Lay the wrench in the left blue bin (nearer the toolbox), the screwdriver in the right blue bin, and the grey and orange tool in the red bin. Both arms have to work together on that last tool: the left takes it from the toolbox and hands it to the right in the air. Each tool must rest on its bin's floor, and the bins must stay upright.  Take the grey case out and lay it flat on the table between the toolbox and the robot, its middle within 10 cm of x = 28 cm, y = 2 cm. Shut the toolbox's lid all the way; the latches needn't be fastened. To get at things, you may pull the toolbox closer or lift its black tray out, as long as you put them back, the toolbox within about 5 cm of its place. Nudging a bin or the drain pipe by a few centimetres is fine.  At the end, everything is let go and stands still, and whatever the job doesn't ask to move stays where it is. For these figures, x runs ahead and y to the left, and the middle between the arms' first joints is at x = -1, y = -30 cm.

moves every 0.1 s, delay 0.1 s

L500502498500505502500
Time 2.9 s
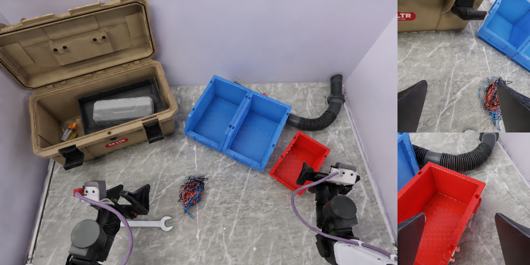C563 R592692320521512597598493479089 L451680302519519596590458491088

L500504496500509504500
L500507493500516507494
L501509490500521510494
L505511487500526512491
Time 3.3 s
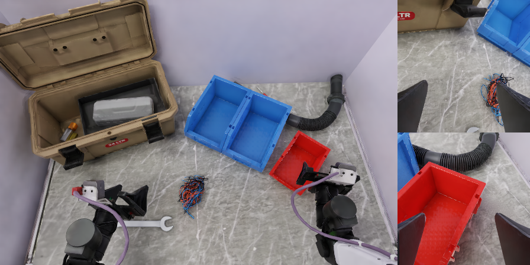C563 R592692320521512597598493479089 L450681302523520595591461486085

L509511485500530513495
L512512484500532513492
L511509484501533512495
R500487507 L511503485503533512493
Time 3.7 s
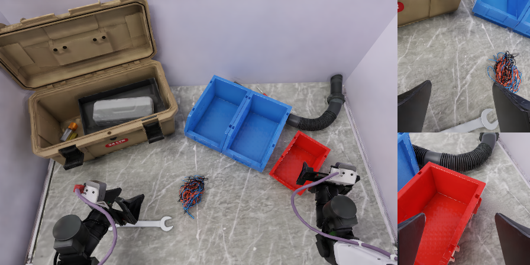C563 R592692320521512597598493479089 L449687298540527588590469468076

R499474515 L510497487505532512500
R499471516 L510493490506526509500
R497460525502498500500 L509494490506523508495
R497465527499496500500 L507496490505521507495
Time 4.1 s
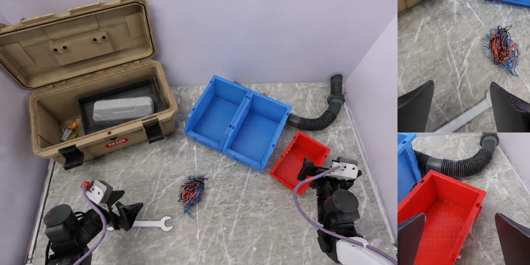C563 R592687323521512597598493480089 L450690295557532575582476448071

R496466531496494500500 L505496490504521507500
R496471525497494500500 L504494493504517505500
R494477529495490500488 L504497491503518505500
R492484533492486499488 L504499489503519506500
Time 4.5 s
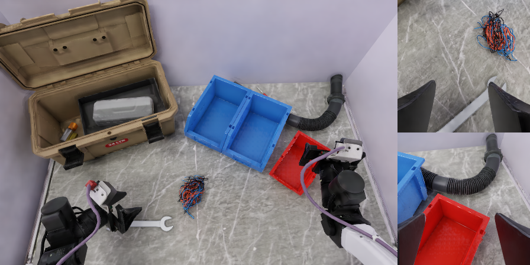C563 R591678331518514597598493483087 L450691293566535566574481436067

R491484537492484499491 L503498490503519506500
R488490542490480499491 L503499489503522507492
R484499542488476499491 L504501485502525507492
R486502532489480499494 L505499487502520505494
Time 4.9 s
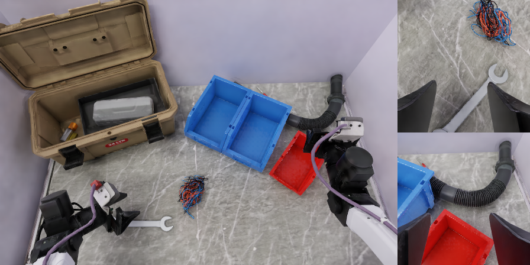C563 R590674344504523597600492498069 L450693291573542553563488423060

R485502533489478499491 L505500484502521504495
R483500534489477499492 L506500482502522504495
R487496530493481499493 L505497486502519503500
R487497533492479499491 L504497486502520503495
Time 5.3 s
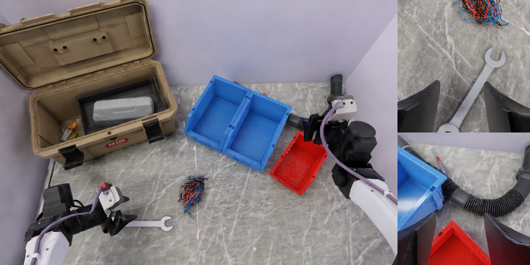C563 R587675354489532594599493514061 L449696289578547541550492414055

R486501531490477499491 L504499483501521505500
R488497528492481500494 L503498486500517503500
R488497531491479500491 L502501485499519505500
R486501527489478500492 L502501483499520506500
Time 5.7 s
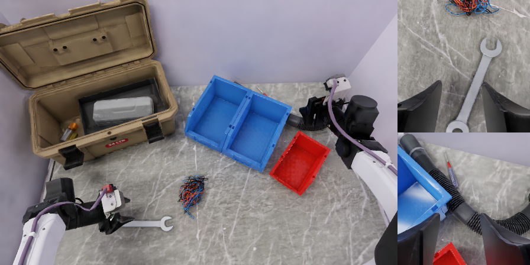C563 R585676365474540588595495530051 L449697287581551529536496407051

R488498525492481500494 L502500486499517505500
R489501522492482500491 L503500485498517505492
R489505513491483500492 L503499484498515504492
R490500517492483500494 L502499486498515504494
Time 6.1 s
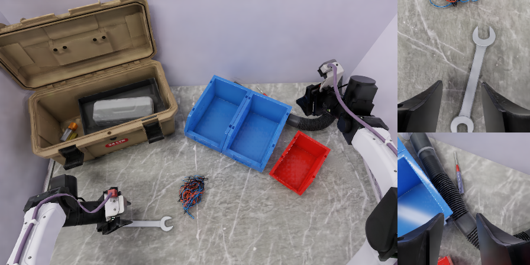C563 R582676374461547580589498545039 L448699285581556517521499402046

R492499516493484500500 L502498487497513503500
R493501506494488501500 L503497488497510502500
R494501503495490501494 L503496489496508501500
R494501501495491501494 L504495489496507501500
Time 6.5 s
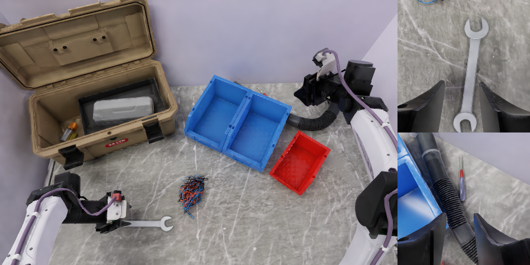C563 R581677381453551572584500554035 L448701283579560509510501401043

R495496506497491501500 L503495490496507500500
R495496507498491501500 L504495490496506500500
R495498505497491502500 L503495490496506500500
R495498504497491502500 L504495490496506500500
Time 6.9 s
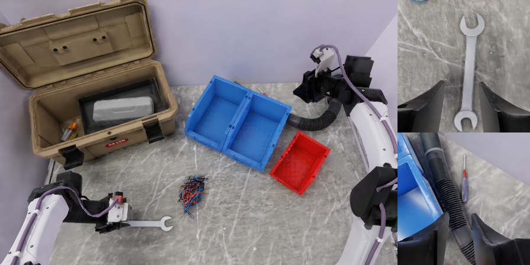C563 R580677383450554568581502559030 L447701282578562505505501400043

R496498502497493502500 L504494491496505499500
R496498499498494502500 L504494492495504499500
R496498496498495502500 L504494492495503498500
R497496497500496502500 L504493493495502498500
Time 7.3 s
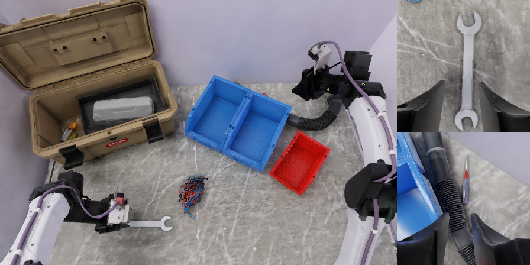C563 R579678385447556564579504562030 L447702282577564502502501400043

R498494498501496501500 L504493492496502498500
R498495499501497501500 L504493493496501498500
R498494499501497501500 L504495493496501498500
R499496500 L503497495497500498500
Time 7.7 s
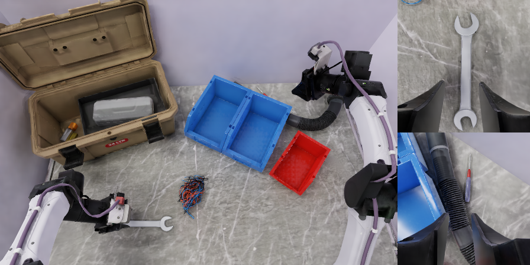C563 R579677384446556563577505563030 L448700281577563500500499400043

L502498497
hold
R500502500
hold
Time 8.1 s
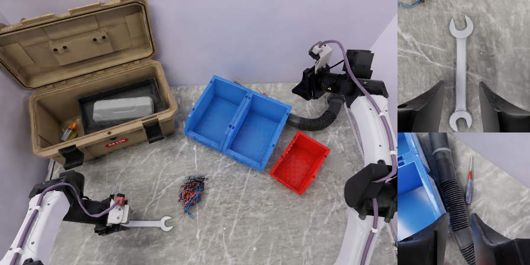C563 R579676384444555562576505564030 L448700279578563498499497400043

hold
hold
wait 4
R503512507500501504500
R505524513499501508500
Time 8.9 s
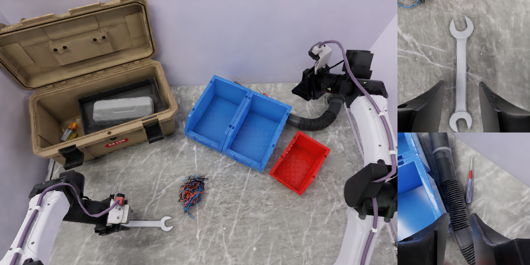C563 R579677384444555562576505564030 L448700279578562498500497400043

R507537519498502512500
R509547521496502515500
R507545522496502516500
R504538521498502515500 L503513501
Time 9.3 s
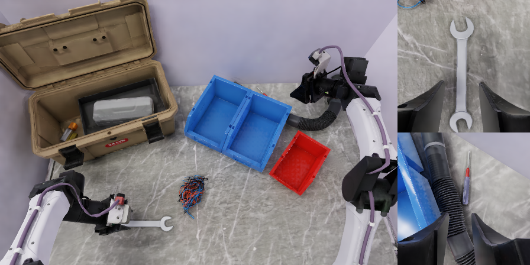C563 R581689388440553560577515563030 L449700279579562498500497400043

R502531520500501513500 L506524502
R499520516501501511500 L507529501
R499519513502500508500 L509537501499499501495
R499521509501500507500 L509540504500499501495
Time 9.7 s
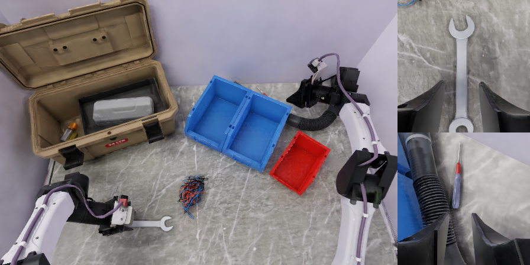C563 R583703392436549559576526560030 L450705279579562497499497400043

R499518508501500505500 L508538504
R499523506500500504500 L506536505
R500524505499500503500 L503531506502498501500
R500519503 L501523505502498500500
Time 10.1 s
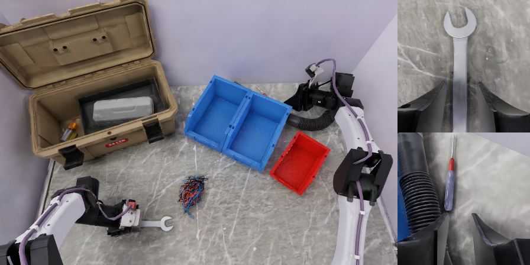C563 R583711394434548558575530559030 L452716279578562497499496400039

R495510499 L501514503
R491501494 L500508502
R488497492 L499508499
R490497491 L499508498
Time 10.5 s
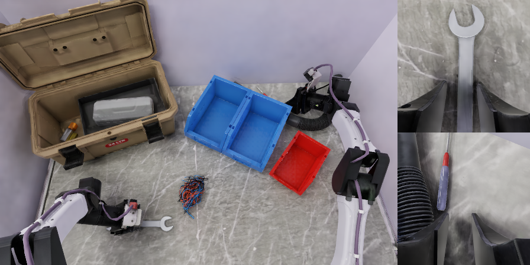C563 R583715394433545559574530560030 L453719281580560499500498400038

R490497490498502501500 L498508497499500503462
R488498490497501500500 L498508496499500503462
R487498488497501500500 L498507495499500503474
R485498488497501500500 L497507495499501504488
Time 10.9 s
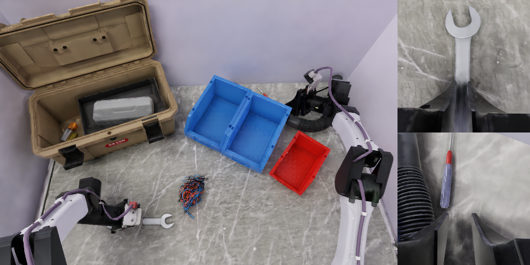C563 R582715392434545560574530560030 L453719282580560500501499400013

R483498487497501500500 L497507495499501504487
R482498488497500499500 L497507495499501504487
R483498491497500499500 L497507495499501504490
R484498493497500499500 L497507495499501504490
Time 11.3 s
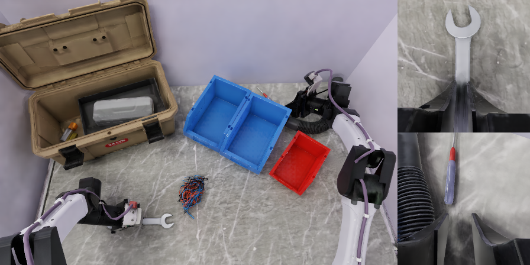C563 R582715391434544561575531559030 L453719282580560500502498400014

R484498493497500499500 L497507495499501504490
R484498493497499499500 L497507495499501504490
R484498493497499499500 L497507495499501504490
R485498493497499500500 L497507495499501504490
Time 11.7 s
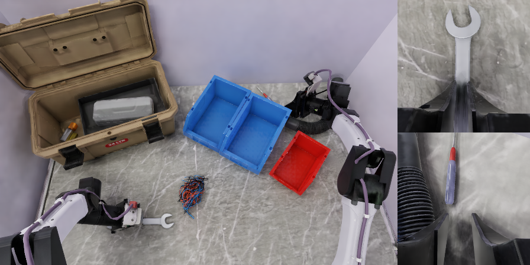C563 R581715390435545561575530559030 L453719282580560501502498400014

R489498495 L497507495499501504490
R496498496 L497507495499501504490
R502498499 L497507494499502504490
R505498500 L497507495499502504490
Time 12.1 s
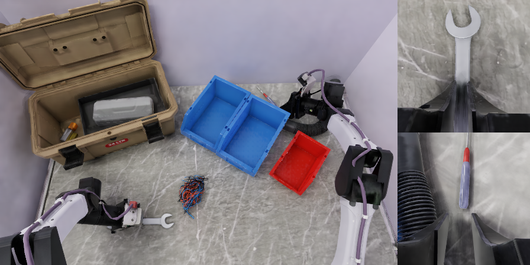C563 R577715389434546559574531559030 L453719282580560501502498400014

R505498500 L497507495499501504490
R505498500 L497506495499501504490
R505498500 L497507494499502504490
R505498501 L497507495499502504490
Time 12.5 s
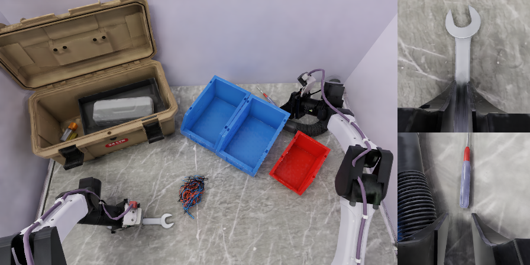C563 R577715389434547558574532559030 L453719282580560501502498400014

R505498501 L497507495499502504490
R504497501 L497507495499501504490
R503498501 L497507495499501504490
R501498501 L497507494499502504490
R501498501 L497507494499502504490
R501498501 L497507495499502504490
R501498501 L497507494499501504490
R500498501 L497507495499502504490
R500498501 L497507495499502504490
R501498501 L497507495499502504490
R501498501 L497507495499502504490
R500498501 L499492497499502504490
R500498501 L501477500499502504490
R501498501 L501477501499502504490
R500498501 L503464506500500503490
R500498501 L505456509
R500498501 L508448510
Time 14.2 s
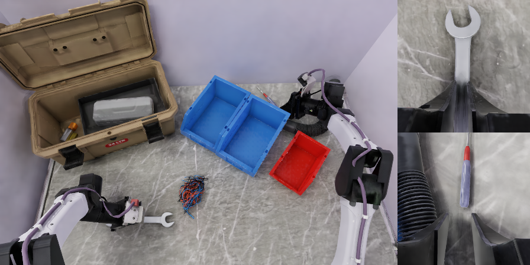C563 R577715388434547558574532559030 L454713283578562500500499400014

R500498501 L506457506499498501490
R500498501 L509458507498496500490
R500498501 L513458507497494500490
R500498501 L517452514498493500490
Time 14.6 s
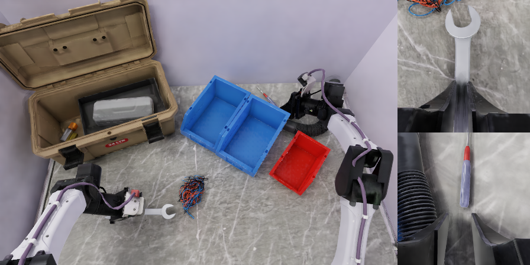C563 R577715388434547558574532559030 L456705287578563501502499400014

R500498501 L513457514501494500490
R500498501 L515459516502492500490
R500498501 L517462518501490500490
R500498501 L522458525502488500490
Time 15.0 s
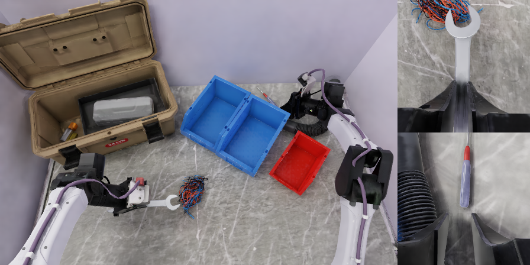C563 R577715388434547558574532559030 L460696291577564504507498400014

R500498501 L517462525505490501490
R500498501 L517463531507487501490
L519465534508486501490
R500498501 L524463540509484502490
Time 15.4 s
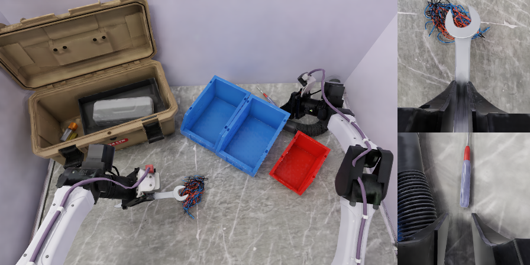C563 R577715388434547558574532559030 L466690295576565509515496401014

L518465536510487501490
L518465540511485501490
L519467543511484501490
L524466549511483501490
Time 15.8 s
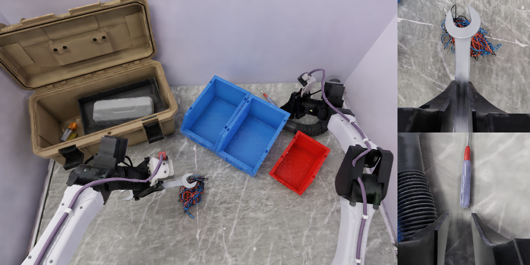C563 R577715388434547558574532559030 L473685302572567517525498403014

L521469543511486500490
R501499502 L519472546511485500490
R501499504 L519474548511485500490
R502500505 L524472555512484500490
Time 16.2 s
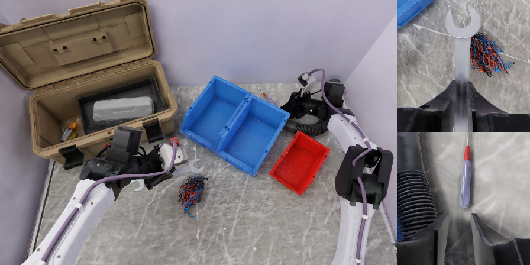C563 R577714389434546559574532559030 L479683312567569528537501407014

R501502504 L521471548513488499490
R501509500 L519473549513487499490
R500515497496500500500 L518473550513487499490
R500517495495500500500 L524472557514486499490
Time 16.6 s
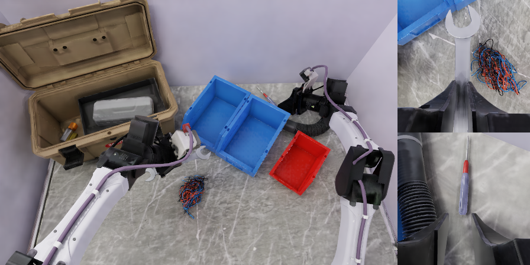C563 R577711391434544560574529560030 L485683320563570534544504410014

R500518495495500500500 L521472548513489499490
R497519500496500500500 L520474549513489498490
R494518505496500500500 L518474551513489498490
R491518509497500500500 L522474558514488498490
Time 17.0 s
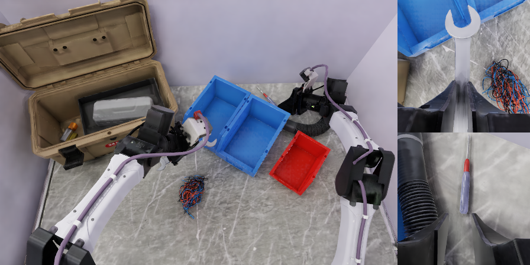C563 R577709392434544560574529560030 L491684332558571541552507415014

R491524506496500500500 L519474549514490498490
R490531504493501500500 L519475548513491498490
R487534503492501500500 L517474546513491498490
R486532505493501500500 L518472550514491497490
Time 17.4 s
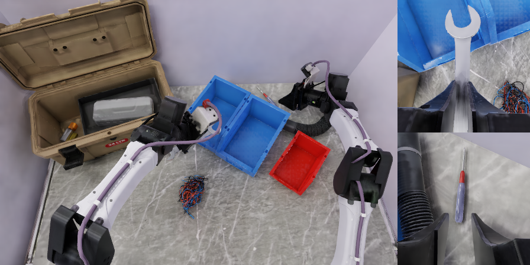C563 R578708395434543562574528561030 L497686343554570546557510419014

R484531504493500500500 L516476544512492498490
R486530502494501499500 L512475533511493498490
R489532500494501499500 L511472531511494497490
R491534497493501499500 L509471527511494497490
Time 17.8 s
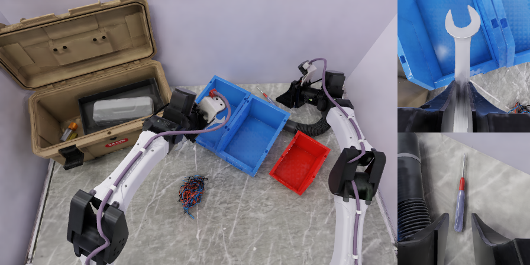C563 R575708397433542561574529561030 L500688350551570550560512421014

R492534497494501499500 L509470527511495497490
R492535497494501499500 L508473525511495498490
R492535497494501499500 L508474523510496498490
R492535497494501499500 L507474522510496498490
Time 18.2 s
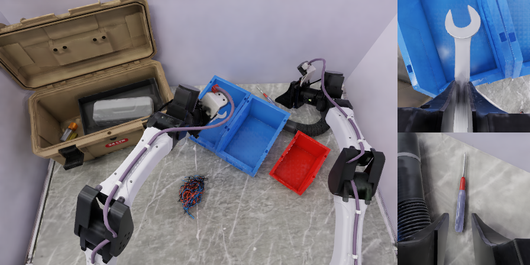C563 R575709397433543561574529561030 L502688355550569552562513423014

R491536498494501499500 L507472522510496498490
R491536498495501499500 L507472522510496498490
R491535498495501498500 L506471519509496498490
R492532498496501498500 L505471516509497498490
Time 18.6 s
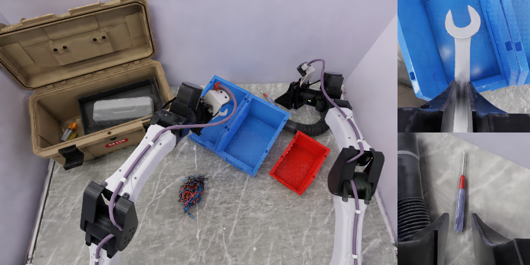C563 R575710397433543560574530560030 L504689358549569554563514424014

R492531498496501498500 L503472513509497498490
R492531498496501498500 L503471512509497497490
R492531498496501498500 L503471512509497497490
R492530498496501499500 L503471512509497497490
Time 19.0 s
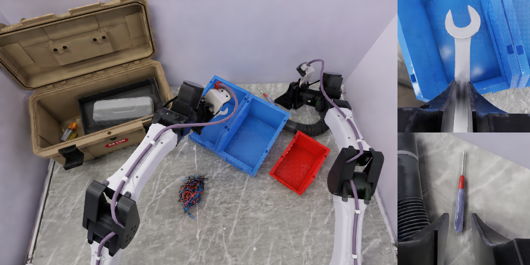C563 R575711397433544561574530560030 L504689358548569554564514424014

R494526497496500499500 L503472512509498497490
R499515498 L503475510508499497490
R501511497497501500500 L502480507507499498490
R501511496496501500500 L501486504505500498490
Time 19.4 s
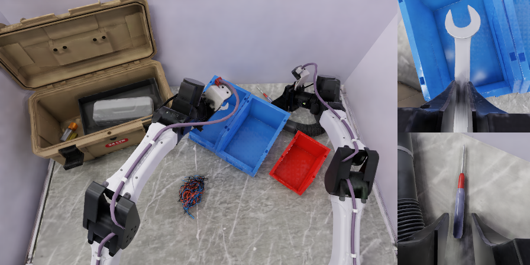C563 R573715397434544560574530560030 L504685361548566558566517426014

R501511496496501500500 L501489502503500499490
R501510496496501500500 L500490500
R501510496497500500500 L500492498
R501510496497500500500 L499492498
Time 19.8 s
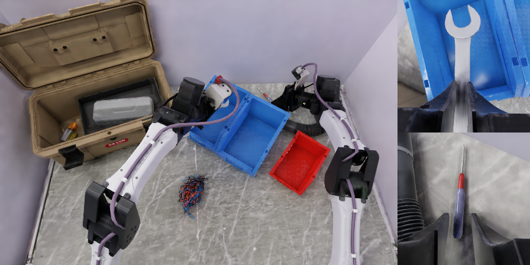C563 R573715397434544560574530560030 L505684362548564560566518427014

R501510496497500500500 L499492498
R501510496496501500500 L500494498
R501510496496501500500 L500497499
R501510496496501500500
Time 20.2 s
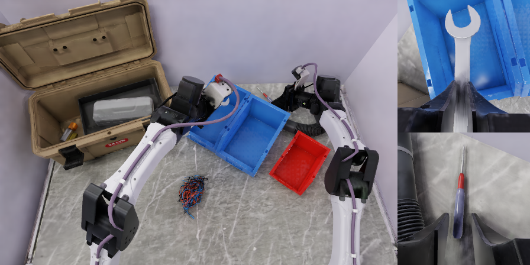C563 R573715397434544560574530560030 L505682362549563561566519427014

R501510496497500500500 L500504499
R501510496497500500500 L500504499
R501510496497500500500 L500504499
R501510496496500500500 L500504499
R501510496496501500500 L500504499
R501510496496501500500 L500504499
R501510496496501500500 L500504499
R501510496496500500500 L500504499
R501510496497500500500 L500503500
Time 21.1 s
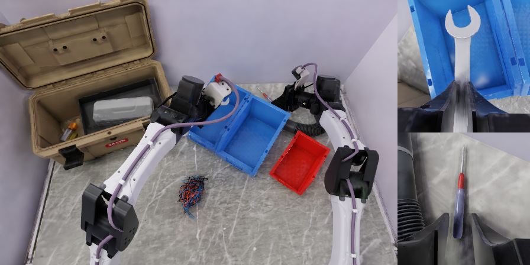C563 R573715397434544560574530560030 L504681361548563560566519427014

R501510496497500500500 L500503500
R501510496496501500500 L506513507500502500490
R501510496496501500500 L511522513501504499490
R501510496496501500500 L517533521502507498490
R501510496496500500500 L521546526502509498490
R501510496496500500500 L518546524501508499490
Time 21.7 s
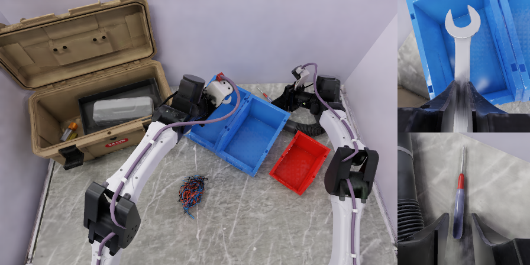C563 R573715397434544560574530560030 L507683364551561560564519426014

R501509496496501500500 L517545524501508498490
R501510496496501500500 L517539525503509497490
R501510495496501500500 L516527524504508496490
R501509495496500500500 L515533521504507497490
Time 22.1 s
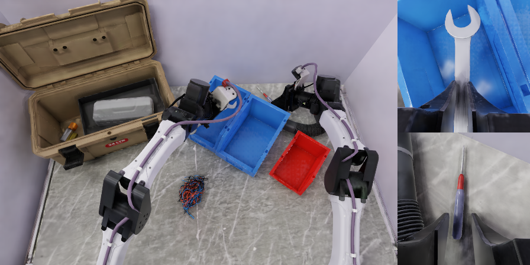C563 R573715398434544560574529560029 L512695369556562556558518421014

R500509495496500500500 L511542517502505498490
R500509495496500500500 L508549515502504498490
R501509495496501500500 L505554512501503499490
R501510495496501500500 L502550509
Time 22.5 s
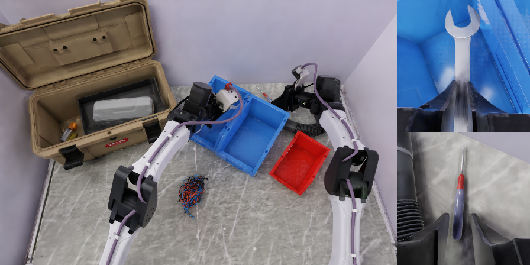C563 R573715398434544560574529560029 L516704373559559554555519419014

R501509495496501500500 L500548506
R500509495496500500500 L498545502
R500509495496500500500 L497540500
R500509495496500500500 L496531500
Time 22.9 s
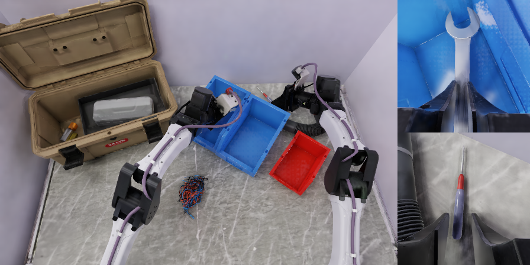C563 R573715398434544560574529560029 L517710375560558555554520419014

R500509495496500500500 L497524501
R501509495496500500500 L496524500499500500516
R500509495496500500500 L496524499498500500516
R501509495496501500500 L495520499498500501515
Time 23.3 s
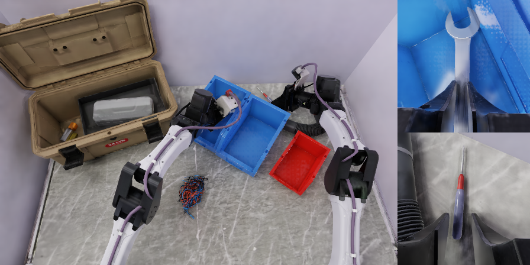C563 R573715398434544560574529560029 L518713375561557555554520418020

R501510495496501500500 L495514500
R501510495496501500500 L495509499
R501509495496500500500 L497506498
R500509495496500500500 L499502497
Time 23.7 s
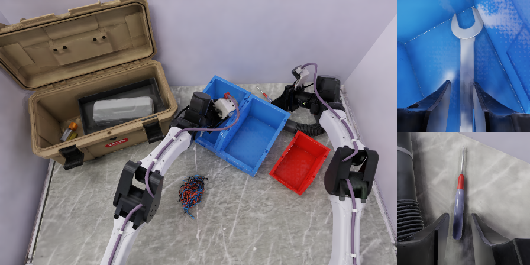C563 R573715398434544560574529560029 L516716376561557555554520418028

R500509495496500500500 L500502497
R501509495496501500500 L500502497
R501510495496501500500 L500488497
R501509495496500500500 L500473497
R500509495496500500500 L498458496
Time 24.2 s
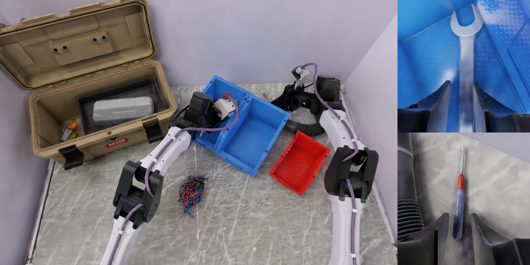C563 R573715398434544560574529560029 L516717375561559554554519418028

R500509495496500500500 L497442496
R501510495496501500500 L496436495
R501509495496501500500 L493425492504500498500
R501509495496500500500 L495427497506500497500
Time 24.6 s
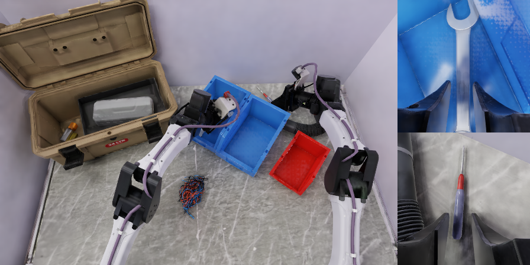C563 R573715398434544560574529560029 L515713372559564550553516417028

R500509495496500500500 L493421496508500497500
R500509495496500500500 L490423493507499498500
R501509495496500500500 L491438493505499498500
R501509495496501500471 L486440486507499500500
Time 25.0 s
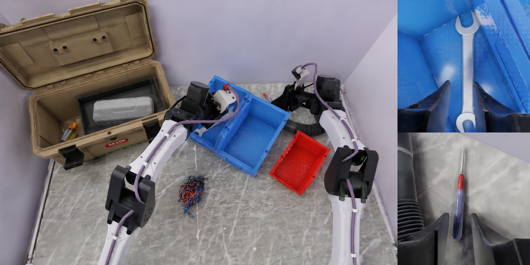C563 R573715398434544560574529560029 L513699370560561552554518417028

R501509495496501500471 L481442479508498502500
R500508495496500500481 L476443472509498504500
R499507495497500500490 L482445483510498502500
R500507495497500500490 L482447482513497503500
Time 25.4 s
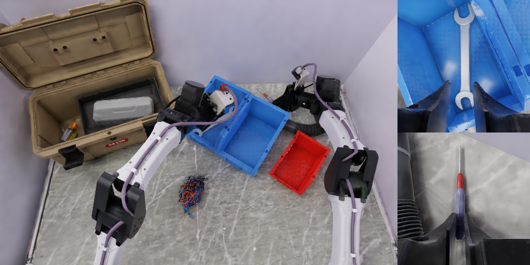C563 R573716398434545561575529559011 L508691363557563553553521418028

R500507495497500500490 L480454479514497505500
R500507495497500500490 L475463469513496507500
R500507495497500500490 L481462479513496505500
R500507495497500500490 L482455482517496505500
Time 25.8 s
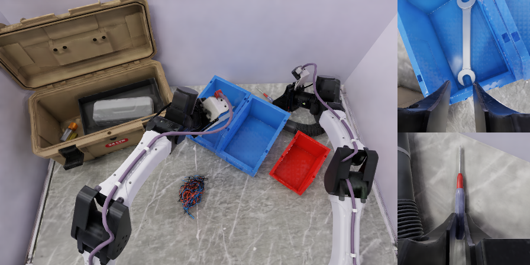C563 R573716398434545561575529559011 L501687355553564556553527419028

R500507495497500500490 L482455480518497505500
R500507495497500500490 L477461471518496508500
R500507495497500500490 L482463479516497506500
R500507495497500500490 L480462482518496507510
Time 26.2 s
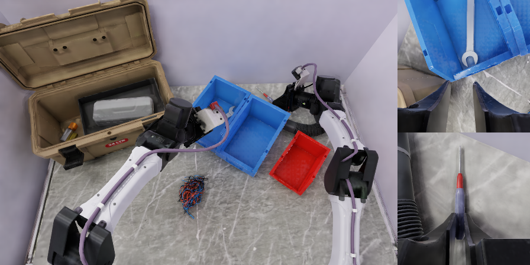C563 R573716398434545561575529559011 L495682347547563562551537423028

R500507495497500500490 L476464483520496508510
R500507495497500500490 L471472478519495510507
R503494494 L466473477521494512510
R506481493499500500490 L465469480524494512510
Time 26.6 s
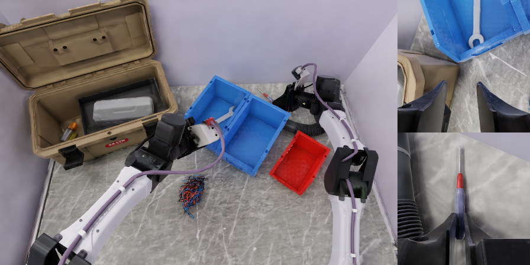C563 R573716398434545561575529559011 L487679338540560570547552429040

R506479493 L471472487521495510508
R508465491 L470475490521494510513
R511450490500501500490 L470476494522494511512
R512444490 L472481492520494510509
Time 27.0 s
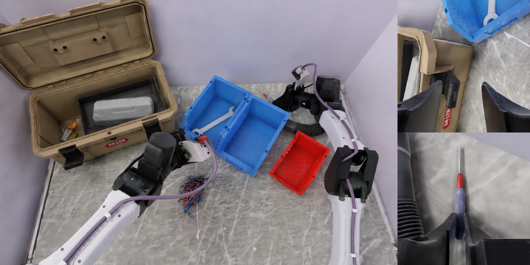C563 R573716397434545560575530559012 L478677333532554578542565437054

R511430490503504499490 L471481492521494511511
R510416492506506498490 L472477494522494510510
R510418496509505498490 L479477497519495507508
R509420503512503499490 L487476501514496503500
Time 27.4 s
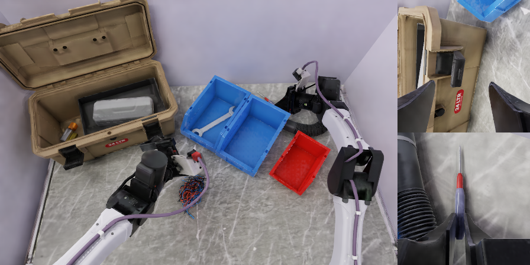C563 R574713391437552558577535553012 L469679328523547585533578448069

R508428508514502499490 L494474505511497500500
R508427505513503499490 L489478501512497502500
R507430504512502499490 L490481499511497502505
R508426506514502500490 L491482498510497501505
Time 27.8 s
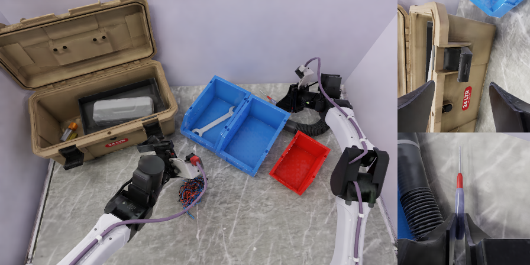C563 R575711391439553559579534551012 L468677329522543587531582452069

R507423509515501500490 L494481500508497499500
R506426509515500500490 L496481502507497498500
R505429509515500500490 L496482501507497498500
R505416505515504499490 L488484500510496501500
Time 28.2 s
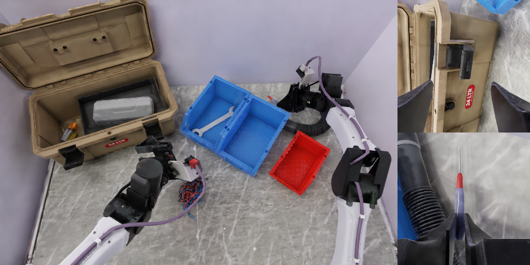C563 R575710391440554559580534550012 L467677329522541588530584454073

R504417505515504499490 L488486500510496501500
R503425504514503498490 L490492500507497502500
R502428502512506497490 L486495501508496504500
R501437496508510497490 L480498501510496507500
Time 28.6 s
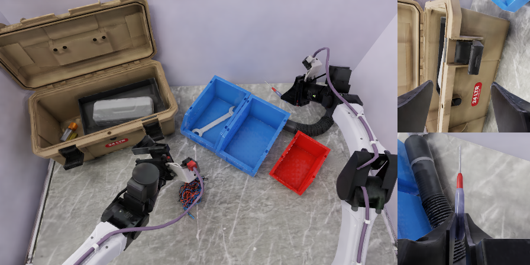C563 R576696391442550564581530550012 L465674328519535592529587460073

R501449495506509497490 L481500500508496507500
R496440490507513496490 L476499504511495509500
R488432488508515495490 L475494509515495510500
R486436485507515495490 L475495510515495510500
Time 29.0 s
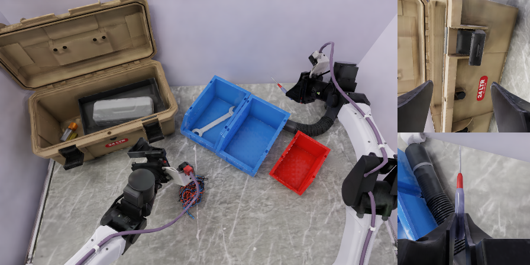C563 R577689387453554569588528538012 L459676328514529595522592469073

R480437484510518494490 L470500512516495513500
R478444481510522493490 L469501515518495515500
R476460474509526492490 L465502519520495515500
R473465475511528491490 L466500524521496516500
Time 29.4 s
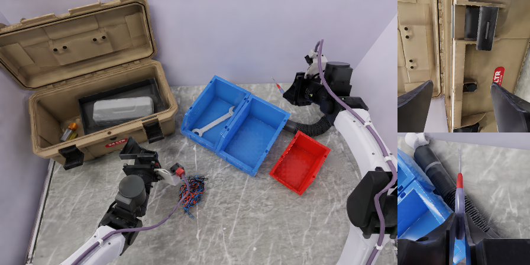C563 R571681379466557575594522525012 L450679331506520598512597479073

R483466487513522494490 L479491519518498511500
R486467488514523494490 L488484523516501506500
R489467488514525494490 L494482527513502503500
R494469490513522495490 L497486525509503501500
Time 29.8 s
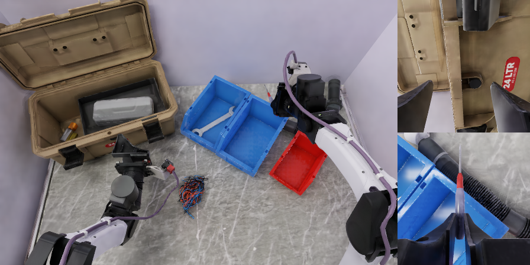C563 R561681370485559579599513509012 L441682337500509600501600491073

R485467485513523495490 L495492530506502500500
R481465483514524496490 L497493531504502499500
R489467486513522497490 L499494527504502499500
R486469481513523496490 L500496519502502499500
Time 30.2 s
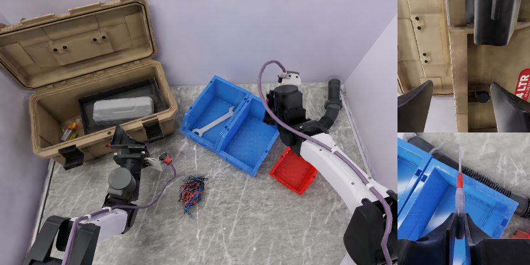C563 R553681363506557582599504490011 L438680345499504600500600496073

R488471479512525496490 L502498509
R495474481510523496490 L503497507
R491477478509521496490 L502497506
R495478480508520497490 L502497506
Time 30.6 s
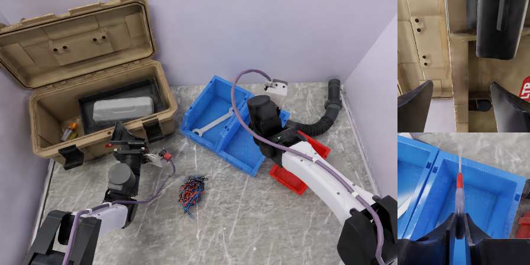C563 R547679358520552583597500476011 L439681346501504600500600496073

R497478482508520497490 L501498506
R495478485508518497490 L501500504
R497480491507514498490 L500502502
R500486493506513497490 L500502500500500500460
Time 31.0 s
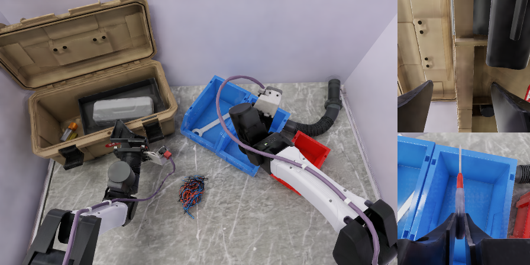C563 R544676352533548581593499463011 L439680348502503600500600497073

R501492494504511497490 L500501500500500500460
R500492494504510497490 L500500500500500500460
R496491493504509497490 L500499500500500500464
R496489493504509497490 L500499500501500500469
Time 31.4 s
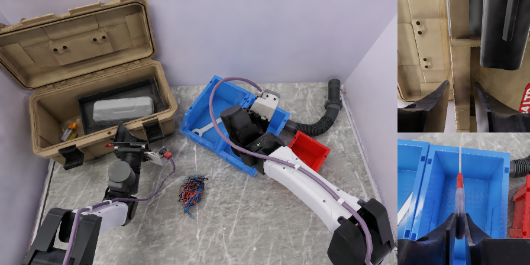C563 R543676350540547579590498456011 L439680348502504600500600496024

R496489493504509497490 L500498500501500500484
R498490495504508497490 L499498500501500500484
R501491496503506497490 L500498500501500500484
R503490498503505497490 L500498500
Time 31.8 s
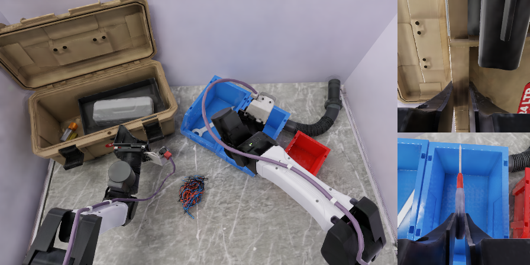C563 R541676348544546577588497452011 L439681348502504600501600496017

R503489499504504498490 L500498500
R502488501504503498490 L500498500
R501489501504503498490 L500498500
R501489501503502498490 L500498500
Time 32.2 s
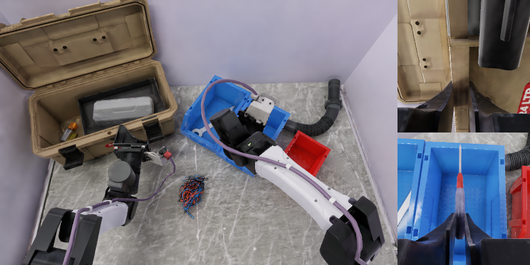C563 R542676347547545576586497450011 L439681348502504600501600496017

R500492501503502499490 L500498500
R501497500 L500498500
L500498500
R500502500 L500498500
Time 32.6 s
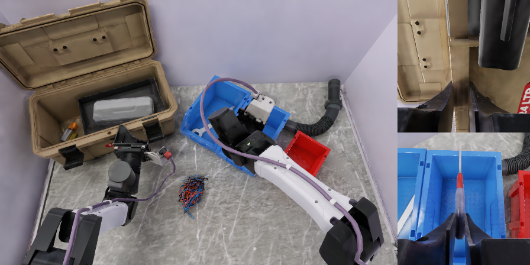C563 R542673348548542577585497448011 L439681348502504600501600496017

R500502500 L500498500
R500503500 L500498500
R500502500 L500498500
L500498500
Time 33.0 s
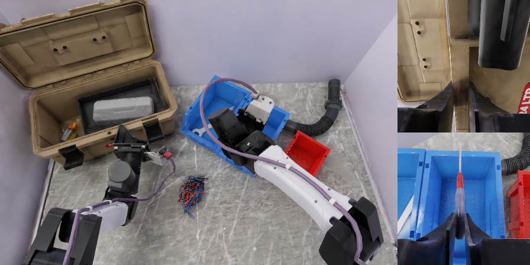C563 R542673348549542577585497448011 L439681348502504600501600496017

L500498500
R500515500497499502490 L502498490
R501530501495499503490 L505498481
R502545502493499504490 L507498474
R503557503491499506490 L507498469
R501559504491499507490 L508498467
R502556505492500508490 L508498468
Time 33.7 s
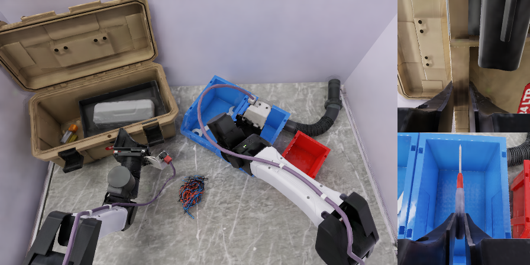C563 R541686347548548574586493449011 L440681343503503600501600497017

R503552506493500509490 L508498468
R502549505494500509490 L507498469
R502550504495500509490 L508498466
R501551504496500508490 L509498463
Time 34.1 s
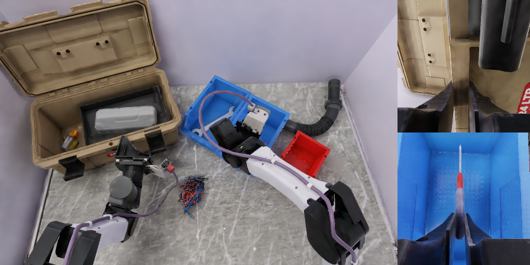C563 R543700348546555570585493448011 L442681336503503600501600497017

R500548504497500507490 L509497461
R500545504499500506490 L510497459
R500530504500500505490 L509497459
R500517504501500505490 L509497460
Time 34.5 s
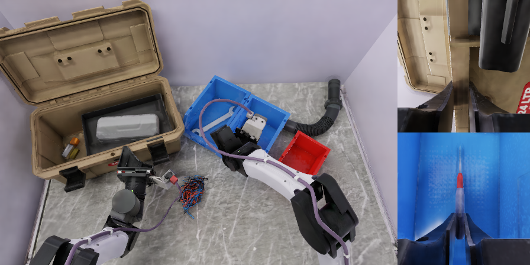C563 R543713348545557568585493448012 L445680327503504600501600496017

R500507504501500505490 L506497470
R502507502500500504490 L503497480
R503507501499500503514 L499496493
R503508500499500503514 L497497501
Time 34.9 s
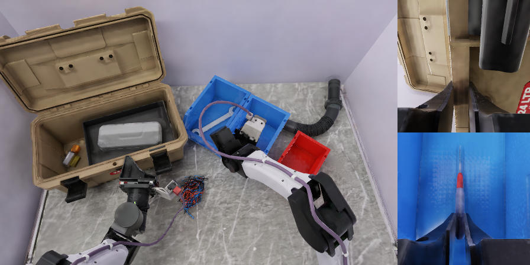C563 R542713348544557569586496449012 L447680322503504600501600496017

R503507500499500502512 L497496501501499501534
R502505500 L498496501501499501534
L499496500501499501532
L499497500
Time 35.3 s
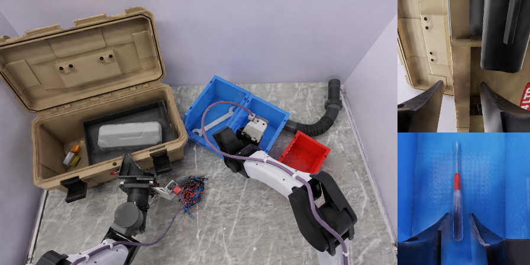C563 R543715349543558569586497448024 L447680322503503600500600497048

L499498500
L499499500
hold
R499485497
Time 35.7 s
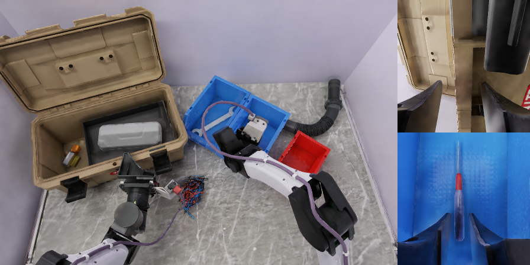C563 R543715349543559569586498448024 L447680322503503600500600497050

R498470495
R498469495
R495454494 L501499490
R492438495503500502500 L504498481
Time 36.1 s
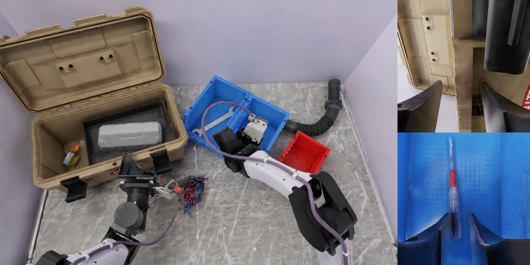C563 R544715347545561566585493448024 L447679322502503600500600497050

R489425493504500503500 L506498473
R488430494505499503500 L505503474
R486434487504499502506 L501504475494500501506
R487441480503499500506 L500499476492501500506
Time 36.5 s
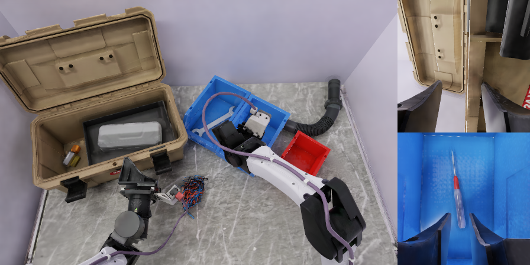C563 R542701346543560567585497448025 L449675317502499600501600501051

R487441475 L500497472489502499505
R489445478 L500506477488502500500
R487435471504501500506 L497506487480505499513
R486428463504502499506 L495501497473508499513
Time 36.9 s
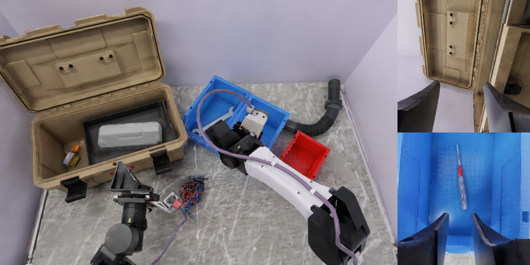C563 R537694341542562567586496449030 L449666310504497600506600503057

R490437468504502499509 L497501500476507499520
R491438466504501498505 L498492499475510495512
R497443465504502498500 L503507500468513496509
R502453473503503497500 L504513505463516495508
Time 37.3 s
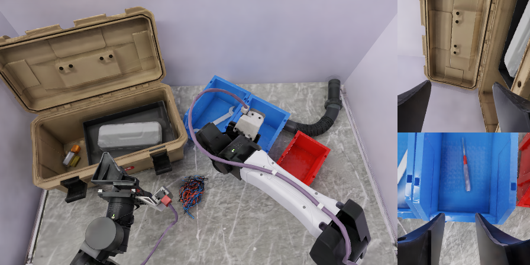C563 R531681332541562567586497450040 L446653311510510599512599489079

R503461480504502498500 L502508506464516492507
R507469487504502498500 L507520508464519490507
R510473492504502498500 L511531511464520489500
R508473495505501498500 L514538513464521487500
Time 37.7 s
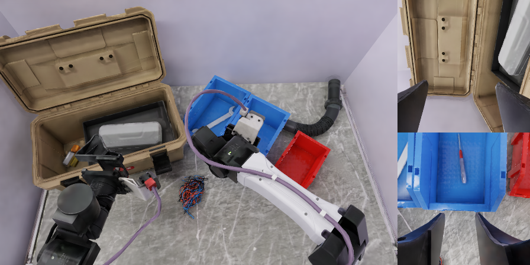C563 R530678328542562566586496449040 L442646315518528594516594469087

R507472496505501498500 L516539514465521486500
R505474497506500499500 L516536514467521485500
R503479498505500500500 L516528511470520484500
R501489498 L516523511472520484500
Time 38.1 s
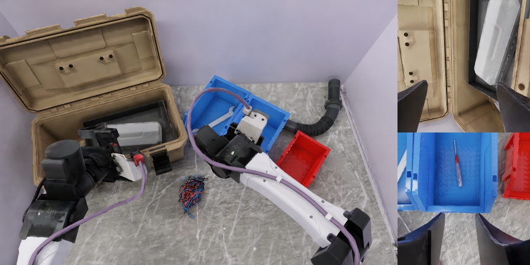C563 R531673328544560567585497448040 L442653324533551579520579442087

L516523510471520484500
R498507501 L515524509471519484500
R498508501 L515524507470519483500
R498508501 L514524504470518483500
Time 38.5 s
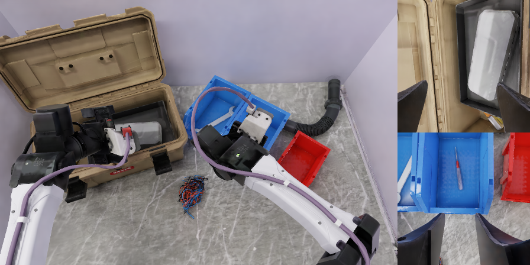C563 R532669327544558569585499448040 L442656335551561560519561423087

R497508501 L514522503469518482500
R498508501 L514526501469518482500
R498508501 L515530499469519481500
R498507501 L516538492473517483500
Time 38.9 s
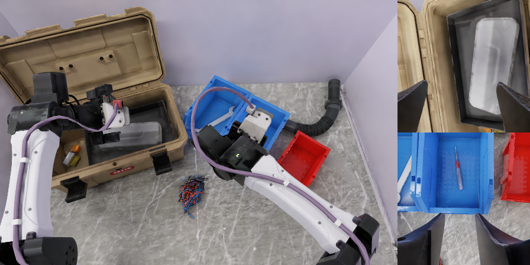C563 R532669327544558569585498448040 L442660346564565541512543411088

R498506501 L517540486477514484500
R498504501 L517535480481511486500
R499501500 L516520482487508487500
L513513487491507488500
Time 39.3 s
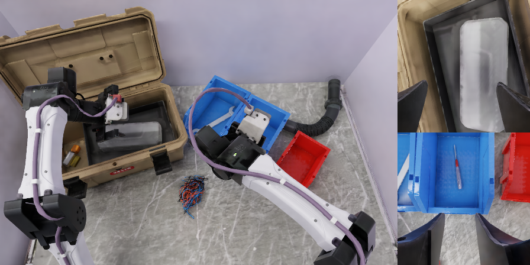C563 R532671327544558568585497448040 L443671347571565525506530405088

L512512489492505489500
L510513490492504489500
L510514490491504490500
L510513490491503490500
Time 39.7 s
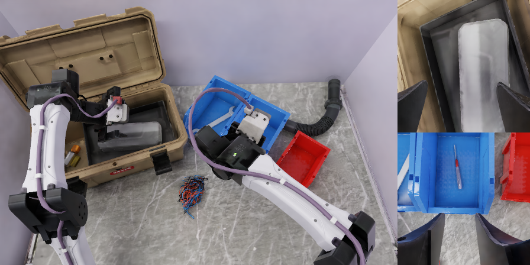C563 R532671327544558568585497448040 L444673348574563522502531405088

L510513490491503490500
L509513489491503490500
L509511489491503490500
L509509488491502491500
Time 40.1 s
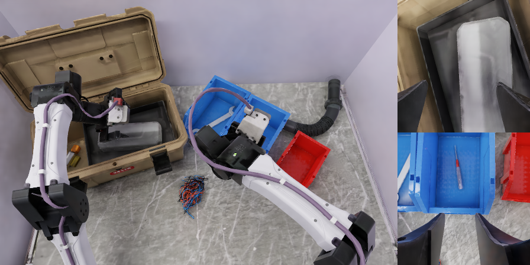C563 R532671327544558569585497448040 L444677349576562520500530405088

L509506487491501491500
L509502486491501492500
L509501486491500492500
L509502486491500492500
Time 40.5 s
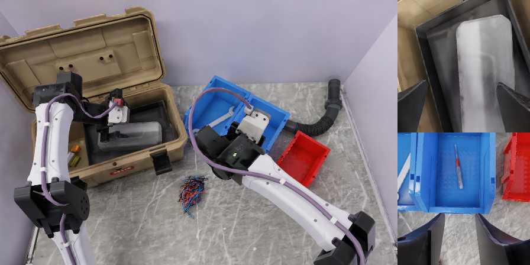C563 R532671327544558568585497448040 L444678349576562519500530405088

L509503485491500492500
L508503486491500492500
L506504487492500494500
L504503491494500496500
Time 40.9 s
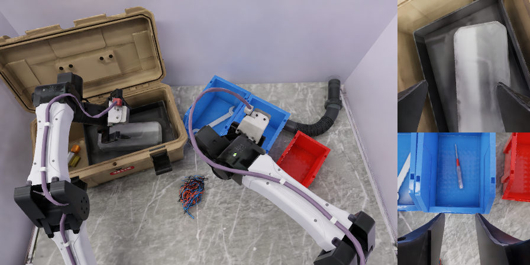C563 R531671327544558568585497448040 L446677347580558517501526404088

L502504494496500498500
L501503497
L500503499
hold
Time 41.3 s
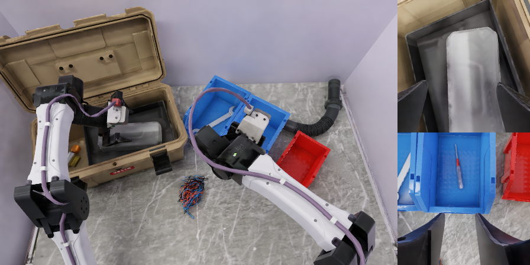C563 R531671327544558568585497448040 L447678345581557514502522403088

hold
L499500502
L499500502
L499500502
L499500502
L499500502
hold
L499500502
hold
L499499502
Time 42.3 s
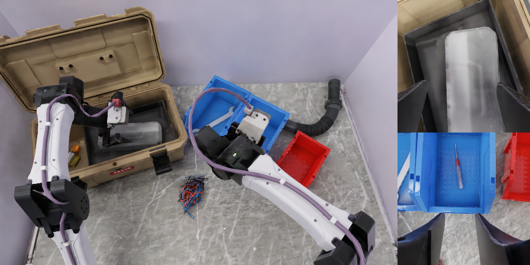C563 R532671327544558568585497448040 L447678345581557514502522402088

L499499502
L499499502
L500499502498497500500
L500499503494493499500
L501500504488489498500
L502500505484485497500
L502501505481483497500
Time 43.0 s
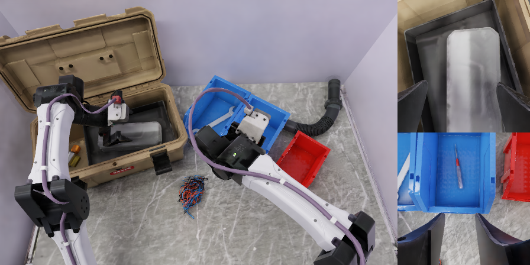C563 R532671327544558568585497448040 L447678346581557516507517402088

L503503504478481497500
L503502504478480497500
L503503504478480497500
L504509503478482498500
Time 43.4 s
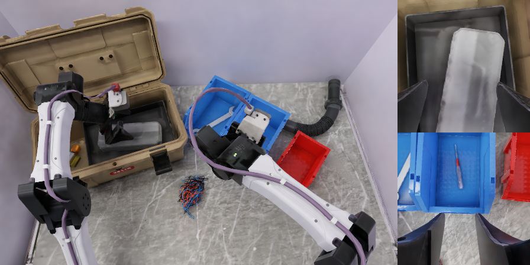C563 R532671327544558568585498448040 L446679348580557519524498403088

L505516503479485499500
L506522503480488499500
L506525501481490500500
L505517501486493501500
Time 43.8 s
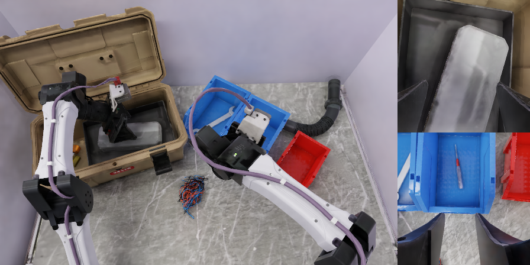C563 R532671327544558568585498448040 L447685349578559518538477411088

L504508500492496501500
L503499492497502501500
L503497483498507501500
L503496483498507501500
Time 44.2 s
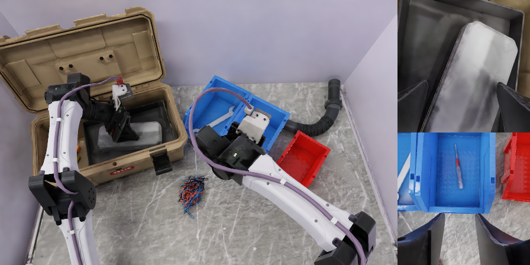C563 R532671327544558568585498448040 L447687349578560517541472413088

L503497487499505501500
L501500490502507501500
L500503490504509502500
L499504489508513502500
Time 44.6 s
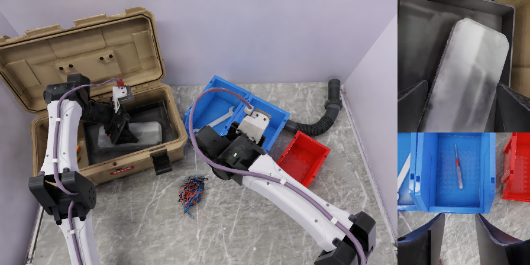C563 R532671327544558568585498448040 L447686347578560514536474411088

L499505488510517503500
L498506487512518503500
L497507487514519503500
L495510487513518504500
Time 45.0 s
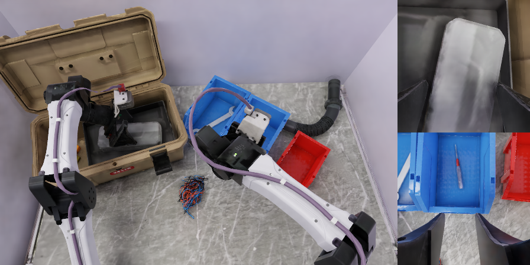C563 R532671327544558568585498448040 L448686346581558511523486404088

L492513488512516506500
L492518489507512507500
L491522491503509508500
L490526492500506509500
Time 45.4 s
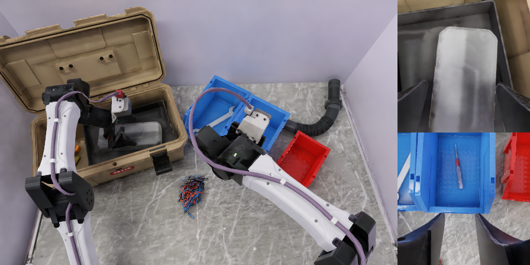C563 R532671327544558568585498448040 L448685345584554510514497401088

L490528493498504509500
L489528493498504510500
L489529493497504510500
L489529493497504511460
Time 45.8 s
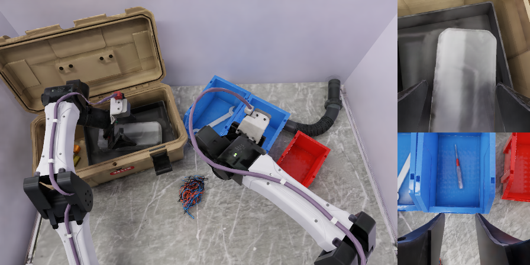C563 R532671327544558568585498448040 L448684345585552510513499401088

L490529493497504511460
L489528493497504511460
L490529490494504511460
L489529492495503512460
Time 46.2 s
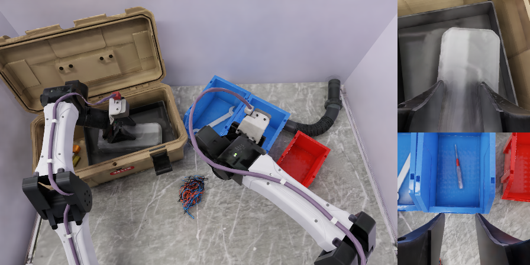C563 R532671327544558568585498448040 L448684345585552510513499401040

L490529494496503512467
L489529496497503511488
L489529497497503511500
L489528497497503511500
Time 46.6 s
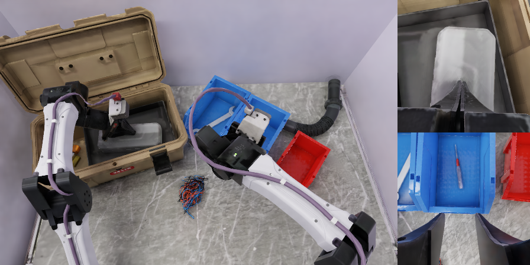C563 R532671327544558568585498448040 L448684344585552509512498401000

L490529497497503511500
L489529497497503511500
L489529497497503511500
L489528497497503511500
L490528497497503511500
L490528497497503511500
L489529497497503511500
L489528497497503511500
L489528497497503511500
L494516498498502506525
L498503500499500502525
L499495500504501504540
L501489497505503506540
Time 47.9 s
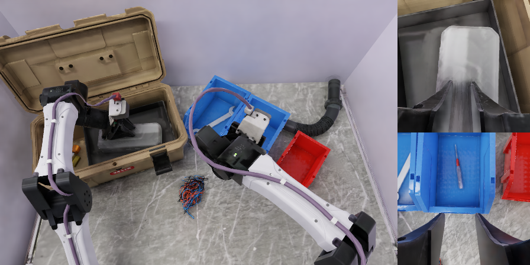C563 R532671327544558568585498448040 L447684345584553511511502401029

L503487498503500507540
L502485497500496508540
L503485499494491507526
L506484501488486504515
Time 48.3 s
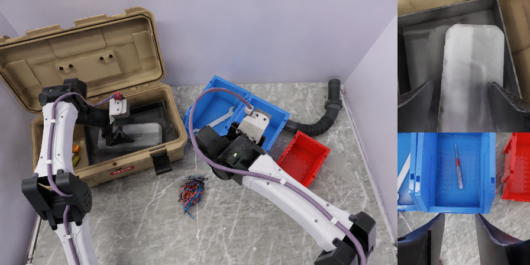C563 R532671327544558568585498448040 L447684346582556513514502401086

L508483503485483501500
L508482505484481499500
L507493504483483499500
L506506503482486500500
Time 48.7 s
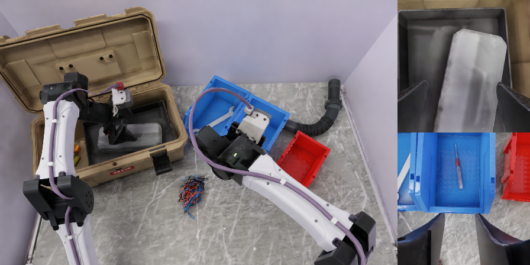C563 R532671327544558568585498448040 L448681348580558517527491404088

L505516502483489500500
L505522500484492501500
L505521498486494501500
L505513498491496501500
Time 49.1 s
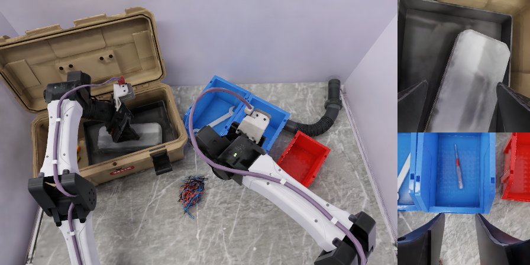C563 R532671327544558568585498448040 L449684349579560516537476410088

L504506498495498501500
L504501499
L504501495498501501500
L503501492499503501500
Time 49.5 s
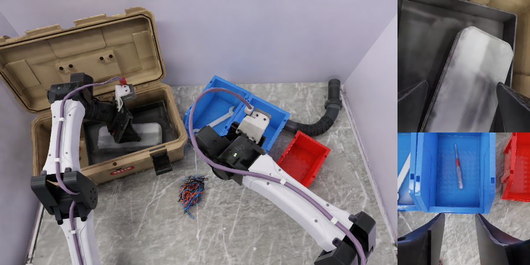C563 R532671327544558568585498448040 L449687348578560515539472412088

L503501490499503501500
L503501488499504501500
L503500485499505501500
L502496486500505502500
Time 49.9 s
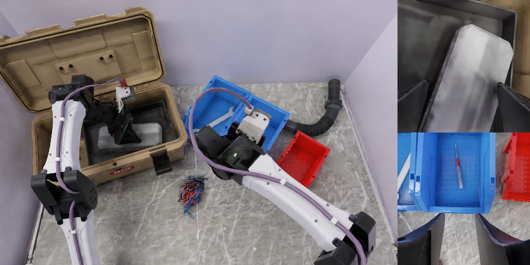C563 R532671327544558568585498448040 L449688348579560514538470412088

L502496486500505502500
L501496487499504503500
L501496488499503503500
L501496489499503503500
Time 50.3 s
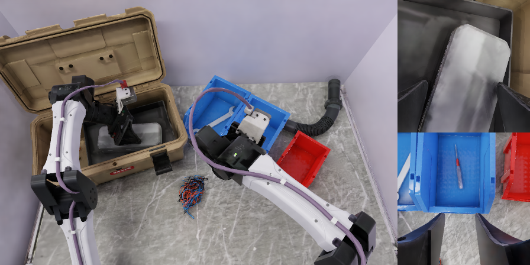C563 R532671327544558568585498448040 L449688347580559512535471411088

L501496490499502503500
L501496490499502503500
L501496491500502503500
L501496494
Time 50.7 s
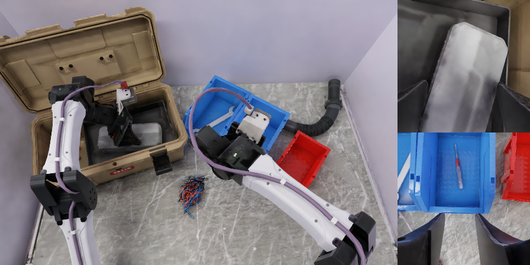C563 R532671327544558568585498448040 L449688346579560511535471411088

L501496495
L501496497
L501497498
L501497498
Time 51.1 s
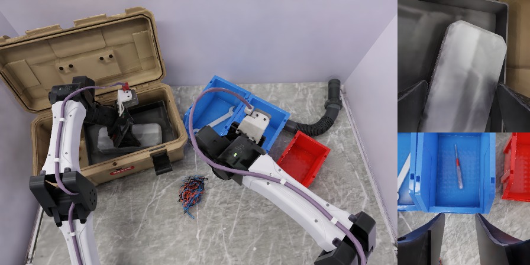C563 R532671327544558568585498448040 L449688345578562511534473410088

L502497498
L502497498
L502497498
L502497499
L502497499
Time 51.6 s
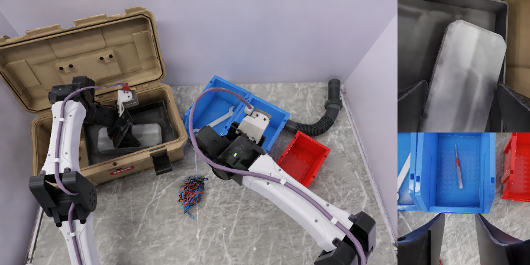C563 R532671327544558568585498448040 L449688344577562510534473410088

L502497500
L502497500
L502497500
L502497500
L502497500
L502497500
L502497500
L501497500
L501498500
L501498500
hold
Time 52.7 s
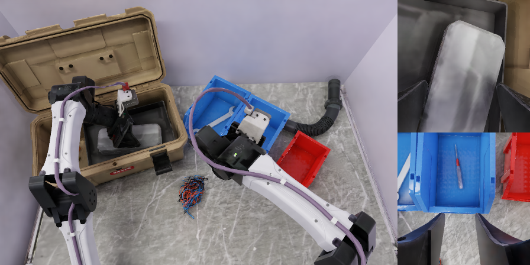C563 R532671327544558568585498448040 L449687344577562510534472410088

hold
L500499499503503499500
L498500498506506499500
L496500496511511500500
L494501494515515500500
L493503494517516501500
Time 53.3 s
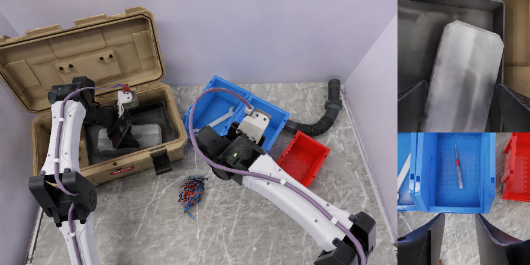C563 R532671327544558568585498448040 L449687343578562509530476408088

L492505494518517501500
L493508496516514501500
L493510498515512501500
L493510499511508501500
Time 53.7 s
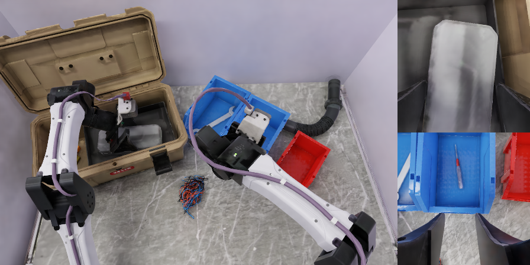C563 R532671327544558568585498448040 L449688341579561506516489402088

L494512501508505501500
L494514502505503501500
L495516502503502501500
L494517502
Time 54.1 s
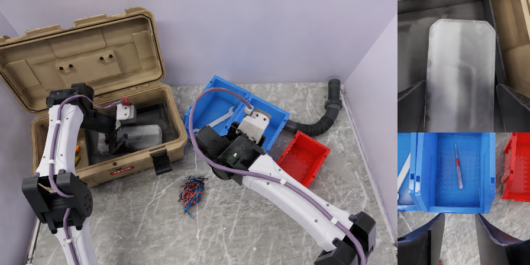C563 R532671327544558568585498448040 L448688341580560506512495401088

L494516502
L493515502501500503500
L493514502501500503460
L492514502501500503460
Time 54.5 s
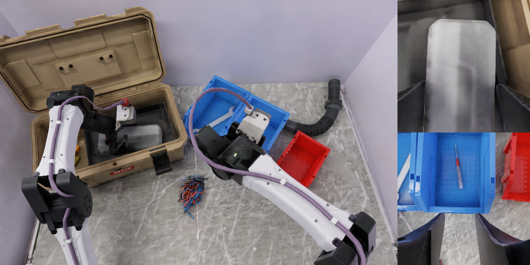C563 R532671327544558568585498448040 L449689341580559507511496401086

L492514501500500503460
L493513501500500503460
L494513501500501503460
L495513501499501503490
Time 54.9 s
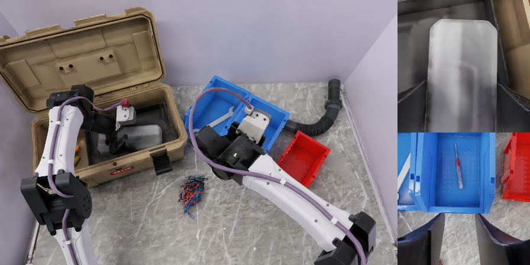C563 R532671327544558568585498448040 L449689341580559508511497401084

L495513501499501503490
L495513501499501503490
L495513501499501503490
L495512501499501503490
L495512501499501503490
L495512501
L495512501
L495512500499501503514
L495513500499501503505
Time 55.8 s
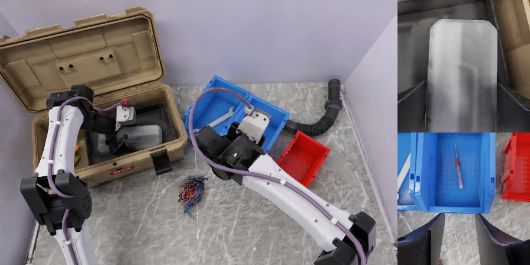C563 R532671327544558568585498448040 L449689341580559508511497401084

L496513500499501503505
L498508501
hold
L500498502
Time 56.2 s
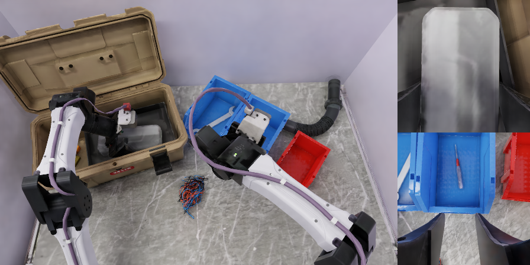C563 R532671327544558568585498448040 L447693340578562505509497400088

L501497502
L501497502
L501497502500498498460
L501497502500498498460
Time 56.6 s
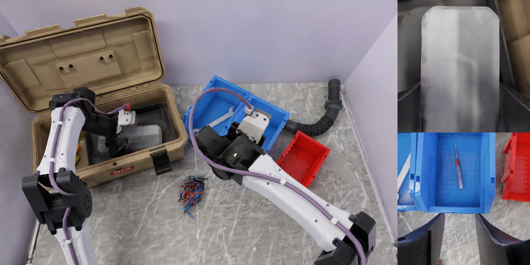C563 R532671327544558568585498448040 L447693341578562506509498400084

L501497501500499498460
L501497500500499498460
L501497500500499498460
L501497501
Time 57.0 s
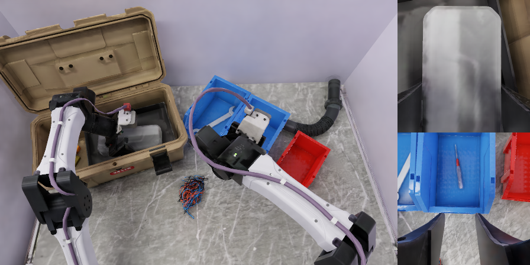C563 R532671327544558568585498448040 L447693341578562506509498400084

L501497501
L501497500
L501497500
L501497500
L501497500
L501497500
L501497501
L501497500
L501497500
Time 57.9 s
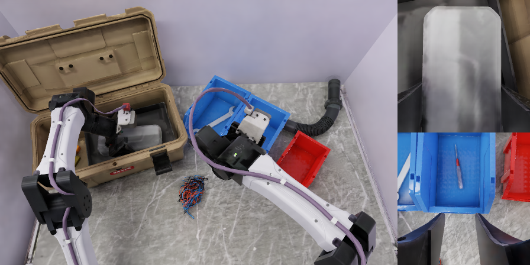C563 R532671327544558568585498448040 L447693341578562506510498400084

L501497500
L501497500
L501498500
L501497500
L501498500
L501498500
L501498500
L501498500
L501498500
L501498500
L501498500
L501498500
L501498500
L501498500
L501498500
L501483499503500499490
L501467499506500499490
L502448498511500498490
L503429497516500498490
L505412496522501498490
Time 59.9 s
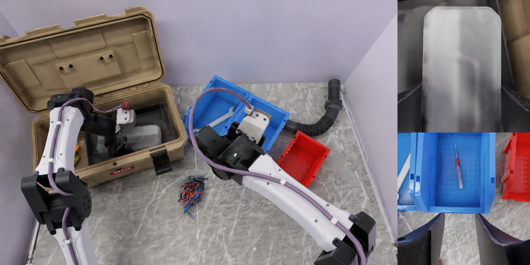C563 R532671327544558568585498448040 L446692340579562506511495401084

L506417498523501498490
L507428499521502498490
L508428498522502496490
L508426494523501496490
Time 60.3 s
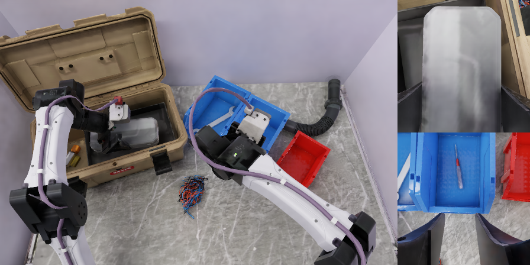C563 R532671327544558568585498448040 L446678339579561512512504401084

L507416490527500496490
L507421491526501497490
L507428481523497497490
L507444473517494496490
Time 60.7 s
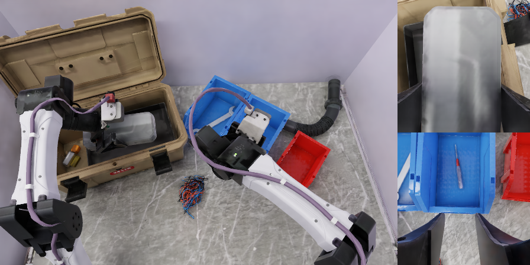C563 R532671327544558568585498448040 L447663335579558522515516402084

L505459468511491497490
L501463468510488498490
L498465472511486500490
L496471475511486501490
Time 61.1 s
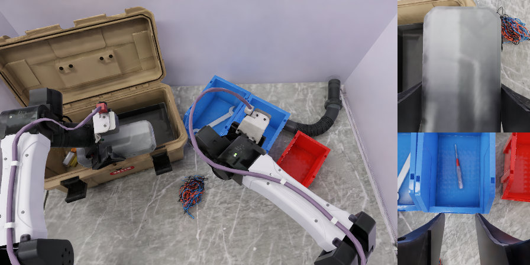C563 R532671327544558568585498448040 L448659321578557526526508404084

L494474473508485501490
L492478474507485503490
L490482477506485504490
L489485475505484505490
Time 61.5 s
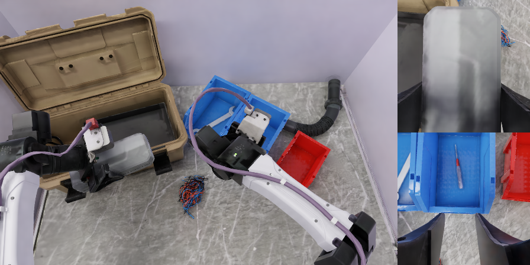C563 R532671327544558568585498448040 L448654307575556534541501409084

L489486474505484505490
L488488476505484505490
L487494476504484506490
L487502475503483505490
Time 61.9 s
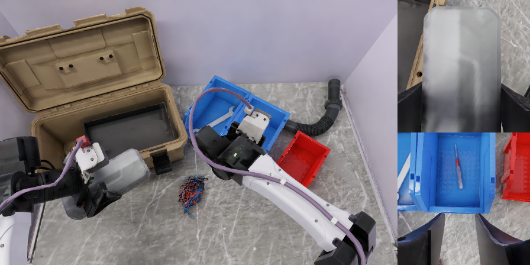C563 R532671327544558568585498448040 L447653295570558542554495416084

L487508477501484505490
L487519486502486506490
L487527497505488507490
L487536505506489507490
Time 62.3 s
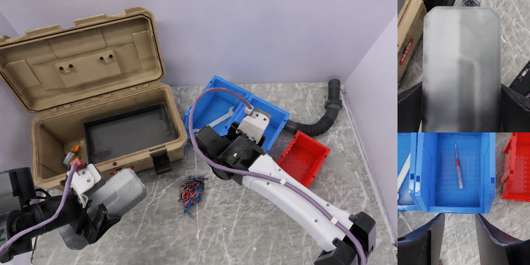C563 R532671327544558568585498448040 L447657282564561547566488426084

L485526514509491508490
L484523523512493509490
L483522531515495510490
L484531532515495510490
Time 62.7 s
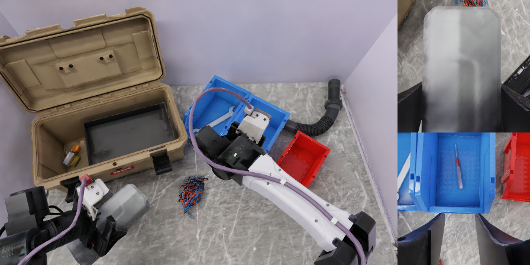C563 R532671327544558568585498448040 L447671278560564548572483433084

L485523530514496510490
L485522531516496510490
L485521533517496510490
L486529534518496510490
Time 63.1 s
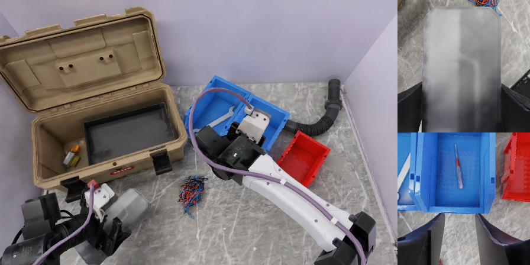C563 R532671327544558568585498448040 L446682278557566549575481437084

L486521531516497510490
L486520533516497510490
L485519536518497510490
L485526537518497510490
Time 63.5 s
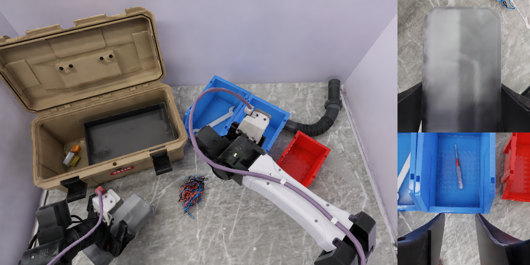C563 R532671327544558568585498448040 L446695278555566550578481440084

L486519533517497510490
L486517534517498511490
L486513536518498511490
L486513537518499510490
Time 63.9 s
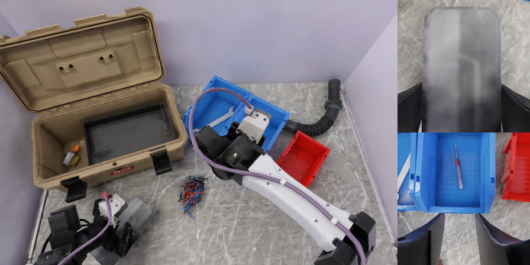C563 R532671327544558568585498448040 L445706278554566552579481442084

L486513534517499510490
L486508533517499510490
L486503534518500510490
L486497534518500510490
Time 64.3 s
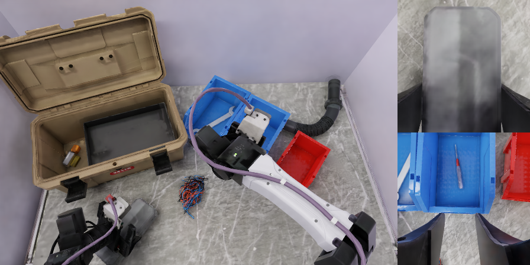C563 R532671327544558568585498448040 L445714278553567553580481443084

L486495533517500510490
L487497530516500510490
L488499527514500509490
L488501526513500509490
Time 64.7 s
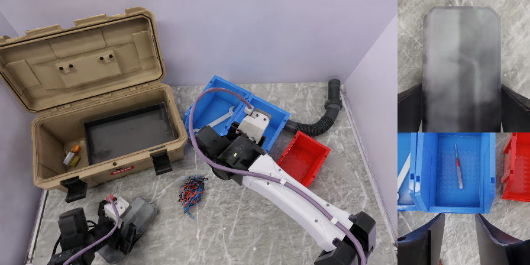C563 R532671327544558568585498448040 L445716281552565556580485442084

L488503524512500509490
L489504522511500509490
L489503519510500509490
L489503517509500509490
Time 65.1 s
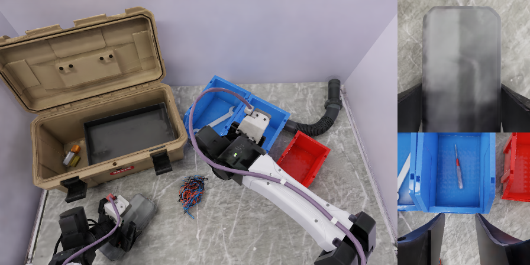C563 R532671327544558568585498448040 L444717283552563558580487442084

L490503514508500509514
L490502514508500509505
L490502513507500509505
L489502513507499509500
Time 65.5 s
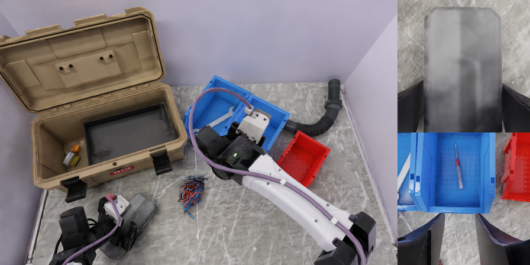C563 R532671327544558568585498448040 L445717283553562558580488441088

L489503512506499509500
L489502511506498508500
L488500511505498508500
L489498510505498507500
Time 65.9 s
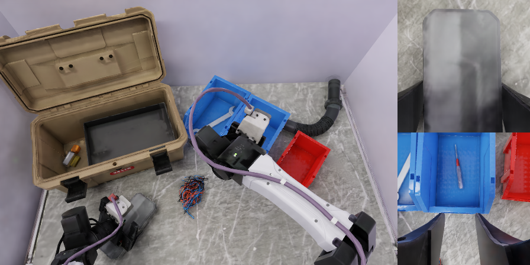C563 R532671327544558568585498448040 L445718284552562559579491440088

L490498509504498506500
L493498506503498504500
L495499504502499502500
L498499502
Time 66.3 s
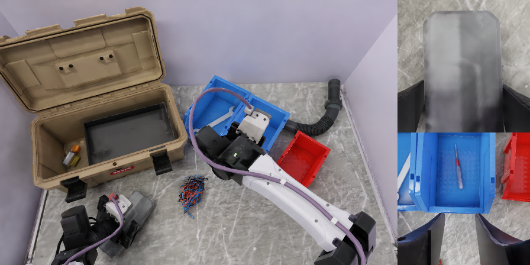C563 R532671327544558568585498448040 L443717286549562562580496440088

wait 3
L501487500
L500475500
L500460499499499500500
L501448499
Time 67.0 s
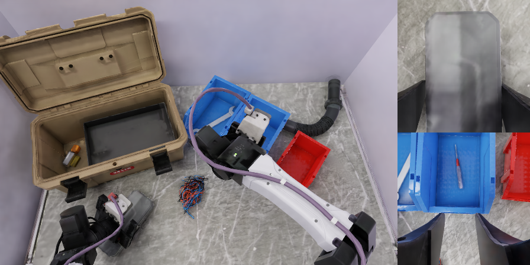C563 R532671327544558568585498448040 L442715287547562562581499441089

L503438495497497498500
L506435488494495497500
L505435483490492495500
L506440477485489493500
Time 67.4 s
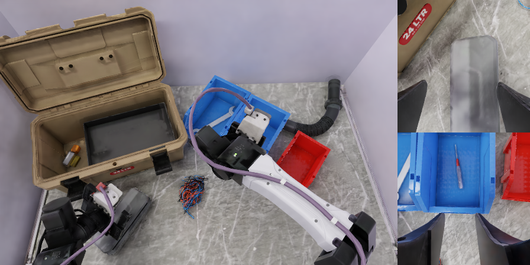C563 R532671327544558568585498448040 L439693291541559570582509444089

L500449478480484492486
L495454480478480492486
L489463485477477492478
L484471488476474492488
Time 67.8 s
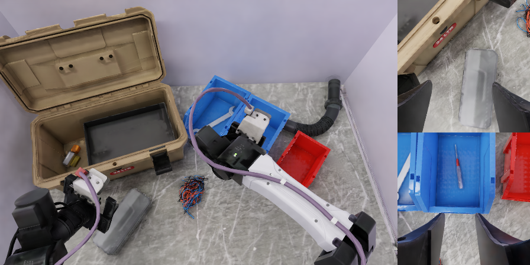C563 R532671327544558568585498448040 L435670292531560574589508456074

L480478494477473492481
L477479499479473493489
L475486506481475493484
L474489510484476494491
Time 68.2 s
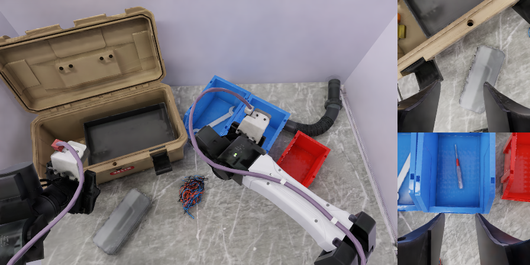C563 R532671327544558568585498448040 L427660297515571569597501477053

L476495511485479494493
L477499514487481494494
L477500517488482495494
L476501520490483495500
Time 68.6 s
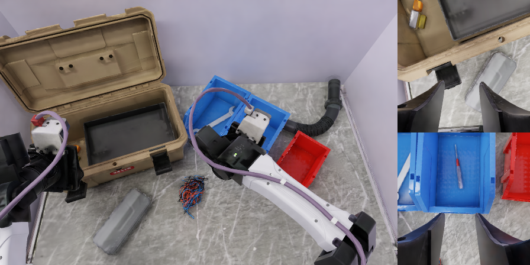C563 R532671327544558568585498448040 L416657306501578563600500498041

L486502511492487495500
L486502511492487495495
L485501512492487495495
L479498522492485495500
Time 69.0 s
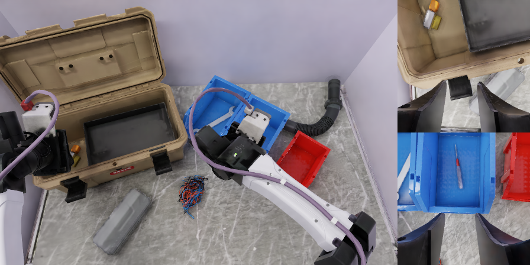C563 R532671327544558568585498448040 L410657313495580559600501508038

L485502514493488495500
L487511511491488494495
L488515510491488494495
L485513516493488495500
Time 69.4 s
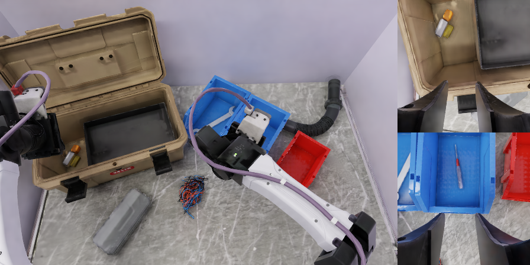C563 R532671327544558568585498448040 L402658323488583555598501518032

L486526515493489495500
L490536510494491495500
L495534507496493495500
L497539507498495495500
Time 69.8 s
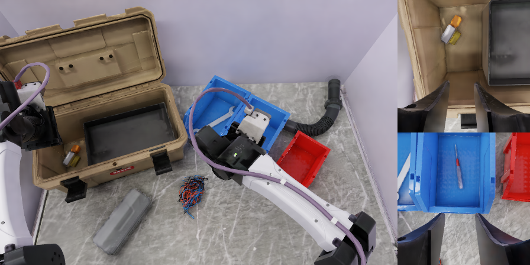C563 R532671327544558568585498448040 L397665329485585551597502525031

L499545509498496495500
L500544507498497495500
L500543508499497495500
L500538508500497496500
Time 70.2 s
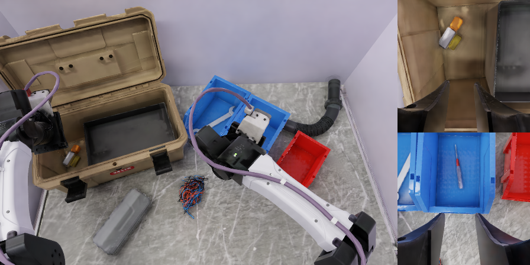C563 R532671327544558568585498448040 L395677331485586549596502526031

L500535507500497496500
L501530506500497496500
L502526504499497496500
L503523502499497495500
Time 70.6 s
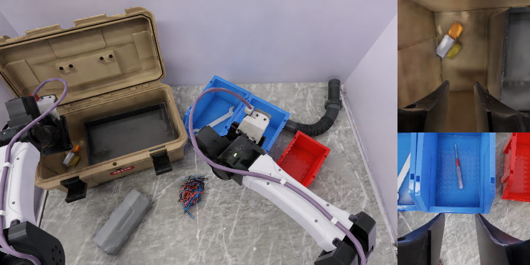C563 R532671327544558568585498448040 L394686334484585550596502526031

L504521500498497495500
L505520498498497495500
L505520496497498495500
L505519495497498495500
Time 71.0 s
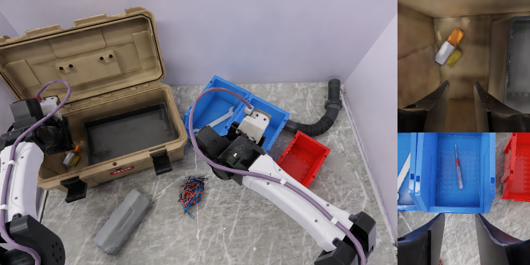C563 R532671327544558568585498448040 L393690336484585551596503527031

L505519496497498495500
L505519495497498495500
L506516494497498494500
L506513493496498494500
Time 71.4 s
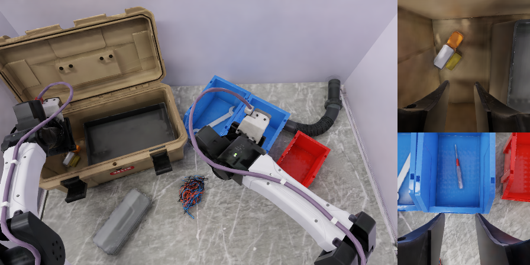C563 R532671327544558568585498448040 L393692337483584551596503527031

L506511493497498494500
L507510493497498494500
L507509493497498495500
L508509492496498495500
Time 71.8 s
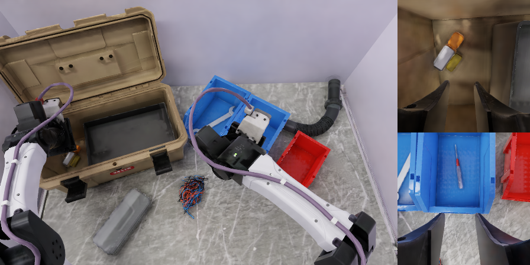C563 R532671327544558568585498448040 L393693337483584551596502527031

L507509492496498495500
L506508493497499496500
L505506493497499496500
L505505494497500497500
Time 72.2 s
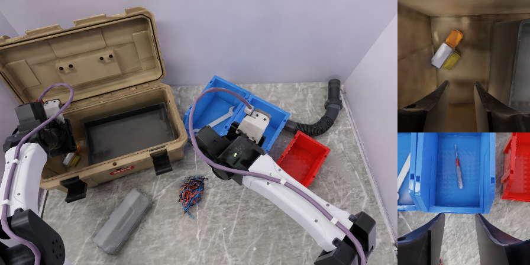C563 R532671327544558568585498448040 L393694336484585550596501529031

L503501497
hold
L500498501
L499497502
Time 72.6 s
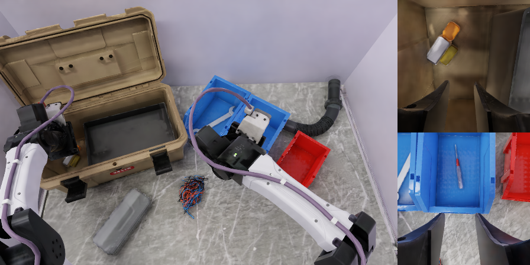C563 R532671327544558568585498448040 L395696334486587547596499530031

L499497503
L498497503
L498497503
L498496503
L498496503
L499496503
L499497502
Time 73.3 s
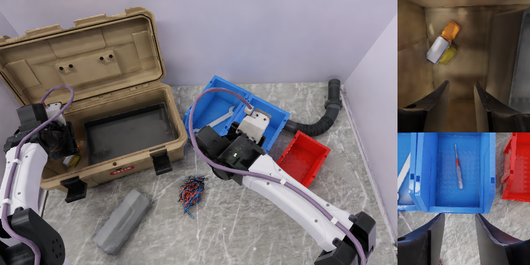C563 R532671327544558568585498448040 L394696335486587547596499530031

hold
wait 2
L496502500502496503504
L493505500503493506500
L488510499504487510512
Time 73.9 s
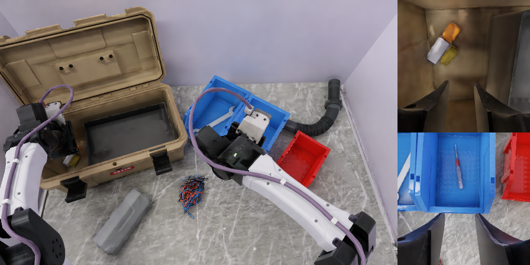C563 R532671327544558568585498448040 L394695335486587548595499530033

L486514497504483513509
L483514497506479515514
L483510500508478517508
L487502503508483514506
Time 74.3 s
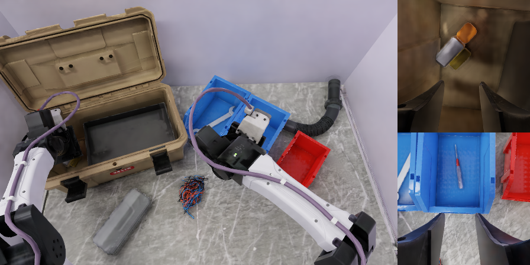C563 R532671327544558568585498448040 L390703333472585544590508542047

L488500504509484513507
L489499504509485512507
L491504501507486511505
L494506499505488510500
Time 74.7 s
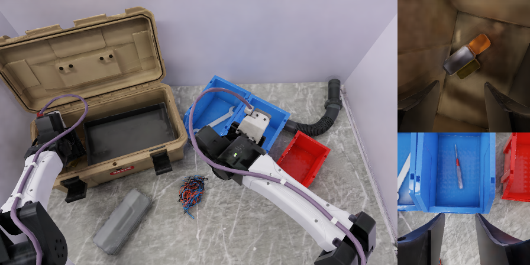C563 R532671327544558568585498448040 L387706334456579544582515555057

L494503499505490508500
L495505498504491507500
L496509497503491507500
L495511496502490507500
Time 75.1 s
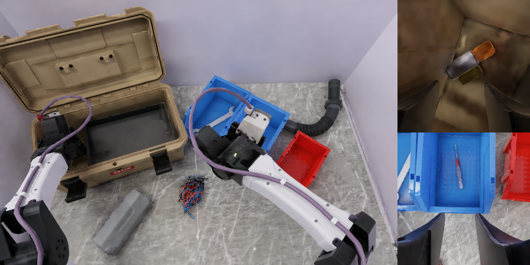C563 R532671327544558568585498448040 L385706335450574544578517560057

L496513496502490507500
L497512495501492506500
L498510494500494504500
L499507494500495503500
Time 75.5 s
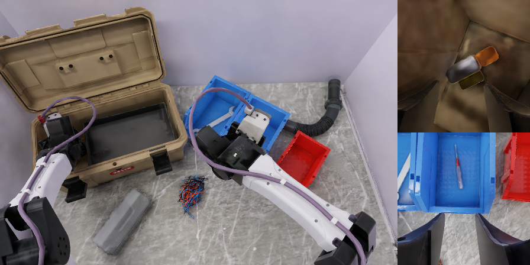C563 R532671327544558568585498448040 L384707335445572542574519564057

L499506495500496503500
L499506495500496503500
L499506495500496503500
L499505495499497502500
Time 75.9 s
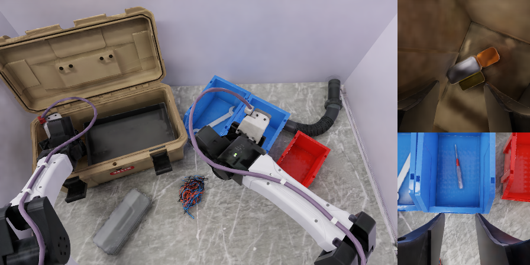C563 R532671327544558568585498448040 L384708335443571542573520566057

L500504496
L500502498
L500501498
hold
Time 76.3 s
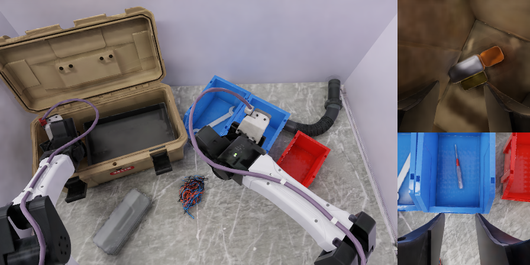C563 R532671327544558568585498448040 L384709334441570540571521567057

hold
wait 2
L502502501500500500508
L502504502500500500508
L502509502500500500507
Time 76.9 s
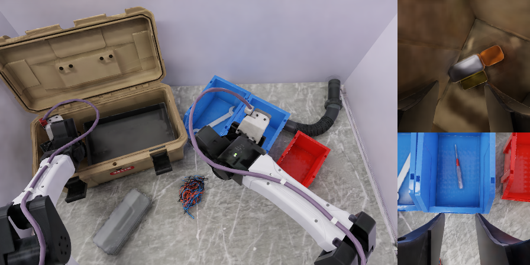C563 R532671327544558568585498448040 L384709334441570540571522567061

L500513501
L500512501
L500513500
L500511501
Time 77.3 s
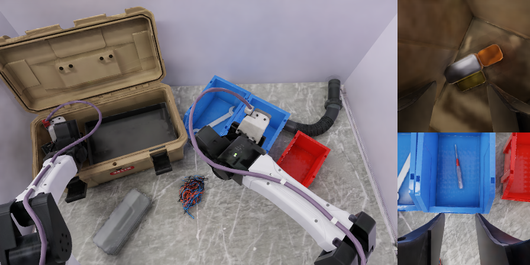C563 R532671327544558568585498448040 L385712334441570539571522567064

L499509503
L499510503
L499510504
L500509503
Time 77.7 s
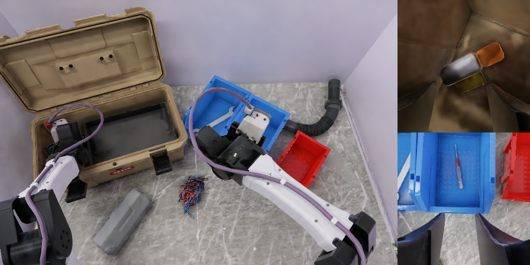C563 R532671327544558568585498448040 L385715334441571539571522567065

L500505503
L500502503
L500502502
L500502502
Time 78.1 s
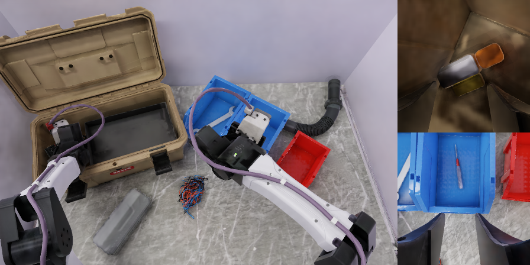C563 R532671327544558568585498448040 L384716334441570539571522567065

L500502501
L500502501
L500502501
hold
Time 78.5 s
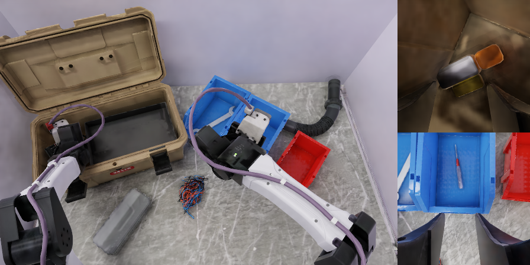C563 R532671327544558568585498448040 L384716335441570540571522567065

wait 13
L500500501
L500499503
L500499503
L500499503
L500499503
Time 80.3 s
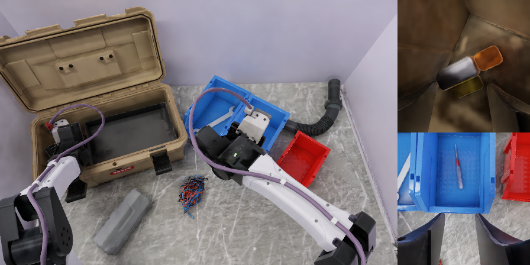C563 R532671327544558568585498448040 L384716335441570540571522567065

L500499502
L500499502500501500460
L500499502500501500460
L500498501500500500460
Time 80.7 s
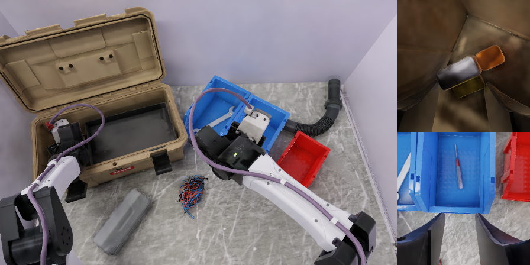C563 R532671327544558568585498448040 L384717335441570540571521567057

L500498501500500500460
L500498501500500500460
L500498501
L500498501
L500498501
L499498501
L499498501
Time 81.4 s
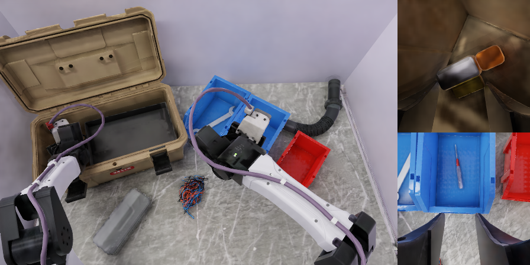C563 R532671327544558568585498448040 L384717335441570540571521567057

L500498501
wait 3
L499498500
L499498500
hold
hold
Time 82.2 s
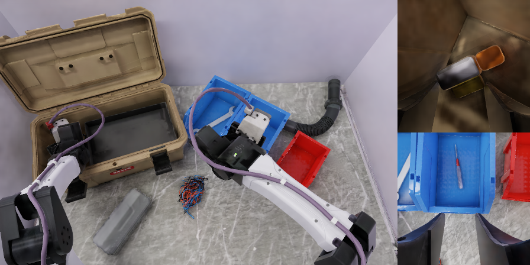C563 R532671327544558568585498448040 L384717336441570540571521567057

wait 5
L502498497499500499490
L505498494498499497490
L508498491497499494490
L510497488497498492490
L512497485496498491490
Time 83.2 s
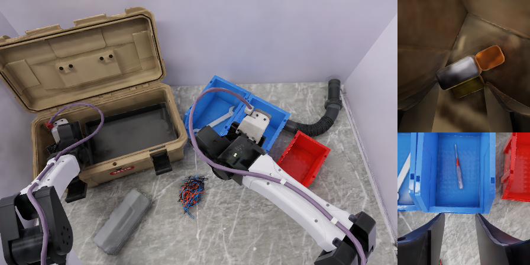C563 R532671327544558568585498448040 L385717335442572539571520568057

L514497483496498490490
L513497485496499491490
L510497487497500493490
L508497491498501495490
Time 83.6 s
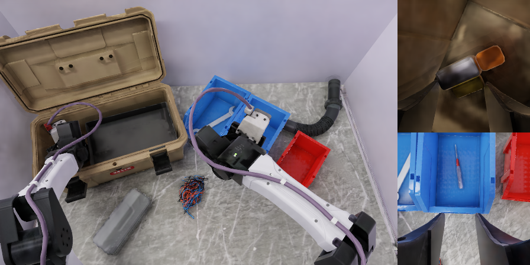C563 R532671327544558568585498448040 L387716333446576536570518569057

L507497492499501496490
L506497493499501497514
L505497493499501497506
L504497494500500498505
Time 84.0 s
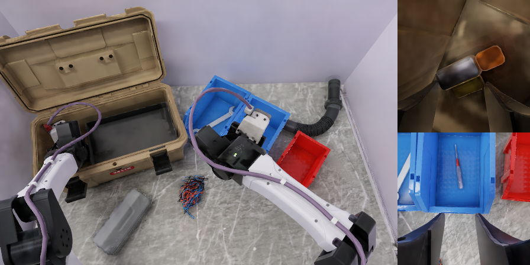C563 R532671327544558568585498448040 L388717332448578534571517568061

L502496498
L500495501
L499496503
L498497504
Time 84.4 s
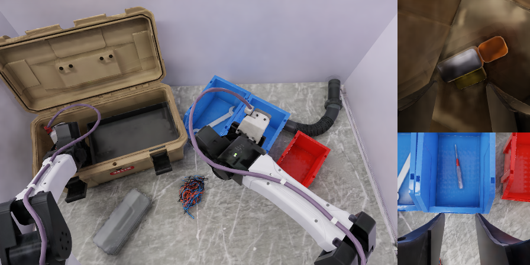C563 R532671327544558568585498448040 L390716330450580534572516568062

L498498504
L497498504
L497498504
L497498503
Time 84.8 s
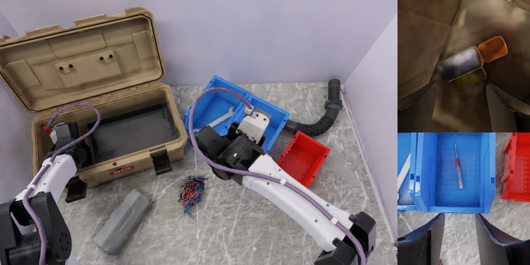C563 R532671327544558568585498448040 L390716330450579534571516568062

L498491502
L499483500
L499476499
L499471498
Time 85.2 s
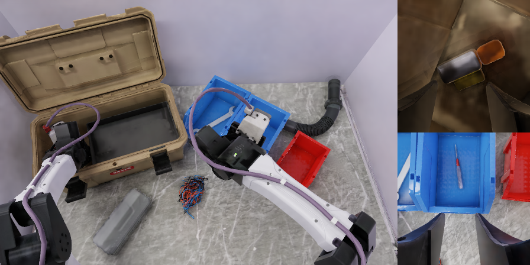C563 R532671327544558568585498448040 L389714331449578536571515569062

L499477499
L499484499
L500492501498505500500
L499497503499510500500
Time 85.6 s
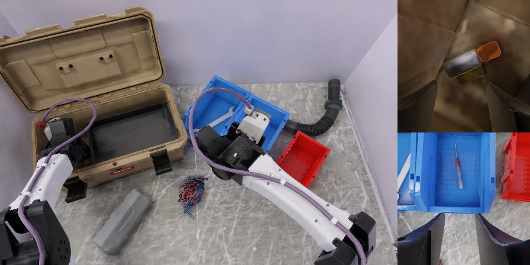C563 R532671327544558568585498448040 L389709331449577537571514569062

L500496509501518500492
L501496514504524499492
L501497517505527499489
L501498519506529499494
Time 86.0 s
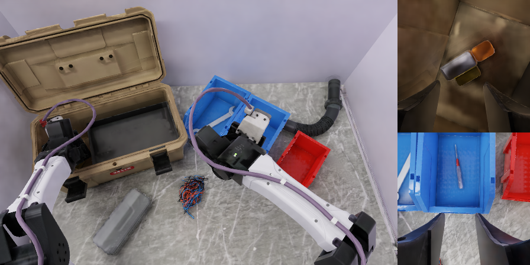C563 R532671327544558568585498448040 L390708333455577545579512560054

L503500521507531500491
L505502521507531500495
L505500518506525500500
L505499518506522500495
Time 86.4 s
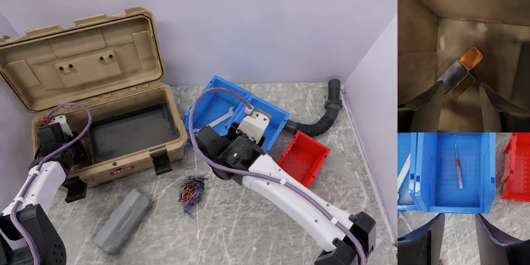C563 R532671327544558568585498448040 L390709337468575558591507540045

L504501516505520500495
L504504514505520500500
L503507511503517500500
L504510510503517500500
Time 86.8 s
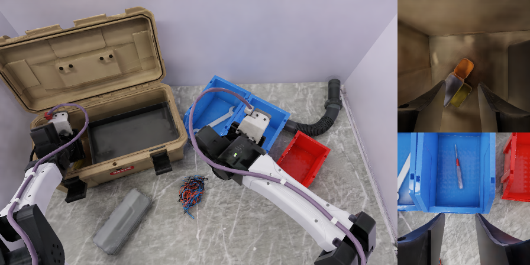C563 R532671327544558568585498448040 L390707341478571567596505526041

L505513510502518499500
L505514509501516499500
L504516506499512499500
L503516504498508499500
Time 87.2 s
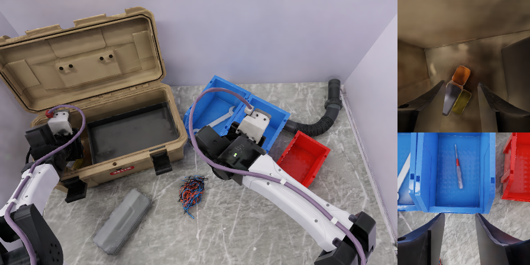C563 R532671327544558568585498448040 L391706343486568572599505514041

L503514503499506499500
L502513503499505499500
L501513503498504499500
L501513501498503499500
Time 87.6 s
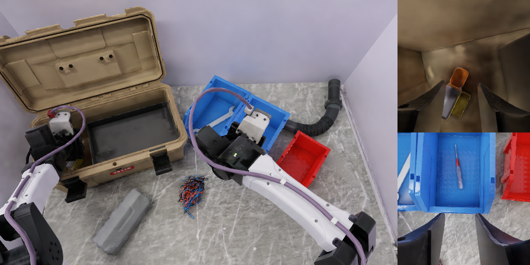C563 R532671327544558568585498448040 L392708344490568573599504510041

L500508501
hold
L499496502
L499496502
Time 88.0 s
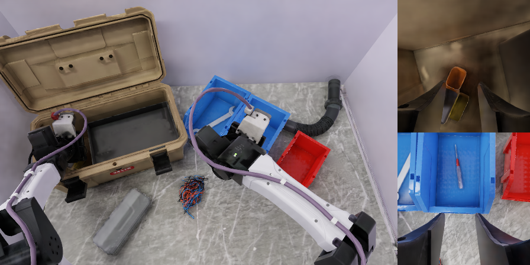C563 R532671327544558568585498448040 L392711343492570571600503508041

L498496502
L498496502
L498496502
L499496502
L499496502
L499497502
L500497501
hold
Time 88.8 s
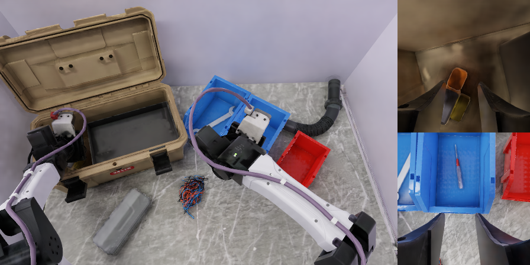C563 R532671327544558568585498448040 L392710344492569572600504508041

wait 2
L499499501500503503505
L497498502500505506505
L496497503499508508505
L495497504499509510500
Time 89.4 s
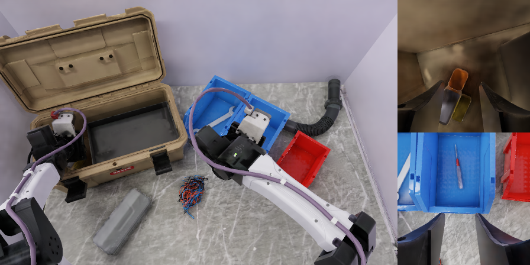C563 R532671327544558568585498448040 L391710344492569572600506506045

L496504503499507508500
L498514501498505505500
L499517499498503502500
L500522498498502501500
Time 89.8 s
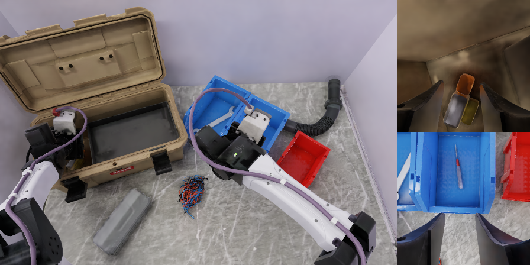C563 R532671327544558568585498448040 L390708346491567574599513500046

L500524497497501500500
L501524497497501500500
L501524494496501499500
L502525493496501499500
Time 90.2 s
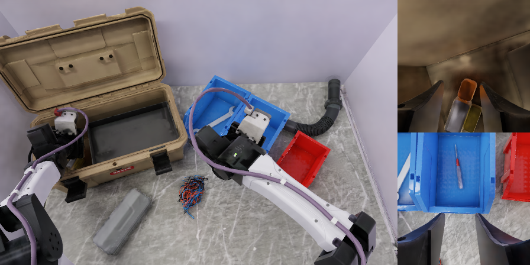C563 R532671327544558568585498448040 L389710347491566574599514500046

L502525493496501499500
L502526493496500499500
L502527492496500498500
L503525491496500498500
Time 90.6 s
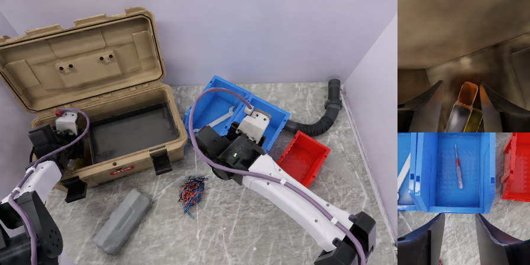C563 R532671327544558568585498448040 L389712348490566575599515500046

L503522490496500498500
L503520490496500498500
L504519490496501498500
L504520490495500498500
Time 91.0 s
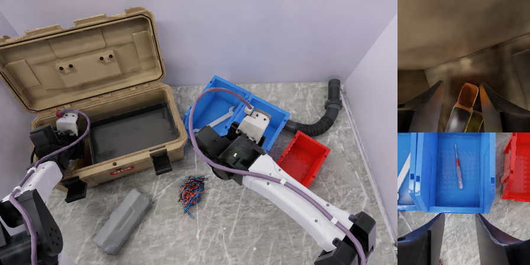C563 R532671327544558568585498448040 L388713348490565575599515500046

L504518491495500498500
L503513494497501499500
L502506496
L501501498
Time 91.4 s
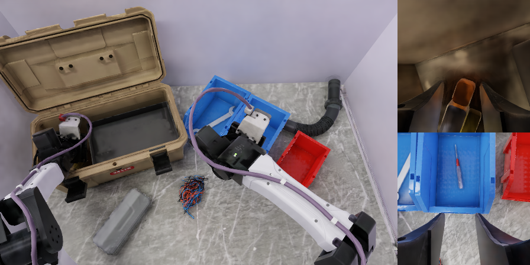C563 R532671327544558568585498448040 L389717346491568573599513499046

L501501498
L501501498
L501501497
L501501497
L501501497
L501501498
L501501498
L501501498
L501501498
L501501498
L501501498
L501501498
L501501498
L501501498
L501501498
L501501498
L501501498499499499460
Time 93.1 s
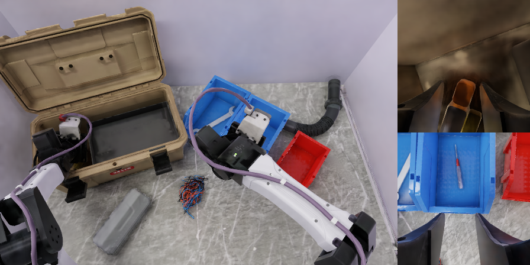C563 R532671327544558568585498448040 L389717346492567573599514498046

L501501498499499499460
L500500499499499500465
L500499500500499500478
L499499500500499500478
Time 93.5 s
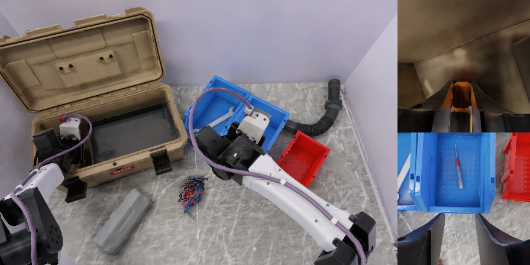C563 R532671327544558568585498448040 L389718346492568573599514498023

L499499500500499500478
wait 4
L501485501
L503471501
R497498500499497504500 L504456502
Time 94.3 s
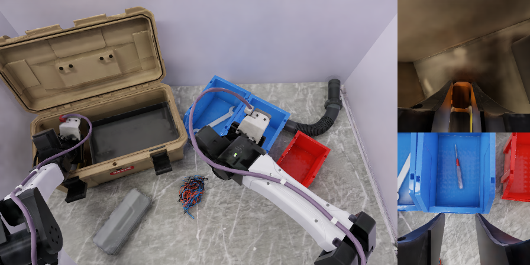C563 R532671327544558568585498448040 L390718345492570571599513499023

R495495499498495507500 L502442509503500501490
R494494499498494508500 L500438518508500502490
R492490498498492512500 L499430520511498502490
R490486497499490515500 L499429514511495501490
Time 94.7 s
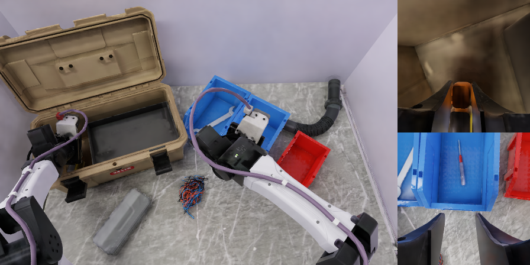C563 R530671327540561569587499451040 L391711341493575566599510499023

R490485498498489516500 L499432511511493500490
R489484499498488518500 L498429507512489498490
R486484500498487519500 L498428504513485497490
R486488499498488518500 L497434504513485496490
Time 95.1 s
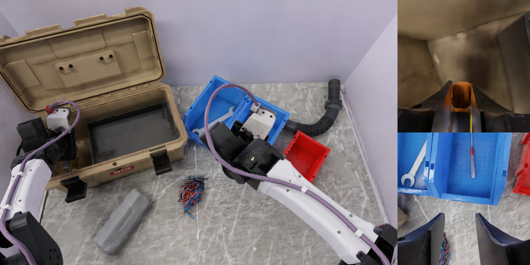C563 R529667326524567570590511458040 L392697338489575566599506509023

R485488499498487518505 L499432505513486495490
R484487499498487518505 L501431506513487493490
R484486499498487518500 L503431506513487493490
R483485500498486518500 L508429508514490491490
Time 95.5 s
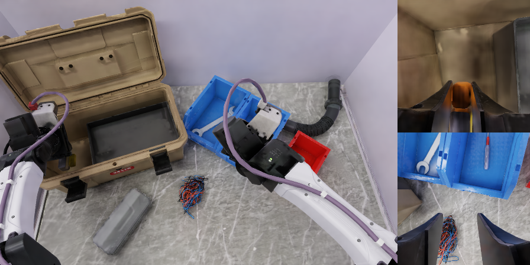C563 R527665325508572569591523466044 L393685335485574566597498523023

R483484499499486518500 L513428510514493489490
R483484498499486519500 L518428513514497488490
R485487499500489515500 L515442514513499491490
R484484499500488516500 L523446513513501488490
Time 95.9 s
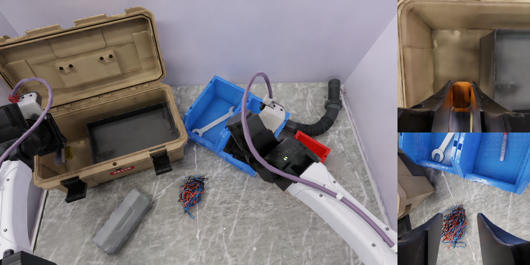C563 R525663325494574567590533472044 L395672335487572568594489531023

R482483499500487518500 L530448512513502485490
R483483499500487518500 L531447513514502485490
R483480498500485520505 L537446514516502483490
R479477497501484522505 L543450513517502481490
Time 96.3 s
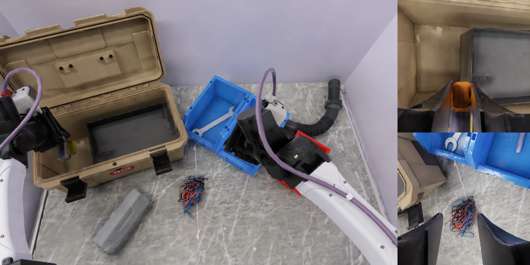C563 R522661324480575563587543477045 L402665334495572569591475533023

R480480497501485519500 L537457512516502484490
R479480497501485521500 L541461512517502483490
R477480497501483522500 L544468511517502481490
R480482497502485520500 L537475512515502484490
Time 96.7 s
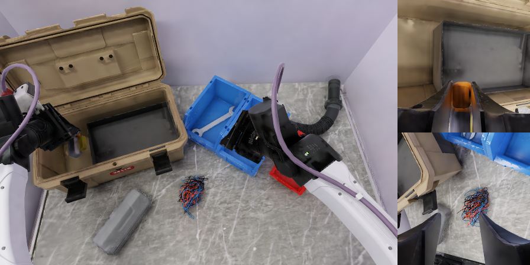C563 R519659324463573558582555483049 L413659334506569572585458533023

R478480497503485521500 L541474515517502482490
R475479496503484522500 L542471517519502481490
R477478496503485520500 L537471517519502484490
R476478497503485522507 L541468517520502483490
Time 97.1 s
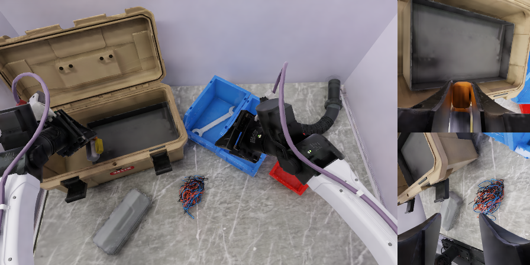C563 R515659323448568551574566488049 L425662332516566573575444534023

R475479496503485524507 L543465518522501481490
R477482496502486521505 L537467517521501484490
R477481496502485522500 L541467516521501482490
R475478496502485524500 L542463518522501480490
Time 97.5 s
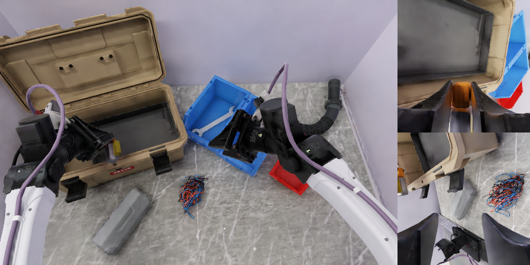C563 R510658322432559543564577494056 L437662331525558577563429533023

R478482497502486522500 L536464517521501483490
R478487496500485522500 L540463515521502481490
R476486497500484523500 L542461515523501480490
R479489498500486520500 L537462514522501483490
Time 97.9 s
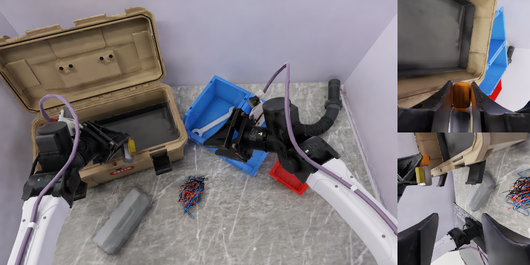C563 R506655321421549537552586498056 L447663331532551580551420531023

R478492497499485521507 L541461513522501481490
R479492496499484522507 L540457515523499479490
R482490496500485520505 L533458514522499482490
R483490496501486519500 L534458512522499482490
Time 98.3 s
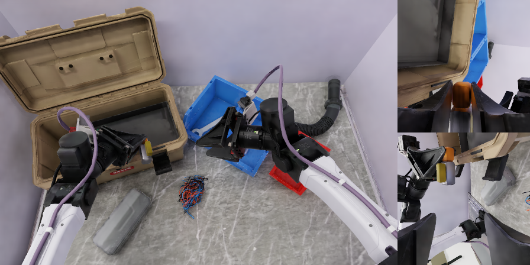C563 R500655320411536528538593499062 L459665331539541582537411527023

R485489496501486518500 L528455513522498483490
R487489495501487517500 L527456512522498484490
R488491495501488516500 L525458510520499485490
R492495494501490512500 L517458511519499489490
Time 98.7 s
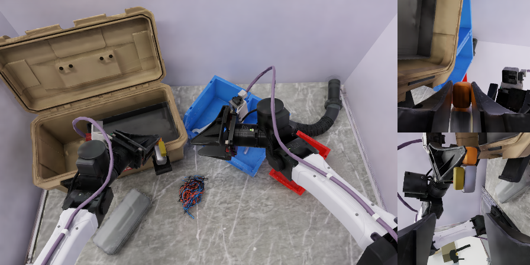C563 R495653321405523520524597500063 L470664331544531585523405523023

R493495494502490511500 L513460512518498490490
R494495494502491509500 L512464511517499491490
R495496494502491509500 L513468509516499492490
R495499494501491508500 L513472508515500492490
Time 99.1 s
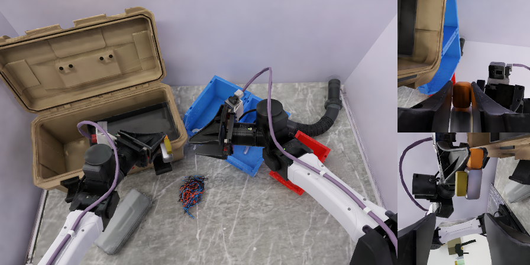C563 R494652321403517517517599500063 L472661331544525587517403519023

R496500494501492507500 L512472509515500492490
R496501494501492507500 L512472509515500492490
R497501494501492506500 L511471508515500493490
R497501494502493505500 L509471507514500494490
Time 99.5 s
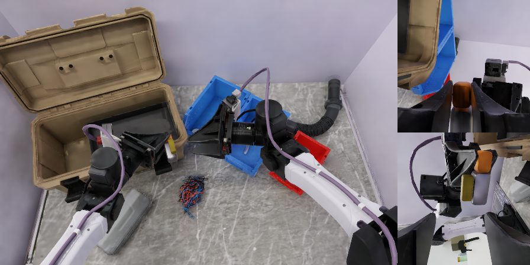C563 R493651321402512514512599500063 L475662332544521587512402518023

R498502494502493504500 L506470507514500496490
R499502494502494503500 L504471508513500496490
R499503493502494503500 L504472508513500497490
R499504494501494502500 L504473507513500497490
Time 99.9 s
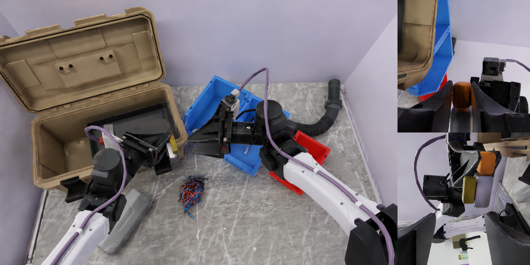C563 R492650321401510513510599501063 L476661332544520588510402517023

R499504495501495502500 L504473507513500497490
R500503497501497501500 L504474506512500498490
R500500498 L502475505511500498490
R501498499 L501476504510500498490
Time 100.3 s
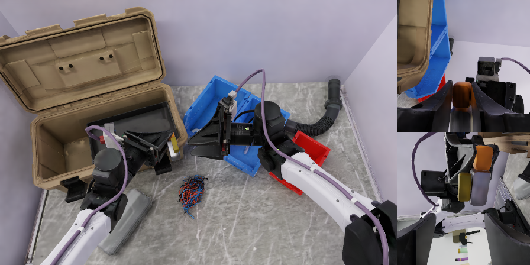C563 R492652319401508509509600501063 L477660333544517588509401514023

R500498500 L501479503509500498490
L501483503507500499490
L500488502504500499490
L500492501
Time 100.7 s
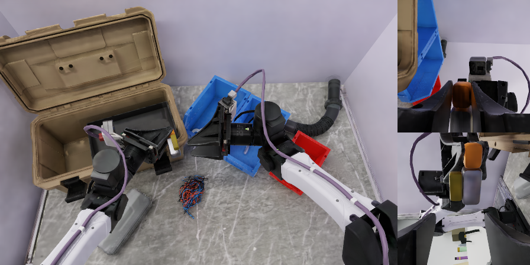C563 R492652319401508508508600502063 L477656333544510589508401507023

L500496501
hold
hold
hold
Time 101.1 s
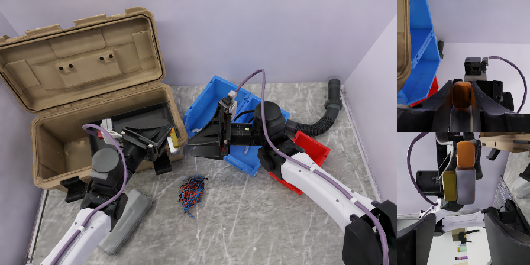C563 R492652319401508508508600502063 L477654334544508589507400505023

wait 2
L500502500
hold
L500502500
L500503500
L500503499
L500502499
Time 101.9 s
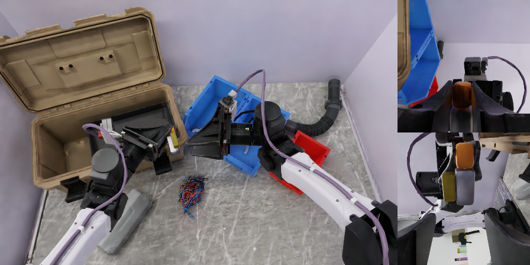C563 R492652320401508509508600502063 L477654334544508589507400505023

L500502499
hold
hold
hold
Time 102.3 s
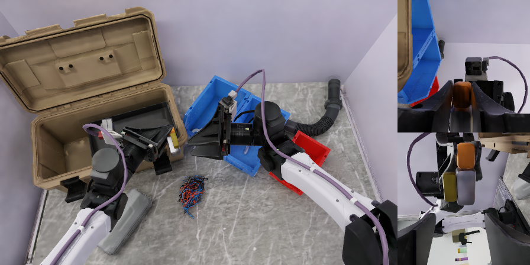C563 R492652320401508509509600502063 L477654334544509589508400506023

hold
R491498500502499500500
R484498501503498500500
R482498501503498500500
R479498503503497501500
R480503506
R481507508501499500500
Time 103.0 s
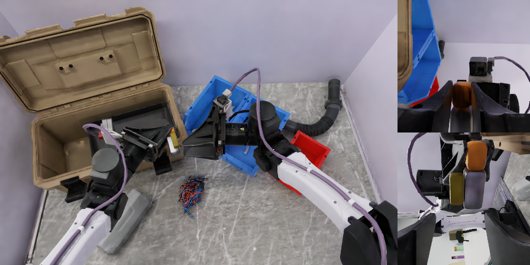C563 R488650318401508507508600505063 L477654334544509589508400506023

R484507507
R485504506
R486502506
R485502507
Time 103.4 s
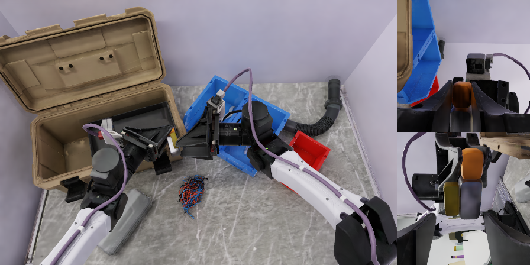C563 R485651319401508506508600505063 L477654334544509589508400506023

R485504506
R486505506
R489504506
R492503506
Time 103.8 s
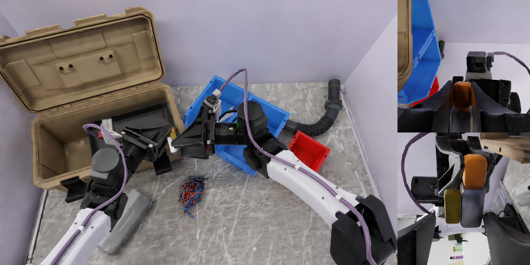C563 R482651319401508506508599506063 L477654334544509589508400506023

R493503506
R494503505
R494503505500500500460
R494503505500500500460
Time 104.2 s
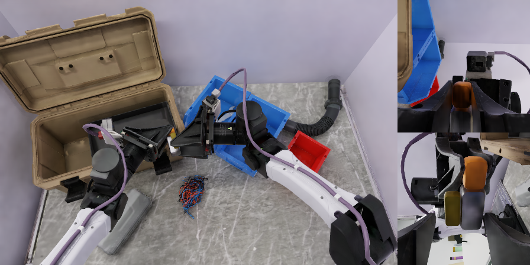C563 R482651319401508507508599506053 L477654334544509589507400506023

R495503504500500500460
R496500502501499500460 L501502499
R497500501501500500460 L502502499
R497500501501500500460 L503502499
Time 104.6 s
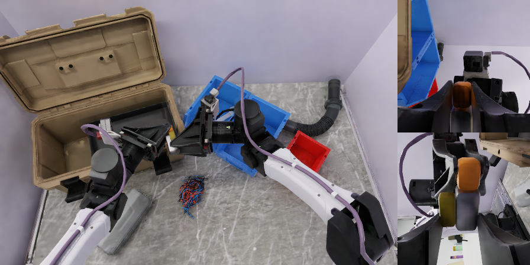C563 R481652320400508505509599506043 L476654334542508590507400506023

L504502498
L504502498
L503502498
L503502498
L503502498
L503502498
L504502498
L504502498
R499500500 L501500498500501500520
R500500500500500500490 L499499498500500500520
L498499496500500500519
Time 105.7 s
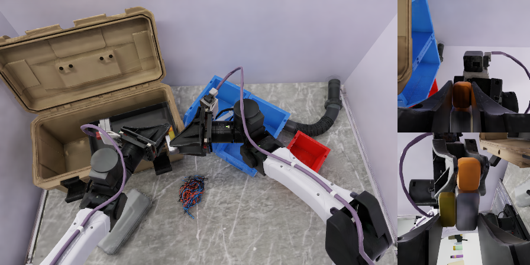C563 R480652320401508506509599506043 L476654334543508590507400506031

R503498499 L493499495
R519496498 L487498484
R535495498 L481497473
R535496499 L483498476
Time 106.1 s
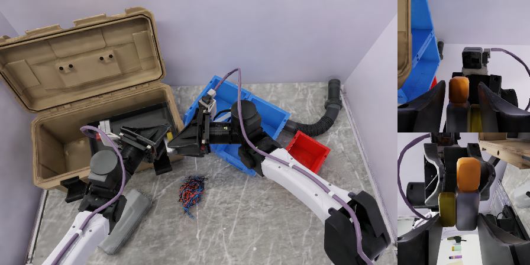C563 R480653319401509505509599506043 L475653330544508590507400505042

R543496498498502495490 L474494491500494500500
R550496501497505491490 L463486510501487499500
R550498498496506488490 L457486518500484499500
R548499494495506487490 L455484524500482499505
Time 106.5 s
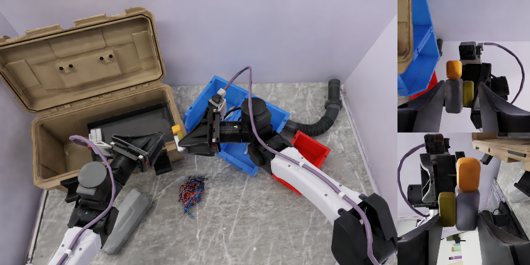C563 R488654321401514508514599505043 L471651326542507590507400505042

R545502491494505485490 L454478528501481498505
R542506492493505484490 L452475532501479498500
R543506493493506483490 L450477535500478497500
R544501495494507484490 L450483537499477497500
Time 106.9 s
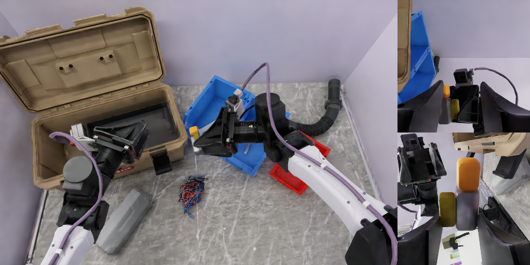C563 R498657322405529512529596499043 L461644332531504595506400503047

R544496494495507484490 L449488536498477497500
R543492493495506485490 L448488536498477497507
R543492492495506485490 L447485536498477497507
R543495491495506485490 L447483535499477497505
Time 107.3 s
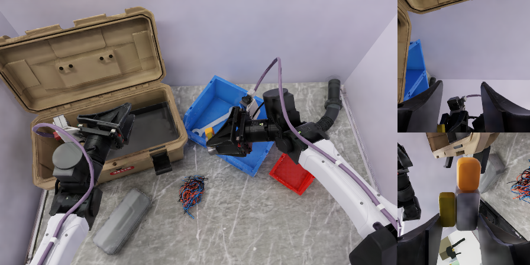C563 R508660323414547517546588492043 L450638342514503599504400503053

R544497490494507485490 L447484536499477497500
R544497490493507485490 L447487536499477497500
R542496490494508485490 L448488537498478497500
R542495491494508485490 L449489538498478497500
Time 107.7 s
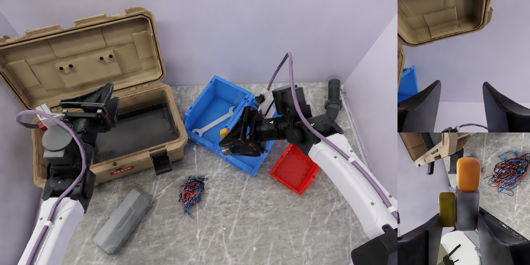C563 R518662324424562520560579485043 L439632351499502600502400502053

R542499491493508485490 L450489539499479497500
R542499491493508485490 L452489539499480497500
R543502492492508485490 L454492541499480497505
R543506492491509484490 L455493542498481497505
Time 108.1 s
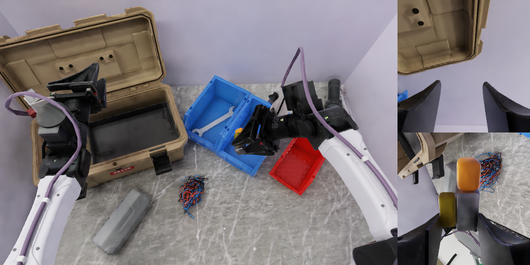C563 R527663324435572523569569480043 L432628361488501599501400501054

R541509492490509485490 L457494541498482497500
R546516493489510482490 L458495541498483498500
R550521494487511480490 L459497541498483498500
R542517494489509485490 L465501530498486498500
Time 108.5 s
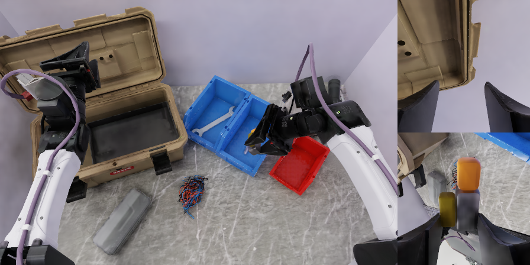C563 R537664324449583525578556472043 L425623374478500598500400500058

R544518493489510484490 L471506517497488498500
R546520491489510484490 L475510506497491498500
R540517492491509486490 L477506502498492498500
R544520493491510485490 L478504502499492498500
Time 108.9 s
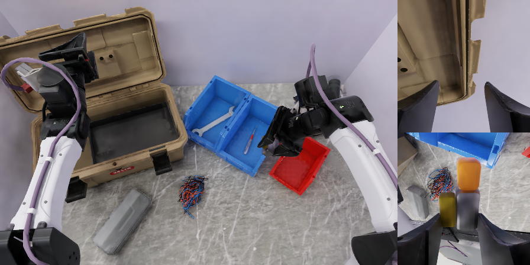C563 R547669325466591523584540463043 L422624379473502596500400502058

R546523493490510484490 L479504503499492498500
R542522492490510485490 L481503503499493499500
R543526491489510485490 L488503503499496499500
R541526490490510486490 L495503502
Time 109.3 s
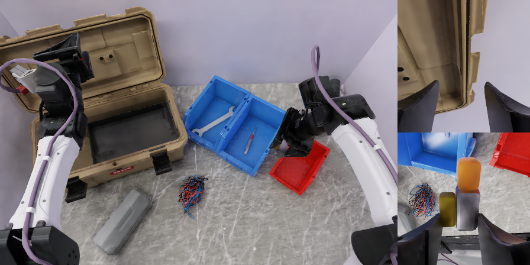C563 R558675326484596522586525456043 L417624379467502594499400502058

R539525488490509487490 L500502501
R536524487490509489490
R528519488491507492490 L502499500
R524517488492507494490 L502499500
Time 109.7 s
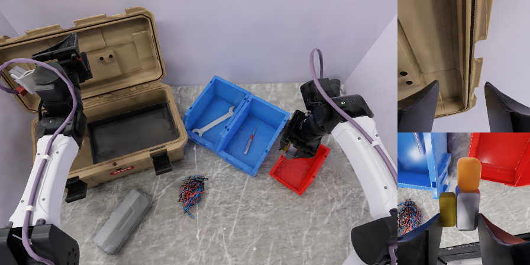C563 R565679326495598520586514451043 L416625379467503594498400503058

R522516488492506495490
R522516487492506495490 L502499500
R521515488492506495490
R520515488493506496490
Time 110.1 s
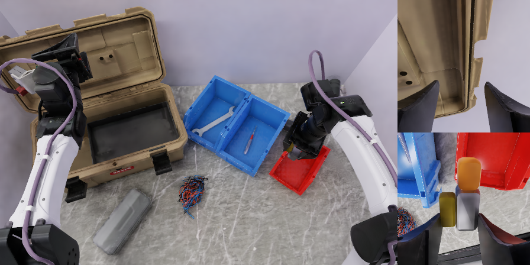C563 R569681326501598518586508449043 L416625379467503594498400503058

R519515488493506496490
R520515488493506496490
R518513489494506497490
R515511489494506498490
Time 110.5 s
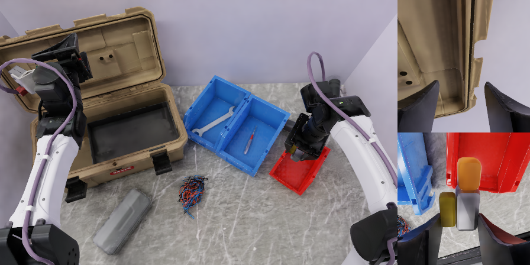C563 R571683326506598516585504448043 L416625379467503594498400503058

R513510489494505499490
R511509489494505499490
R511508489494505500490
R510508489494505500490
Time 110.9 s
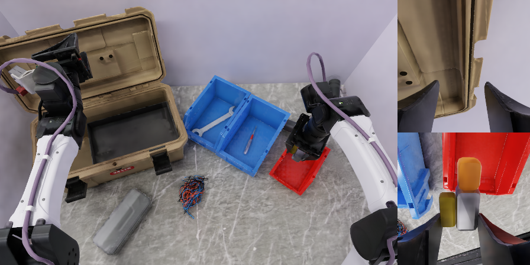C563 R572684326507599516585503447043 L416625379467503594498400503058

R509507489495505500490
R505505490496503500490
R501502492497502500490
R499498495
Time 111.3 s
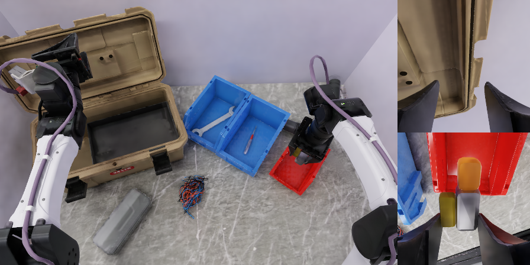C563 R575686324508599512583500445043 L416625379467503594498400503058

R499497497
R499497499
R499497500
R499497500
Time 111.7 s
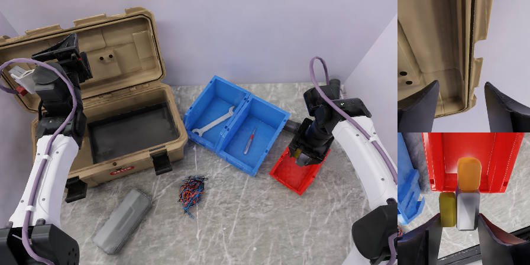C563 R575686323508599510583499444043 L416625379467503594498400503058

R500497501
R500497501
R500497501
R499497501
R500497501
R500497501
R500497501
R500497501
R500497501
R500497501
R500497501
R500497501
R507510504501504501490
R515522508501509502490
R514523508501508502490
R514534508501509502490
R510541509501508502490
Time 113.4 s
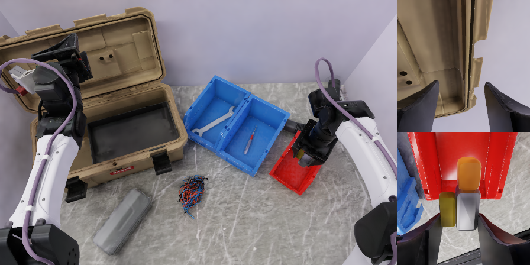C563 R579689324508599510579500439043 L416625379467503594498400503058

R507545508501507502490
R504550508501505502490
R501554509501503502490
R500546508501502502490
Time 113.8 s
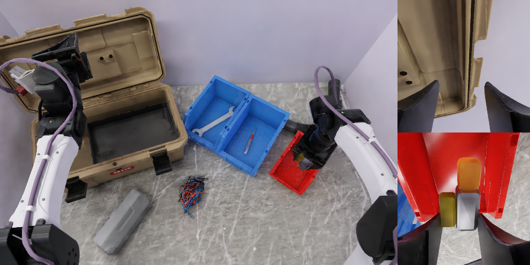C563 R581699324508599510576500435043 L416625379467503594498400503058

R499543507
R498541506
R499535504
R499530501498502502490
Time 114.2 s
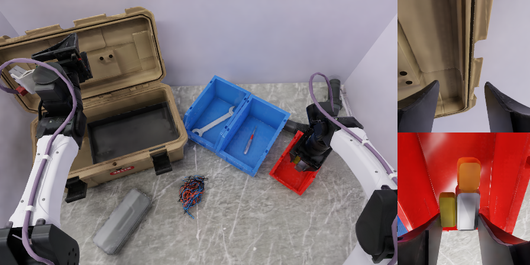C563 R582706326508599513576502435043 L416625379467503594498400503058

R499524500497502502490
R499521499497502502490
R499520497496501502514
R499520497496501502510
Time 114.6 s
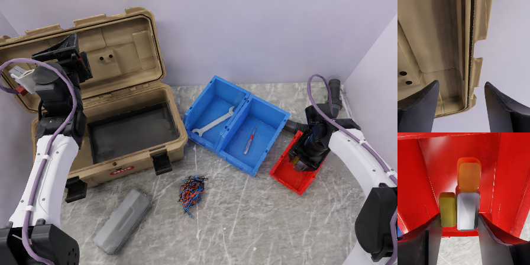C563 R582708327508599514576503435043 L416625379467503594498400503058

R499519496496501502510
R498514496497501501500
R498507498
hold
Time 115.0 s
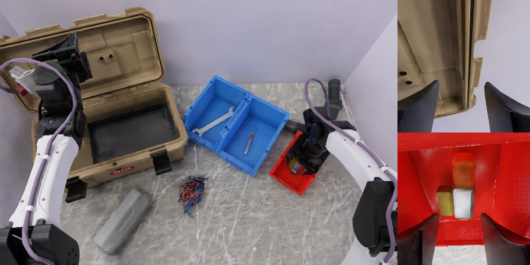C563 R582713326507599510575501434053 L416624379467503594498400503058

R499498501
hold
L496502509
L491504519
R500484500 L489505527
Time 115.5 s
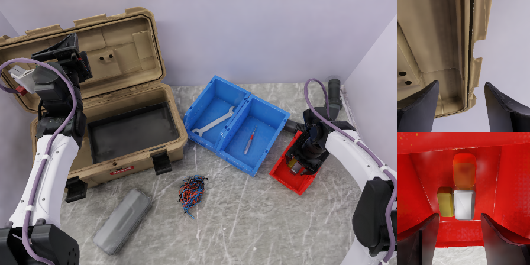C563 R581713326507599511575502433053 L416623381467502594498400501058

R500470500 L486510530
R500456499 L486513526
R501444500 L488511522497499500500
R501447497 L491509516496500500500
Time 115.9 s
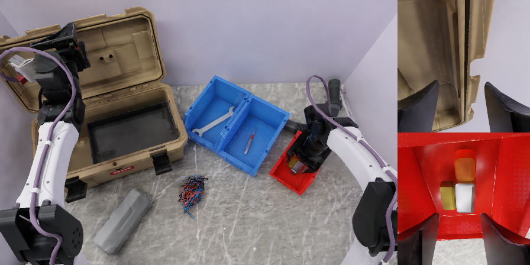C563 R581709327507599510575501433053 L413623389467500594499400499058

R501443492 L493509514496500500500
R501440488 L493511514496500499500
R501436487 L491513515495499499500
R501447488 L492515513495499499500
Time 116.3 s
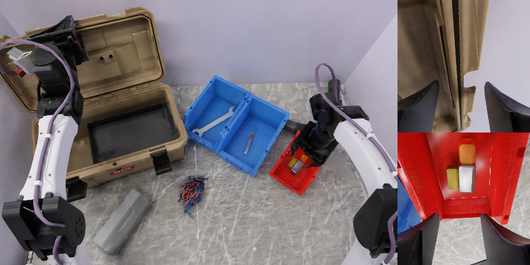C563 R581695327507599510575501433053 L412621393467498594499400498058

R501448483 L493517508494499499500
R501451478 L495516504494500499500
R501450478 L495514502495500499500
R501450480 L495512502496500499500
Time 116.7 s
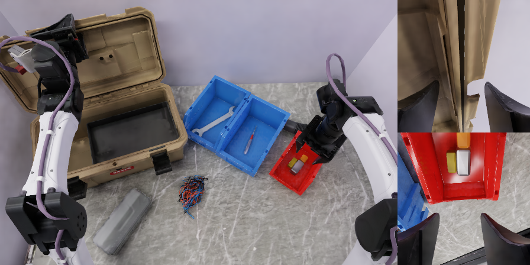C563 R581686325507599509575501433053 L412622395467500594499400499058

R501460483 L495512502496499499500
R501467482 L496511502496499499460
R501472482 L497509502497499499460
R501472483 L499506501498500500460
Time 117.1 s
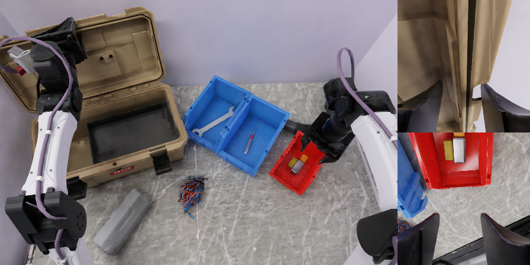C563 R582678322507599509575500433053 L411625395467502594499400502034

R501471486 L499502500500500500480
R501471487504499500500 L500498500501500500485
R501472488504499500500 L499501500500500500490
R501474488503499500500 L499501500500500500490
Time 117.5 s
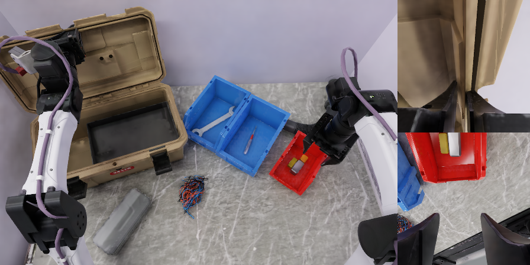C563 R582675320507599508575500433053 L411625395467503594498400503011

R501474489503499500500 L500501500500500500490
R501477490503499500500
R501480491503499500500
R501482492503500500500
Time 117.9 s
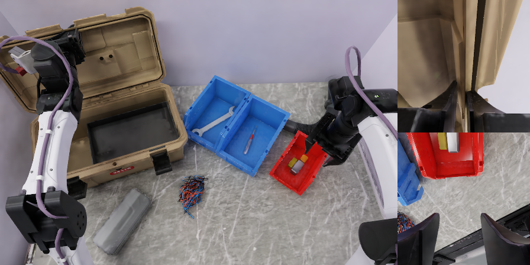C563 R582672318507599508575500433053 L411625395467503594498400503011

R501483493503500500500
R501483494504499500500
R501484495504499500500
R500488496
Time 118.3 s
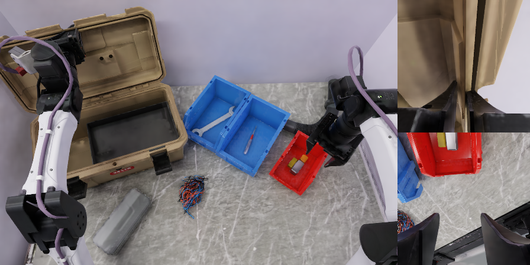C563 R582669317507599510575501433053 L411625395467503594498400503011

R500495498
R501502500
R500506501
R500506502
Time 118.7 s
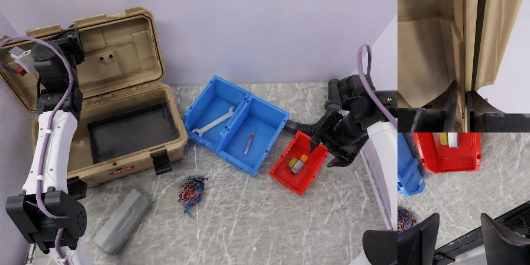C563 R582666316507599512575503434053 L411625395467503594498400503011

R500506502
R500505502
R500505502
R500505502
R500505502
R500505501
R500503501
hold
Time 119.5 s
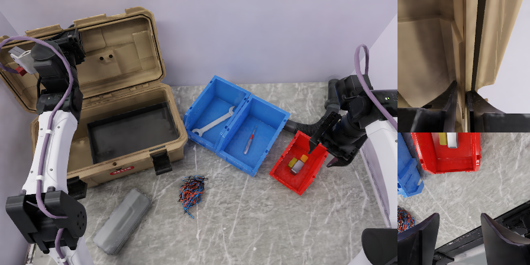C563 R582667316507599511575502434053 L411625395467503594498400503011

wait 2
L504498486501500500490
L509495473502500501490
L513494460506500502490
L515495454507499503490
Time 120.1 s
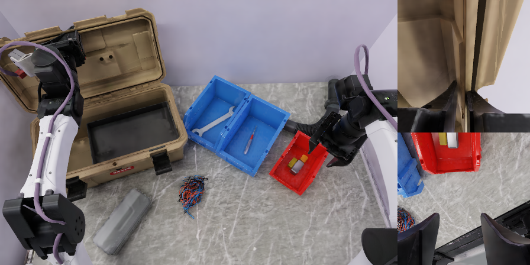C563 R582667316507599511575502434053 L412623390468497595500400497010

L514498461507499503491
L513502463509499503493
L513504464511498504494
L513505466511498504494
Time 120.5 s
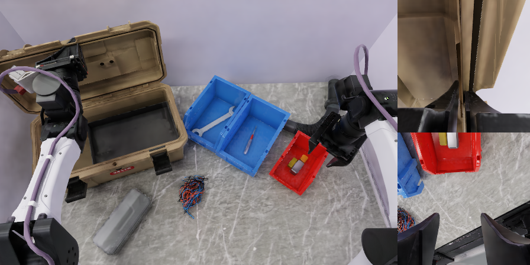C563 R582668317507599511575502434053 L417621376469484594504401485007

L513509465511498504494
L514512465512498504495
L512512468510498504495
L512516467510498504496
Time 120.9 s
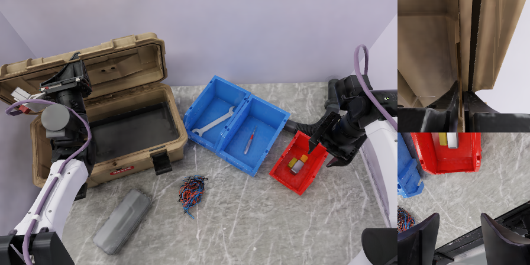C563 R582668317507599511575502434053 L421621364470468590509405469005

L512519467509498504496
L512520469508498503496
L512523469502498501514
L511525469498498499506
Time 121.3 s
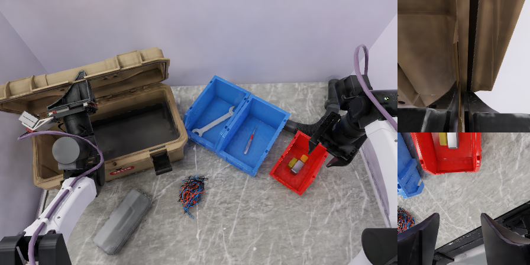C563 R582668317507599511575502434053 L424624354472456585513410457005

L509525473494497499500
L509523473490497497522
L510525473484497496525
L508520478485498496519
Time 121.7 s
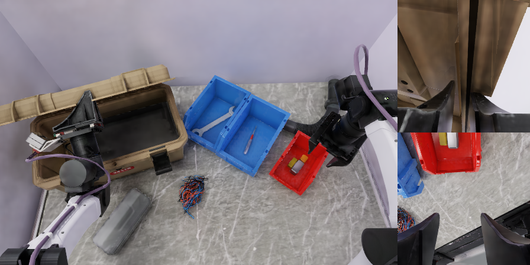C563 R582668317507599511575502434053 L427632344470459586512409461026

L510517476483499495530
L510522477480499493529
L511530479478499492531
L509537481477499491512
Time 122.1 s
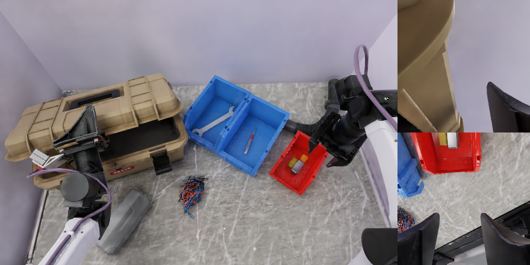C563 R582668317507599511575502434053 L430640336468476592509403478066

L507529485482499492507
L506523487486499492500
L506517489491499493500
L506514490493499493500
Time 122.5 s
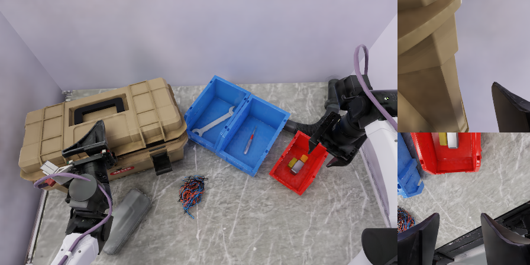C563 R582668317507599511575502434053 L431655332467502594503400503076

L506512492494499494500
L506509493495499494500
L506497495499499495500
L505488496502499496500
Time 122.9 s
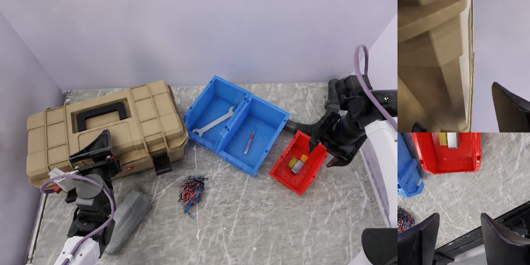C563 R582668317507599511575502434053 L432665330466514593499401515076

L508487489503500497500
L510486483503500498500
L511486479504500498500
L508484484504500499500
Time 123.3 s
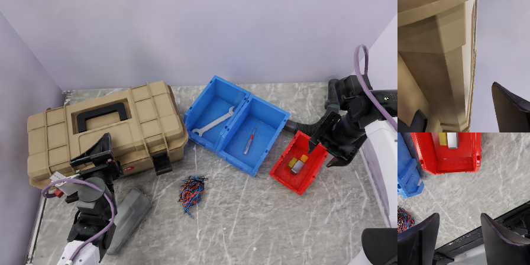C563 R582668317507599511575502434053 L434666327467516593497401516076

L506482488505499498500
L505480490505499498500
L505479489506499498500
L505479489506499498500
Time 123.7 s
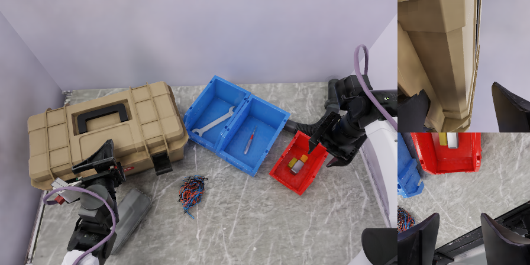C563 R582668317507599511575502434053 L435667323467518593497402518076

L505479490506499498500
L505479490506498498500
L505479491507499498500
L504479493507499498500
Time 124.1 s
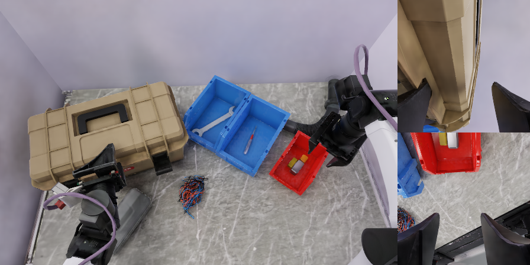C563 R582668317507599511575502434053 L436666320468517593497402517076

L501486496504498498500
L501493499
L501495499
L501495499
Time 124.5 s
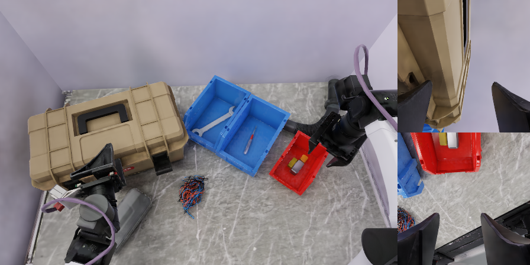C563 R582668317507599511575502434053 L437663319467513593496401513076

L502495499
L502495499
L501495500
L499495500
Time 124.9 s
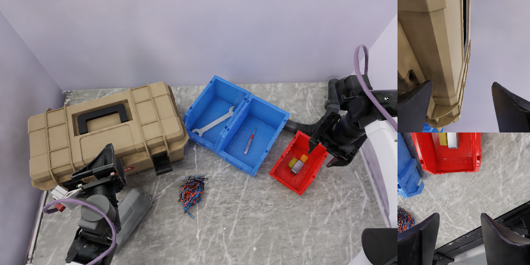C563 R582668317507599511575502434053 L437663319467514593496401513076

L499495501
L500494501
L500494501
L500495501
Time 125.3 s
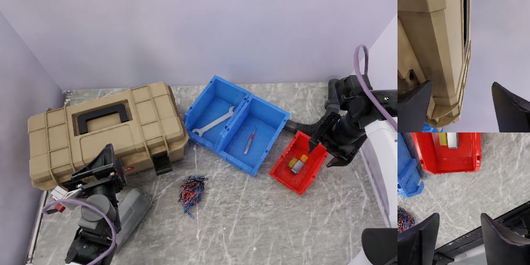C563 R582668317507599511575502434053 L437662319466514593495401513076

L500498501
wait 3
L496500502
L492499504
L489498506
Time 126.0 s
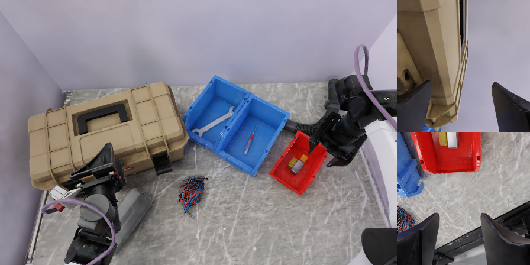C563 R582668317507599511575502434053 L437661319466513593495401512076

L488498507
L493500510
L494501512
L493500515
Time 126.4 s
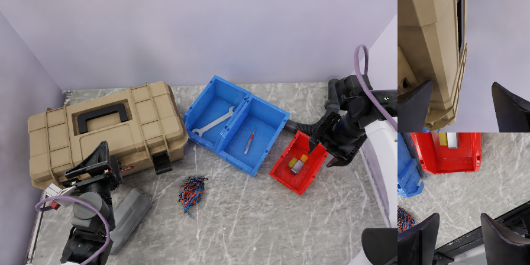C563 R582668317507599511575502434053 L434661320467513594494401512076

L492496517
L491496520
L491496521503499502500
L491496522503500502500
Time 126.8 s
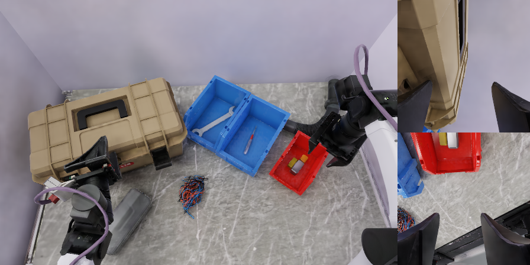C563 R582668317507599511575502434053 L433661324468515593494401514076

L491496523503500502500
L492497523
L500500500500500500500
L500500500
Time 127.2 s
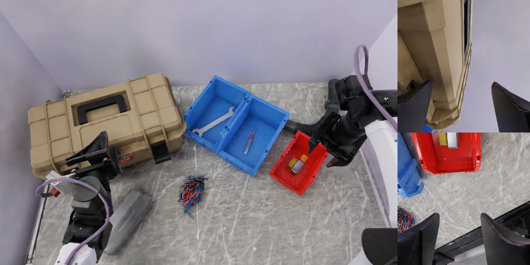C563 R582668317507599511575502434053 L432664329468517593494401516075

L501498489
L500495490
L500501492
L501510495
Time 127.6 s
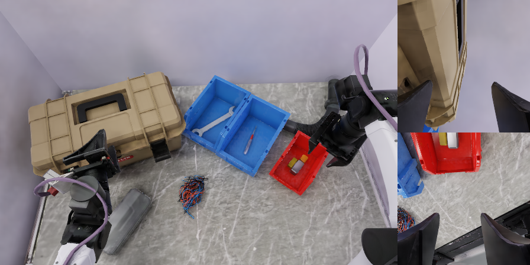C563 R582668317507599511575502434053 L432660328467514593494401513075

L501514496496500500500
L502514496496500500500
L501512497497500500500
L501509497
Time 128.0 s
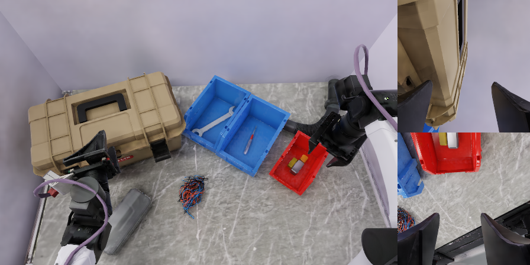C563 R582668317507599511575502434053 L432661327467515593494401514075

L500504498
hold
L500497500
L500497500
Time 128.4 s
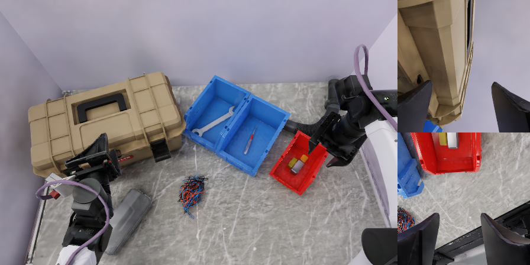C563 R582668317507599511575502434053 L432663326467517593494401516075

L500497500
L500498500
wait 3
L499497505501500501500
L498495509502500501500
L497494514503500502500
L497492517504500502500
L497488518504501502500
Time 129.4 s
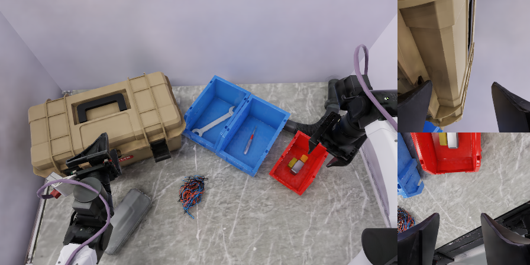C563 R582668317507599511575502434053 L432665327467517593494401516075

L496483518505501502500
L495480519506501501500
L495482520505501501500
L493482523506500501500
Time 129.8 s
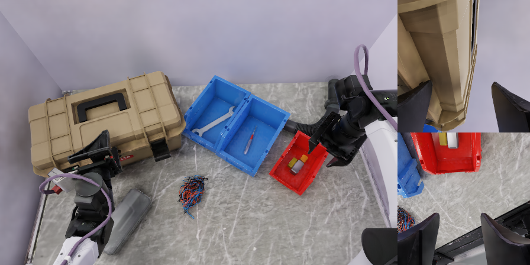C563 R582668317507599511575502434053 L432666331468518593495402517075

L492482524506500501500
L491482524506500501500
L490481524506499501500
L490481525506499501500
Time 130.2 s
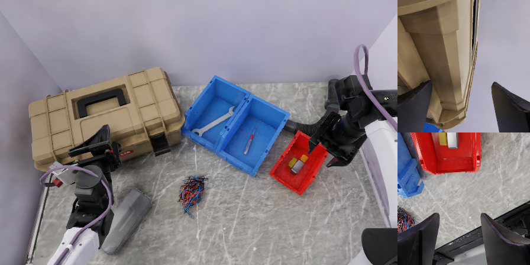C563 R582668317507599511575502434053 L431666335468518593495402517075

L489482525506499501500
L489482525506499501500
L488482525506499501500
L488481525506499501500
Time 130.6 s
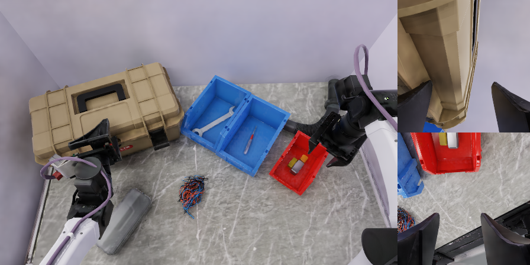C563 R582668317507599511575502434053 L430666339468519593495402518075

L489481525506499501500
L490481521507499501500
L491481516507499501500
L496480501507499501500
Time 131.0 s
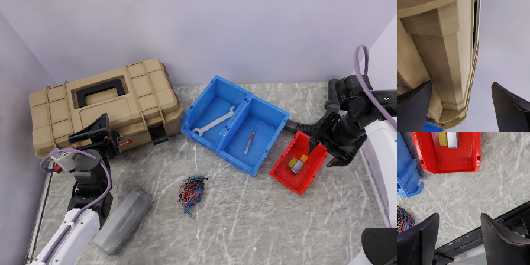C563 R582668317507599511575502434053 L429666343468519593495402518075

L500478488506499501500
L504475474506499501500
L508475461506499501500
L507484468503499501500
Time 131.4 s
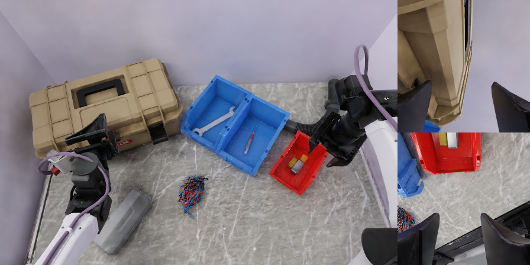C563 R582668317507599511575502434053 L429661340468514594495401513075

L507491469
L505496470497498501500
L505500470495499501500
L506491463496499501500
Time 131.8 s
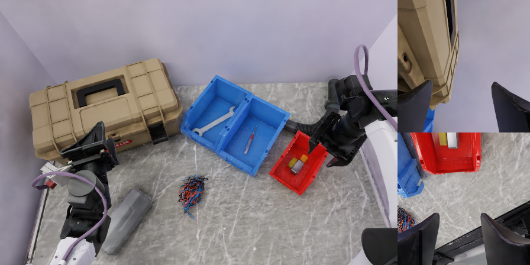C563 R582668317507599511575502434053 L433653328468509594495400508075

L505486459496498501500
L506489459494499501500
L504492462494498501500
L500502479492498501500
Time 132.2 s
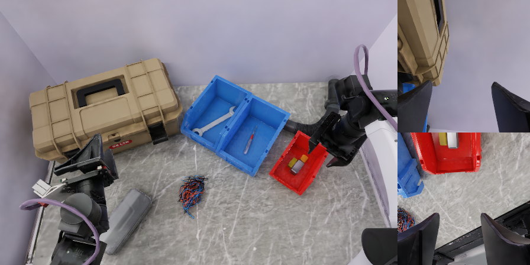C563 R582668317507599511575502434053 L436645316469507595495400505075

L499507492492498501500
L498506500494498501500
L498502502496499501500
L499499503
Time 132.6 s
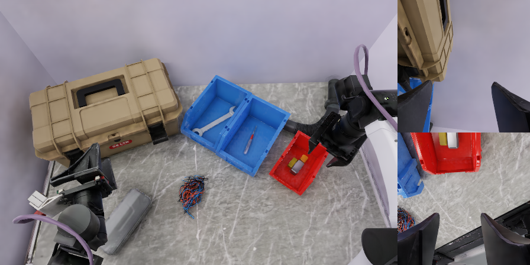C563 R582668317507599511575502434053 L436646311467511594496401510075

L500497503
L500496503
L500497501
hold
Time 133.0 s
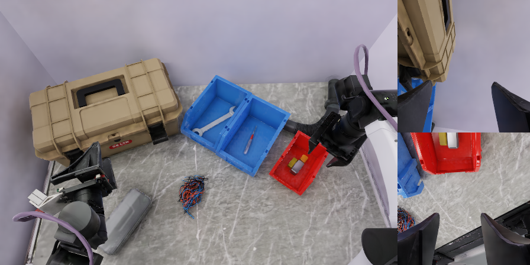C563 R582668317507599511575502434053 L436646312467512594496401511075

hold
hold
hold
hold
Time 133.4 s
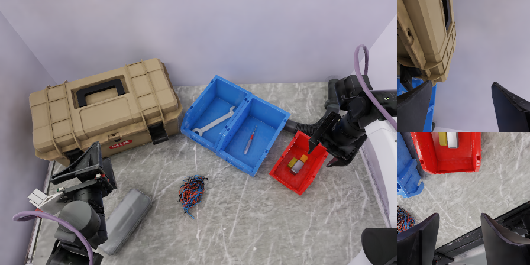C563 R582668317507599511575502434053 L436646312467512594496401512075

hold
hold
hold
hold
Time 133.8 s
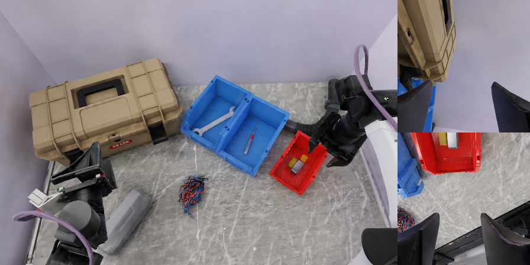C563 R582668317507599511575502434053 L436646312467512594496401512075

hold
hold
hold
hold
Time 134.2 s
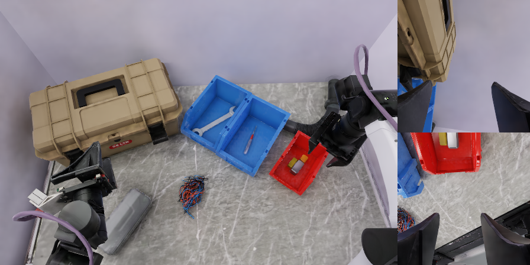C563 R582668317507599511575502434053 L436646312467512594496401512075

hold
hold
hold
hold
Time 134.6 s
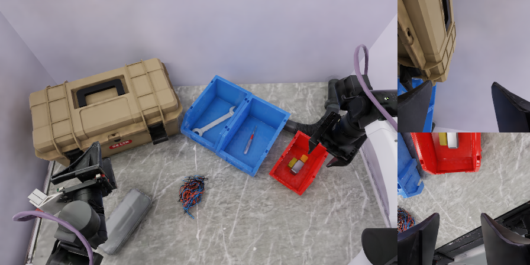C563 R582668317507599511575502434053 L436646312467512594496401512075

done
